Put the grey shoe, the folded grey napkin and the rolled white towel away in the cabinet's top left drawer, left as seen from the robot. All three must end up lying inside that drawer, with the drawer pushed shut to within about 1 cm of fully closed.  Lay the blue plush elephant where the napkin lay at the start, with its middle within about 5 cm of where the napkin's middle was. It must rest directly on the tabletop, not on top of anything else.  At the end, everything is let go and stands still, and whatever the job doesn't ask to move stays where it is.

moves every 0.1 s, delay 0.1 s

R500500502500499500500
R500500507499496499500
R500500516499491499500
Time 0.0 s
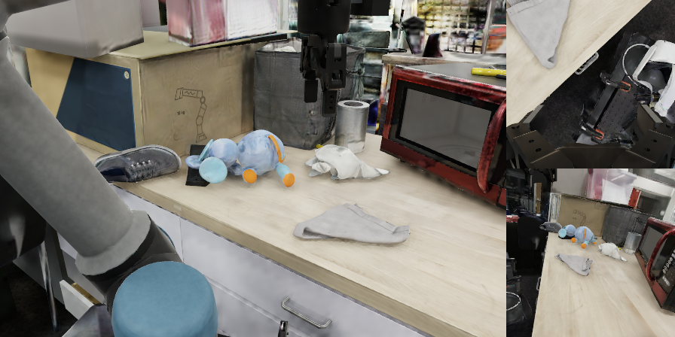C523 R525544405501600499516499401085

R499500527498485498500
R497501540497478497500
R494502553496472496500
R488503567495466494500
R480505580495460493500
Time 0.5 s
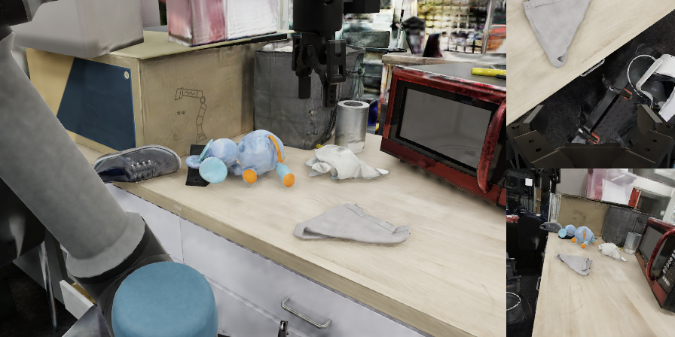C523 R524544414504600497532496405085

R469508593494455492500
R455511604494451491500
R438515613494448491500
R447513589496459493500
R432517593496457492500
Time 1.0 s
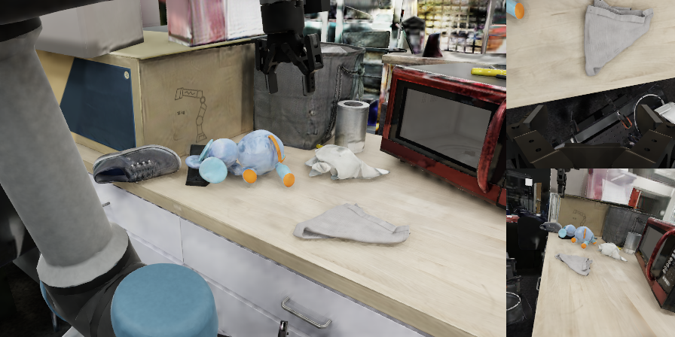C523 R513547445515599496574486434085

R414521595496455491500
R428517575497464493500
R407522580497460491500
R386526581497456490500
R404522563498465492500
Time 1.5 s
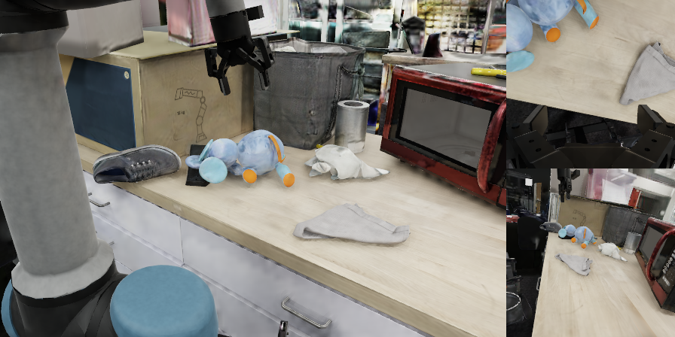C523 R493552467523597500591478466085

R382527564498460491500
R410521544499471494500
R386526545499466492500
R364532542500461491500
R386527532500468493500
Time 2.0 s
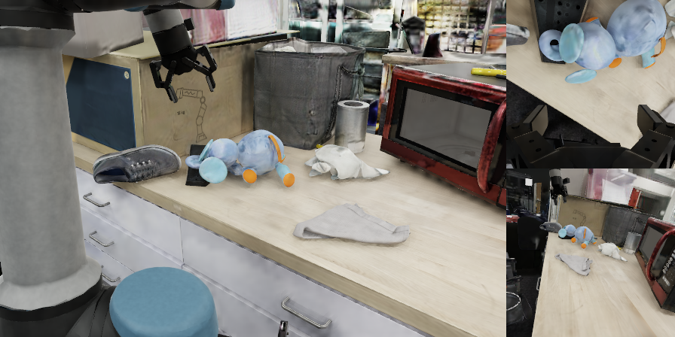C523 R461559485530595509595470502085

R366532526500464492500
R400524516500474494500
R382529510500470493500
R367533502501468492500
R391527499501474493500
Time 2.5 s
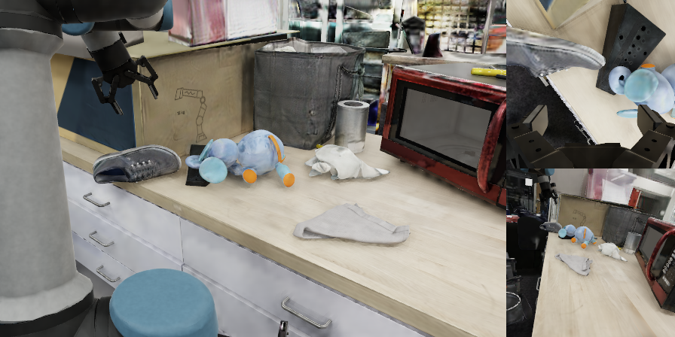C523 R425567493532593519587463533085

R381530491501472493500
R380531484501472493500
R379532478501472493500
R385531474502473493500
R402528474502477494500
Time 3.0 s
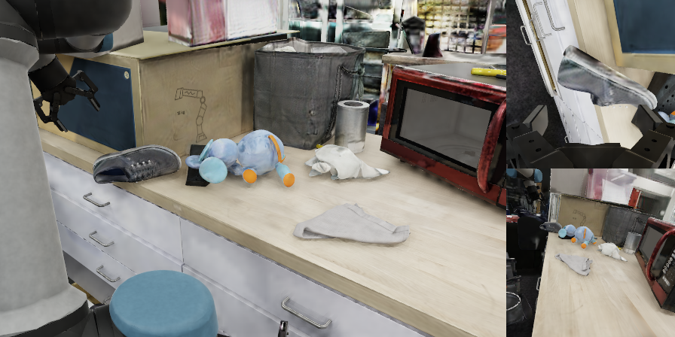C523 R386577489531590531569456558085

R427521478501483496500
R453515485501489497500
R473509491500494498500
R486505495500497499500
R494503498
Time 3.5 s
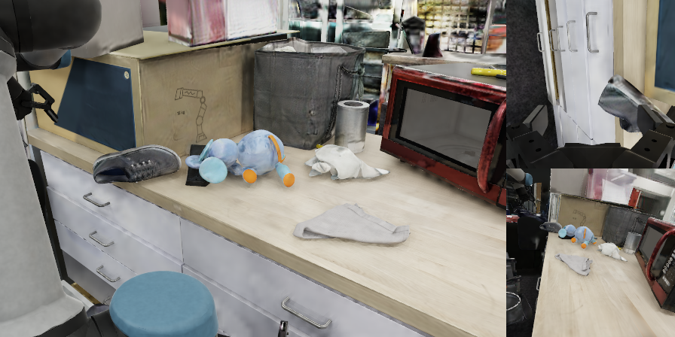C523 R368581484529588536558453566085

R497502499
R499502499
R499502499
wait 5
R500504506501500499500
R497515520504499497500
R492532542508497494500
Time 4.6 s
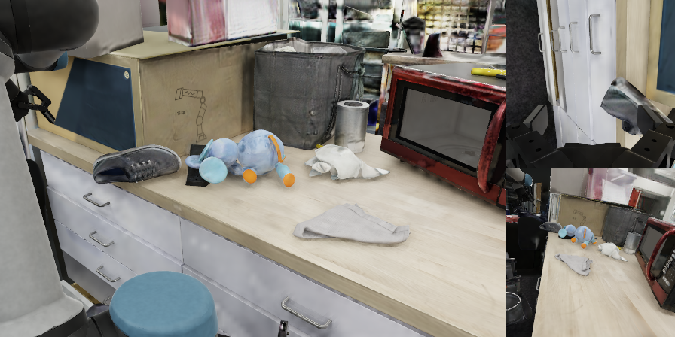C523 R367583485530588537558453567085

R488552564513496491500
R486573582518495487500
R488592592522496484500
R491576573518497487500
R496586570519498485500
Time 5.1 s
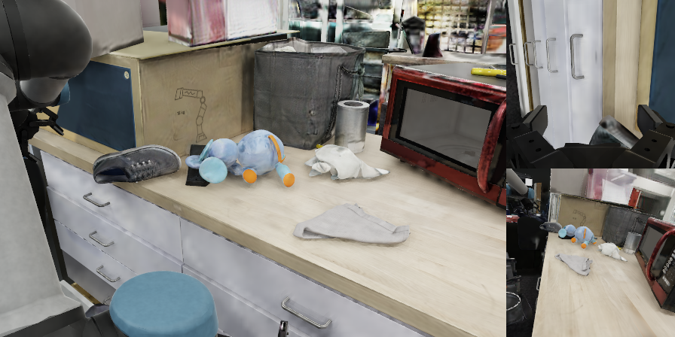C523 R364599503536579550550438561085

R502595562520499484500
R508606555521500482500
R515611545521502481500
R520607531520503482500
R521593518517503484500
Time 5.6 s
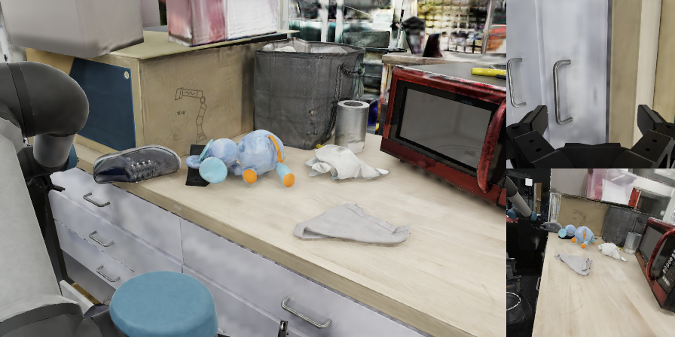C523 R365628522548559565537420547085

R518571508513503488500
R513546503508502492500
R508527500505501496500
R504513500502501498500
R502506500
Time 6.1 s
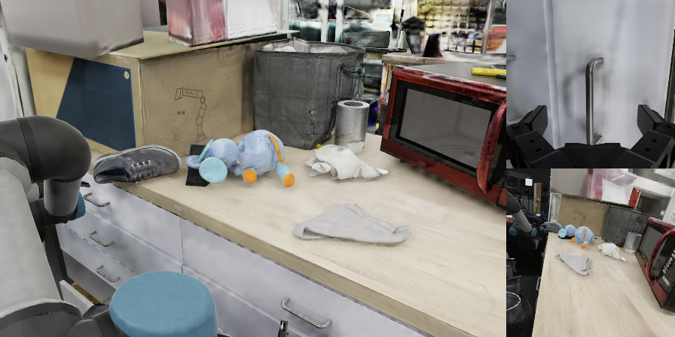C523 R370648525556545570528411535085

R501502500
hold
hold
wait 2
R503502504500500500485
R507505508500500500485
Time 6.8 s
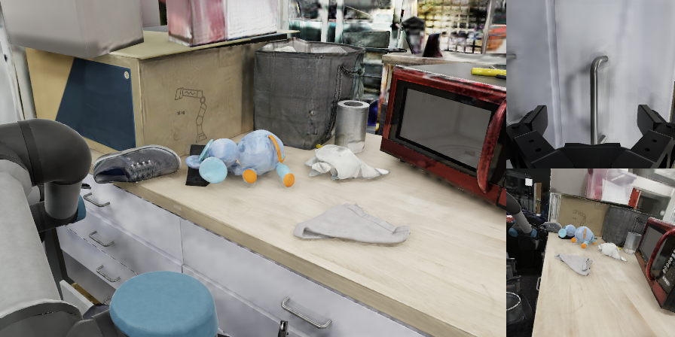C523 R370649525556544570527410535085

R511508512500500500485
R510507511
R507505508500500500460
R505503505500500500460
R503501503500500500460
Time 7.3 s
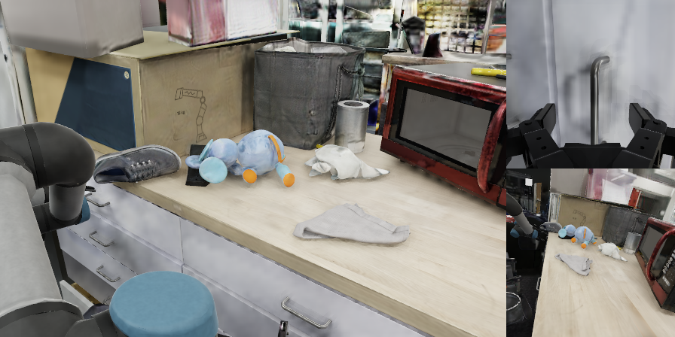C523 R372651528557544570527410535070

R502501502500499500460
R501500502500499500460
R501500501500499500460
R500501501500500500466
R500501500500500500470
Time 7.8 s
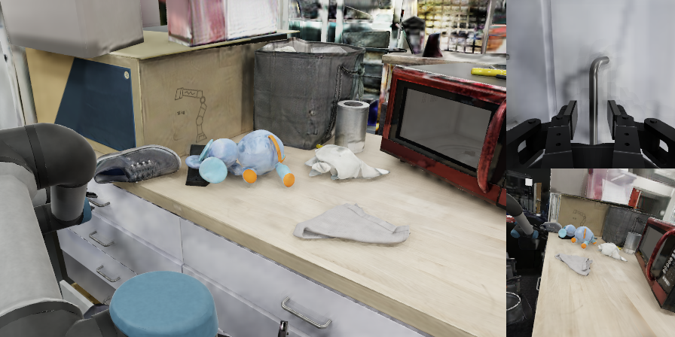C523 R373651528556544570527410535029

R500501499500500500473
R500500499500500500483
R500498498500500500492
R500498498500500500492
R500498498500500500492
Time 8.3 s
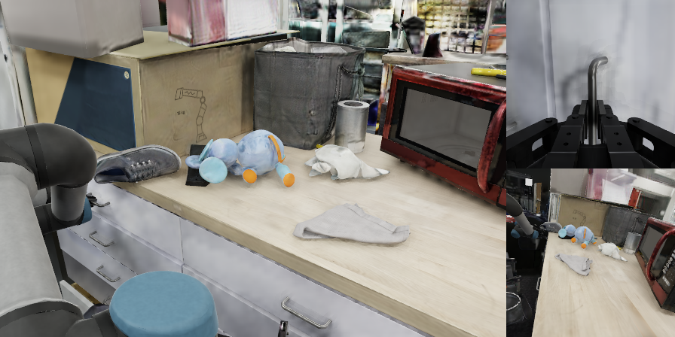C523 R373651528556544571527410534008

R500498498
R501498498
R501498498
R501498498
R497499494498500501492
R493499489497501502492
R490499485496501502492
R487499482496501503492
R486499480495500503492
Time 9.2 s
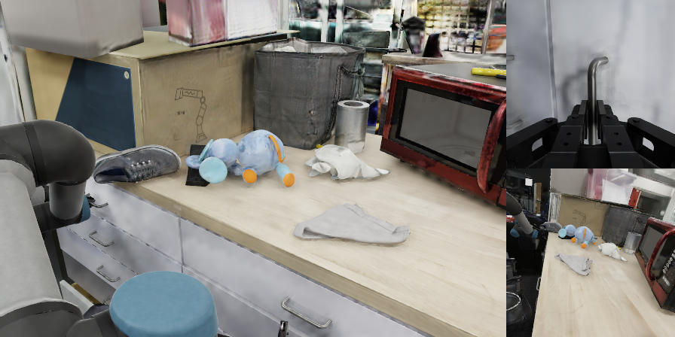C523 R371651526555546569529411536008

R485499479495500503492
R484499478495500504492
R486499480495500503492
R486499479495500503492
R485499479495500503492
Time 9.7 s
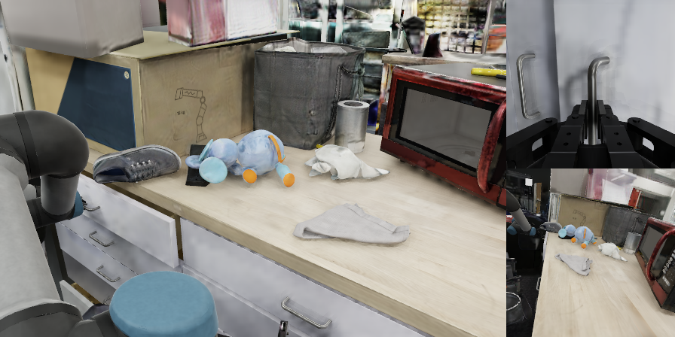C523 R367651521553551567532414540008

R485499479495500503492
R485499478495500504492
R484499478495500504492
R484499478495500504492
R484499477495500504492
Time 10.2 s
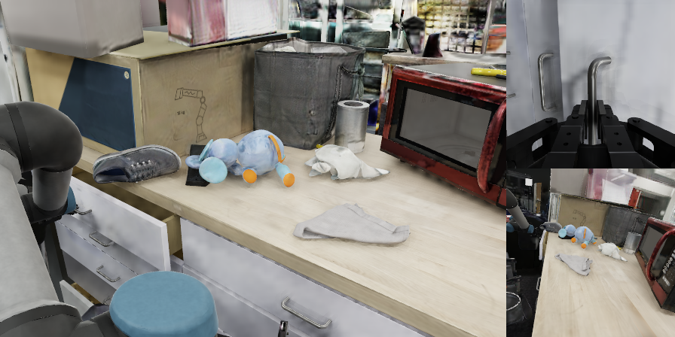C523 R362651515551557565535418544009

R485499479495500503492
R485499479495500503492
R485499479495501503492
R485499479495501503492
R484499478495500504492
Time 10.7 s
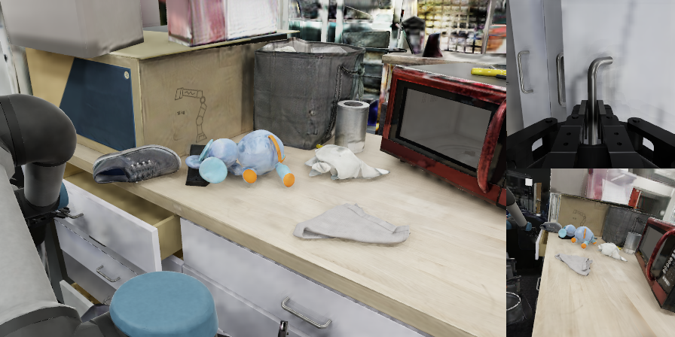C523 R358651510549561562538421548009

R484499477495500504492
R483499477495500504492
R483499477495500504492
R485499479495500503492
R485499479495500503492
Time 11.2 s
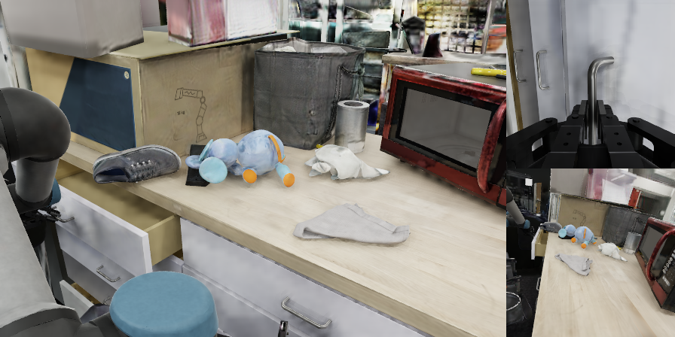C523 R354651504547566559541425552009

R484499478495500503492
R484499477495500504492
R483499477495500504492
R483499476495500504492
R483499476495500504492
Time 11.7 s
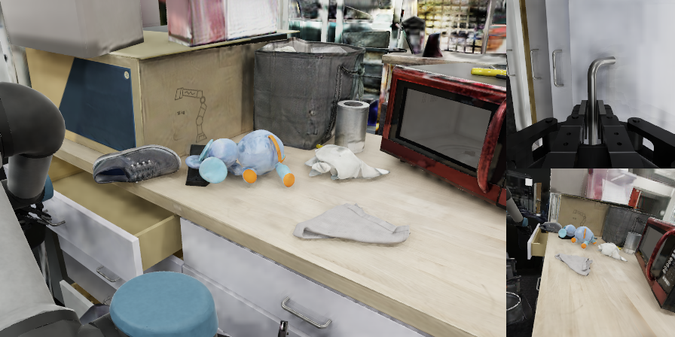C523 R349651499544570556544429555009

R483499476495500504492
R484499478495500504492
R484499478495500504492
R484499478495500504492
R483499477495500504492
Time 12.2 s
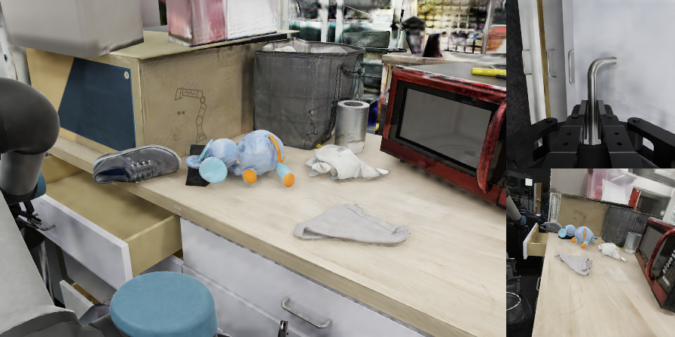C523 R344651493541575552547434559009

R483499477495500504492
R483499476494500504492
R482499476494500504492
R482499476494500504492
R484499478495500503492
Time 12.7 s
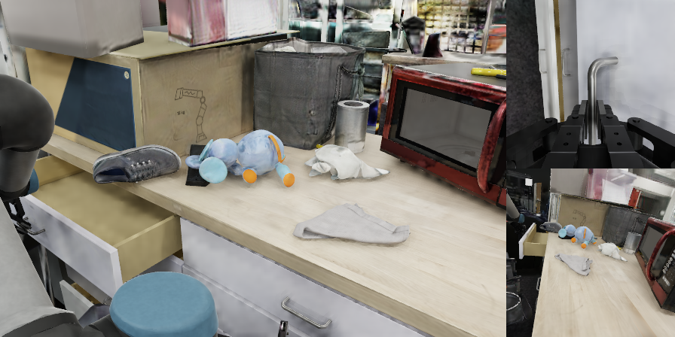C523 R340651488538579548549438562008

R484499478495500503492
R484499478495500504492
R483499477495500504492
R483499477495500504492
R482499476495500504492
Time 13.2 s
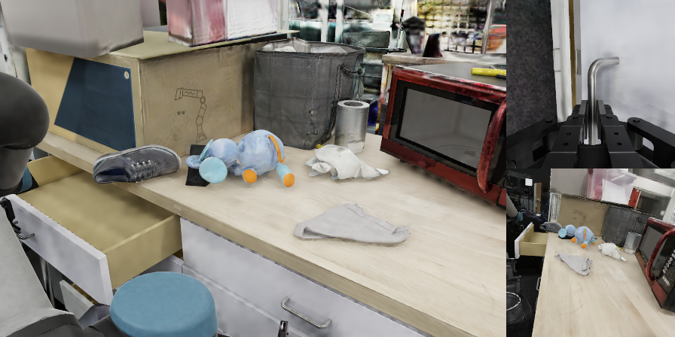C523 R336651482535583544551444565008

R482499476495500504492
R482499476495500504492
R484499478495500504492
R484499478495500504492
R484499478495500504492
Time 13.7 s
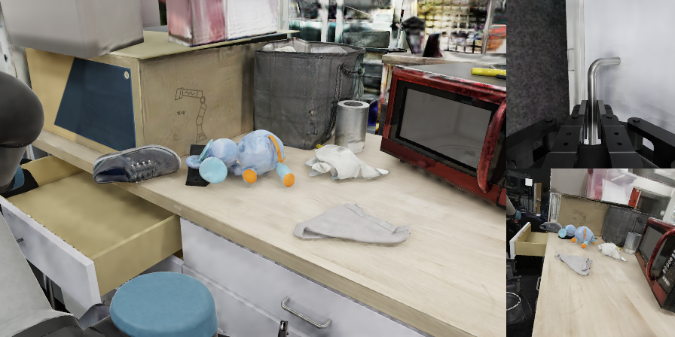C523 R331651476532586540553448567009

R483499477495500504492
R483499477495500504492
R482498476494500504492
R482498476494500504492
R482498476494500504492
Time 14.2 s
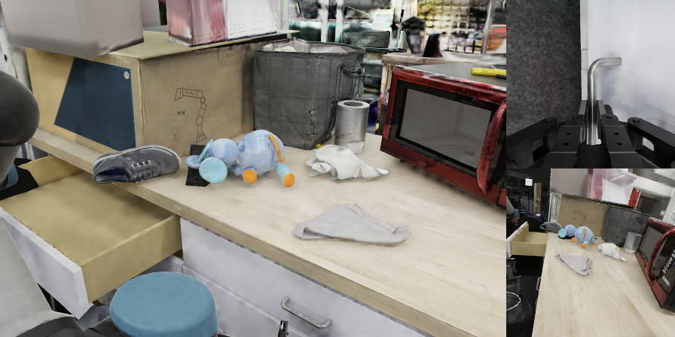C523 R326651470528589536555455570009

R484498478495500503492
R488498483496500503514
R491498488498500502513
R495498492499500501513
R496498494499500500513
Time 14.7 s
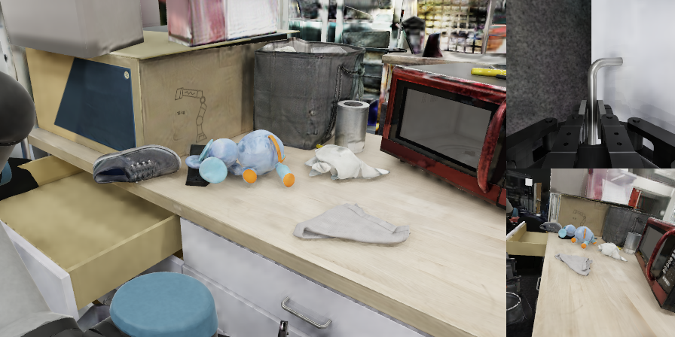C523 R323651466526591532556459571009

R497498495500500500512
R498498496
R499498497
R499498499
R500498500
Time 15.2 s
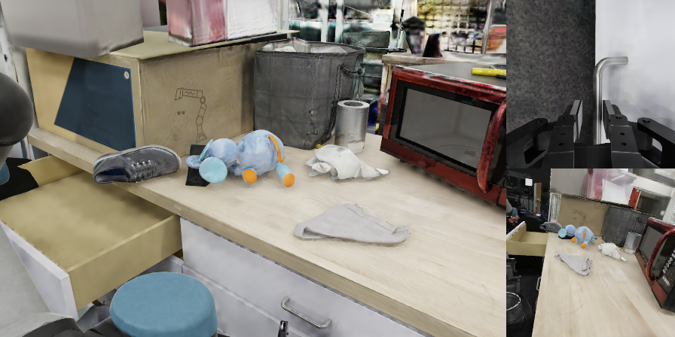C523 R322651465525591532557459572021

R501498500
R501498501
hold
R500494499
R498489497
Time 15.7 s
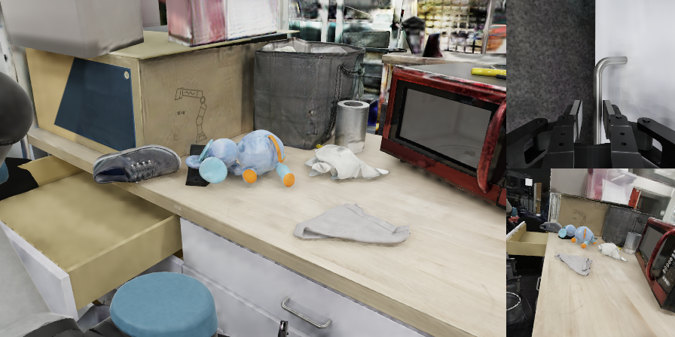C523 R322651465525591532557459572021

R496485495
R495481493
R495484494
R494482495498500502529
R494481495496500504529
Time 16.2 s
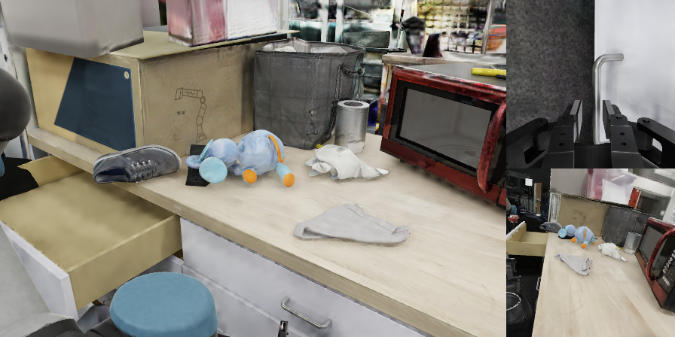C523 R322647463526591532556459572021

R493479494494500505529
R493477494493500506529
R493476494492500506522
R493476494492500507507
R493478495493500506500
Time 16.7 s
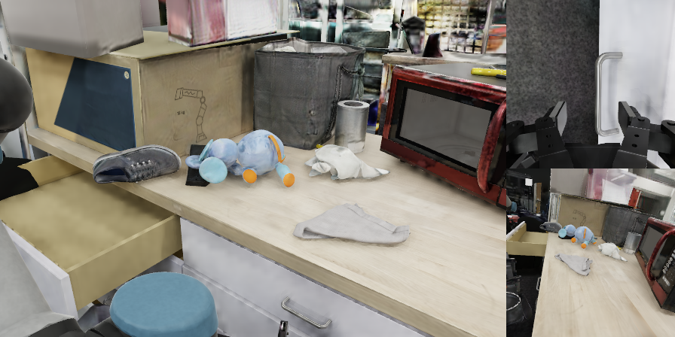C523 R320641461522594527558466574050

R495478497493500506535
R496477499493500506535
R497476500493500506535
R498475501493500506535
R498474501493500506528
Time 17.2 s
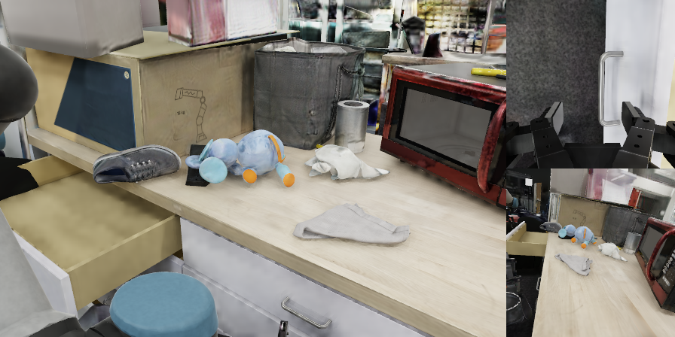C523 R319634459516597519560475576064

R498474501493500506514
R498474501493500506500
R499477501494500506500
R499483502496500504500
R499489502497500503500
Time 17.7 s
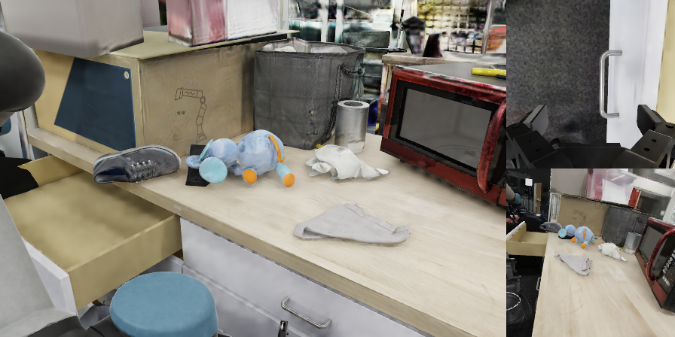C523 R318627459510599512561484577085

R499494502
R499496502
R499498502
R499498502
R499498502
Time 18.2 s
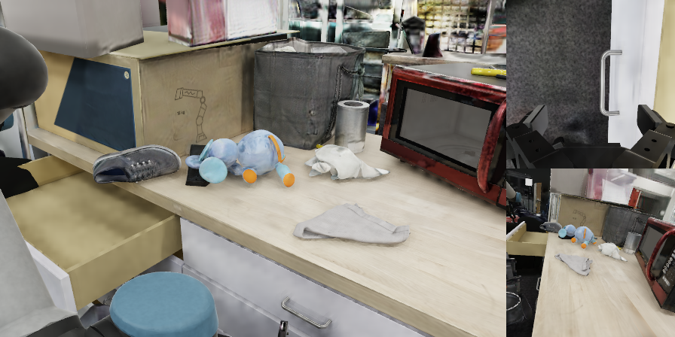C523 R318625459509599510561486578085

hold
hold
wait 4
R504500502
R513497510499499501500
R529491521496498502500
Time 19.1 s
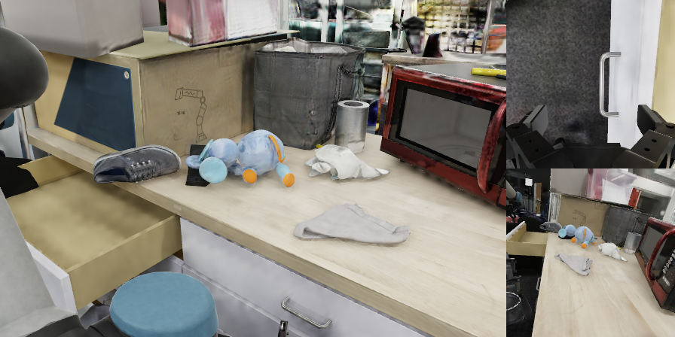C523 R319625460509599510561487578085

R548484534494496505500
R569477545492494507500
R588471553491492510500
R605465558490490513500
R585472545493492511500
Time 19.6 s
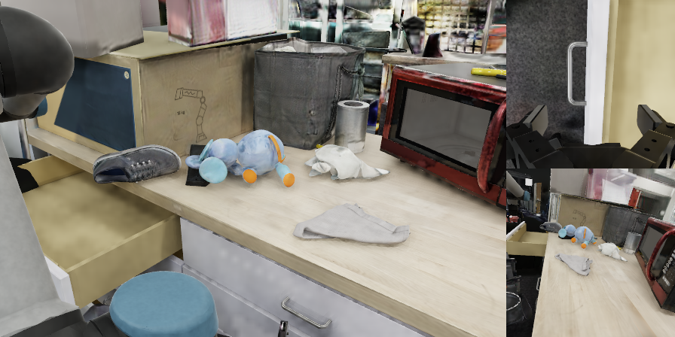C523 R334619471503600504558495581085

R595469544494491513500
R603466542495490515500
R617461541497489517500
R595469531498491514500
R600467527500491516500
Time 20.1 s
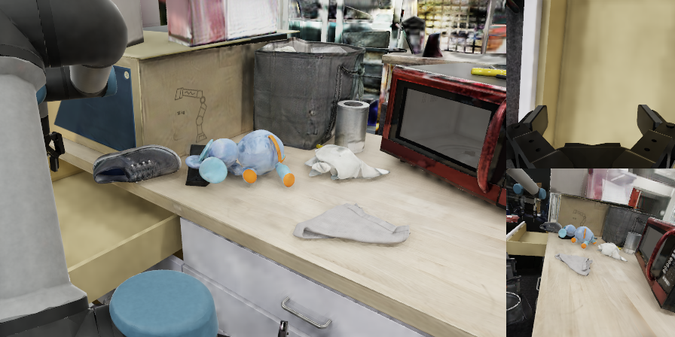C523 R364609485489599497550508586085

R602466522502491517500
R608464518504490518500
R609464514506491518500
R603466509508491517500
R590470504509493515500
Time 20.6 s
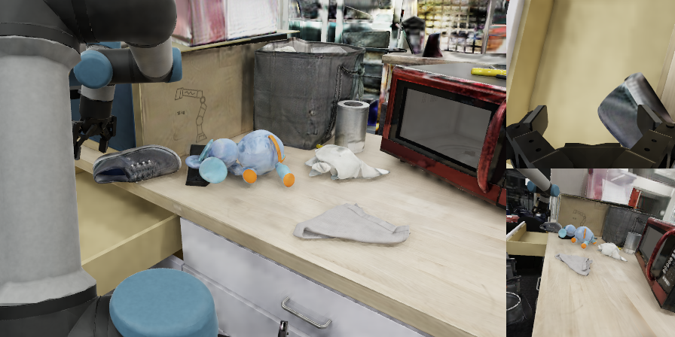C523 R395598493472596498539514591085

R573476501508494513500
R553483499507496509500
R534489499504497506500
R520495498503498503500
R510498499
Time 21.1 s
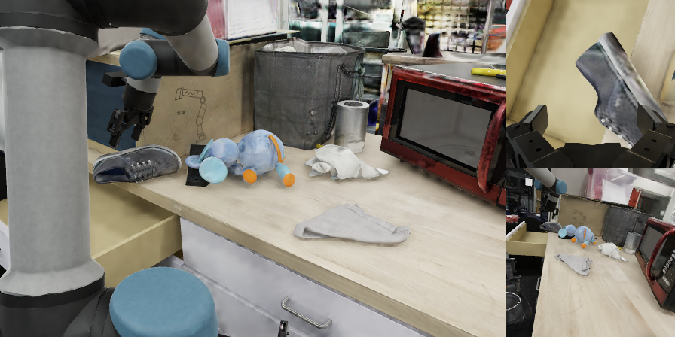C523 R415591494460592503532511594085

R505500498
R502501498
R501502499
R500502499
hold
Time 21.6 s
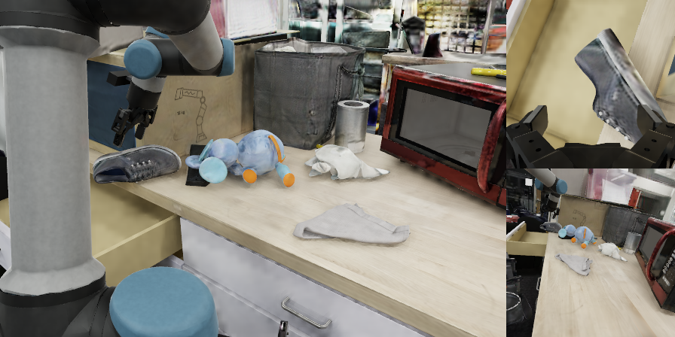C523 R417590494459591503531510595085

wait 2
R512500510502499503500
R542498531507497507500
R573497551513496511500
R583496555515495512500
R568497545513496509500
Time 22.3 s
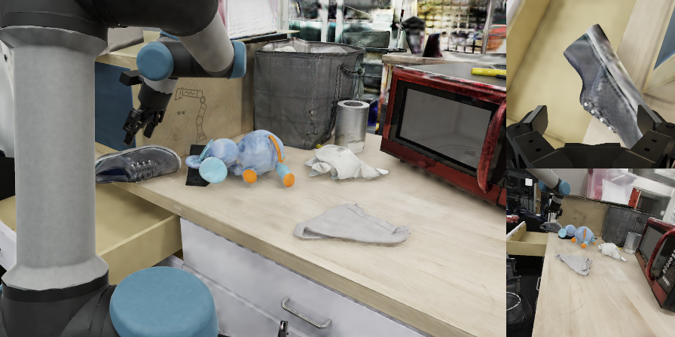C523 R425590499455589507529507596085

R547497530509497506500
R527499517505499503500
R514499510
R506500506
R503500504
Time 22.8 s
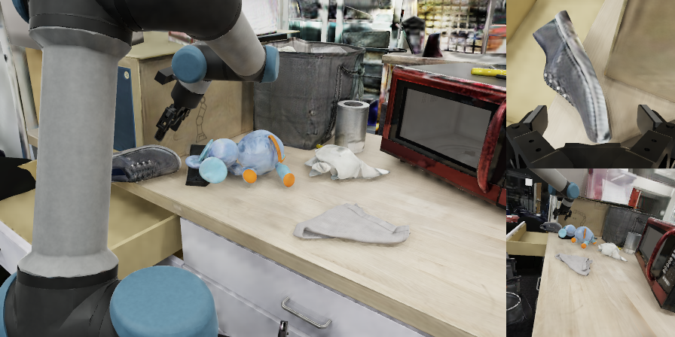C523 R439589508449585513526500597085

R501500503
hold
hold
hold
hold
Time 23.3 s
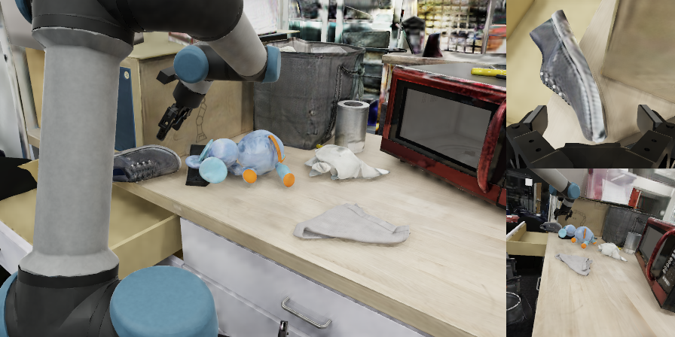C523 R440589509449585514526500597085

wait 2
R499501499500498500500
R500501500500493499500
R501502501500486498500
R501502502500479498500
R502501502500472498500
R501501501499469499500
R501500500499468501500
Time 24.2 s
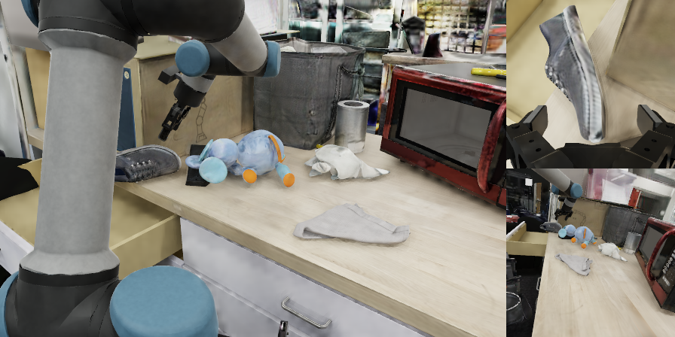C523 R440590509449586506511500599085

R501499499499470502500
R501499498500476502500
R501499498500484502500
R501499499500490501500
R500500499500495500500
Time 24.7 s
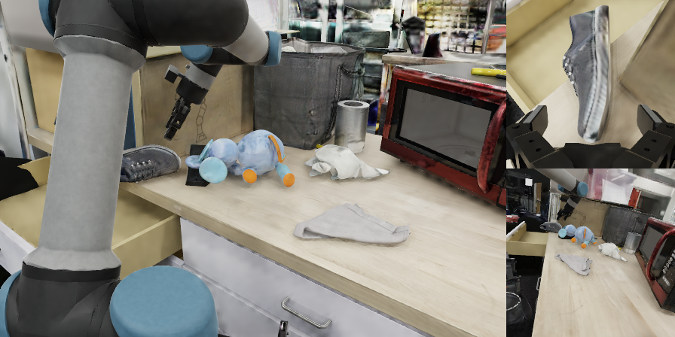C523 R440589509448585490482500598085

hold
hold
hold
hold
hold
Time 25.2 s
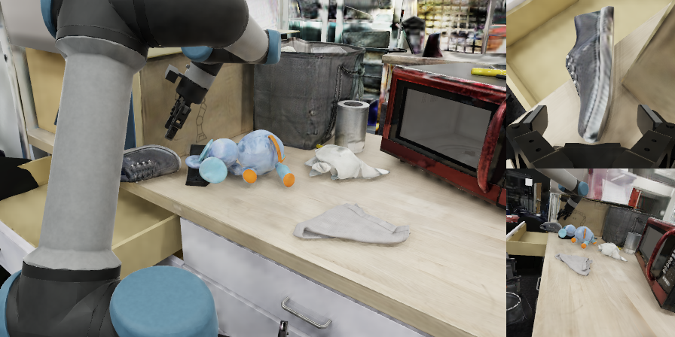C523 R440589509448585489480500598085

hold
R497505500
R494510499
R491515498
R489519497
R488521497
R487522497
R487521497
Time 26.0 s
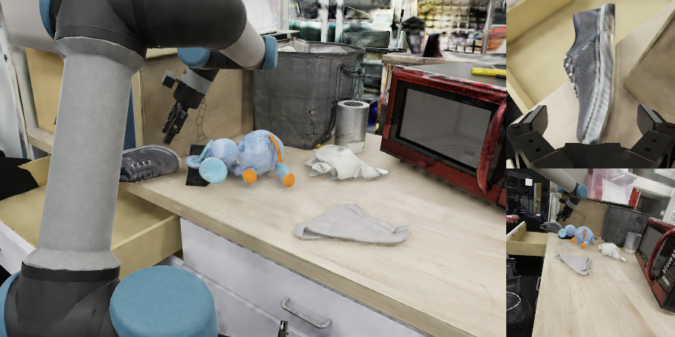C523 R438593509449585489480500598085

R487522497
R486522496
R486522496
R486522496
R486523496
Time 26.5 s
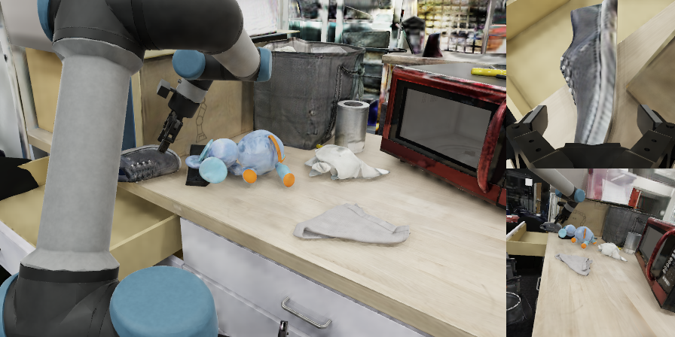C523 R433600508449585489480500598085

R486523496
R487522497
R487522497
R487522497
R486522496
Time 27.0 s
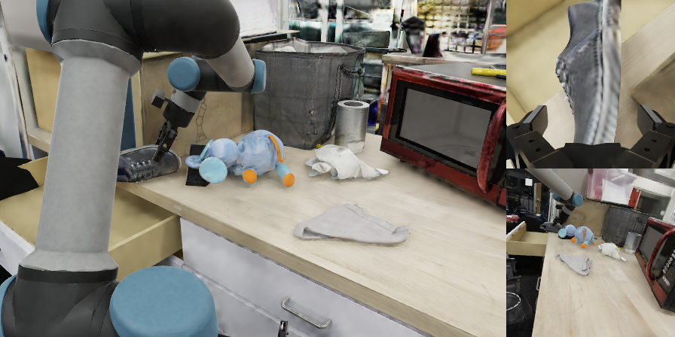C523 R430606507449585489480500598085

R486522496
R489517497500500501460
R492513497500500501460
R495508498500500501460
R497505498
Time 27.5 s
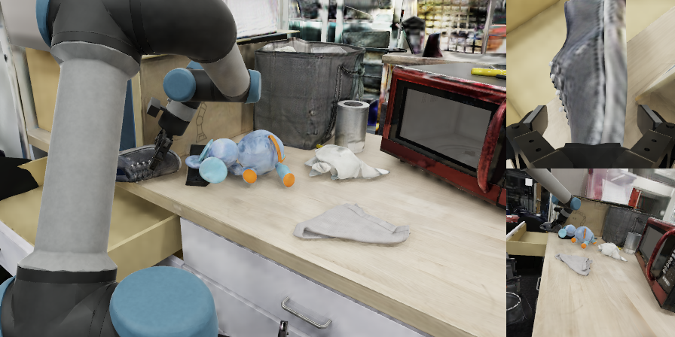C523 R427611506449585489480500598082

R498503498500500500460
R499502499499500500460
R499502498499500500460
R499502498499500500460
R499502498499500500460
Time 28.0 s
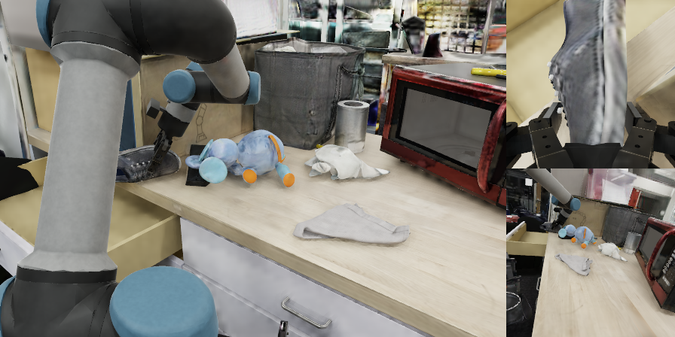C523 R427611506448585490480500598058

R499502498
R499502498
R499502498
R499502498
R499496498
R499490498
R499486498
R495486494
R492487491
R488489487
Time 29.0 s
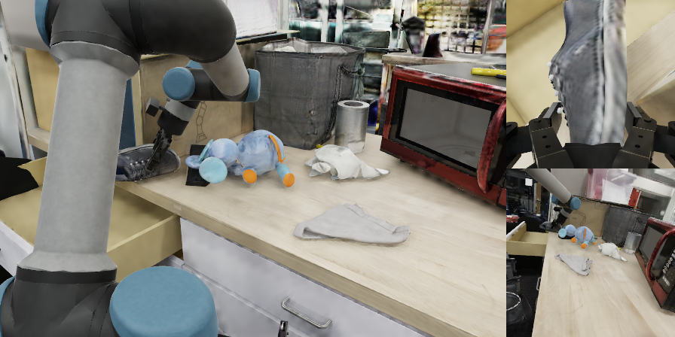C523 R426610505448585489480501598058

R486491484
R485493482
R485493483
R485494483
R484494483
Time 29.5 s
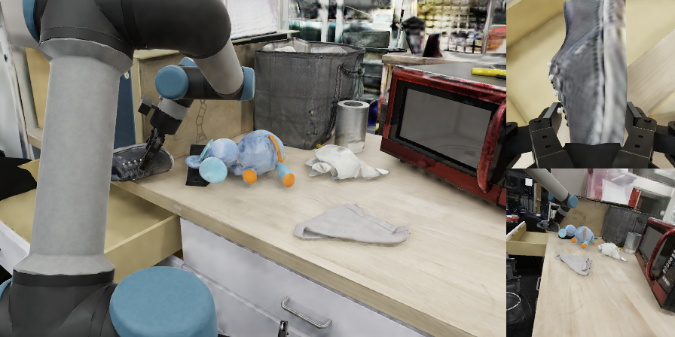C523 R422608501449585488479501598058

R484494482
R483493482
R484493481
R484494482
R485494483
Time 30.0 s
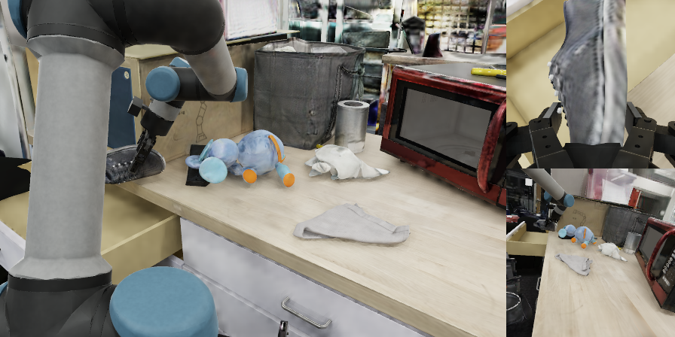C523 R418608496449585488479501598058

R486494485
R487494486
R489494487
R490495488
R491495489
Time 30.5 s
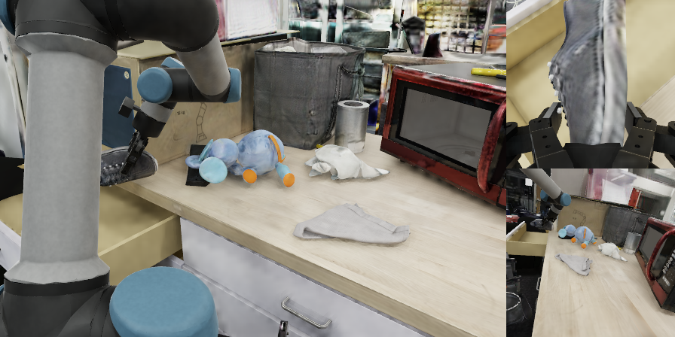C523 R414607491449585488479501598058

R491495491
R492495492
R493495492
R493496493
R494496493
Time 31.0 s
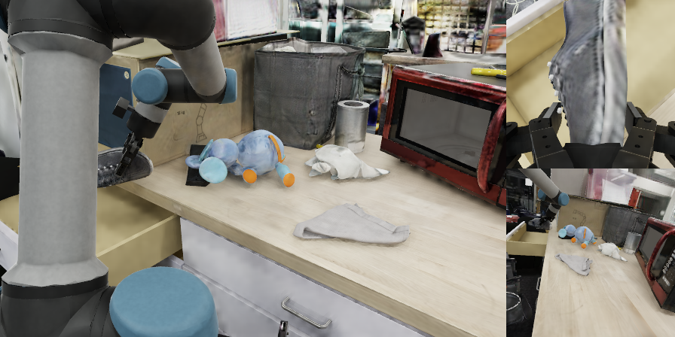C523 R411606489449585488479501598058

R495496494
R495496495
R496496496
R495492494
R493488492
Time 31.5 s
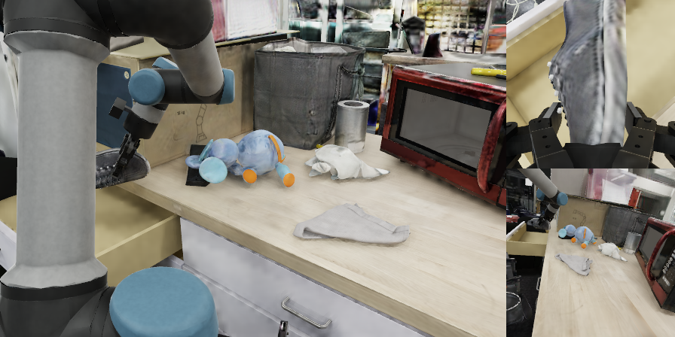C523 R410606487449585488479501598058

R494488493
R495490494
R497493496
R498495498
R499496498
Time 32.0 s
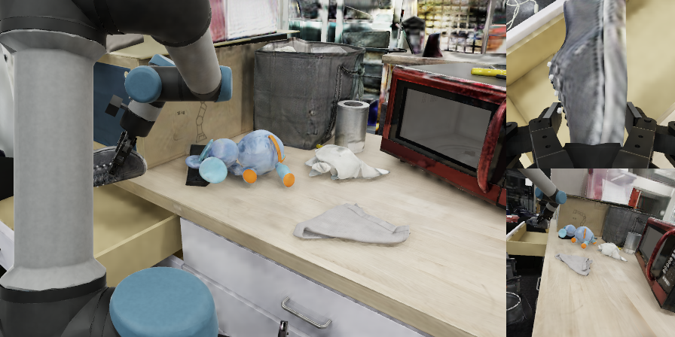C523 R408604485449585489479501598058

R499496499
R499497499
R500497499
hold
hold
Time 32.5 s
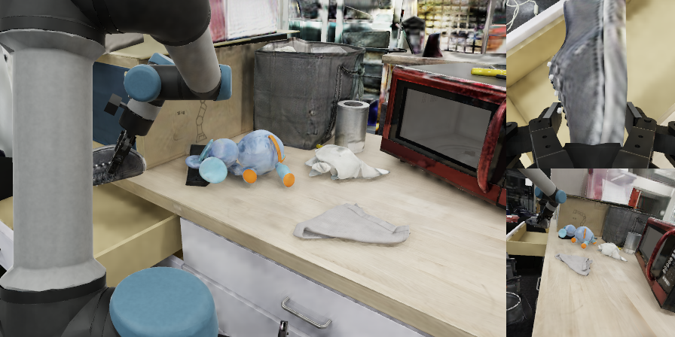C523 R408603485448585489480500598058

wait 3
R499505500
R495514497500504499490
R490526493500509497490
R484540487500514496490
R479550481500519495490
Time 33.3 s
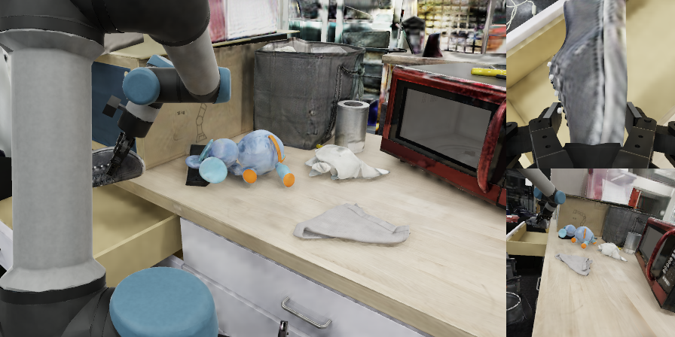C523 R407606484449586491484501599058

R476556475500522495490
R476557470500524495490
R477553467501524496490
R480545468501521498490
R485533474501517499490
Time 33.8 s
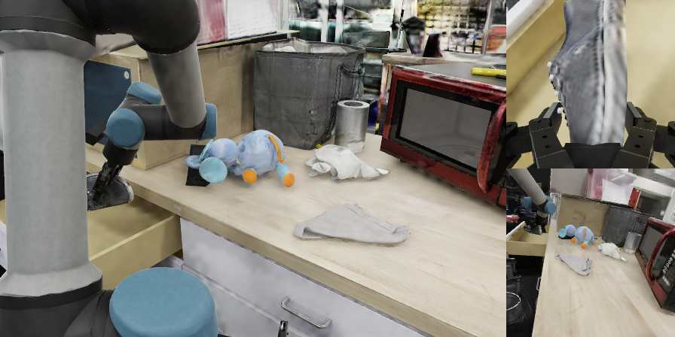C523 R400621477452588502505501600058

R490522482500511499490
R494513489500506500490
R497508494500503499490
R499505497
R500504499
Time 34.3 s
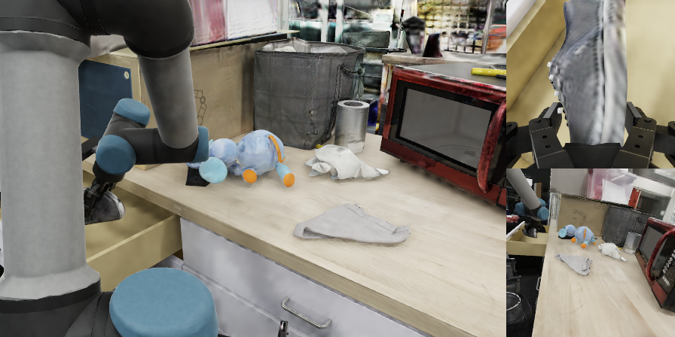C523 R397627471453588508516500599058

R500503500
R500503500
R500502500
hold
hold
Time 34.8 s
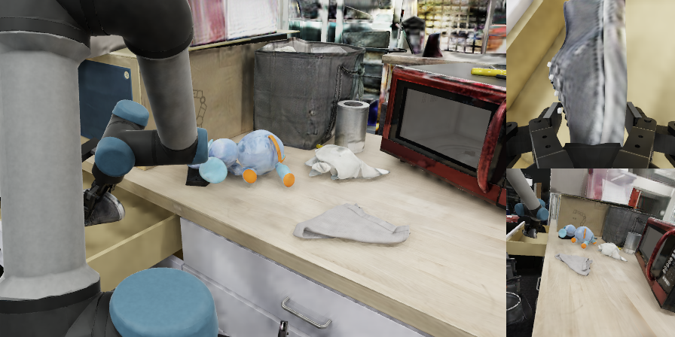C523 R397627471454588508516500599058

R499503500500501501490
R495511498500504501490
R491521495500508501490
R485533490501513501490
R481541485501517502490
R478546479501520503490
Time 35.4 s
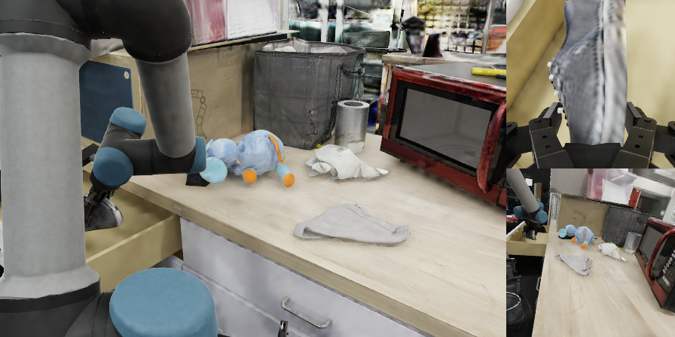C523 R396632470454588511522500598058

R478546475502521504490
R479541473502521505490
R482534473502519505490
R487525478501515505490
R492515485501510503490
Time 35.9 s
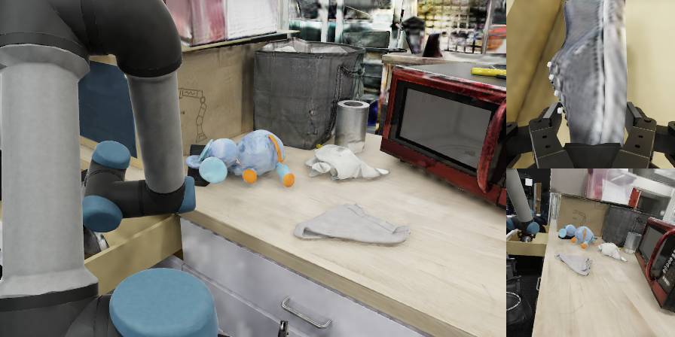C523 R389646463454586523543499590058

R495508491500506502490
R498504495
R499501498
hold
hold
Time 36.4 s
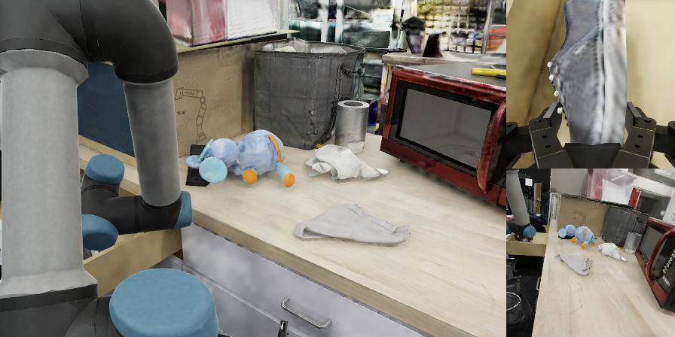C523 R388648460454585525548500588058

hold
R500504500
R500508500
R500512500
R500512500
R500509501500499500527
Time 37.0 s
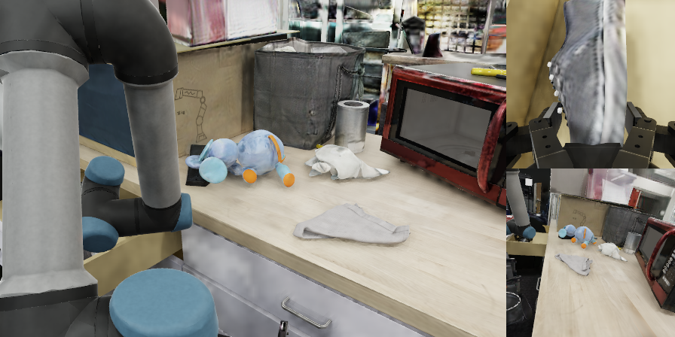C523 R388650460454585525548500588058

R500506501500499500527
R500503501500500500527
R499501502501500500527
R499500502501500500527
R499500502501500500515
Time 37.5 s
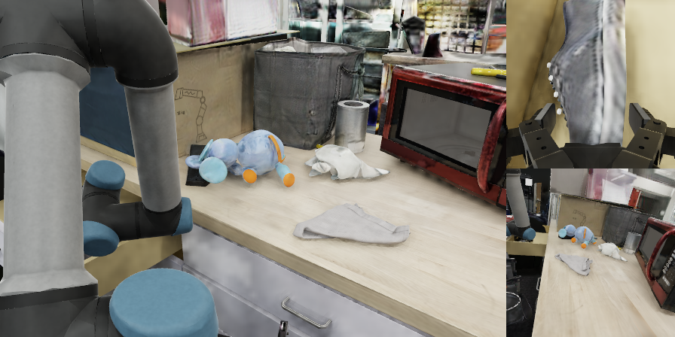C523 R388652460454585525548500588077

hold
hold
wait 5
R501494500
R501488500
R501482500
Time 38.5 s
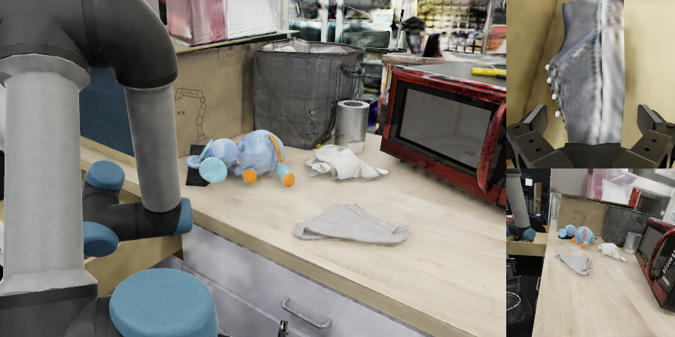C523 R388652460454585526548500588085

R501477499
R501475499
R501481499
R501486499
R501492499
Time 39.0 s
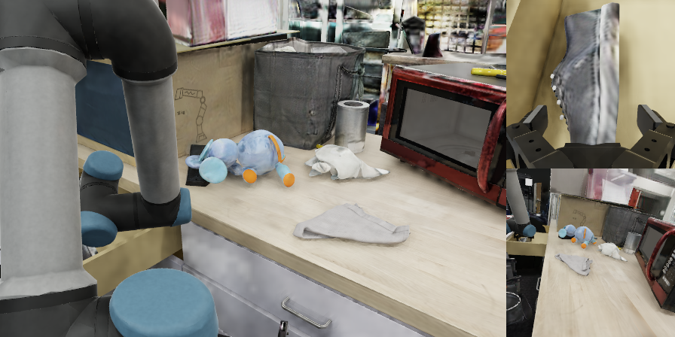C523 R388646461454585526548499588085

R501496499
R501498499
R501498499
hold
hold
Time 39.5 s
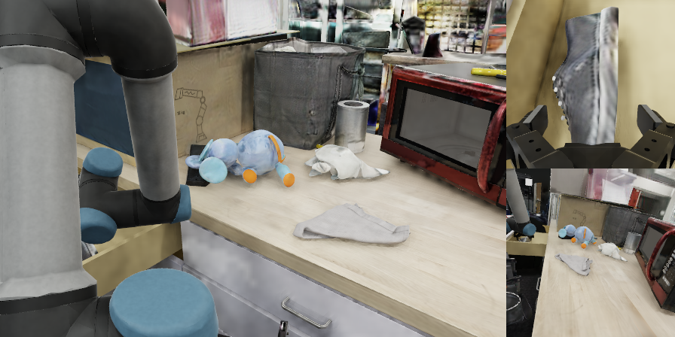C523 R388644460454585526548500588085

hold
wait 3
R503498501
R514492504501499498500
R531483508503497495500
R551471511505495491500
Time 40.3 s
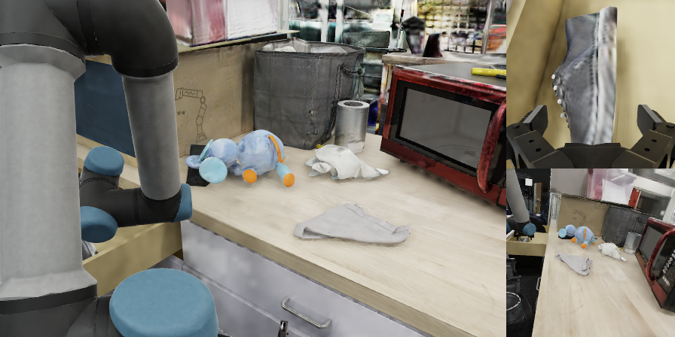C523 R390643461454585526548499588085

R572461511506493487500
R591452508507491484500
R605446501507489481500
R615443490506488479500
R590456488504490484500
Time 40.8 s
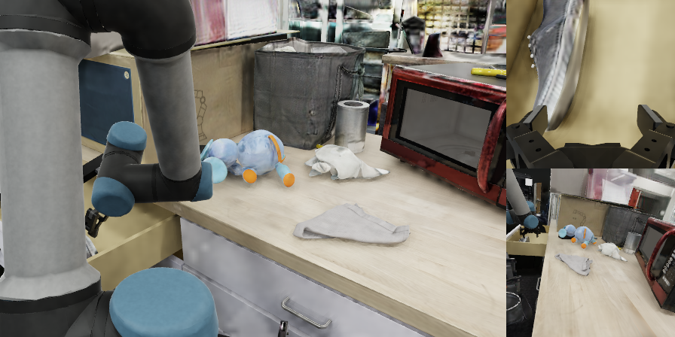C523 R411631464464589528540488591085

R591458478503489483500
R590460469502488483500
R593461459501487482500
R591463451500486482500
R583467447498486483500
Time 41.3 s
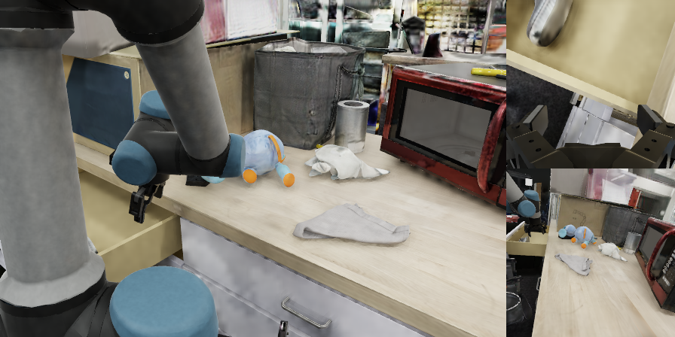C523 R440618457477593528525478594085

R571473448497487485500
R556480453497489488500
R539486464497492491500
R525492476498495494500
R514496486499497497500
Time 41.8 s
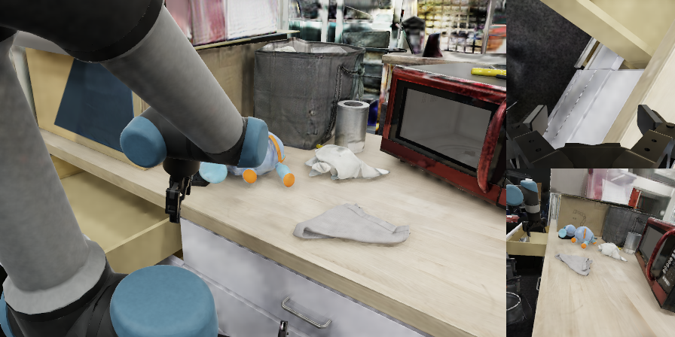C523 R461609442488596524509477597085

R507498492
R503500496
R502500498
hold
hold
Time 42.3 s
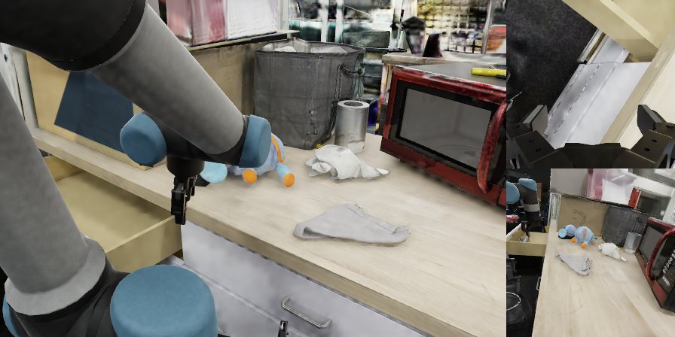C523 R462609440489597523508478597085

hold
R503500501
R513500504499498498500
R528498507498496496500
R546497511497493494500
R565495513495490492500
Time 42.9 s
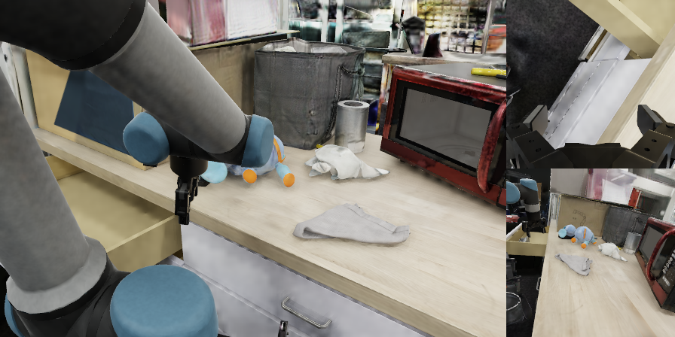C523 R465609441490597522506478597085

R583493513494488491500
R597492510493486491500
R607491505491484491500
R613491498490483492500
R615491491490482493500
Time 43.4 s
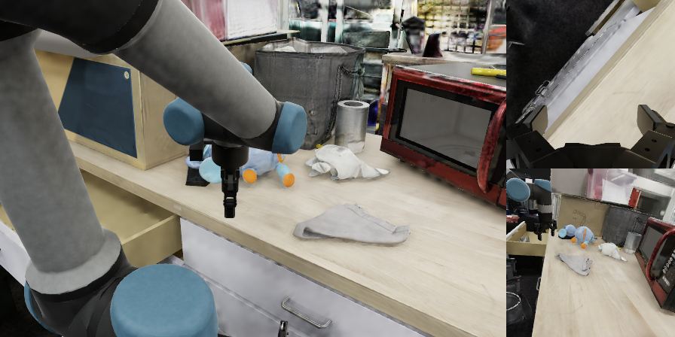C523 R489608444496599515492485599085

R612492485490482495500
R605492480490483496500
R593493478491485498500
R577494479492488499500
R557495483494491499500
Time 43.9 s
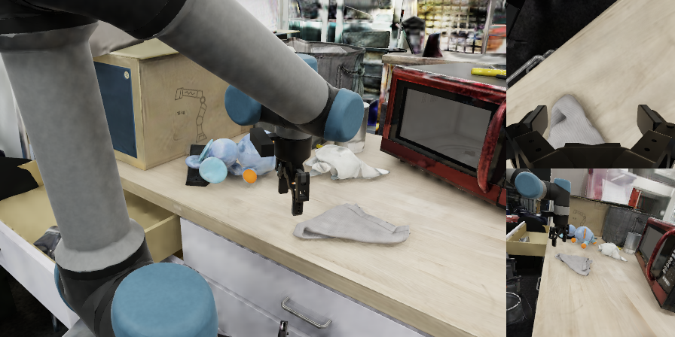C523 R521605439500600504474496596085

R537497489496494500500
R522498494498496500500
R512498498
R507499500
R504499501
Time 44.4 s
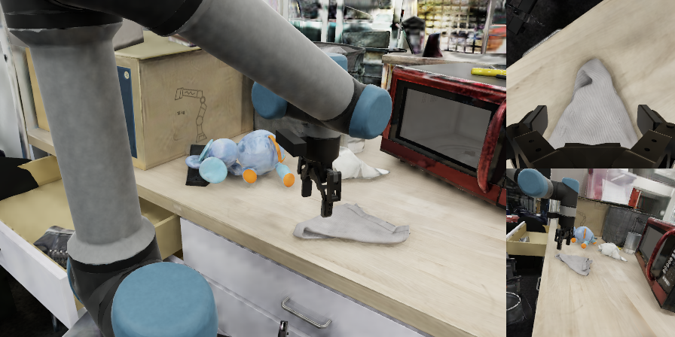C523 R532605436499600500468500595085

R503499501
R502499501
hold
hold
hold
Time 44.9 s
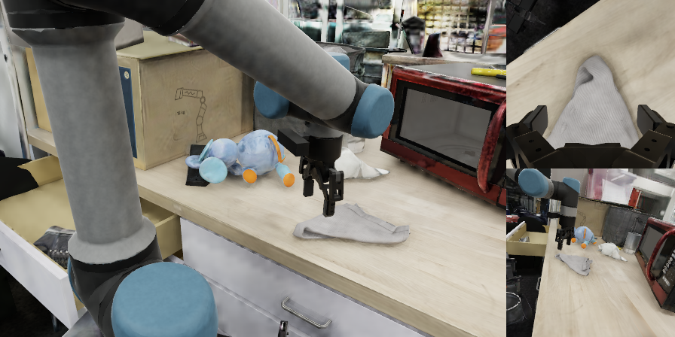C523 R533604436500600500467500594085

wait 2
R496505500
R493510499
R489515498500499500500
R487518498
R486519497500498500500
R489516498
R492516498
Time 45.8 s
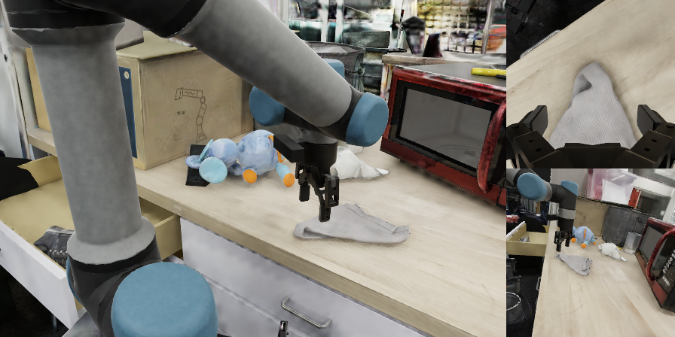C523 R530608435500600500466500594085

R494516499
R496517499
R497517499
R498516499
R498515499
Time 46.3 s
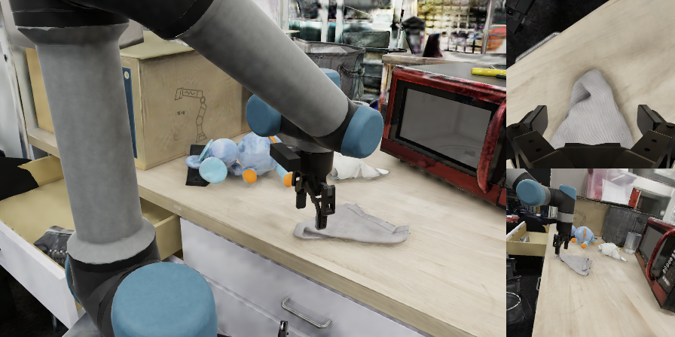C523 R529613435500600500466500594085

R498514499
R498513499
R498512499
R498511499
R498510499
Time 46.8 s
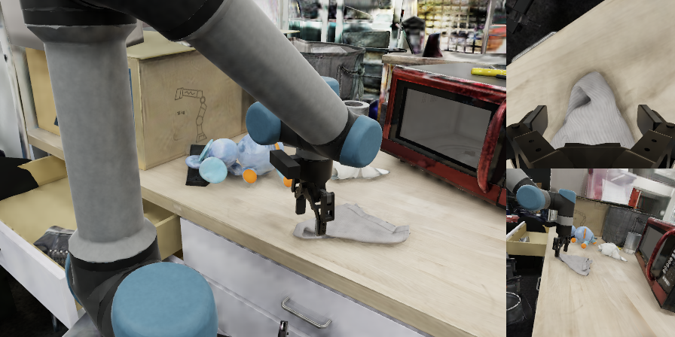C523 R529616435500600500466500594085

R498508499500499500460
R498506499500499500460
R498504499500499500460
R498503499
R498502499500500500460
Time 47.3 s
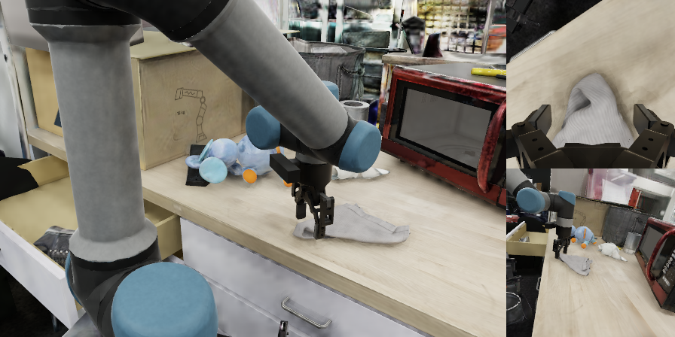C523 R529618435500600500465500594071

R498502499500500500460
R498501499500500500460
R498501499499500500460
R498501499499500500460
R498501499499500501460
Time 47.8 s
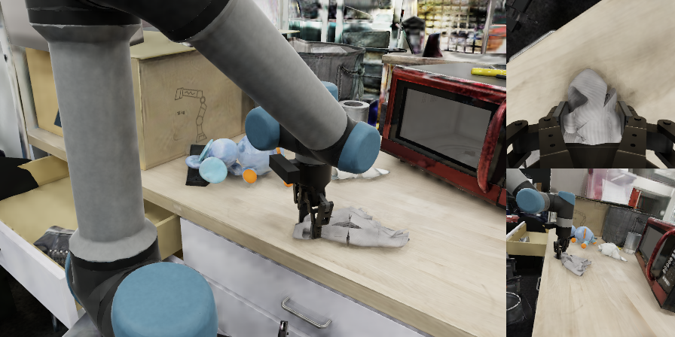C523 R529618435501600500465500594046

R498501499
R498501499
R498501499
R498501499
R499495499
R499489499
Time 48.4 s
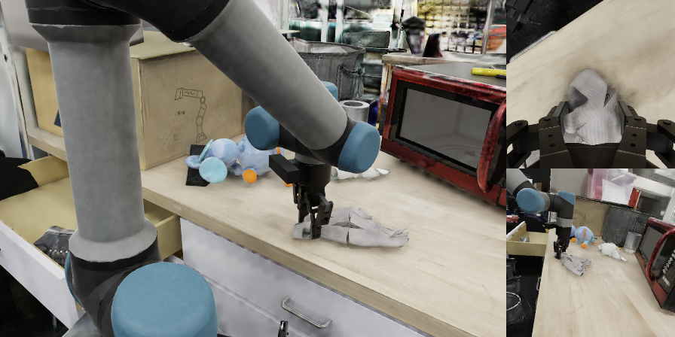C523 R529618435500600500465500594046

R499487500
R499488500
R500491501
R500494501501500500460
R500496501501500500460
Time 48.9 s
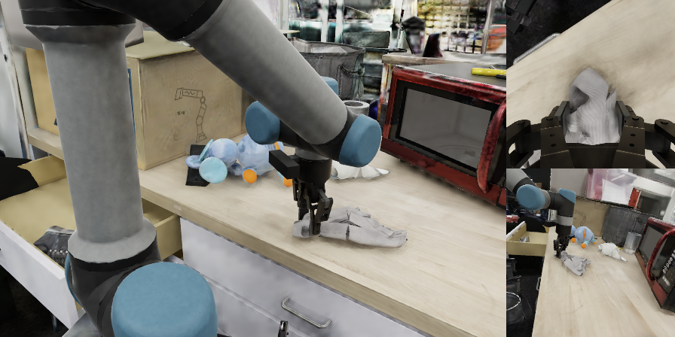C523 R529615435500600499465501594043

R500497501501500500460
R500498501501500500460
hold
hold
hold
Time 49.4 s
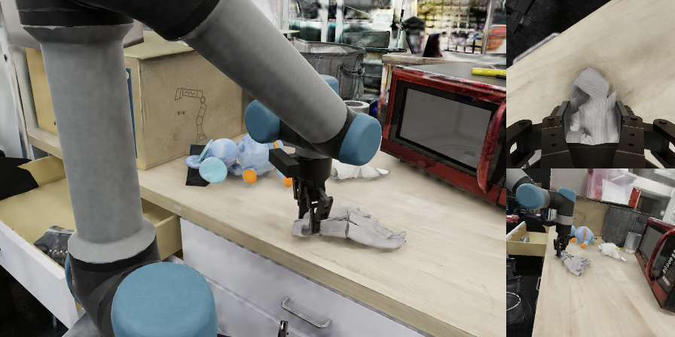C523 R529615435500600500465500594041

hold
R499499501
R495497504499502500490
R490494508499504500490
R483490514499506500490
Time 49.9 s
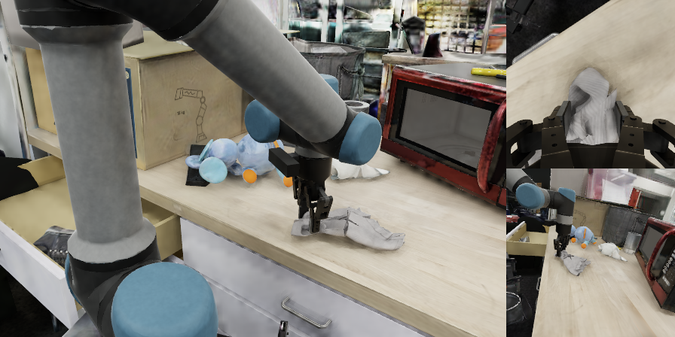C523 R529614436500600500465499594039

R475486520500508500463
R467481526500510499469
R459476531500512499475
R451472534500514499481
R442468536500516499487
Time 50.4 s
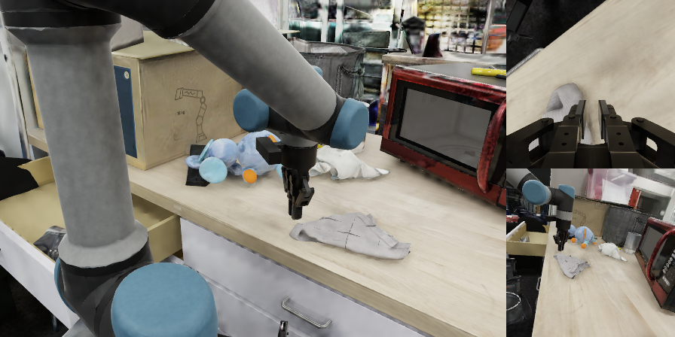C523 R520610442500600500474500597011

R435465536500517500493
R427462535500519500500
R421459533500520500500
R414457530500520500500
R409455526500521499500
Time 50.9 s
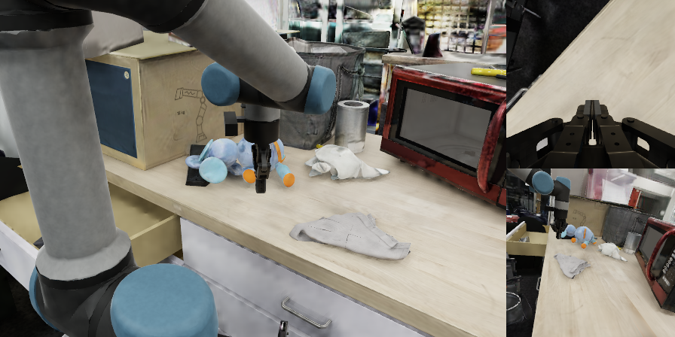C523 R501600452499600500492500600001

R406454520500521499499
R404453514500521499499
R404453508500521500499
R405454502500521500499
R407455496500520500499
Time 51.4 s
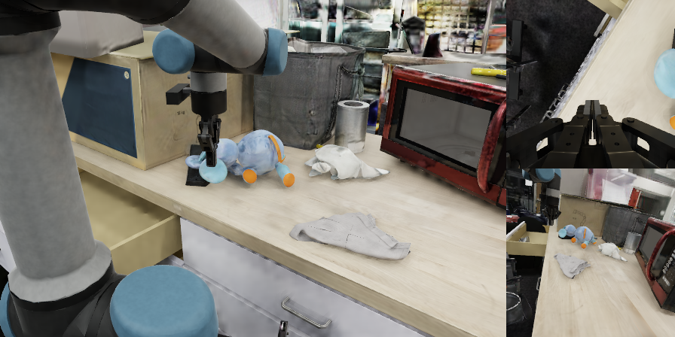C523 R473587458500600500514500599001

R411456491500519500499
R416458487500518499499
R422461484500517499499
R430465483500515499499
R439469482500514500499
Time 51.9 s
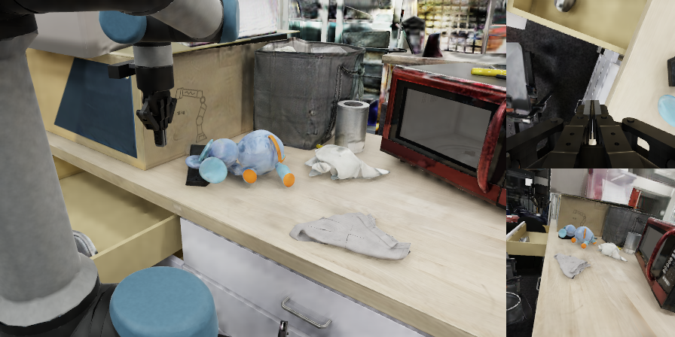C523 R447574455500600500533500594001

R449473483500512500499
R460478485500509500499
R471484489500507500499
R482489493500504499499
R489493496
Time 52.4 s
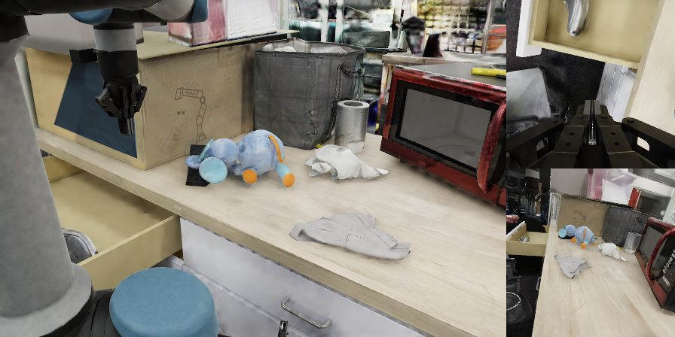C523 R432567451500600500543501590001

R494496498
R497497499
R499498500
hold
hold
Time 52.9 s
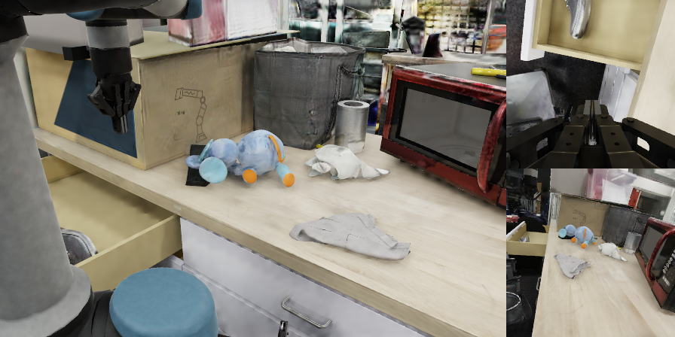C523 R430566450500600500545500589001

hold
hold
hold
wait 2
R500501500500500501540
R500501500500500501540
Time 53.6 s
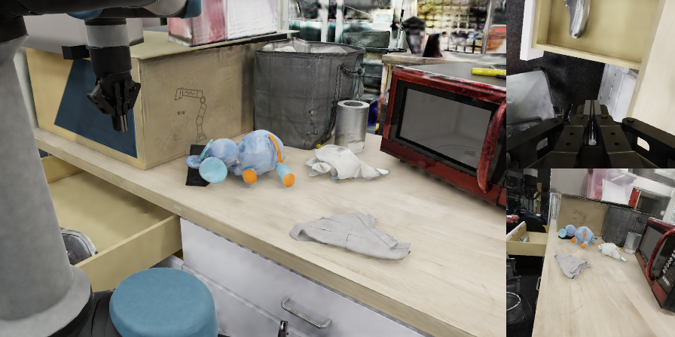C523 R430566450501600500545500589001

R500501500500500501540
R500501500500500500540
R500501500500500500540
R500501499500500500540
R500500499500500500540
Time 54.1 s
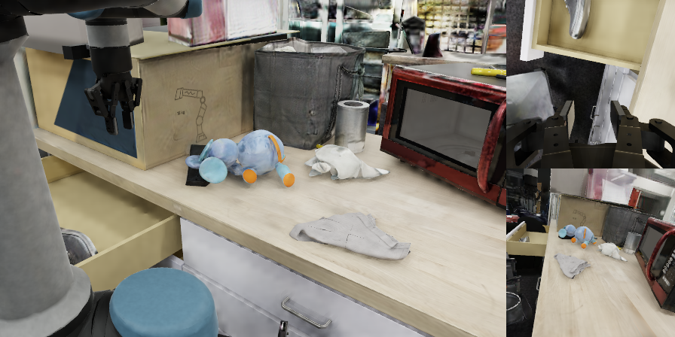C523 R430566450500600500545500589039

R500500499500500500540
R500500500500500500540
R500500500500500500532
R500499500500500500518
R500499500500500500507
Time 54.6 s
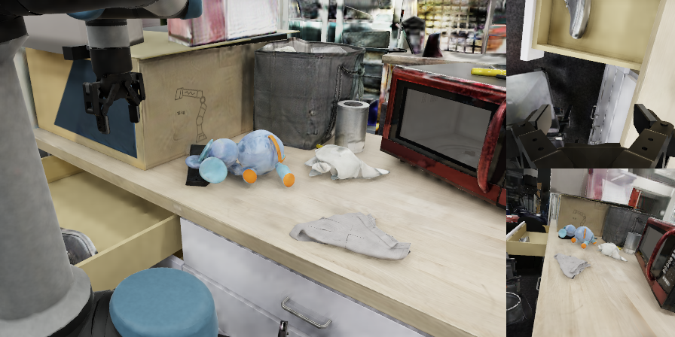C523 R430566450500600500545500589082

hold
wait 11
R503502501
R510504504500499500500
R521509508500497500500
R535515512500495500500
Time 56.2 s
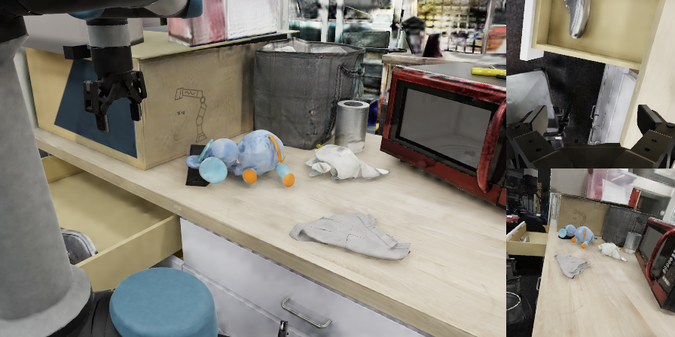C523 R431566450500600500545500590085

R551521515500494500500
R566527517500492500500
R580533517500490500500
R592537515500489500500
R602541510499488500500
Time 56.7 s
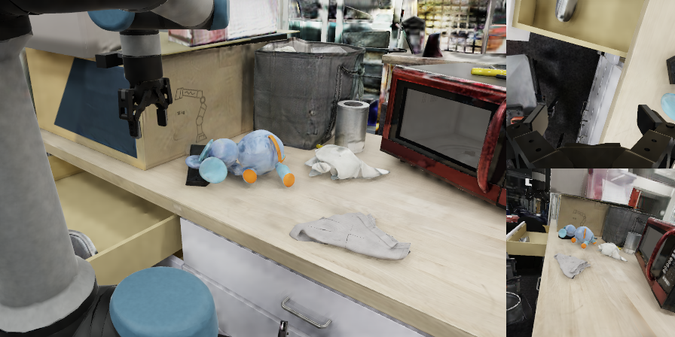C523 R447571455500600500538500592085

R610544504499487500500
R615546497499486500500
R617547488499485500500
R617547480499485500500
R614547472499485500500
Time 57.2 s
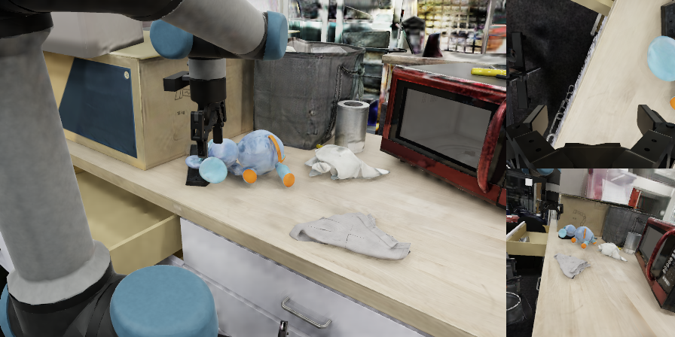C523 R483584456500600500523500597085

R609545465500486500500
R602544459500486500500
R593541456500487500500
R582538455499488500500
R570534456499489500500
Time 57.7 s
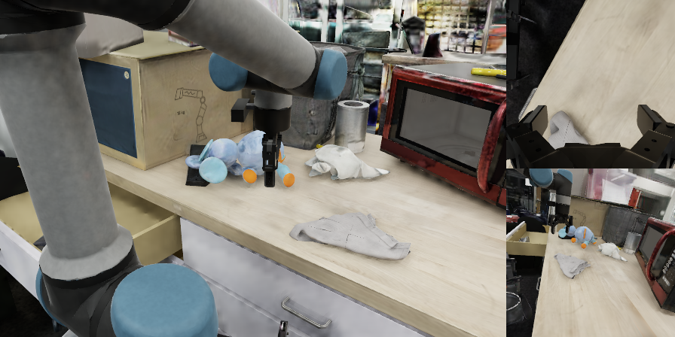C523 R512595447500600501510499599085

R558529460499491501500
R545524465499492501500
R532518474499495501500
R519513482500497500500
R510509489
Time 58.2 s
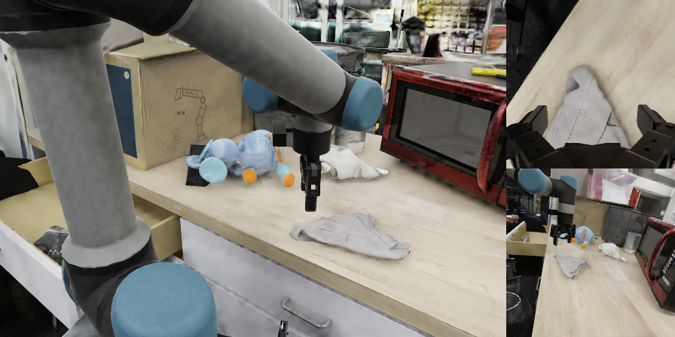C523 R529602437500600500501500600085

R504507494
R501505496
R500503498
R499503499
R499502499
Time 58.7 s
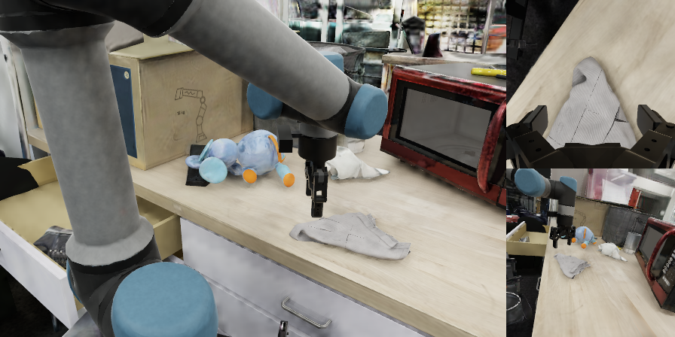C523 R531604435501600500500500600085

hold
hold
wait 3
R498505500500498500500
R496510499500497500500
R494516499499496500500
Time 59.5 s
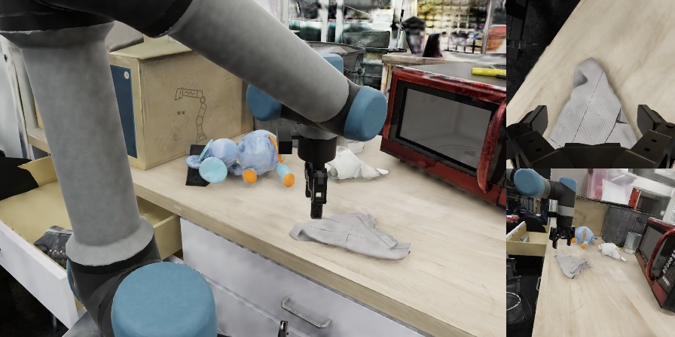C523 R530605434500600500500500600085

R493519498499496501500
R493518498499496501500
R495518499
R497518499
R498518500
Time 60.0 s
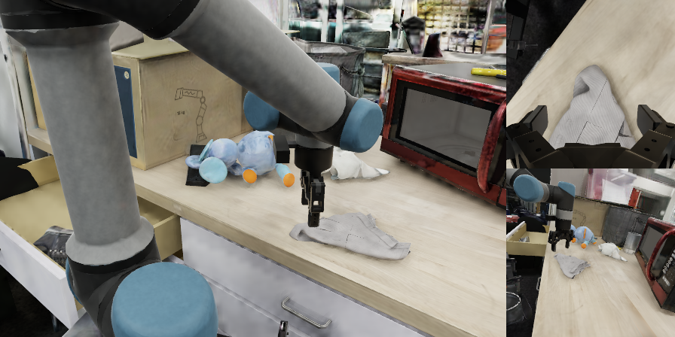C523 R529610434500600500496500600085

R499517500
R499516500
R499515500
R499514500
R499513500
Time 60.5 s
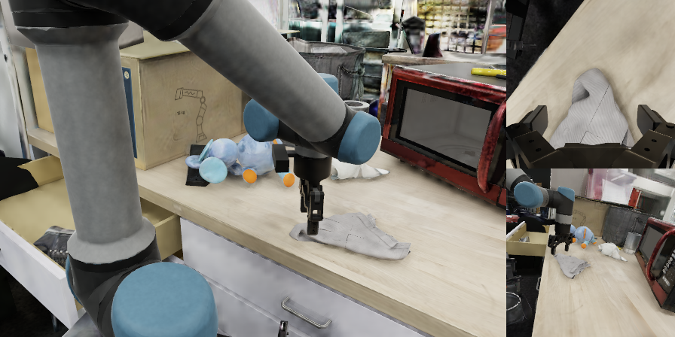C523 R528614434500600500496500600085

R499512500
R499511500
R499510500
R499508500
R499505500500500500460
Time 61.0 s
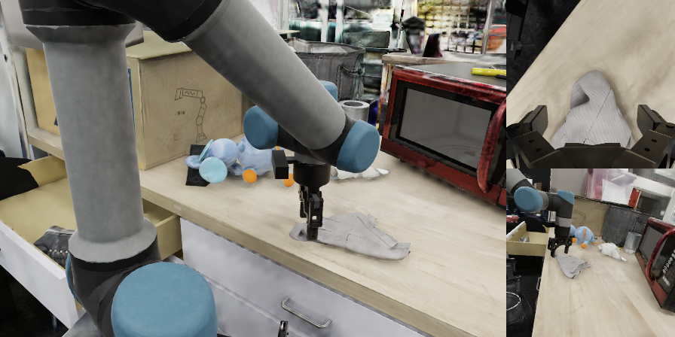C523 R528617434500600500496500600085

R500504500500500500460
R500502500500500500460
hold
R500501500500500500460
R499501500500500500460
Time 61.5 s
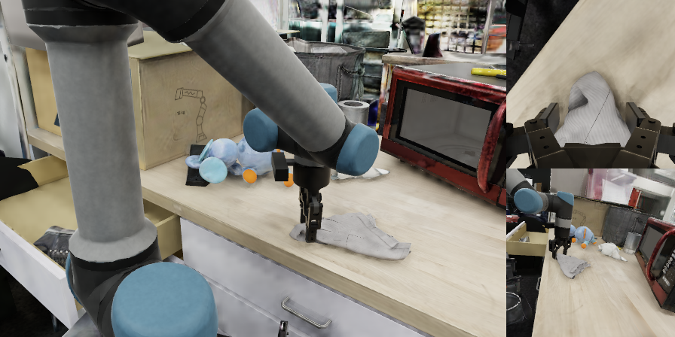C523 R528618434500600500496500600057

R499501500500500500460
R499501500500500500460
R499500500500500500460
R500500500500500500468
R500500500500500500476
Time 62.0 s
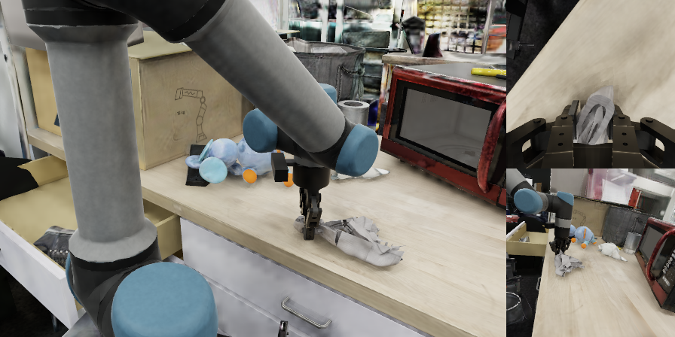C523 R528618434500600500496500600021

R500500500500500500482
R500500500500500500487
R500500500500500500487
R500500500500500500487
hold
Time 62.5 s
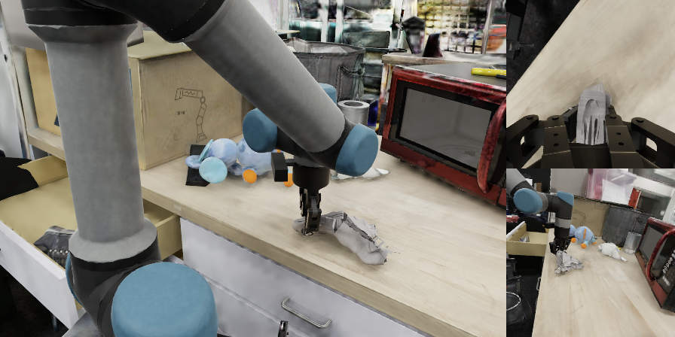C523 R528618434500600500496500600013

hold
hold
hold
hold
hold
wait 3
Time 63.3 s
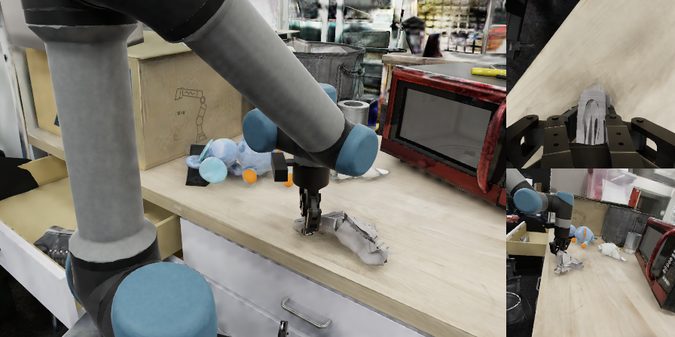C523 R528618434500600500496500600013

hold
hold
hold
hold
hold
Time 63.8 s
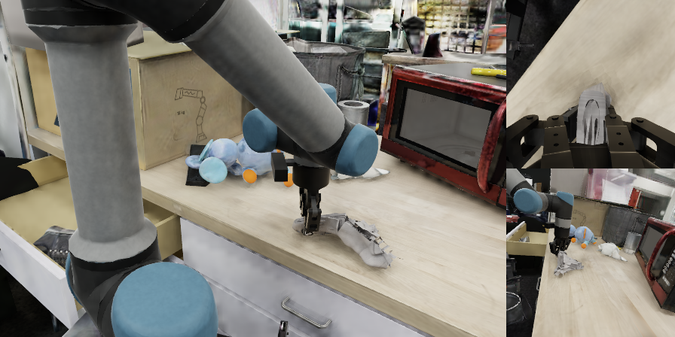C523 R528618434500600500496500600013

R500494500
R500488500
R500482500
R501481500
R502484501
R502488501
R502492501
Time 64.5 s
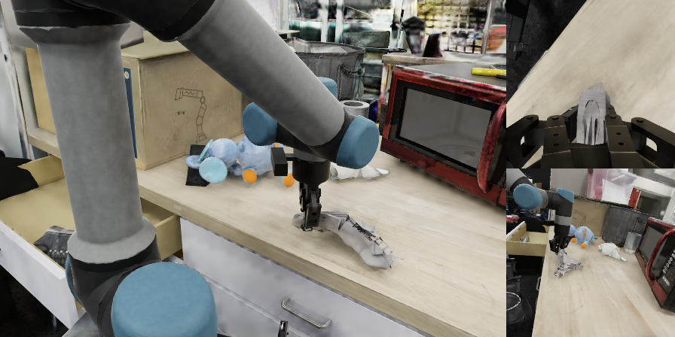C523 R528615433500600499496500600013

R502494501
R502495501
R502495501
R502496501
R502497501
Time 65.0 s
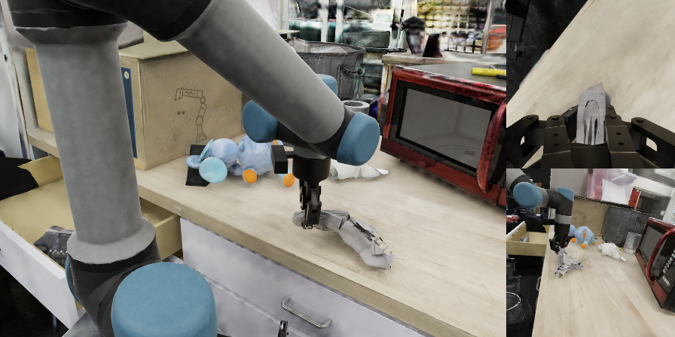C523 R528614433500600500496500600013

R501498501
hold
hold
hold
hold
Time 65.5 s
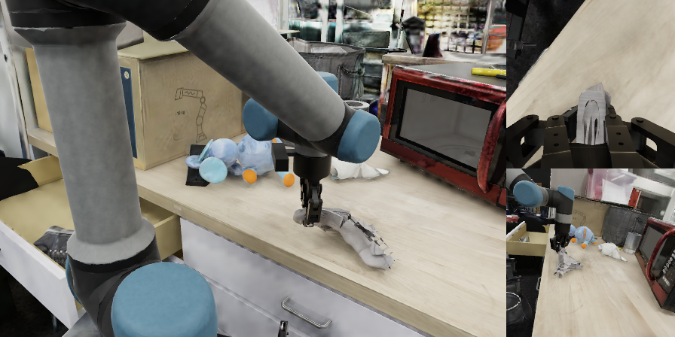C523 R528613434500600500496500600013

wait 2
R498500501
R493497506500501500490
R485493513500503500490
R475486521500505500490
R463480529500507500490
R451473536500509500490
R439467541500511500490
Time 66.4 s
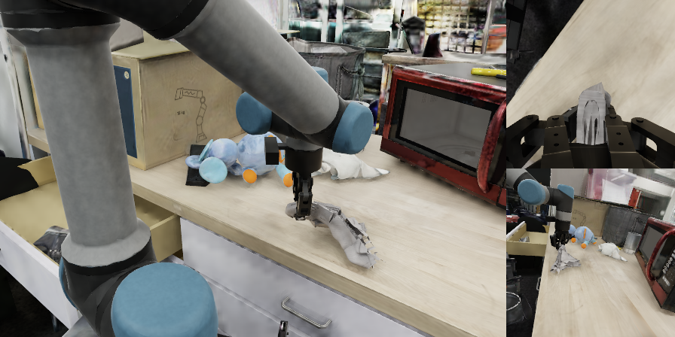C523 R523611438500600500499500600013

R427462544500512500490
R416457544500514500490
R405453541500515500490
R396449536500515500490
R389447530500516500490
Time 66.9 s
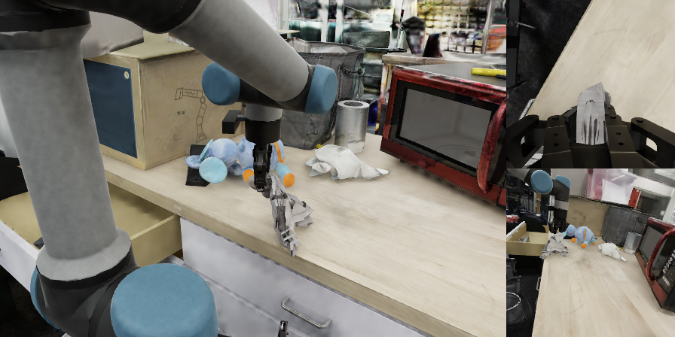C523 R501599451500600500512500599013

R385446522500516500490
R383445513500516500490
R383446505500516500490
R387447496500515500490
R393450489500514500490
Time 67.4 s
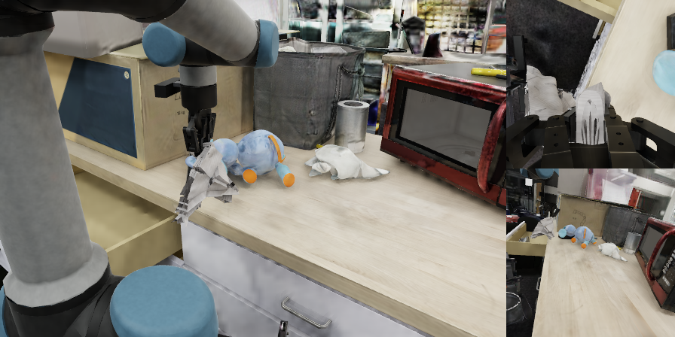C523 R467584457500600500529501596013

R402453484500513500490
R413458480500512500490
R426464479500510500490
R441470481501508500490
R457478485501506500490
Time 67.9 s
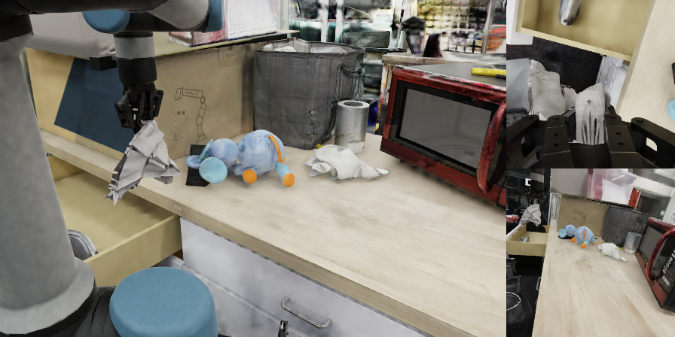C523 R439570453500600499541501591013

R472485490501504500490
R484491494
R492495497
R496497498
R498498499
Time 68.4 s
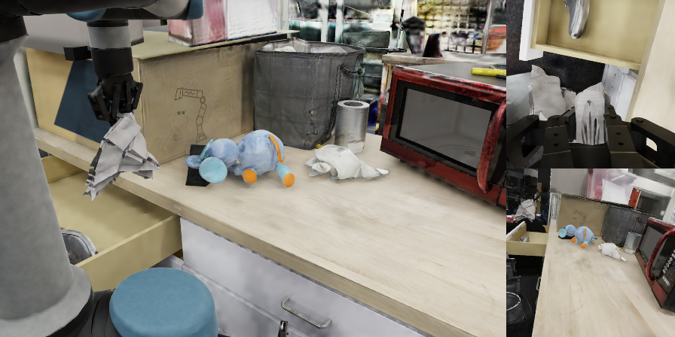C523 R430566450500600500545500589013

hold
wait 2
R499502505
R493508517
R483519535499502500490
R471533557
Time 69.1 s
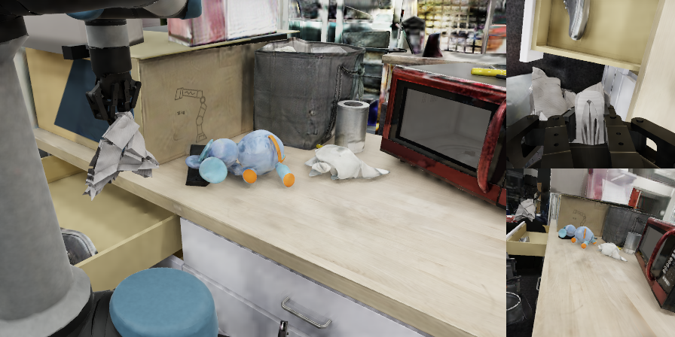C523 R429566451500600500545500589013

R457550576500504500490
R443569592500505500490
R452560575500505500490
R443576579500505500490
R434593580500506500490
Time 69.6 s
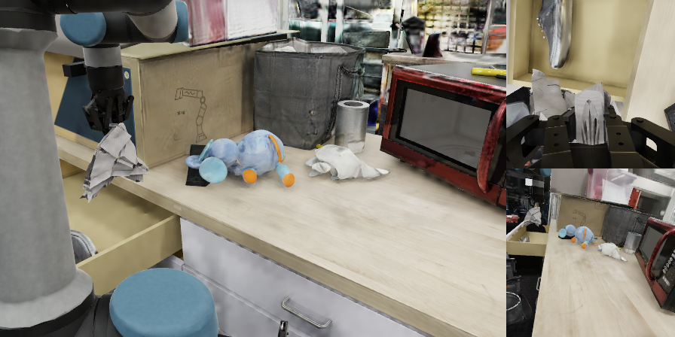C523 R417580472500600500549500587013

R445579563500504500490
R435597564500505500490
R429612560500505500490
R443593546500504500490
R437606542500505500490
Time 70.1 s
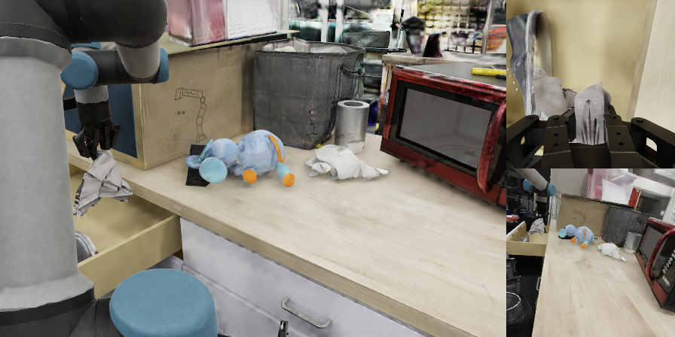C523 R396609494500600500553500585013

R437612535500505500490
R451590525500504500490
R452592520500503500490
R458583514499503500490
R466570510
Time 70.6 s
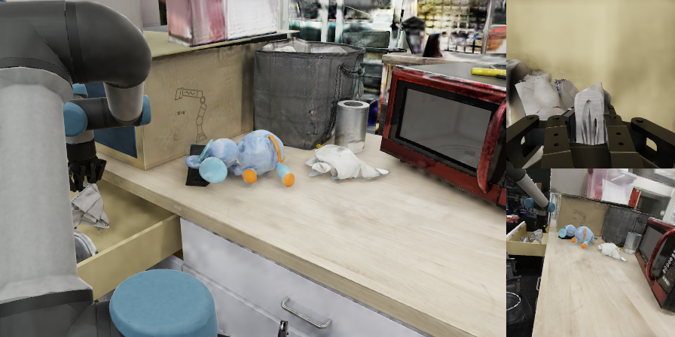C523 R382634502500600500557500582013

R476551506
R486533503
R493520501
R497512500
R499508499
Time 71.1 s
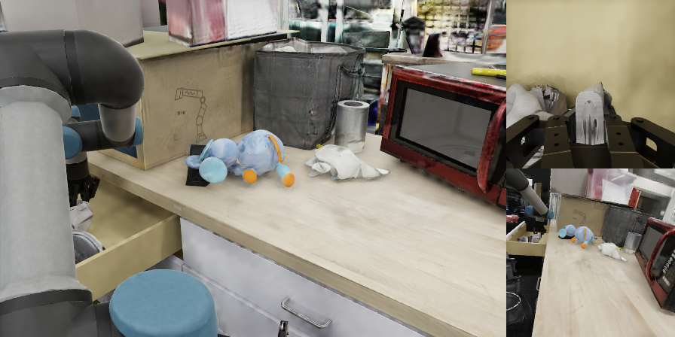C523 R374648505500600500558500581013

R501505499
R501502498
R502501498
R502500497
R502500497
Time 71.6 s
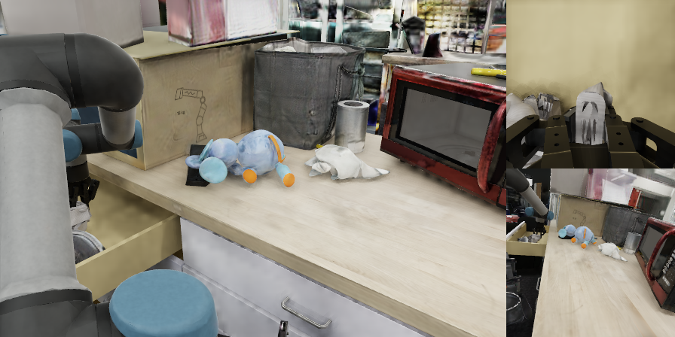C523 R374649505500600500558500581013

R502500498
R502499498
R502499499
R501498499
R501498500
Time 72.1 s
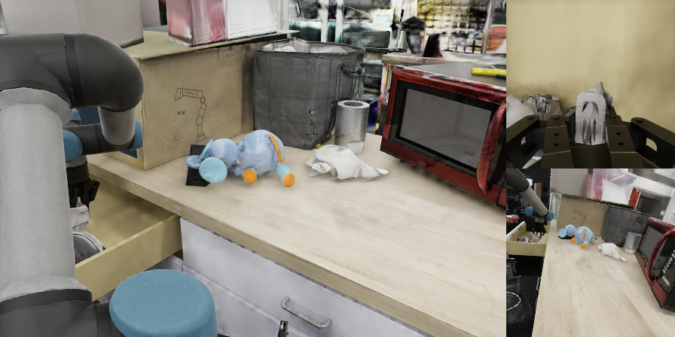C523 R374650504500600499558501581013

R501498501
R500498501
R500498501
hold
hold
R500499501501500500540
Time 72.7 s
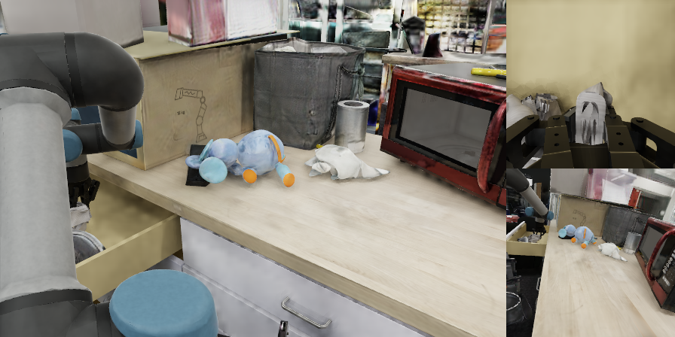C523 R374649504500600499558501581013

R500500501501500500540
R500500501501500500540
R500500501500500500540
R500500500500500500540
R500500500500500500540
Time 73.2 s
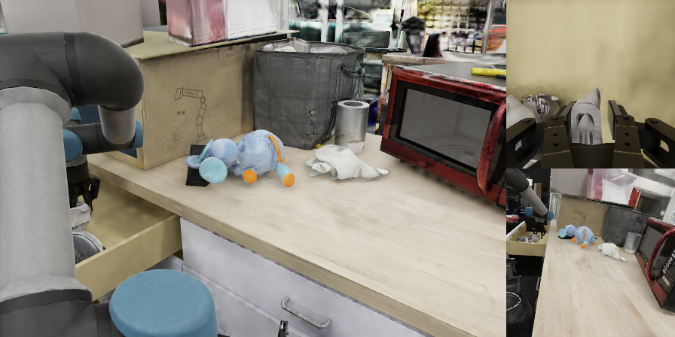C523 R374649504500600500558500581046

R500500500500500500539
R500500500500500500532
R500500500500500500531
R500500500500500500523
R500500500500500500509
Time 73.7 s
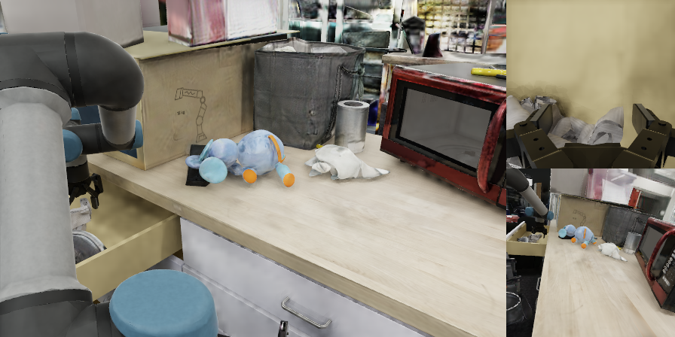C523 R374649504500600500558500581080

hold
hold
hold
hold
hold
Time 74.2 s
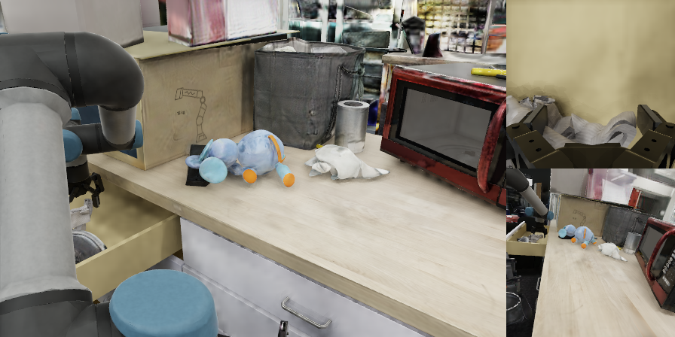C523 R374649504500600500558500581085

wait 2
R500496500
R500492500
R500492500
R500494500
R500496500
R500497501
R500498501
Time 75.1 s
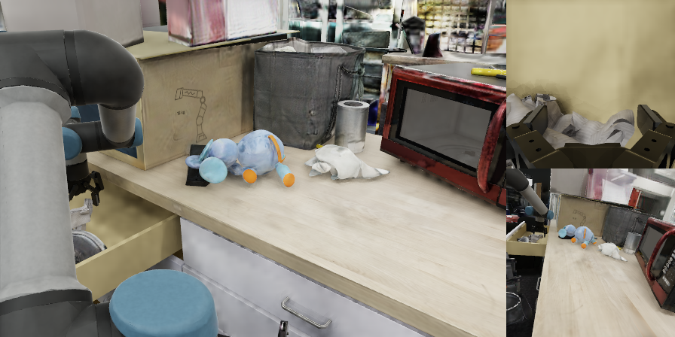C523 R374647504500600500558500581085

hold
hold
hold
hold
hold
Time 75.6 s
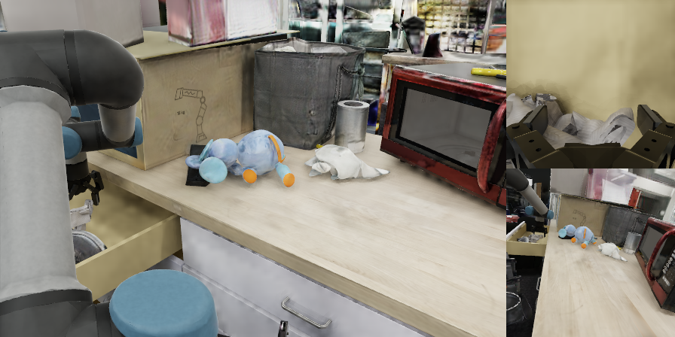C523 R374647504500600500558500581085

hold
hold
hold
hold
hold
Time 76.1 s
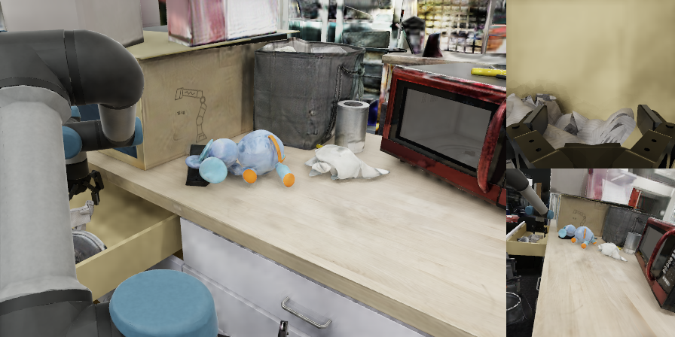C523 R374647504500600500558500581085

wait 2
R502491497500499500500
R510465489500495500500
R521431476500489500500
R535396458500482499500
R531410462500484499500
R540395446500481499500
R546390433499478500500
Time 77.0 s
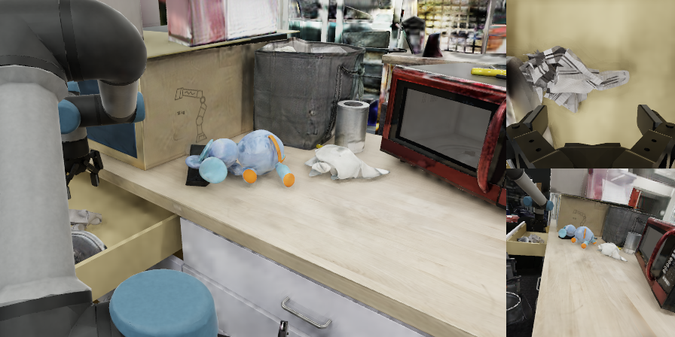C523 R380626498500600500548500588085

R538413443499483500500
R541412434499481500500
R538423434499483500500
R532438441499485500500
R523458456499489500500
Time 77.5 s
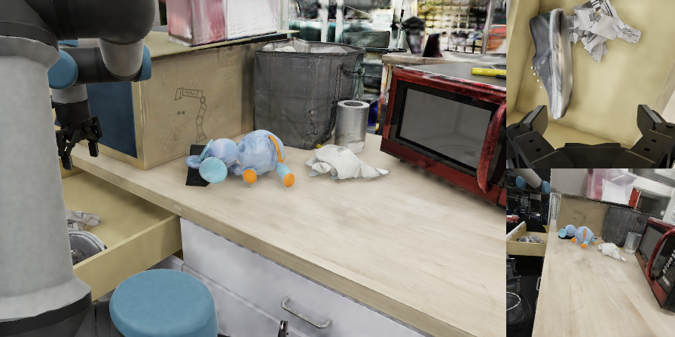C523 R392598480500600500530500595085

R515476471499493500500
R508489484499496500500
R504496491
R502500495
R501502496
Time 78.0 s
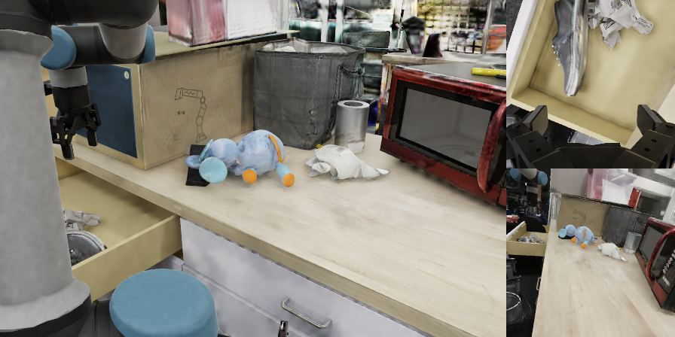C523 R397589472500600500523500597085

R500502497
R500502498
hold
hold
hold
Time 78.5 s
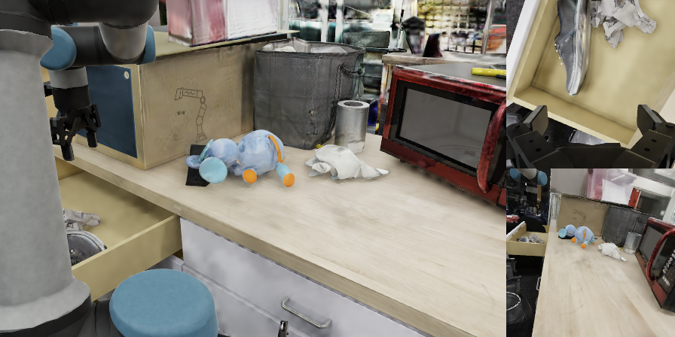C523 R397589471500600499523501597085

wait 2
R502500503
R509499509501498500500
R521499518501496500500
R536498529501493500500
R552496540501490500500
R568495549500487500500
R582495555500485500500
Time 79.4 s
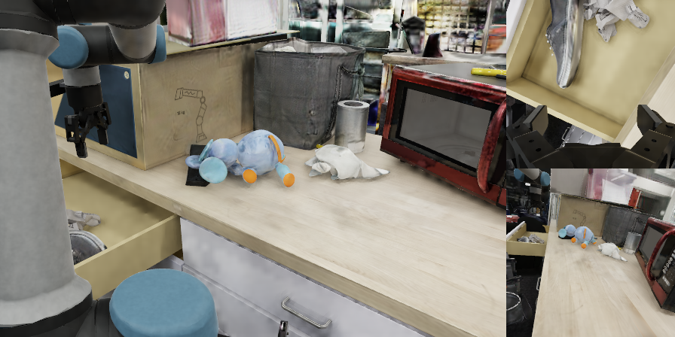C523 R405589477500600500518500598085

R595494558500482500500
R606494558500481500500
R615494555500480500500
R621494551500480500500
R594496537500484500500
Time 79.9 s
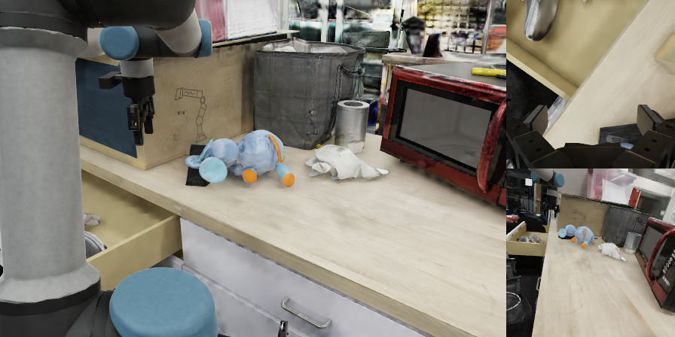C523 R437587495500600500498500600085

R595496532500485500500
R595496527500485500500
R599496524500485500500
R599496521500485500500
R591496516500486500500
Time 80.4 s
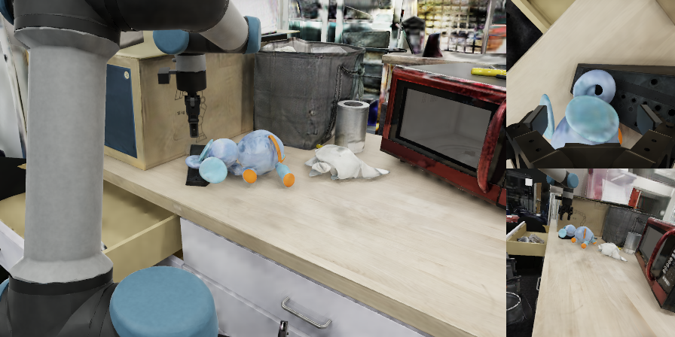C523 R463586503500600500483500599085

R577497512500488500500
R558498508500491500500
R538499505500494500500
R522500504500497500500
R512500503
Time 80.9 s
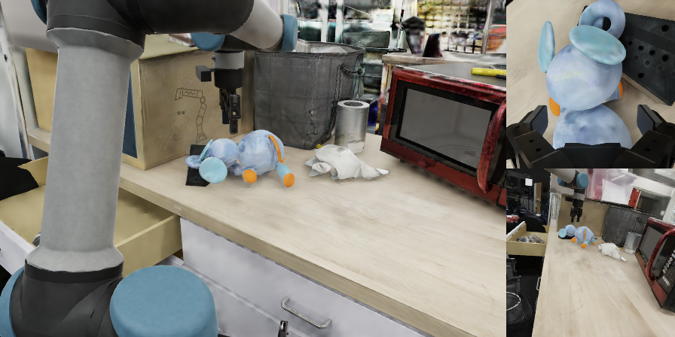C523 R484585506500600500472500596085

R506500502
R503500502
R502500502
hold
hold
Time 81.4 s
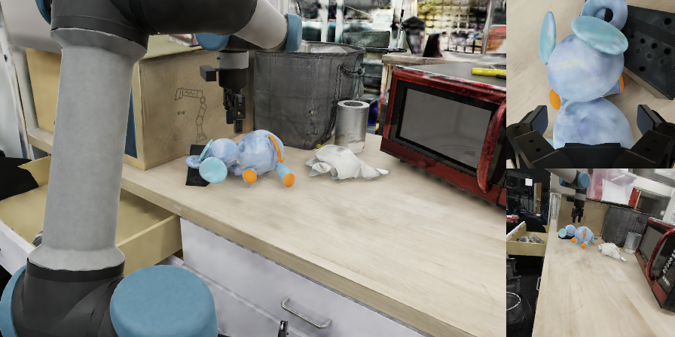C523 R486585507500600500472500596085

hold
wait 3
R500506498500499500500
R501512497500498500500
R502517496500497500500
R503521495500497500500
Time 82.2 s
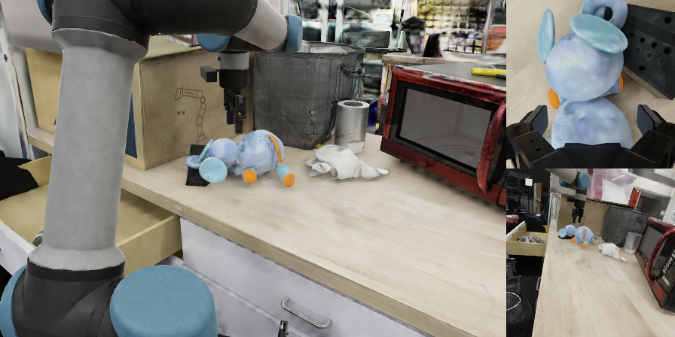C523 R486586507500600500471500596085

R503519495
R502520496
R501522497
R501524498
R500525499
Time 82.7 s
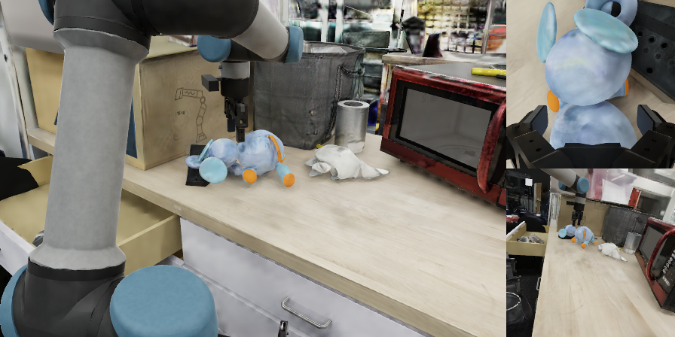C523 R487591506500600500469500595085

R500526499
R500527499
R500527499
R500527499
R500526498
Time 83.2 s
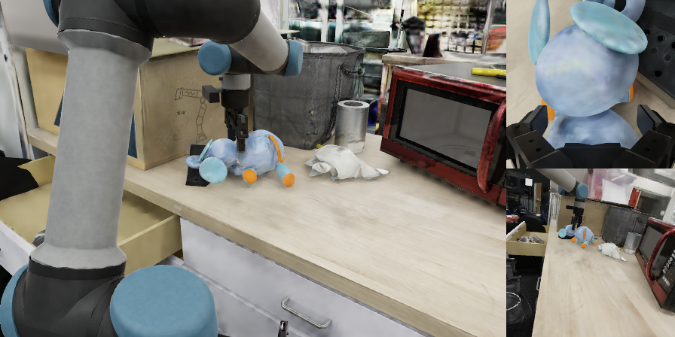C523 R487598506500600500469500595085

R500525498
R500521498
R500516499500500500460
R500511499500500500460
R500507499500500500460
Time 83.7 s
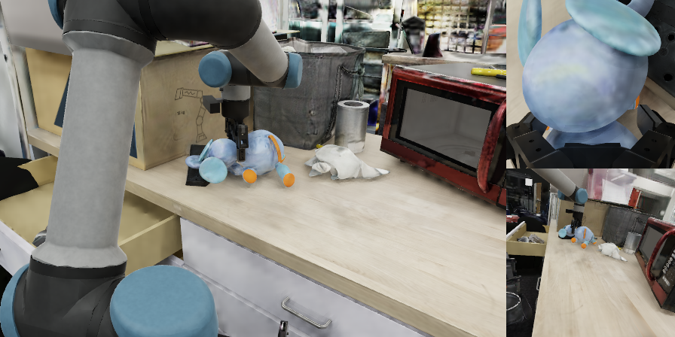C523 R487605506500600500469500595085

R500504499
R500503499500500500460
R500502499500500500460
R499502498500500500460
R499501499500500500460
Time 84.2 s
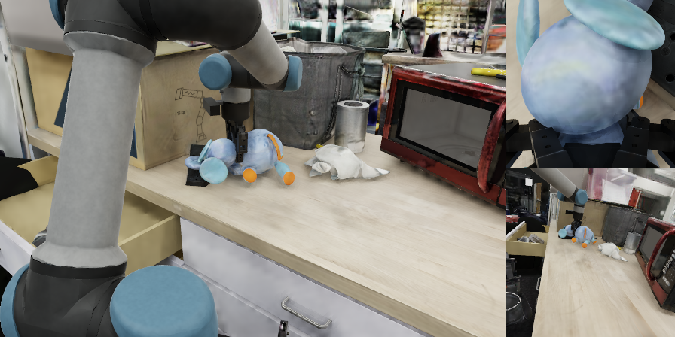C523 R487606506500600500469500595044

R499501499500500500460
R500499500500500500466
R500499500500500500469
R500498501500500500469
R500498501500500500469
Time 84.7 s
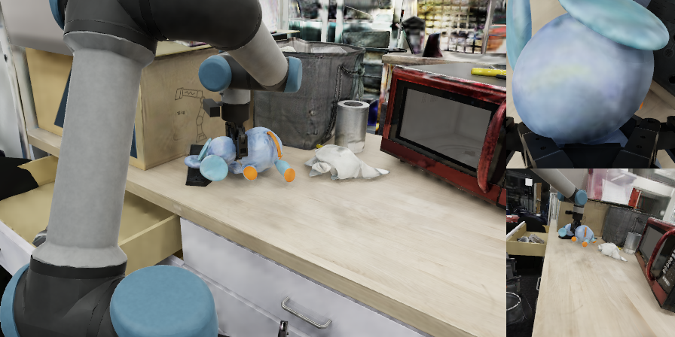C523 R487606505500600500469500595032

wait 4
R500493500
R500488500
R500482500
R500478500
R500475500
R500474500
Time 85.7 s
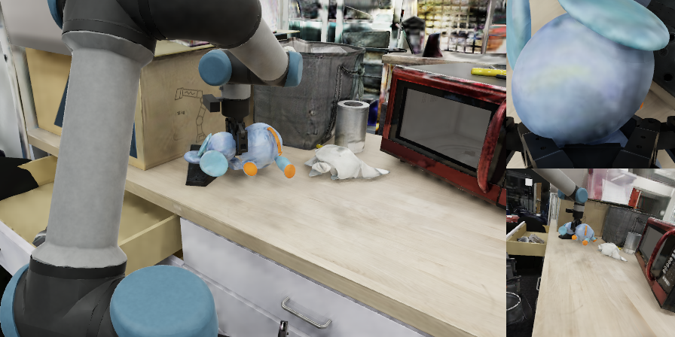C523 R487603506500600499469501595031

R500475500
R500481500
R500487500
R500492500
R500495500
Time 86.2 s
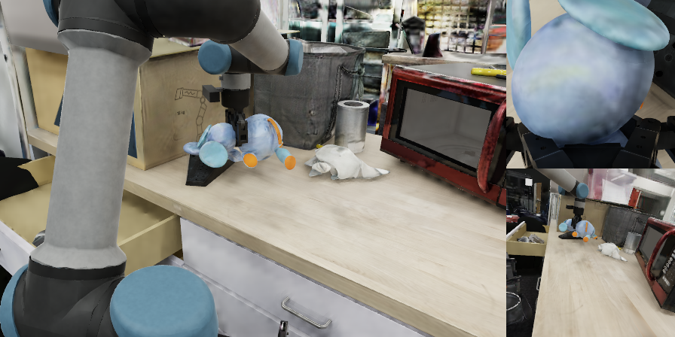C523 R487597506500600499469501595031

R500496500
R500498500
hold
hold
hold
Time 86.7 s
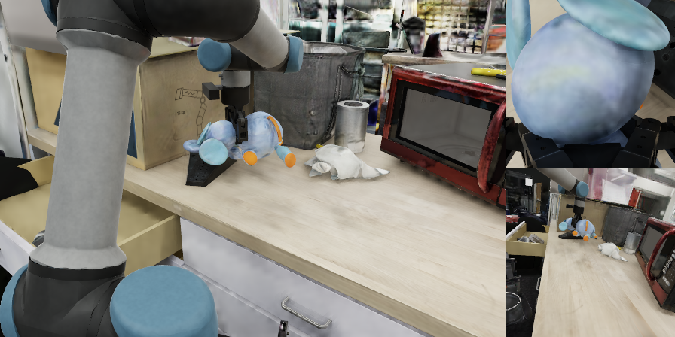C523 R487596506500600500469500595031

hold
R513499486500505500490
R539496455500518500490
R560494423500530500490
R563495414500533500490
R549497429500527500490
R531499451500518500490
R517501472500510500490
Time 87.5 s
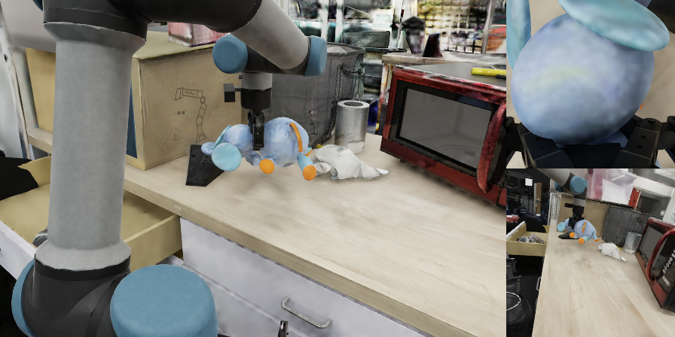C523 R502594488500600500493500600031

R508502486500505500490
R504502493
R502502496
R501502498
hold
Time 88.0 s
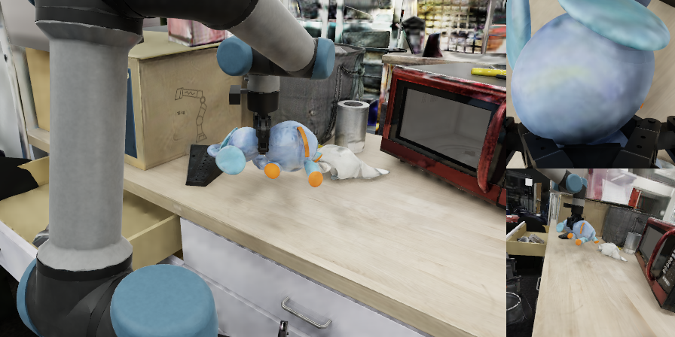C523 R505594483500600500499500600031

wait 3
R512502494500504500490
R542507474500515500490
R579514444500529500490
R609521411500543500490
R593518421500537500490
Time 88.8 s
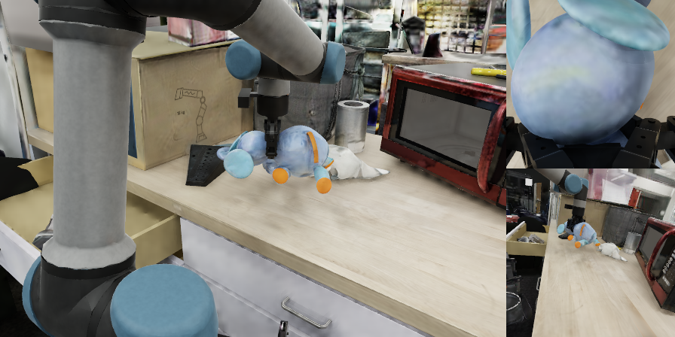C523 R517596475500600500514500599031

R596521404500542500490
R585522402500541500490
R564517422500532500490
R549514434500527500490
R529509457500517500490
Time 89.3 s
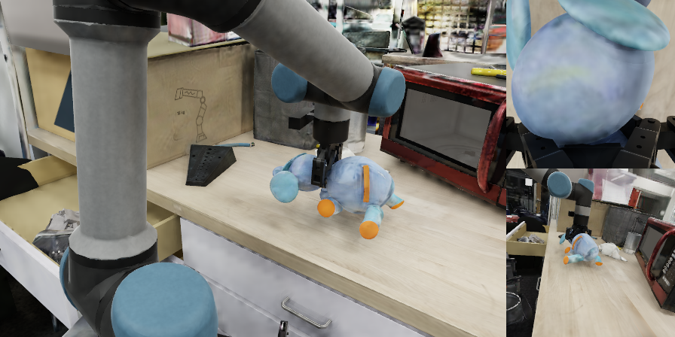C523 R543602448500600500552500585031

R517505474500511500490
R509503486500506500490
R504501493
R502500497
hold
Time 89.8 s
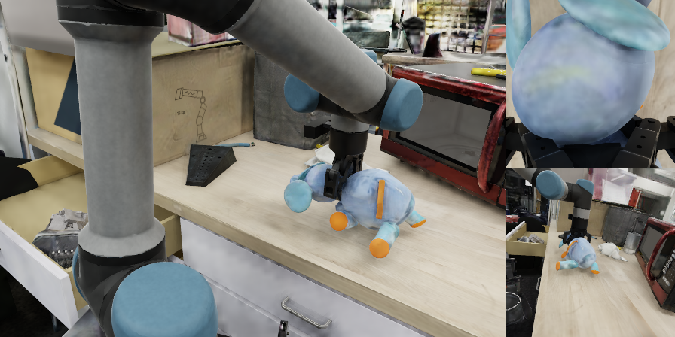C523 R547604442500600500559500580031

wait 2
R500506500
R500512500
R500516500
R499514500500500500540
R499511500499500500540
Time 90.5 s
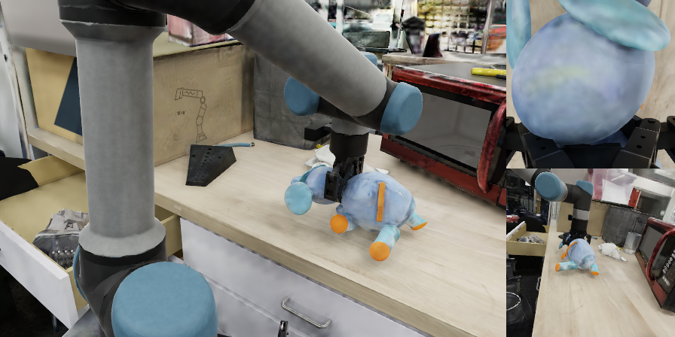C523 R547605442500600500560500580031

R499507500499500500540
R500505500499499500540
R500504500500499500540
R499503500500499500540
R499502501500499501525
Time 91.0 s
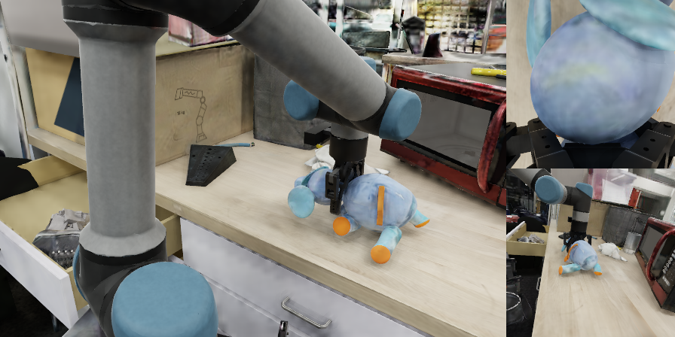C523 R547607442500600500560500580065

R499502501500500501515
R499501501500500501515
R500500501500500500509
hold
hold
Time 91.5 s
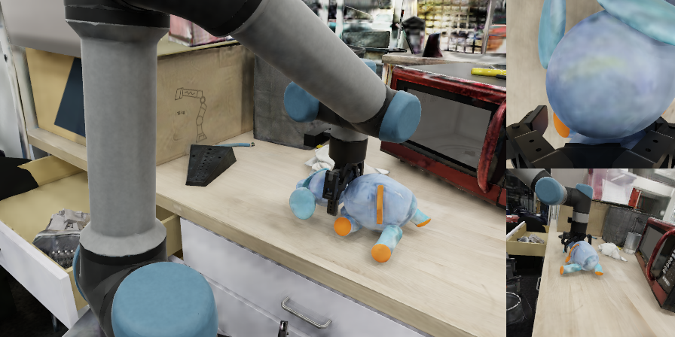C523 R547608442500600500560500580085

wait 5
R500493500
R500487500
R500482499
R500478499
R500476499
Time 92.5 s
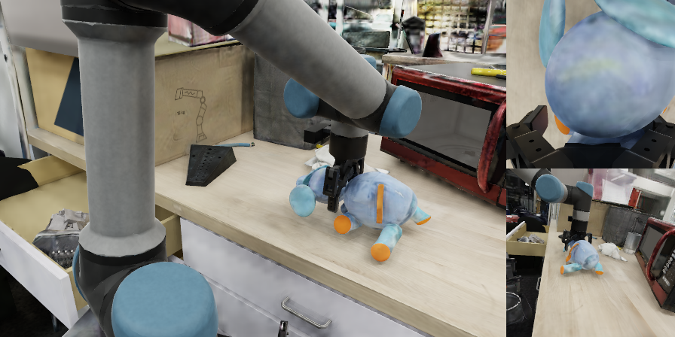C523 R547606442500600500560500580085

R500475499
R500478499
R500478499
R500478499
R500476500
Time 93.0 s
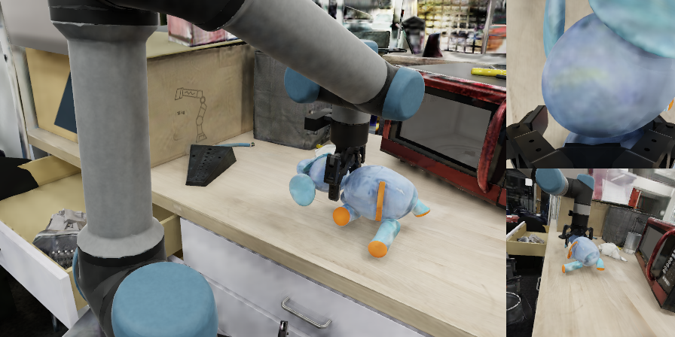C523 R547598442500600500560500580085

R500475500
R500474500
R500474499
R499478499
R499478499
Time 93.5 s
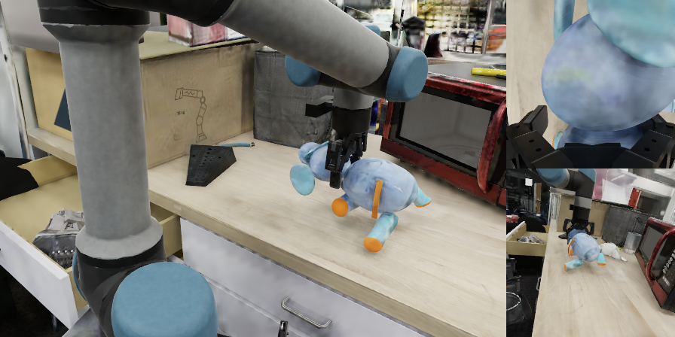C523 R547592442500600500560500580085

R499478499
R500477499
R500475499
R500475499
R500474499
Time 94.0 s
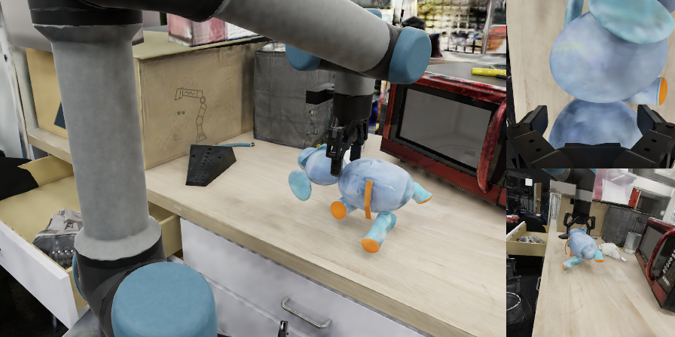C523 R547585442500600500560500580085

R500478499
R500484499
R500490499
R499494499
R499497499
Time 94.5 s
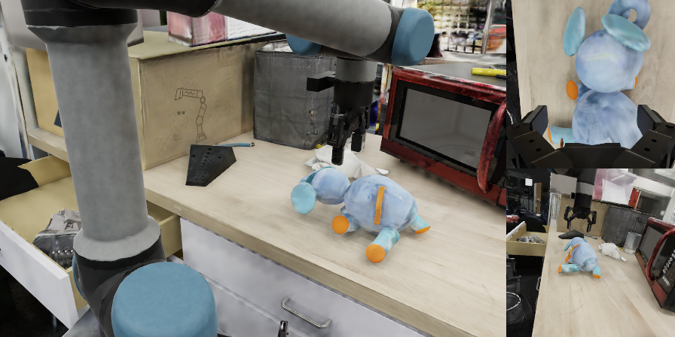C523 R547580442500600500560500580085

hold
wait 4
R501501501
R502501504500503500500
R503501509500506500500
R505501515500510500500
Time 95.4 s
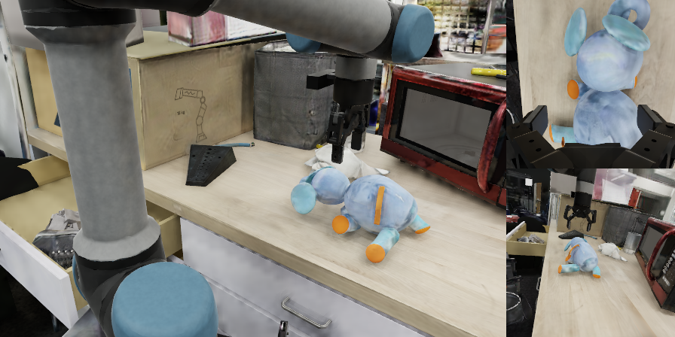C523 R547579442500600500560500580085

R507501521500514500500
R509501528500518500500
R510502534500522500500
R511503539500526500500
R512504544500529500500
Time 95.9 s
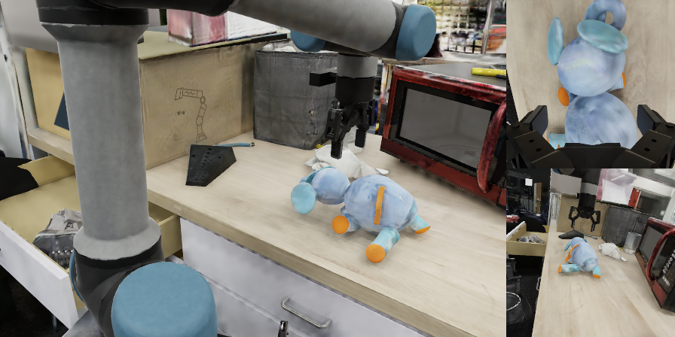C523 R549579448500600500572500570085

R512506549500532501500
R511507553500534501500
R510510556500536501500
R508512559500537500500
R506514561500538500500
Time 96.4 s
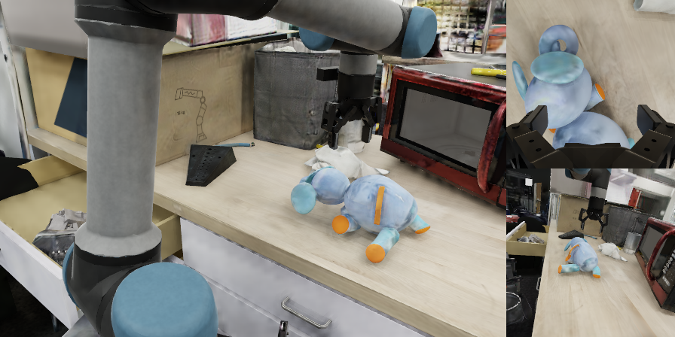C523 R553580462500600500590500543085

R504516562500538500500
R503518563500539500500
R501519562500538500500
R499521561500538500500
R497522559500537501500
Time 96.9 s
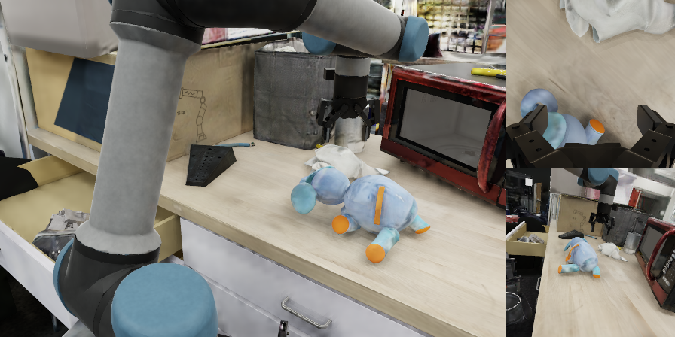C523 R555584480500600500600500504085

R496523557500535501500
R494523554500533501500
R493523550500531501500
R492522545499528500500
R492520539499524500500
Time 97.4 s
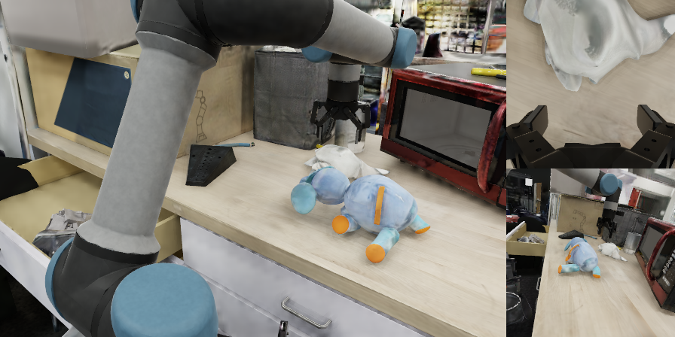C523 R554590497500600500595500468085

R492518533499521500500
R493515526500516500500
R495512519500512500500
R496508513500507500500
R497506508500504501500
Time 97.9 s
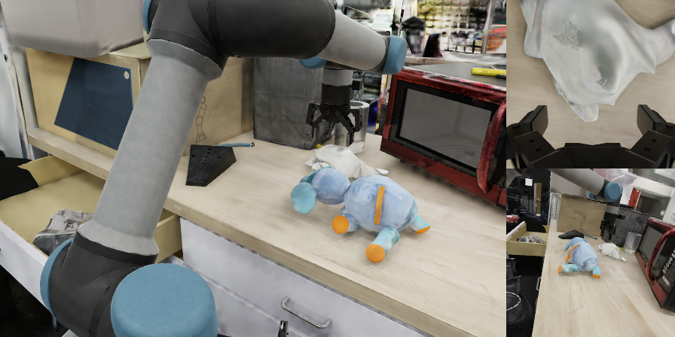C523 R552595506500600500586500450085

R498504505
R499503503
R499503502
R499502502
R499502501
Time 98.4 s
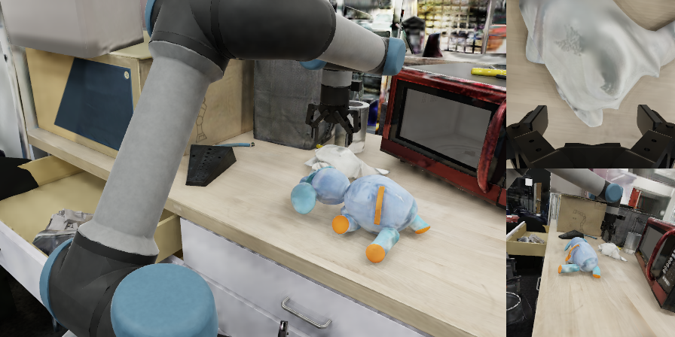C523 R552596507500600500585500447085

hold
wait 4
R500505497500501499500
R500510495
R500515492500502499500
R500518490
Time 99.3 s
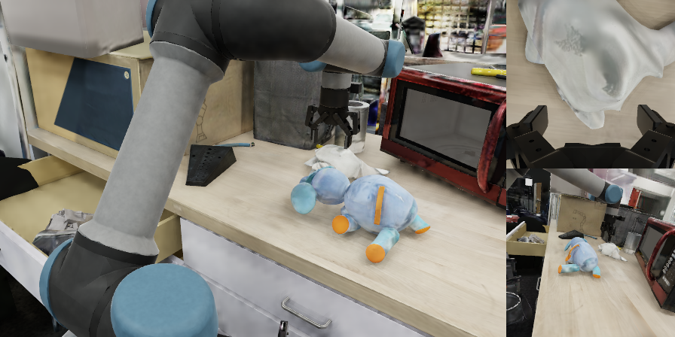C523 R551598507500600500585500447085

R501516491
R501517492
R502518495
R502520496
R502522497
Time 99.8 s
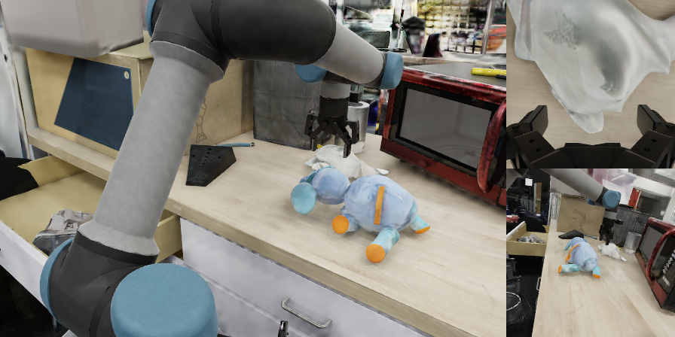C523 R551603505500600500584500446085

R502524498
R501520498
R501521498
R501522498
R502523498
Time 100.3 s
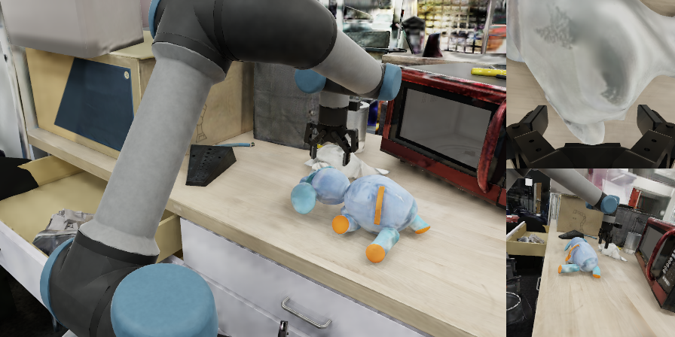C523 R551609505500600500584500446085

R502525499
R502525498
R501522498
R501517498499501500460
R501513497499501501460
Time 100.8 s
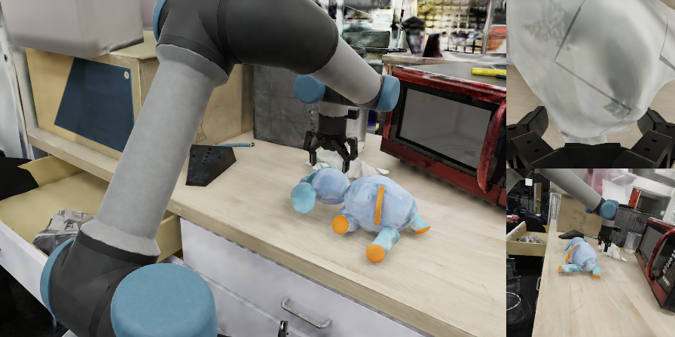C523 R551614505500600501584500446085

R501510497499501501460
R501508497
R501507497499501500460
R500506497499501500460
R500506497499501500460
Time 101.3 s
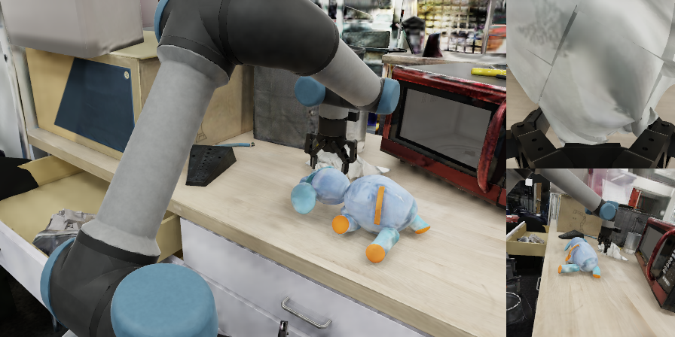C523 R551616505500600501584500446079

R500506497499500500460
R500505497
R500505497
R500505497
R500505497
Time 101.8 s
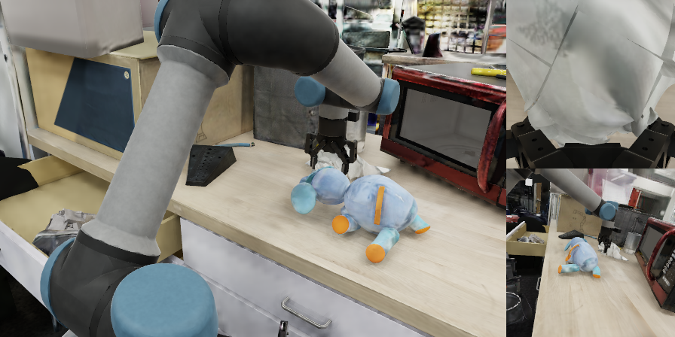C523 R551616505500600501584500446079

R500499497
R500493497
R500487497
R500482497
R501477498
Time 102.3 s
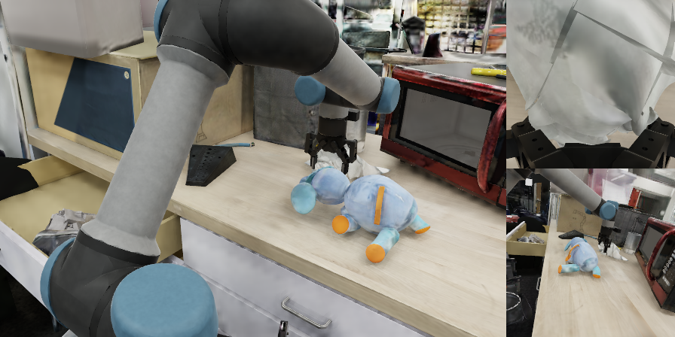C523 R551615505500600500584500446079

R501474499
R501472499
R502474500
R502480500
R502485500
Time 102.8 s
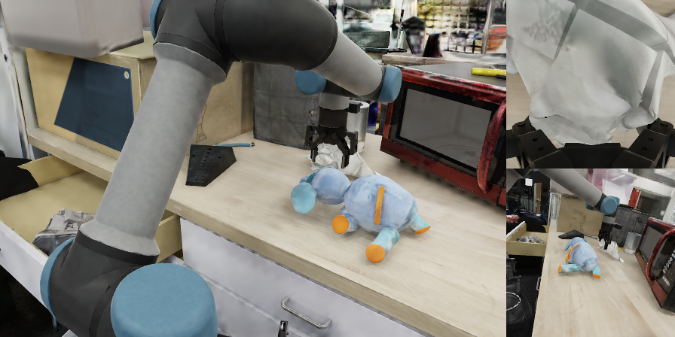C523 R551608505500600499584500446078

R502490500
R502492500
R502494500
R501495500
R501496500
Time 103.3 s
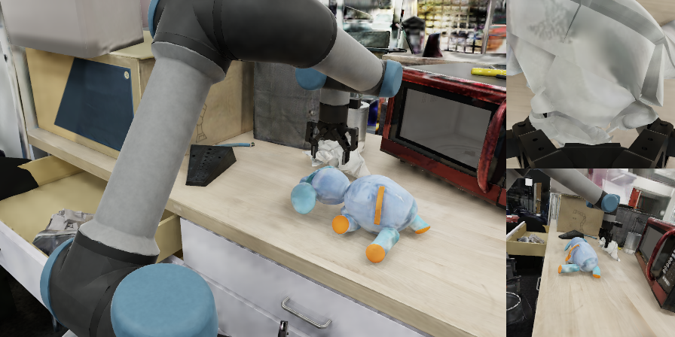C523 R551607505500600500584500446078

R501498500
hold
hold
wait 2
R489496499500499501490
R459482495500494501490
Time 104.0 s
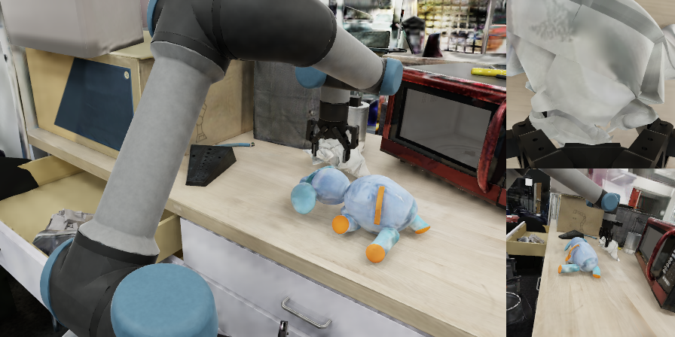C523 R551605505500600500584500446078

R416463488500488501490
R369445474500480500490
R384453475500482500490
R358446458500477500490
R393462464499483500490
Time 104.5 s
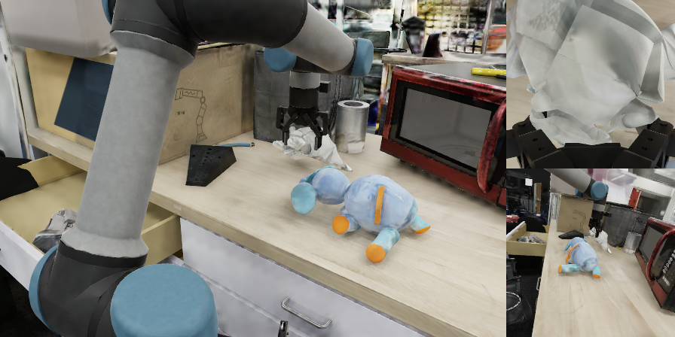C523 R527594501500600500590500457077

R372457445499478500490
R403469455499484500490
R385467436499480500490
R414477449499484500490
R404477435500482500490
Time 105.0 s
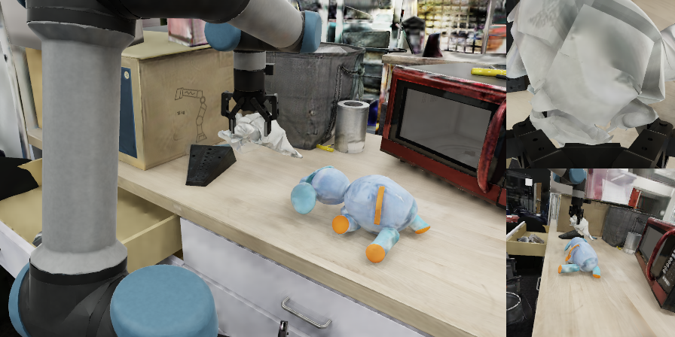C523 R491581485501600500597500477077

R408480431500482500490
R421485436500484500490
R443490451499488501490
R465496468499492501490
R481499482499496501490
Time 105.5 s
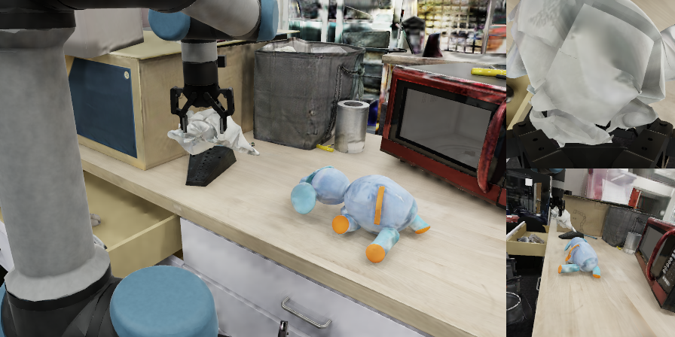C523 R469575470501600501600499492077

R490502491
R494502495
R496503497
R497503498
R498502499
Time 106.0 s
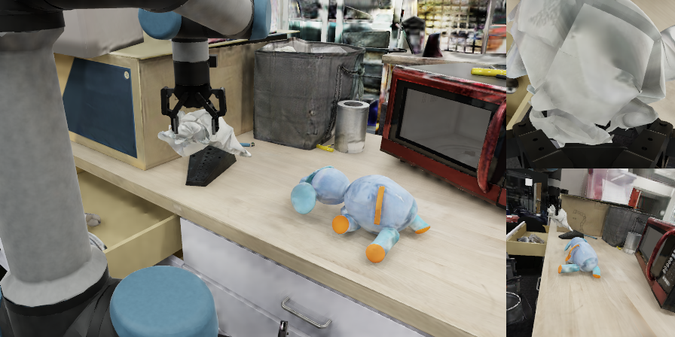C523 R466575467500600500600500494077

hold
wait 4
R492502504500498499490
R467507513500494500490
R430515524500487500490
R387524531500481500490
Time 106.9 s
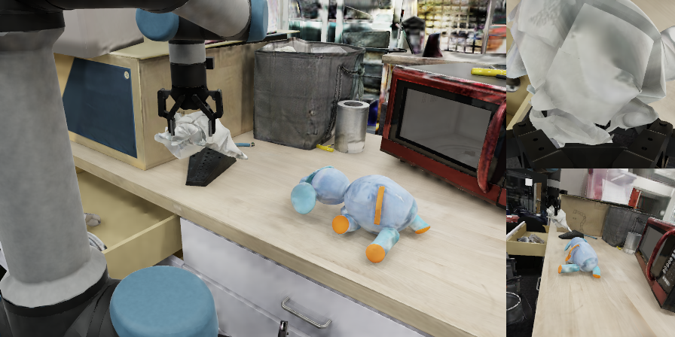C523 R461576468500600500600500497077

R399521527501483500490
R369529523501479500490
R400522515501484500490
R374529508501481500490
R359534498501479500490
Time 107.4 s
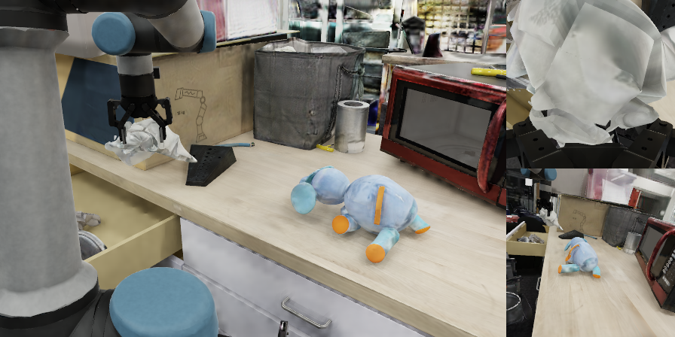C523 R431583474500600499599500514077

R384528496501483500490
R384529489500483500490
R407524487500487500490
R434517490500490500490
R457510493501494500490
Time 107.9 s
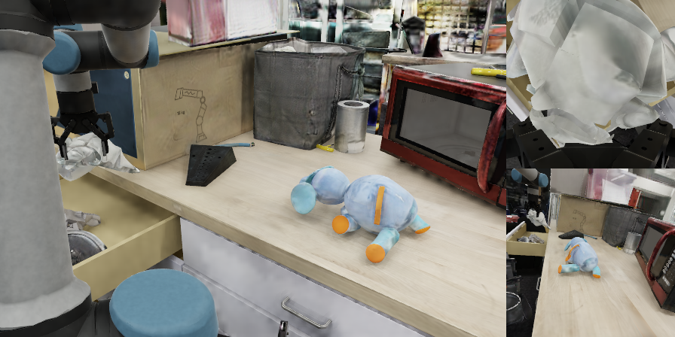C523 R397592472500600499595500532077

R476505497501497500490
R488502500
R494500502
R497499502
R499499502
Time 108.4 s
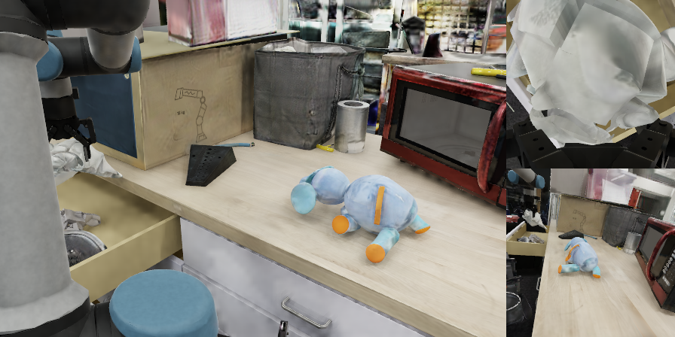C523 R388594470500600499594500535077

R500499502
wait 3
R497504506500498500490
R485515521500495500490
R468534541500490500490
R449557562500485500490
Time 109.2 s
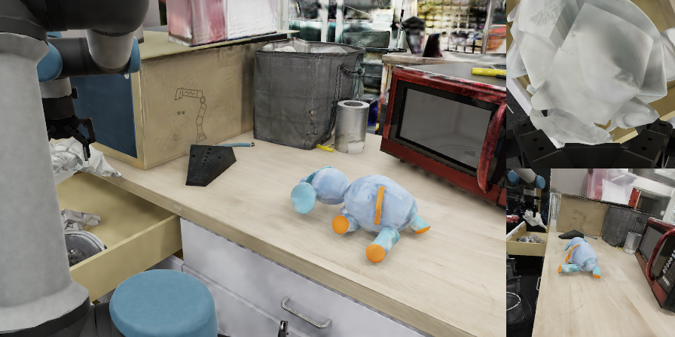C523 R386596474500600500593500537077

R432583577500480500490
R443572563500483500490
R436590564500480500490
R434603560499479500490
R447585545499483500490
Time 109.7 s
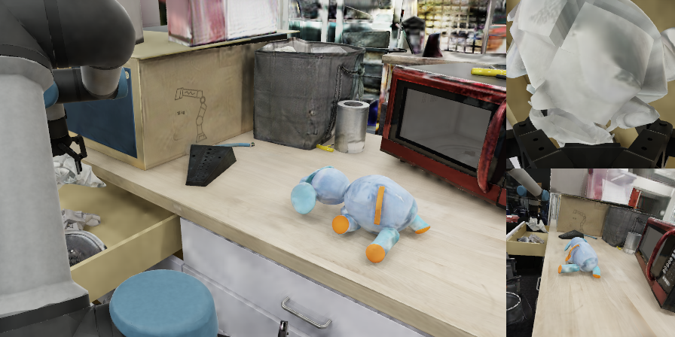C523 R368618494500600500584500554077

R446594541499483500490
R452590533500485500490
R460578525500487500490
R471557516500491500490
R482536508500494500490
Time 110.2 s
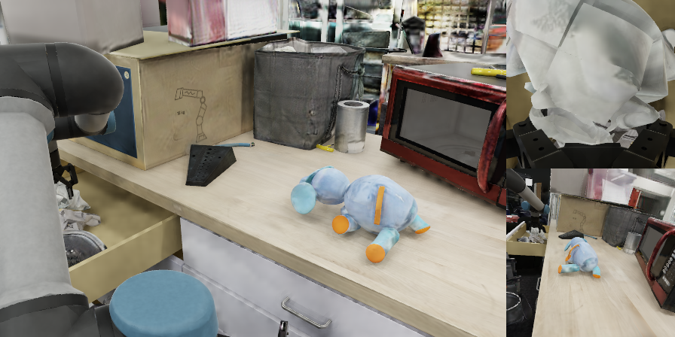C523 R355642505500600500575500566077

R490520503500497500490
R495510501
R498505500
R499503499
R499502499
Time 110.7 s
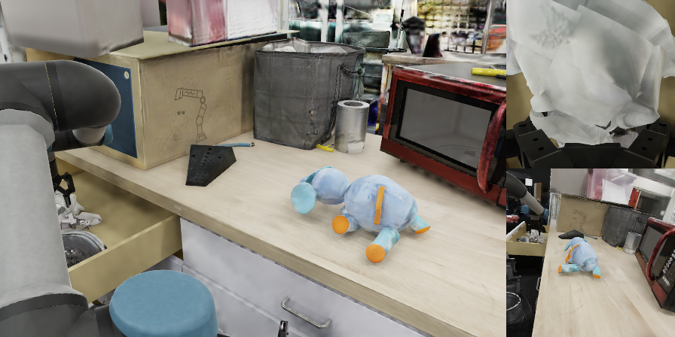C523 R351649506500600500573500568077

hold
hold
hold
hold
hold
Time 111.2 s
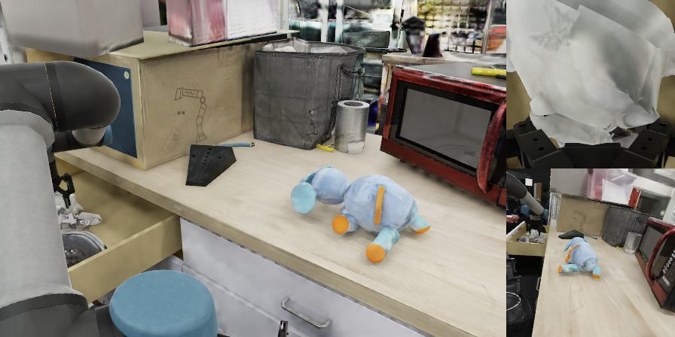C523 R351649506500600500573500569077

R497502504
R493504508
R490507511
R487509514
R486510515
R485510516
R485510516
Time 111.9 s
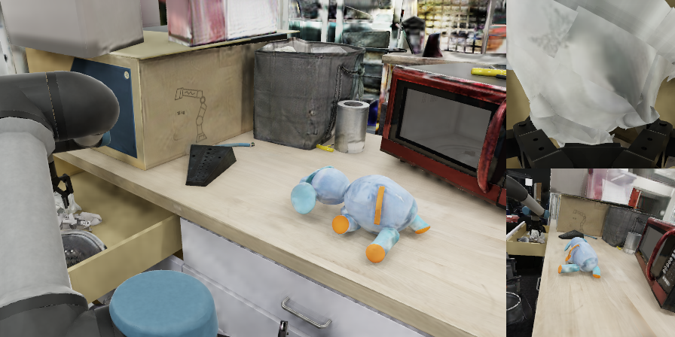C523 R348651510500600500573500569077

R485510516
R488508512
R492505509500500500514
R495503505500500500509
R498502502499500500509
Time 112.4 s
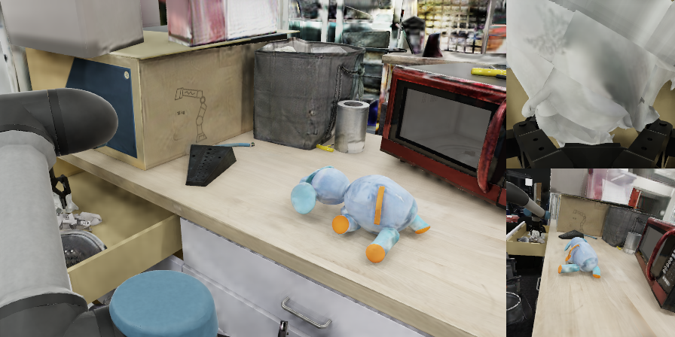C523 R344654514500600500573500569077

R499501501499500500509
R500500500499500500509
hold
hold
hold
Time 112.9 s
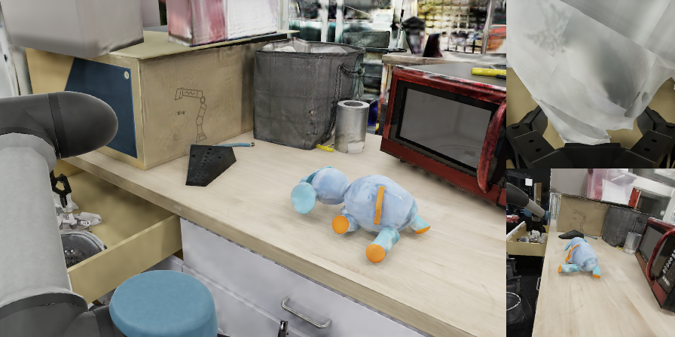C523 R344654514500600499573500569085

hold
hold
hold
hold
R504499496
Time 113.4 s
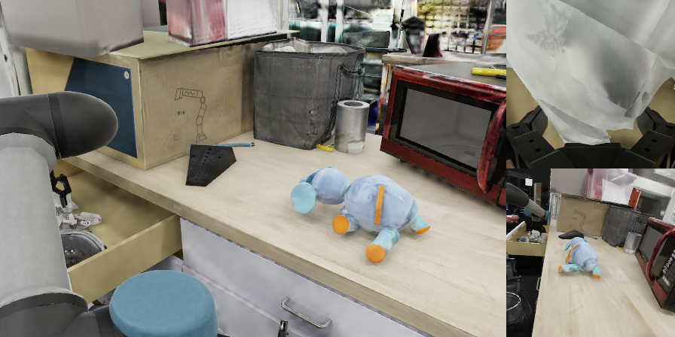C523 R344654514500600499573500569085

R508497492
R511495488
R513493486
R510487489503500502500
R506482492504500504500
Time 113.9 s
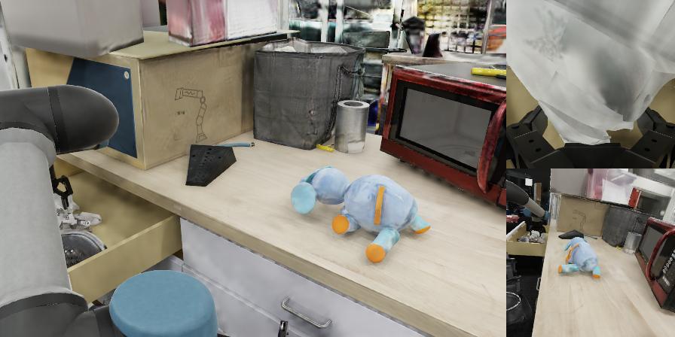C523 R347654511500600499573500569085

R502477495506500505500
R500474497507500506500
R498472498507500506500
R498473499507500506500
R497473499507500506500
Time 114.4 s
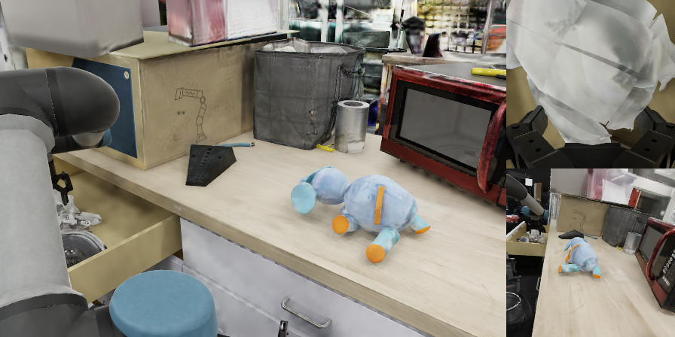C523 R347648510495600505573500569085

R497473499507500507500
R497472499508500507500
R497471498508500507500
R497471498508500507500
R498473498507500506500
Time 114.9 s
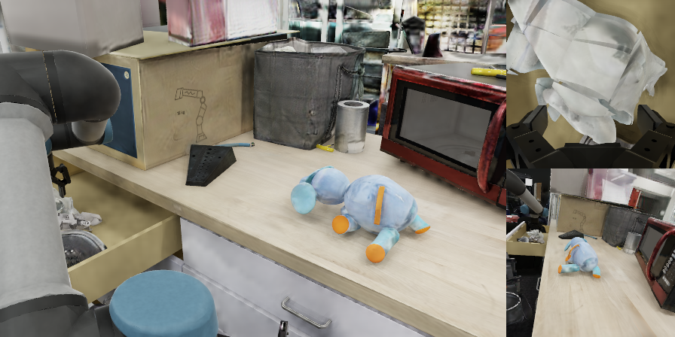C523 R346642509489599511573500569085

R498473499507500506500
R498473499507500507500
R497472499507500507500
R497471499508500507500
R497471498508500507500
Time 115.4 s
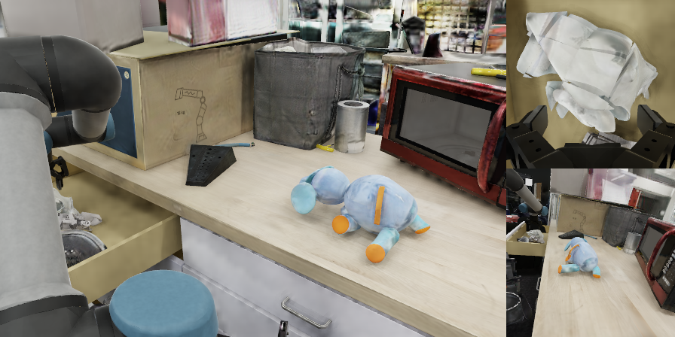C523 R346634509482597519572500569085

R498473498507500506500
R498479499505500505500
R499485499504500503500
R499490500502500502500
R500493500
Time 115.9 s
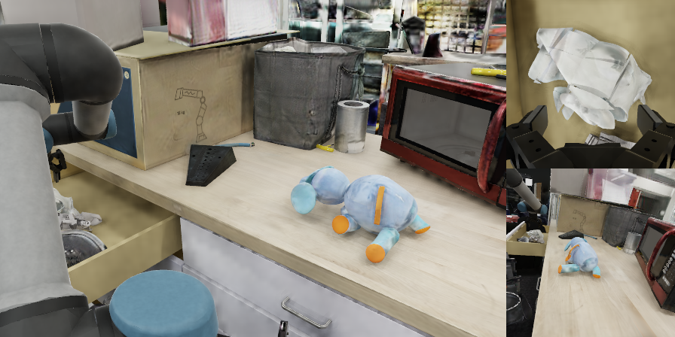C523 R345628508477594524572500569085

R500495500
R500496500
R500496500
R500497500
hold
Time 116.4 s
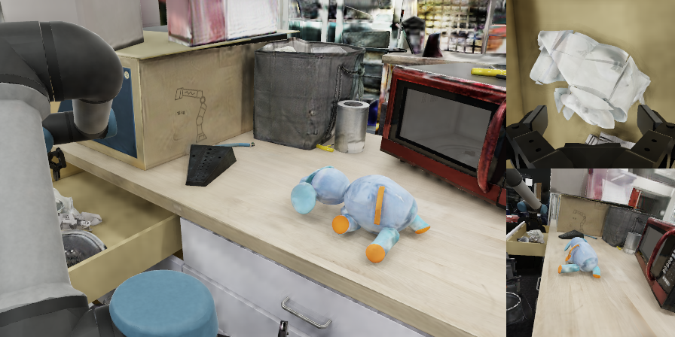C523 R345627508477594524572500569085

hold
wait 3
R492503492499500498500
R474507470496499492500
R452510439493496484500
R433512407490494476500
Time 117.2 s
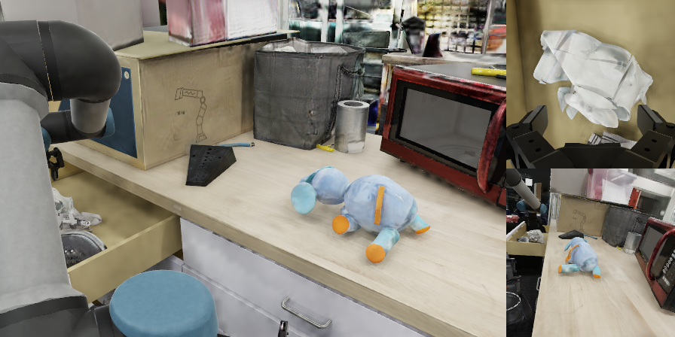C523 R342627505479595523572499569085

R442510418492494479500
R440508404492493475500
R446504404494492475500
R455503415496492477500
R468502437498494483500
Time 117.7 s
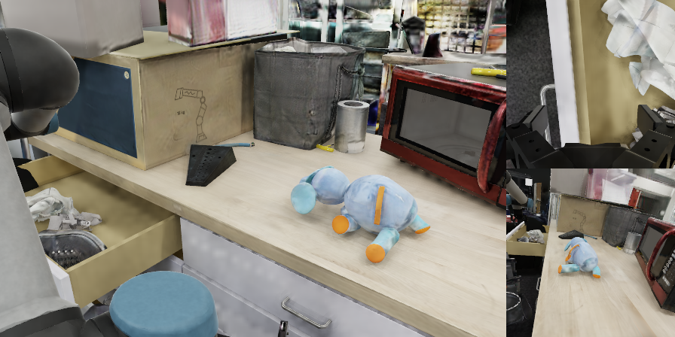C523 R324629477502599514566488575085

R480502460499496489500
R489502478500498494500
R494502489500499497500
R497503495
R498503498
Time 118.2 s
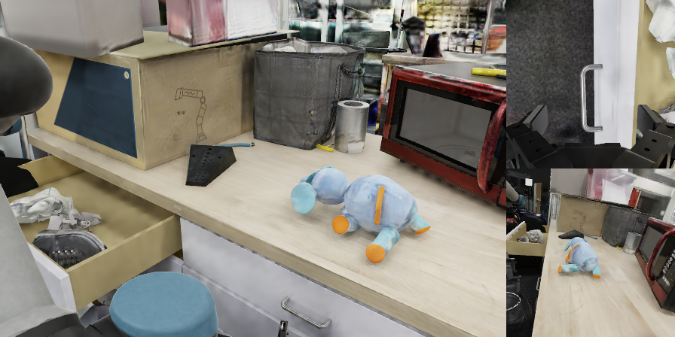C523 R319629468510599514562483577085

R499503499
R500502500
hold
hold
hold
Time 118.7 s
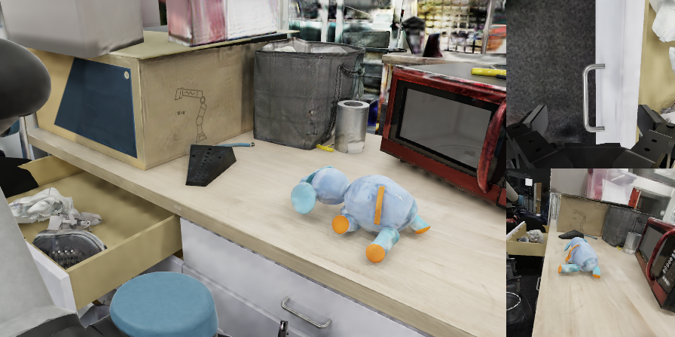C523 R319629467511598514562482577085

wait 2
R501503501500500500460
R502506502500500500460
R502509503500500500460
R503512503
R503514503500500500460
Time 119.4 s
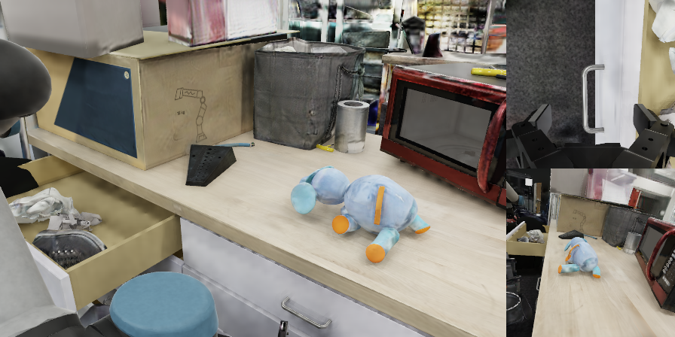C523 R319630468511598514562482577071

R504515503499500500460
R504516503499500500460
R504516503499500500460
R504516502499500500460
R504517503500500500468
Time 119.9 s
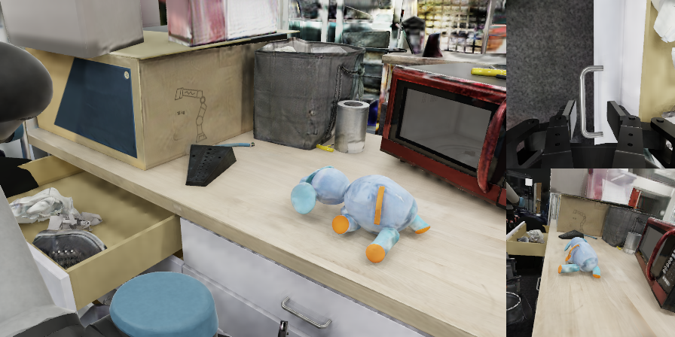C523 R320633468511598514562483577025

R507513507501500499482
R510510511502500498493
R513507515503500497500
R516505517504500497500
R517504518504500497500
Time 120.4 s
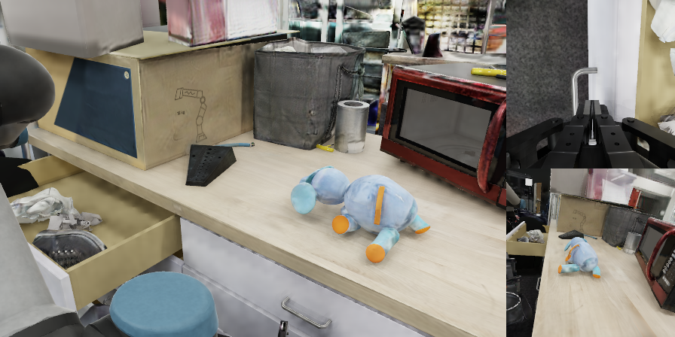C523 R322636471512598515561480577001

R518504520504500496500
R516504517503500497499
R516504518503500496499
R516503518504500496499
R517503519504500496499
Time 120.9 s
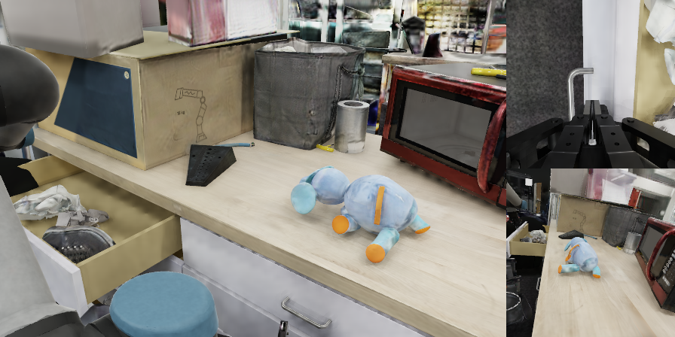C523 R326637476515597519560476576001

R518503520504500496499
R518503520504500496499
R518503521505500496499
R516503518504500497499
R516503518504500497499
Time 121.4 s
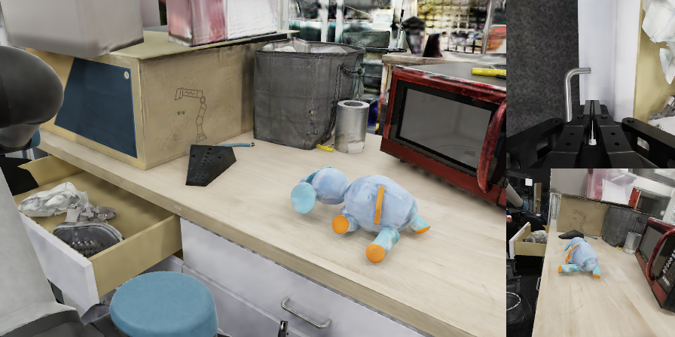C523 R331637482519595523559470575001

R516503518504500497499
R517503519504500497499
R518503520504500496499
R518503520504500496499
R518503520504501496499
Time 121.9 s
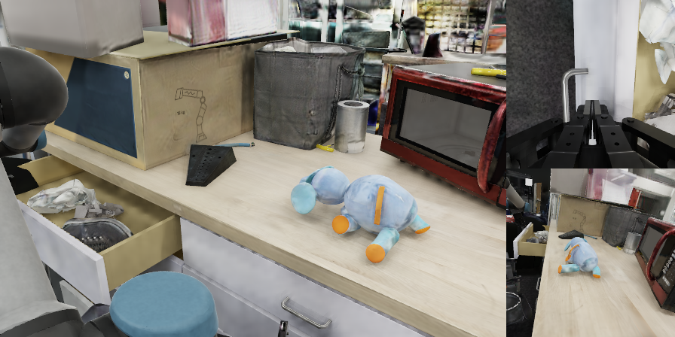C523 R335637487521594527558466574001

R516503518504501497499
R516502518504501497499
R516502519504500497499
R517502519504500496499
R518502520504500496499
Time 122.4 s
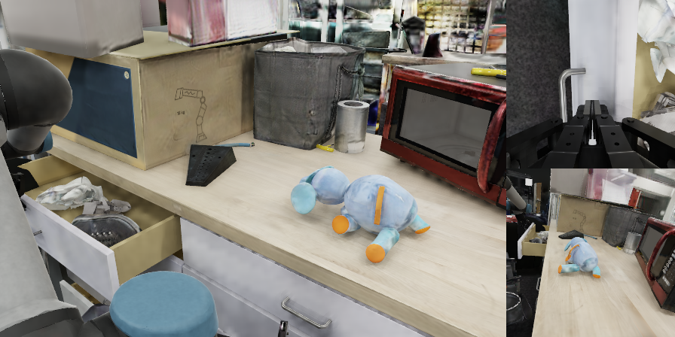C523 R339638493525592531557461572001

R518502520505500496499
R518502521505500496499
R516502519504500497499
R516502519504500497499
R516502519504500497499
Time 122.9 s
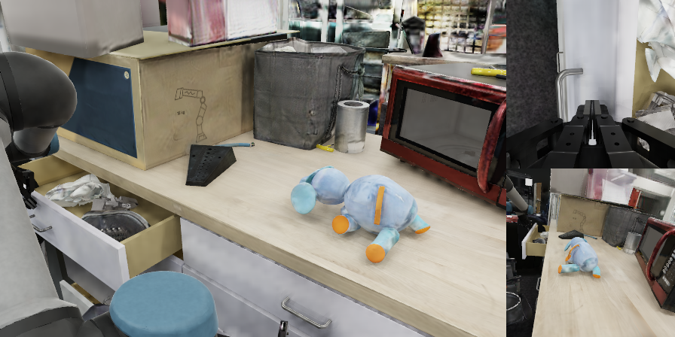C523 R344638498528589535556455570001

R517502519504500496499
R518502520504500496499
R518502520504501496499
R518502521504501496499
R516502519504501497499
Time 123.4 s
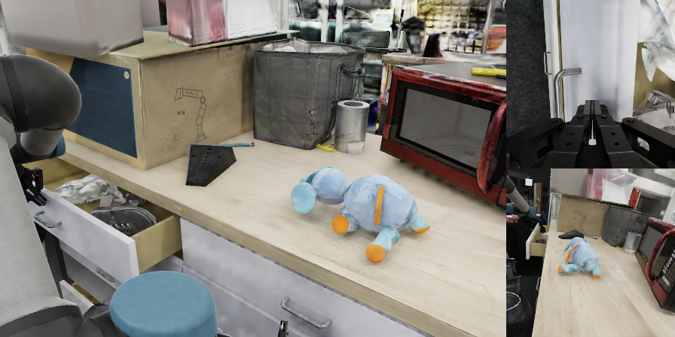C523 R348638504531587539554451568001

R516502519504500497499
R516502519504500497499
R516501520504500497499
R517501520505500496499
R517501521505500496499
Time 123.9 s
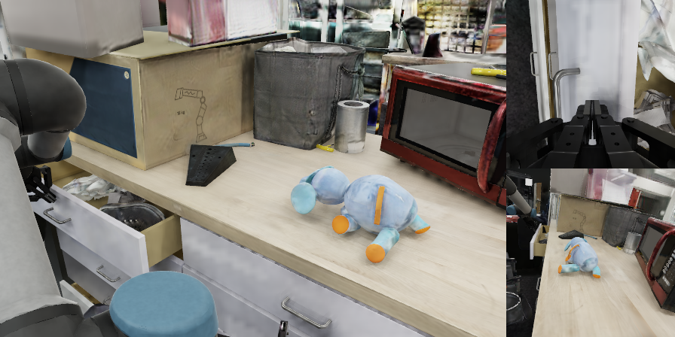C523 R352639509534584542552446566001

R518501521505500496499
R516501519504500497499
R516501519504500497499
R516501519504501497499
R517501520504501497499
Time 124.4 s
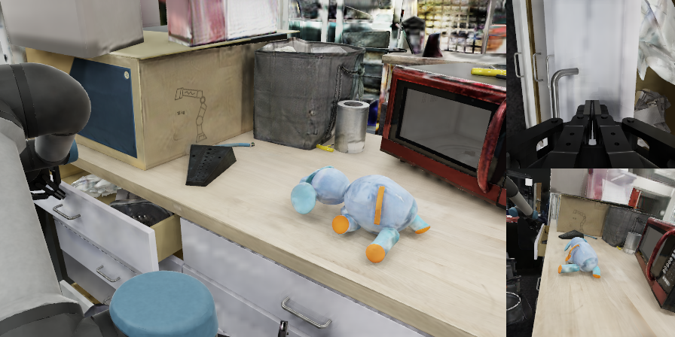C523 R357639515537581546550441564001

R517501521504501496499
R518501521504500496499
R518501521505500496499
R516501519504500497499
R516501519504500497499
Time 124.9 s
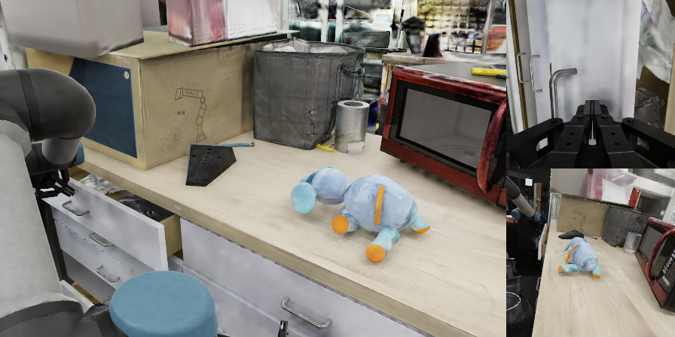C523 R361639520539578549548437561001

R516501519504500497499
R517502520504500497499
R517502520505500496499
R517502521505501496499
R518501521505501496499
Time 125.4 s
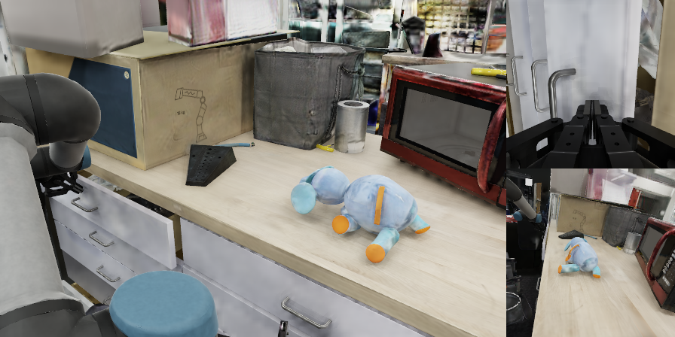C523 R366639526542574553546433558001

R516501519504501497499
R514501516503500498499
R512501513
R510501511
R509500509
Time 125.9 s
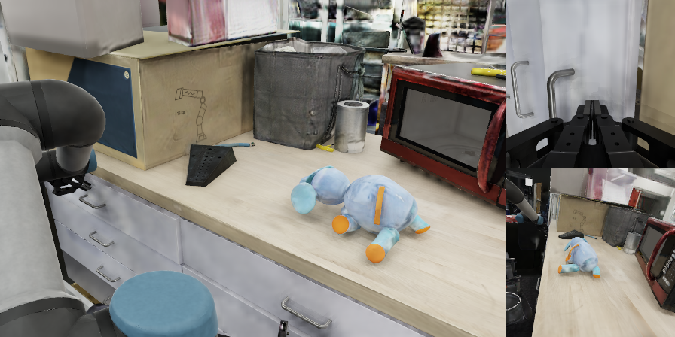C523 R370639531544571555544430556001

R507500508
R507500507
R505500506
R504500505
R503500503
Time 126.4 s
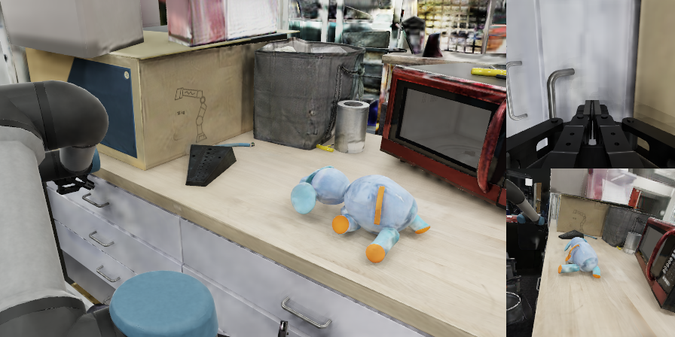C523 R371640533544571555544429556001

R502500502
R498498497500501500520
R495496493500501500520
R492494490500500500520
R489491487500500500520
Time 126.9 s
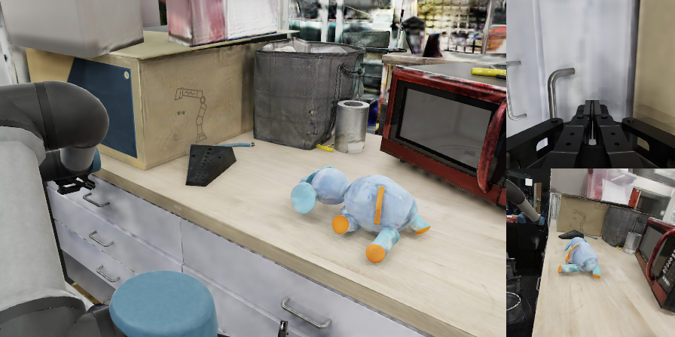C523 R372640533544571555544429555004

R489490487500500500514
R489486487500500500540
R490483487500500500540
R490479487500500500540
R490477487500500500540
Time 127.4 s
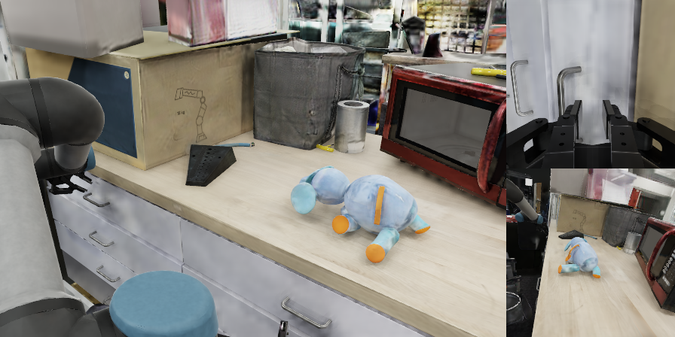C523 R369637529544571555544430556024

R490476487500500500540
R490475487500500500540
R491479489500500500528
R494484492500500500524
R495489494500500500521
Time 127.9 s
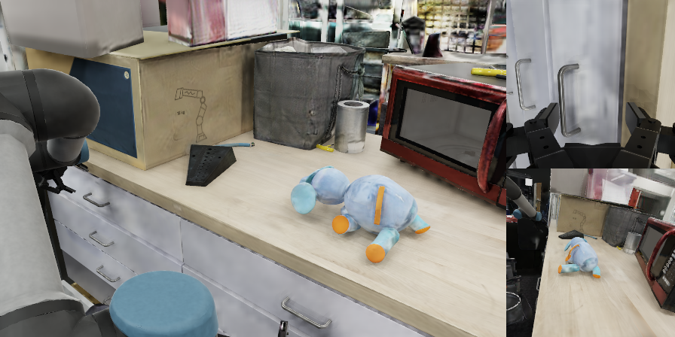C523 R366631526544571555544430556074

R497492496501500500512
R498494496
R498495497
R498496497
R499497498
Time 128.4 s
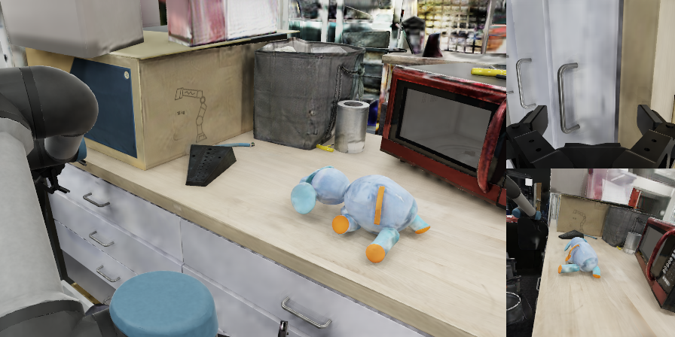C523 R366630525544571555544429555085

hold
hold
hold
hold
hold
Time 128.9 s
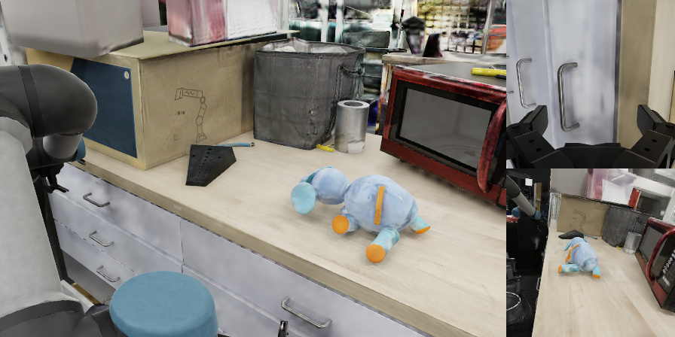C523 R366629525544571555544429555085

hold
hold
hold
hold
hold
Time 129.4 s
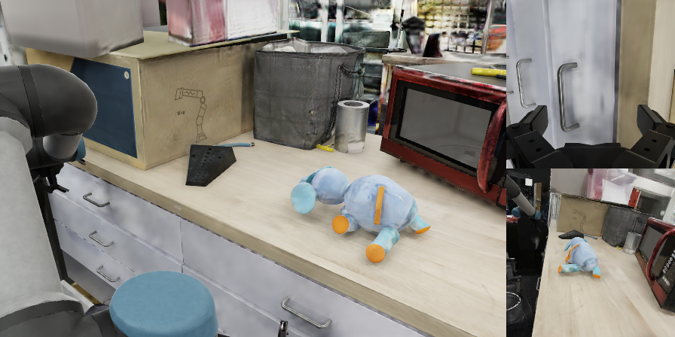C523 R365629525544571555544429555085

hold
hold
hold
hold
hold
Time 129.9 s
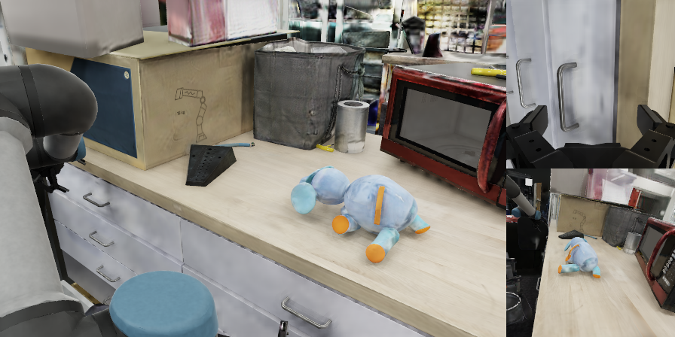C523 R366629525544571555544429555085

done
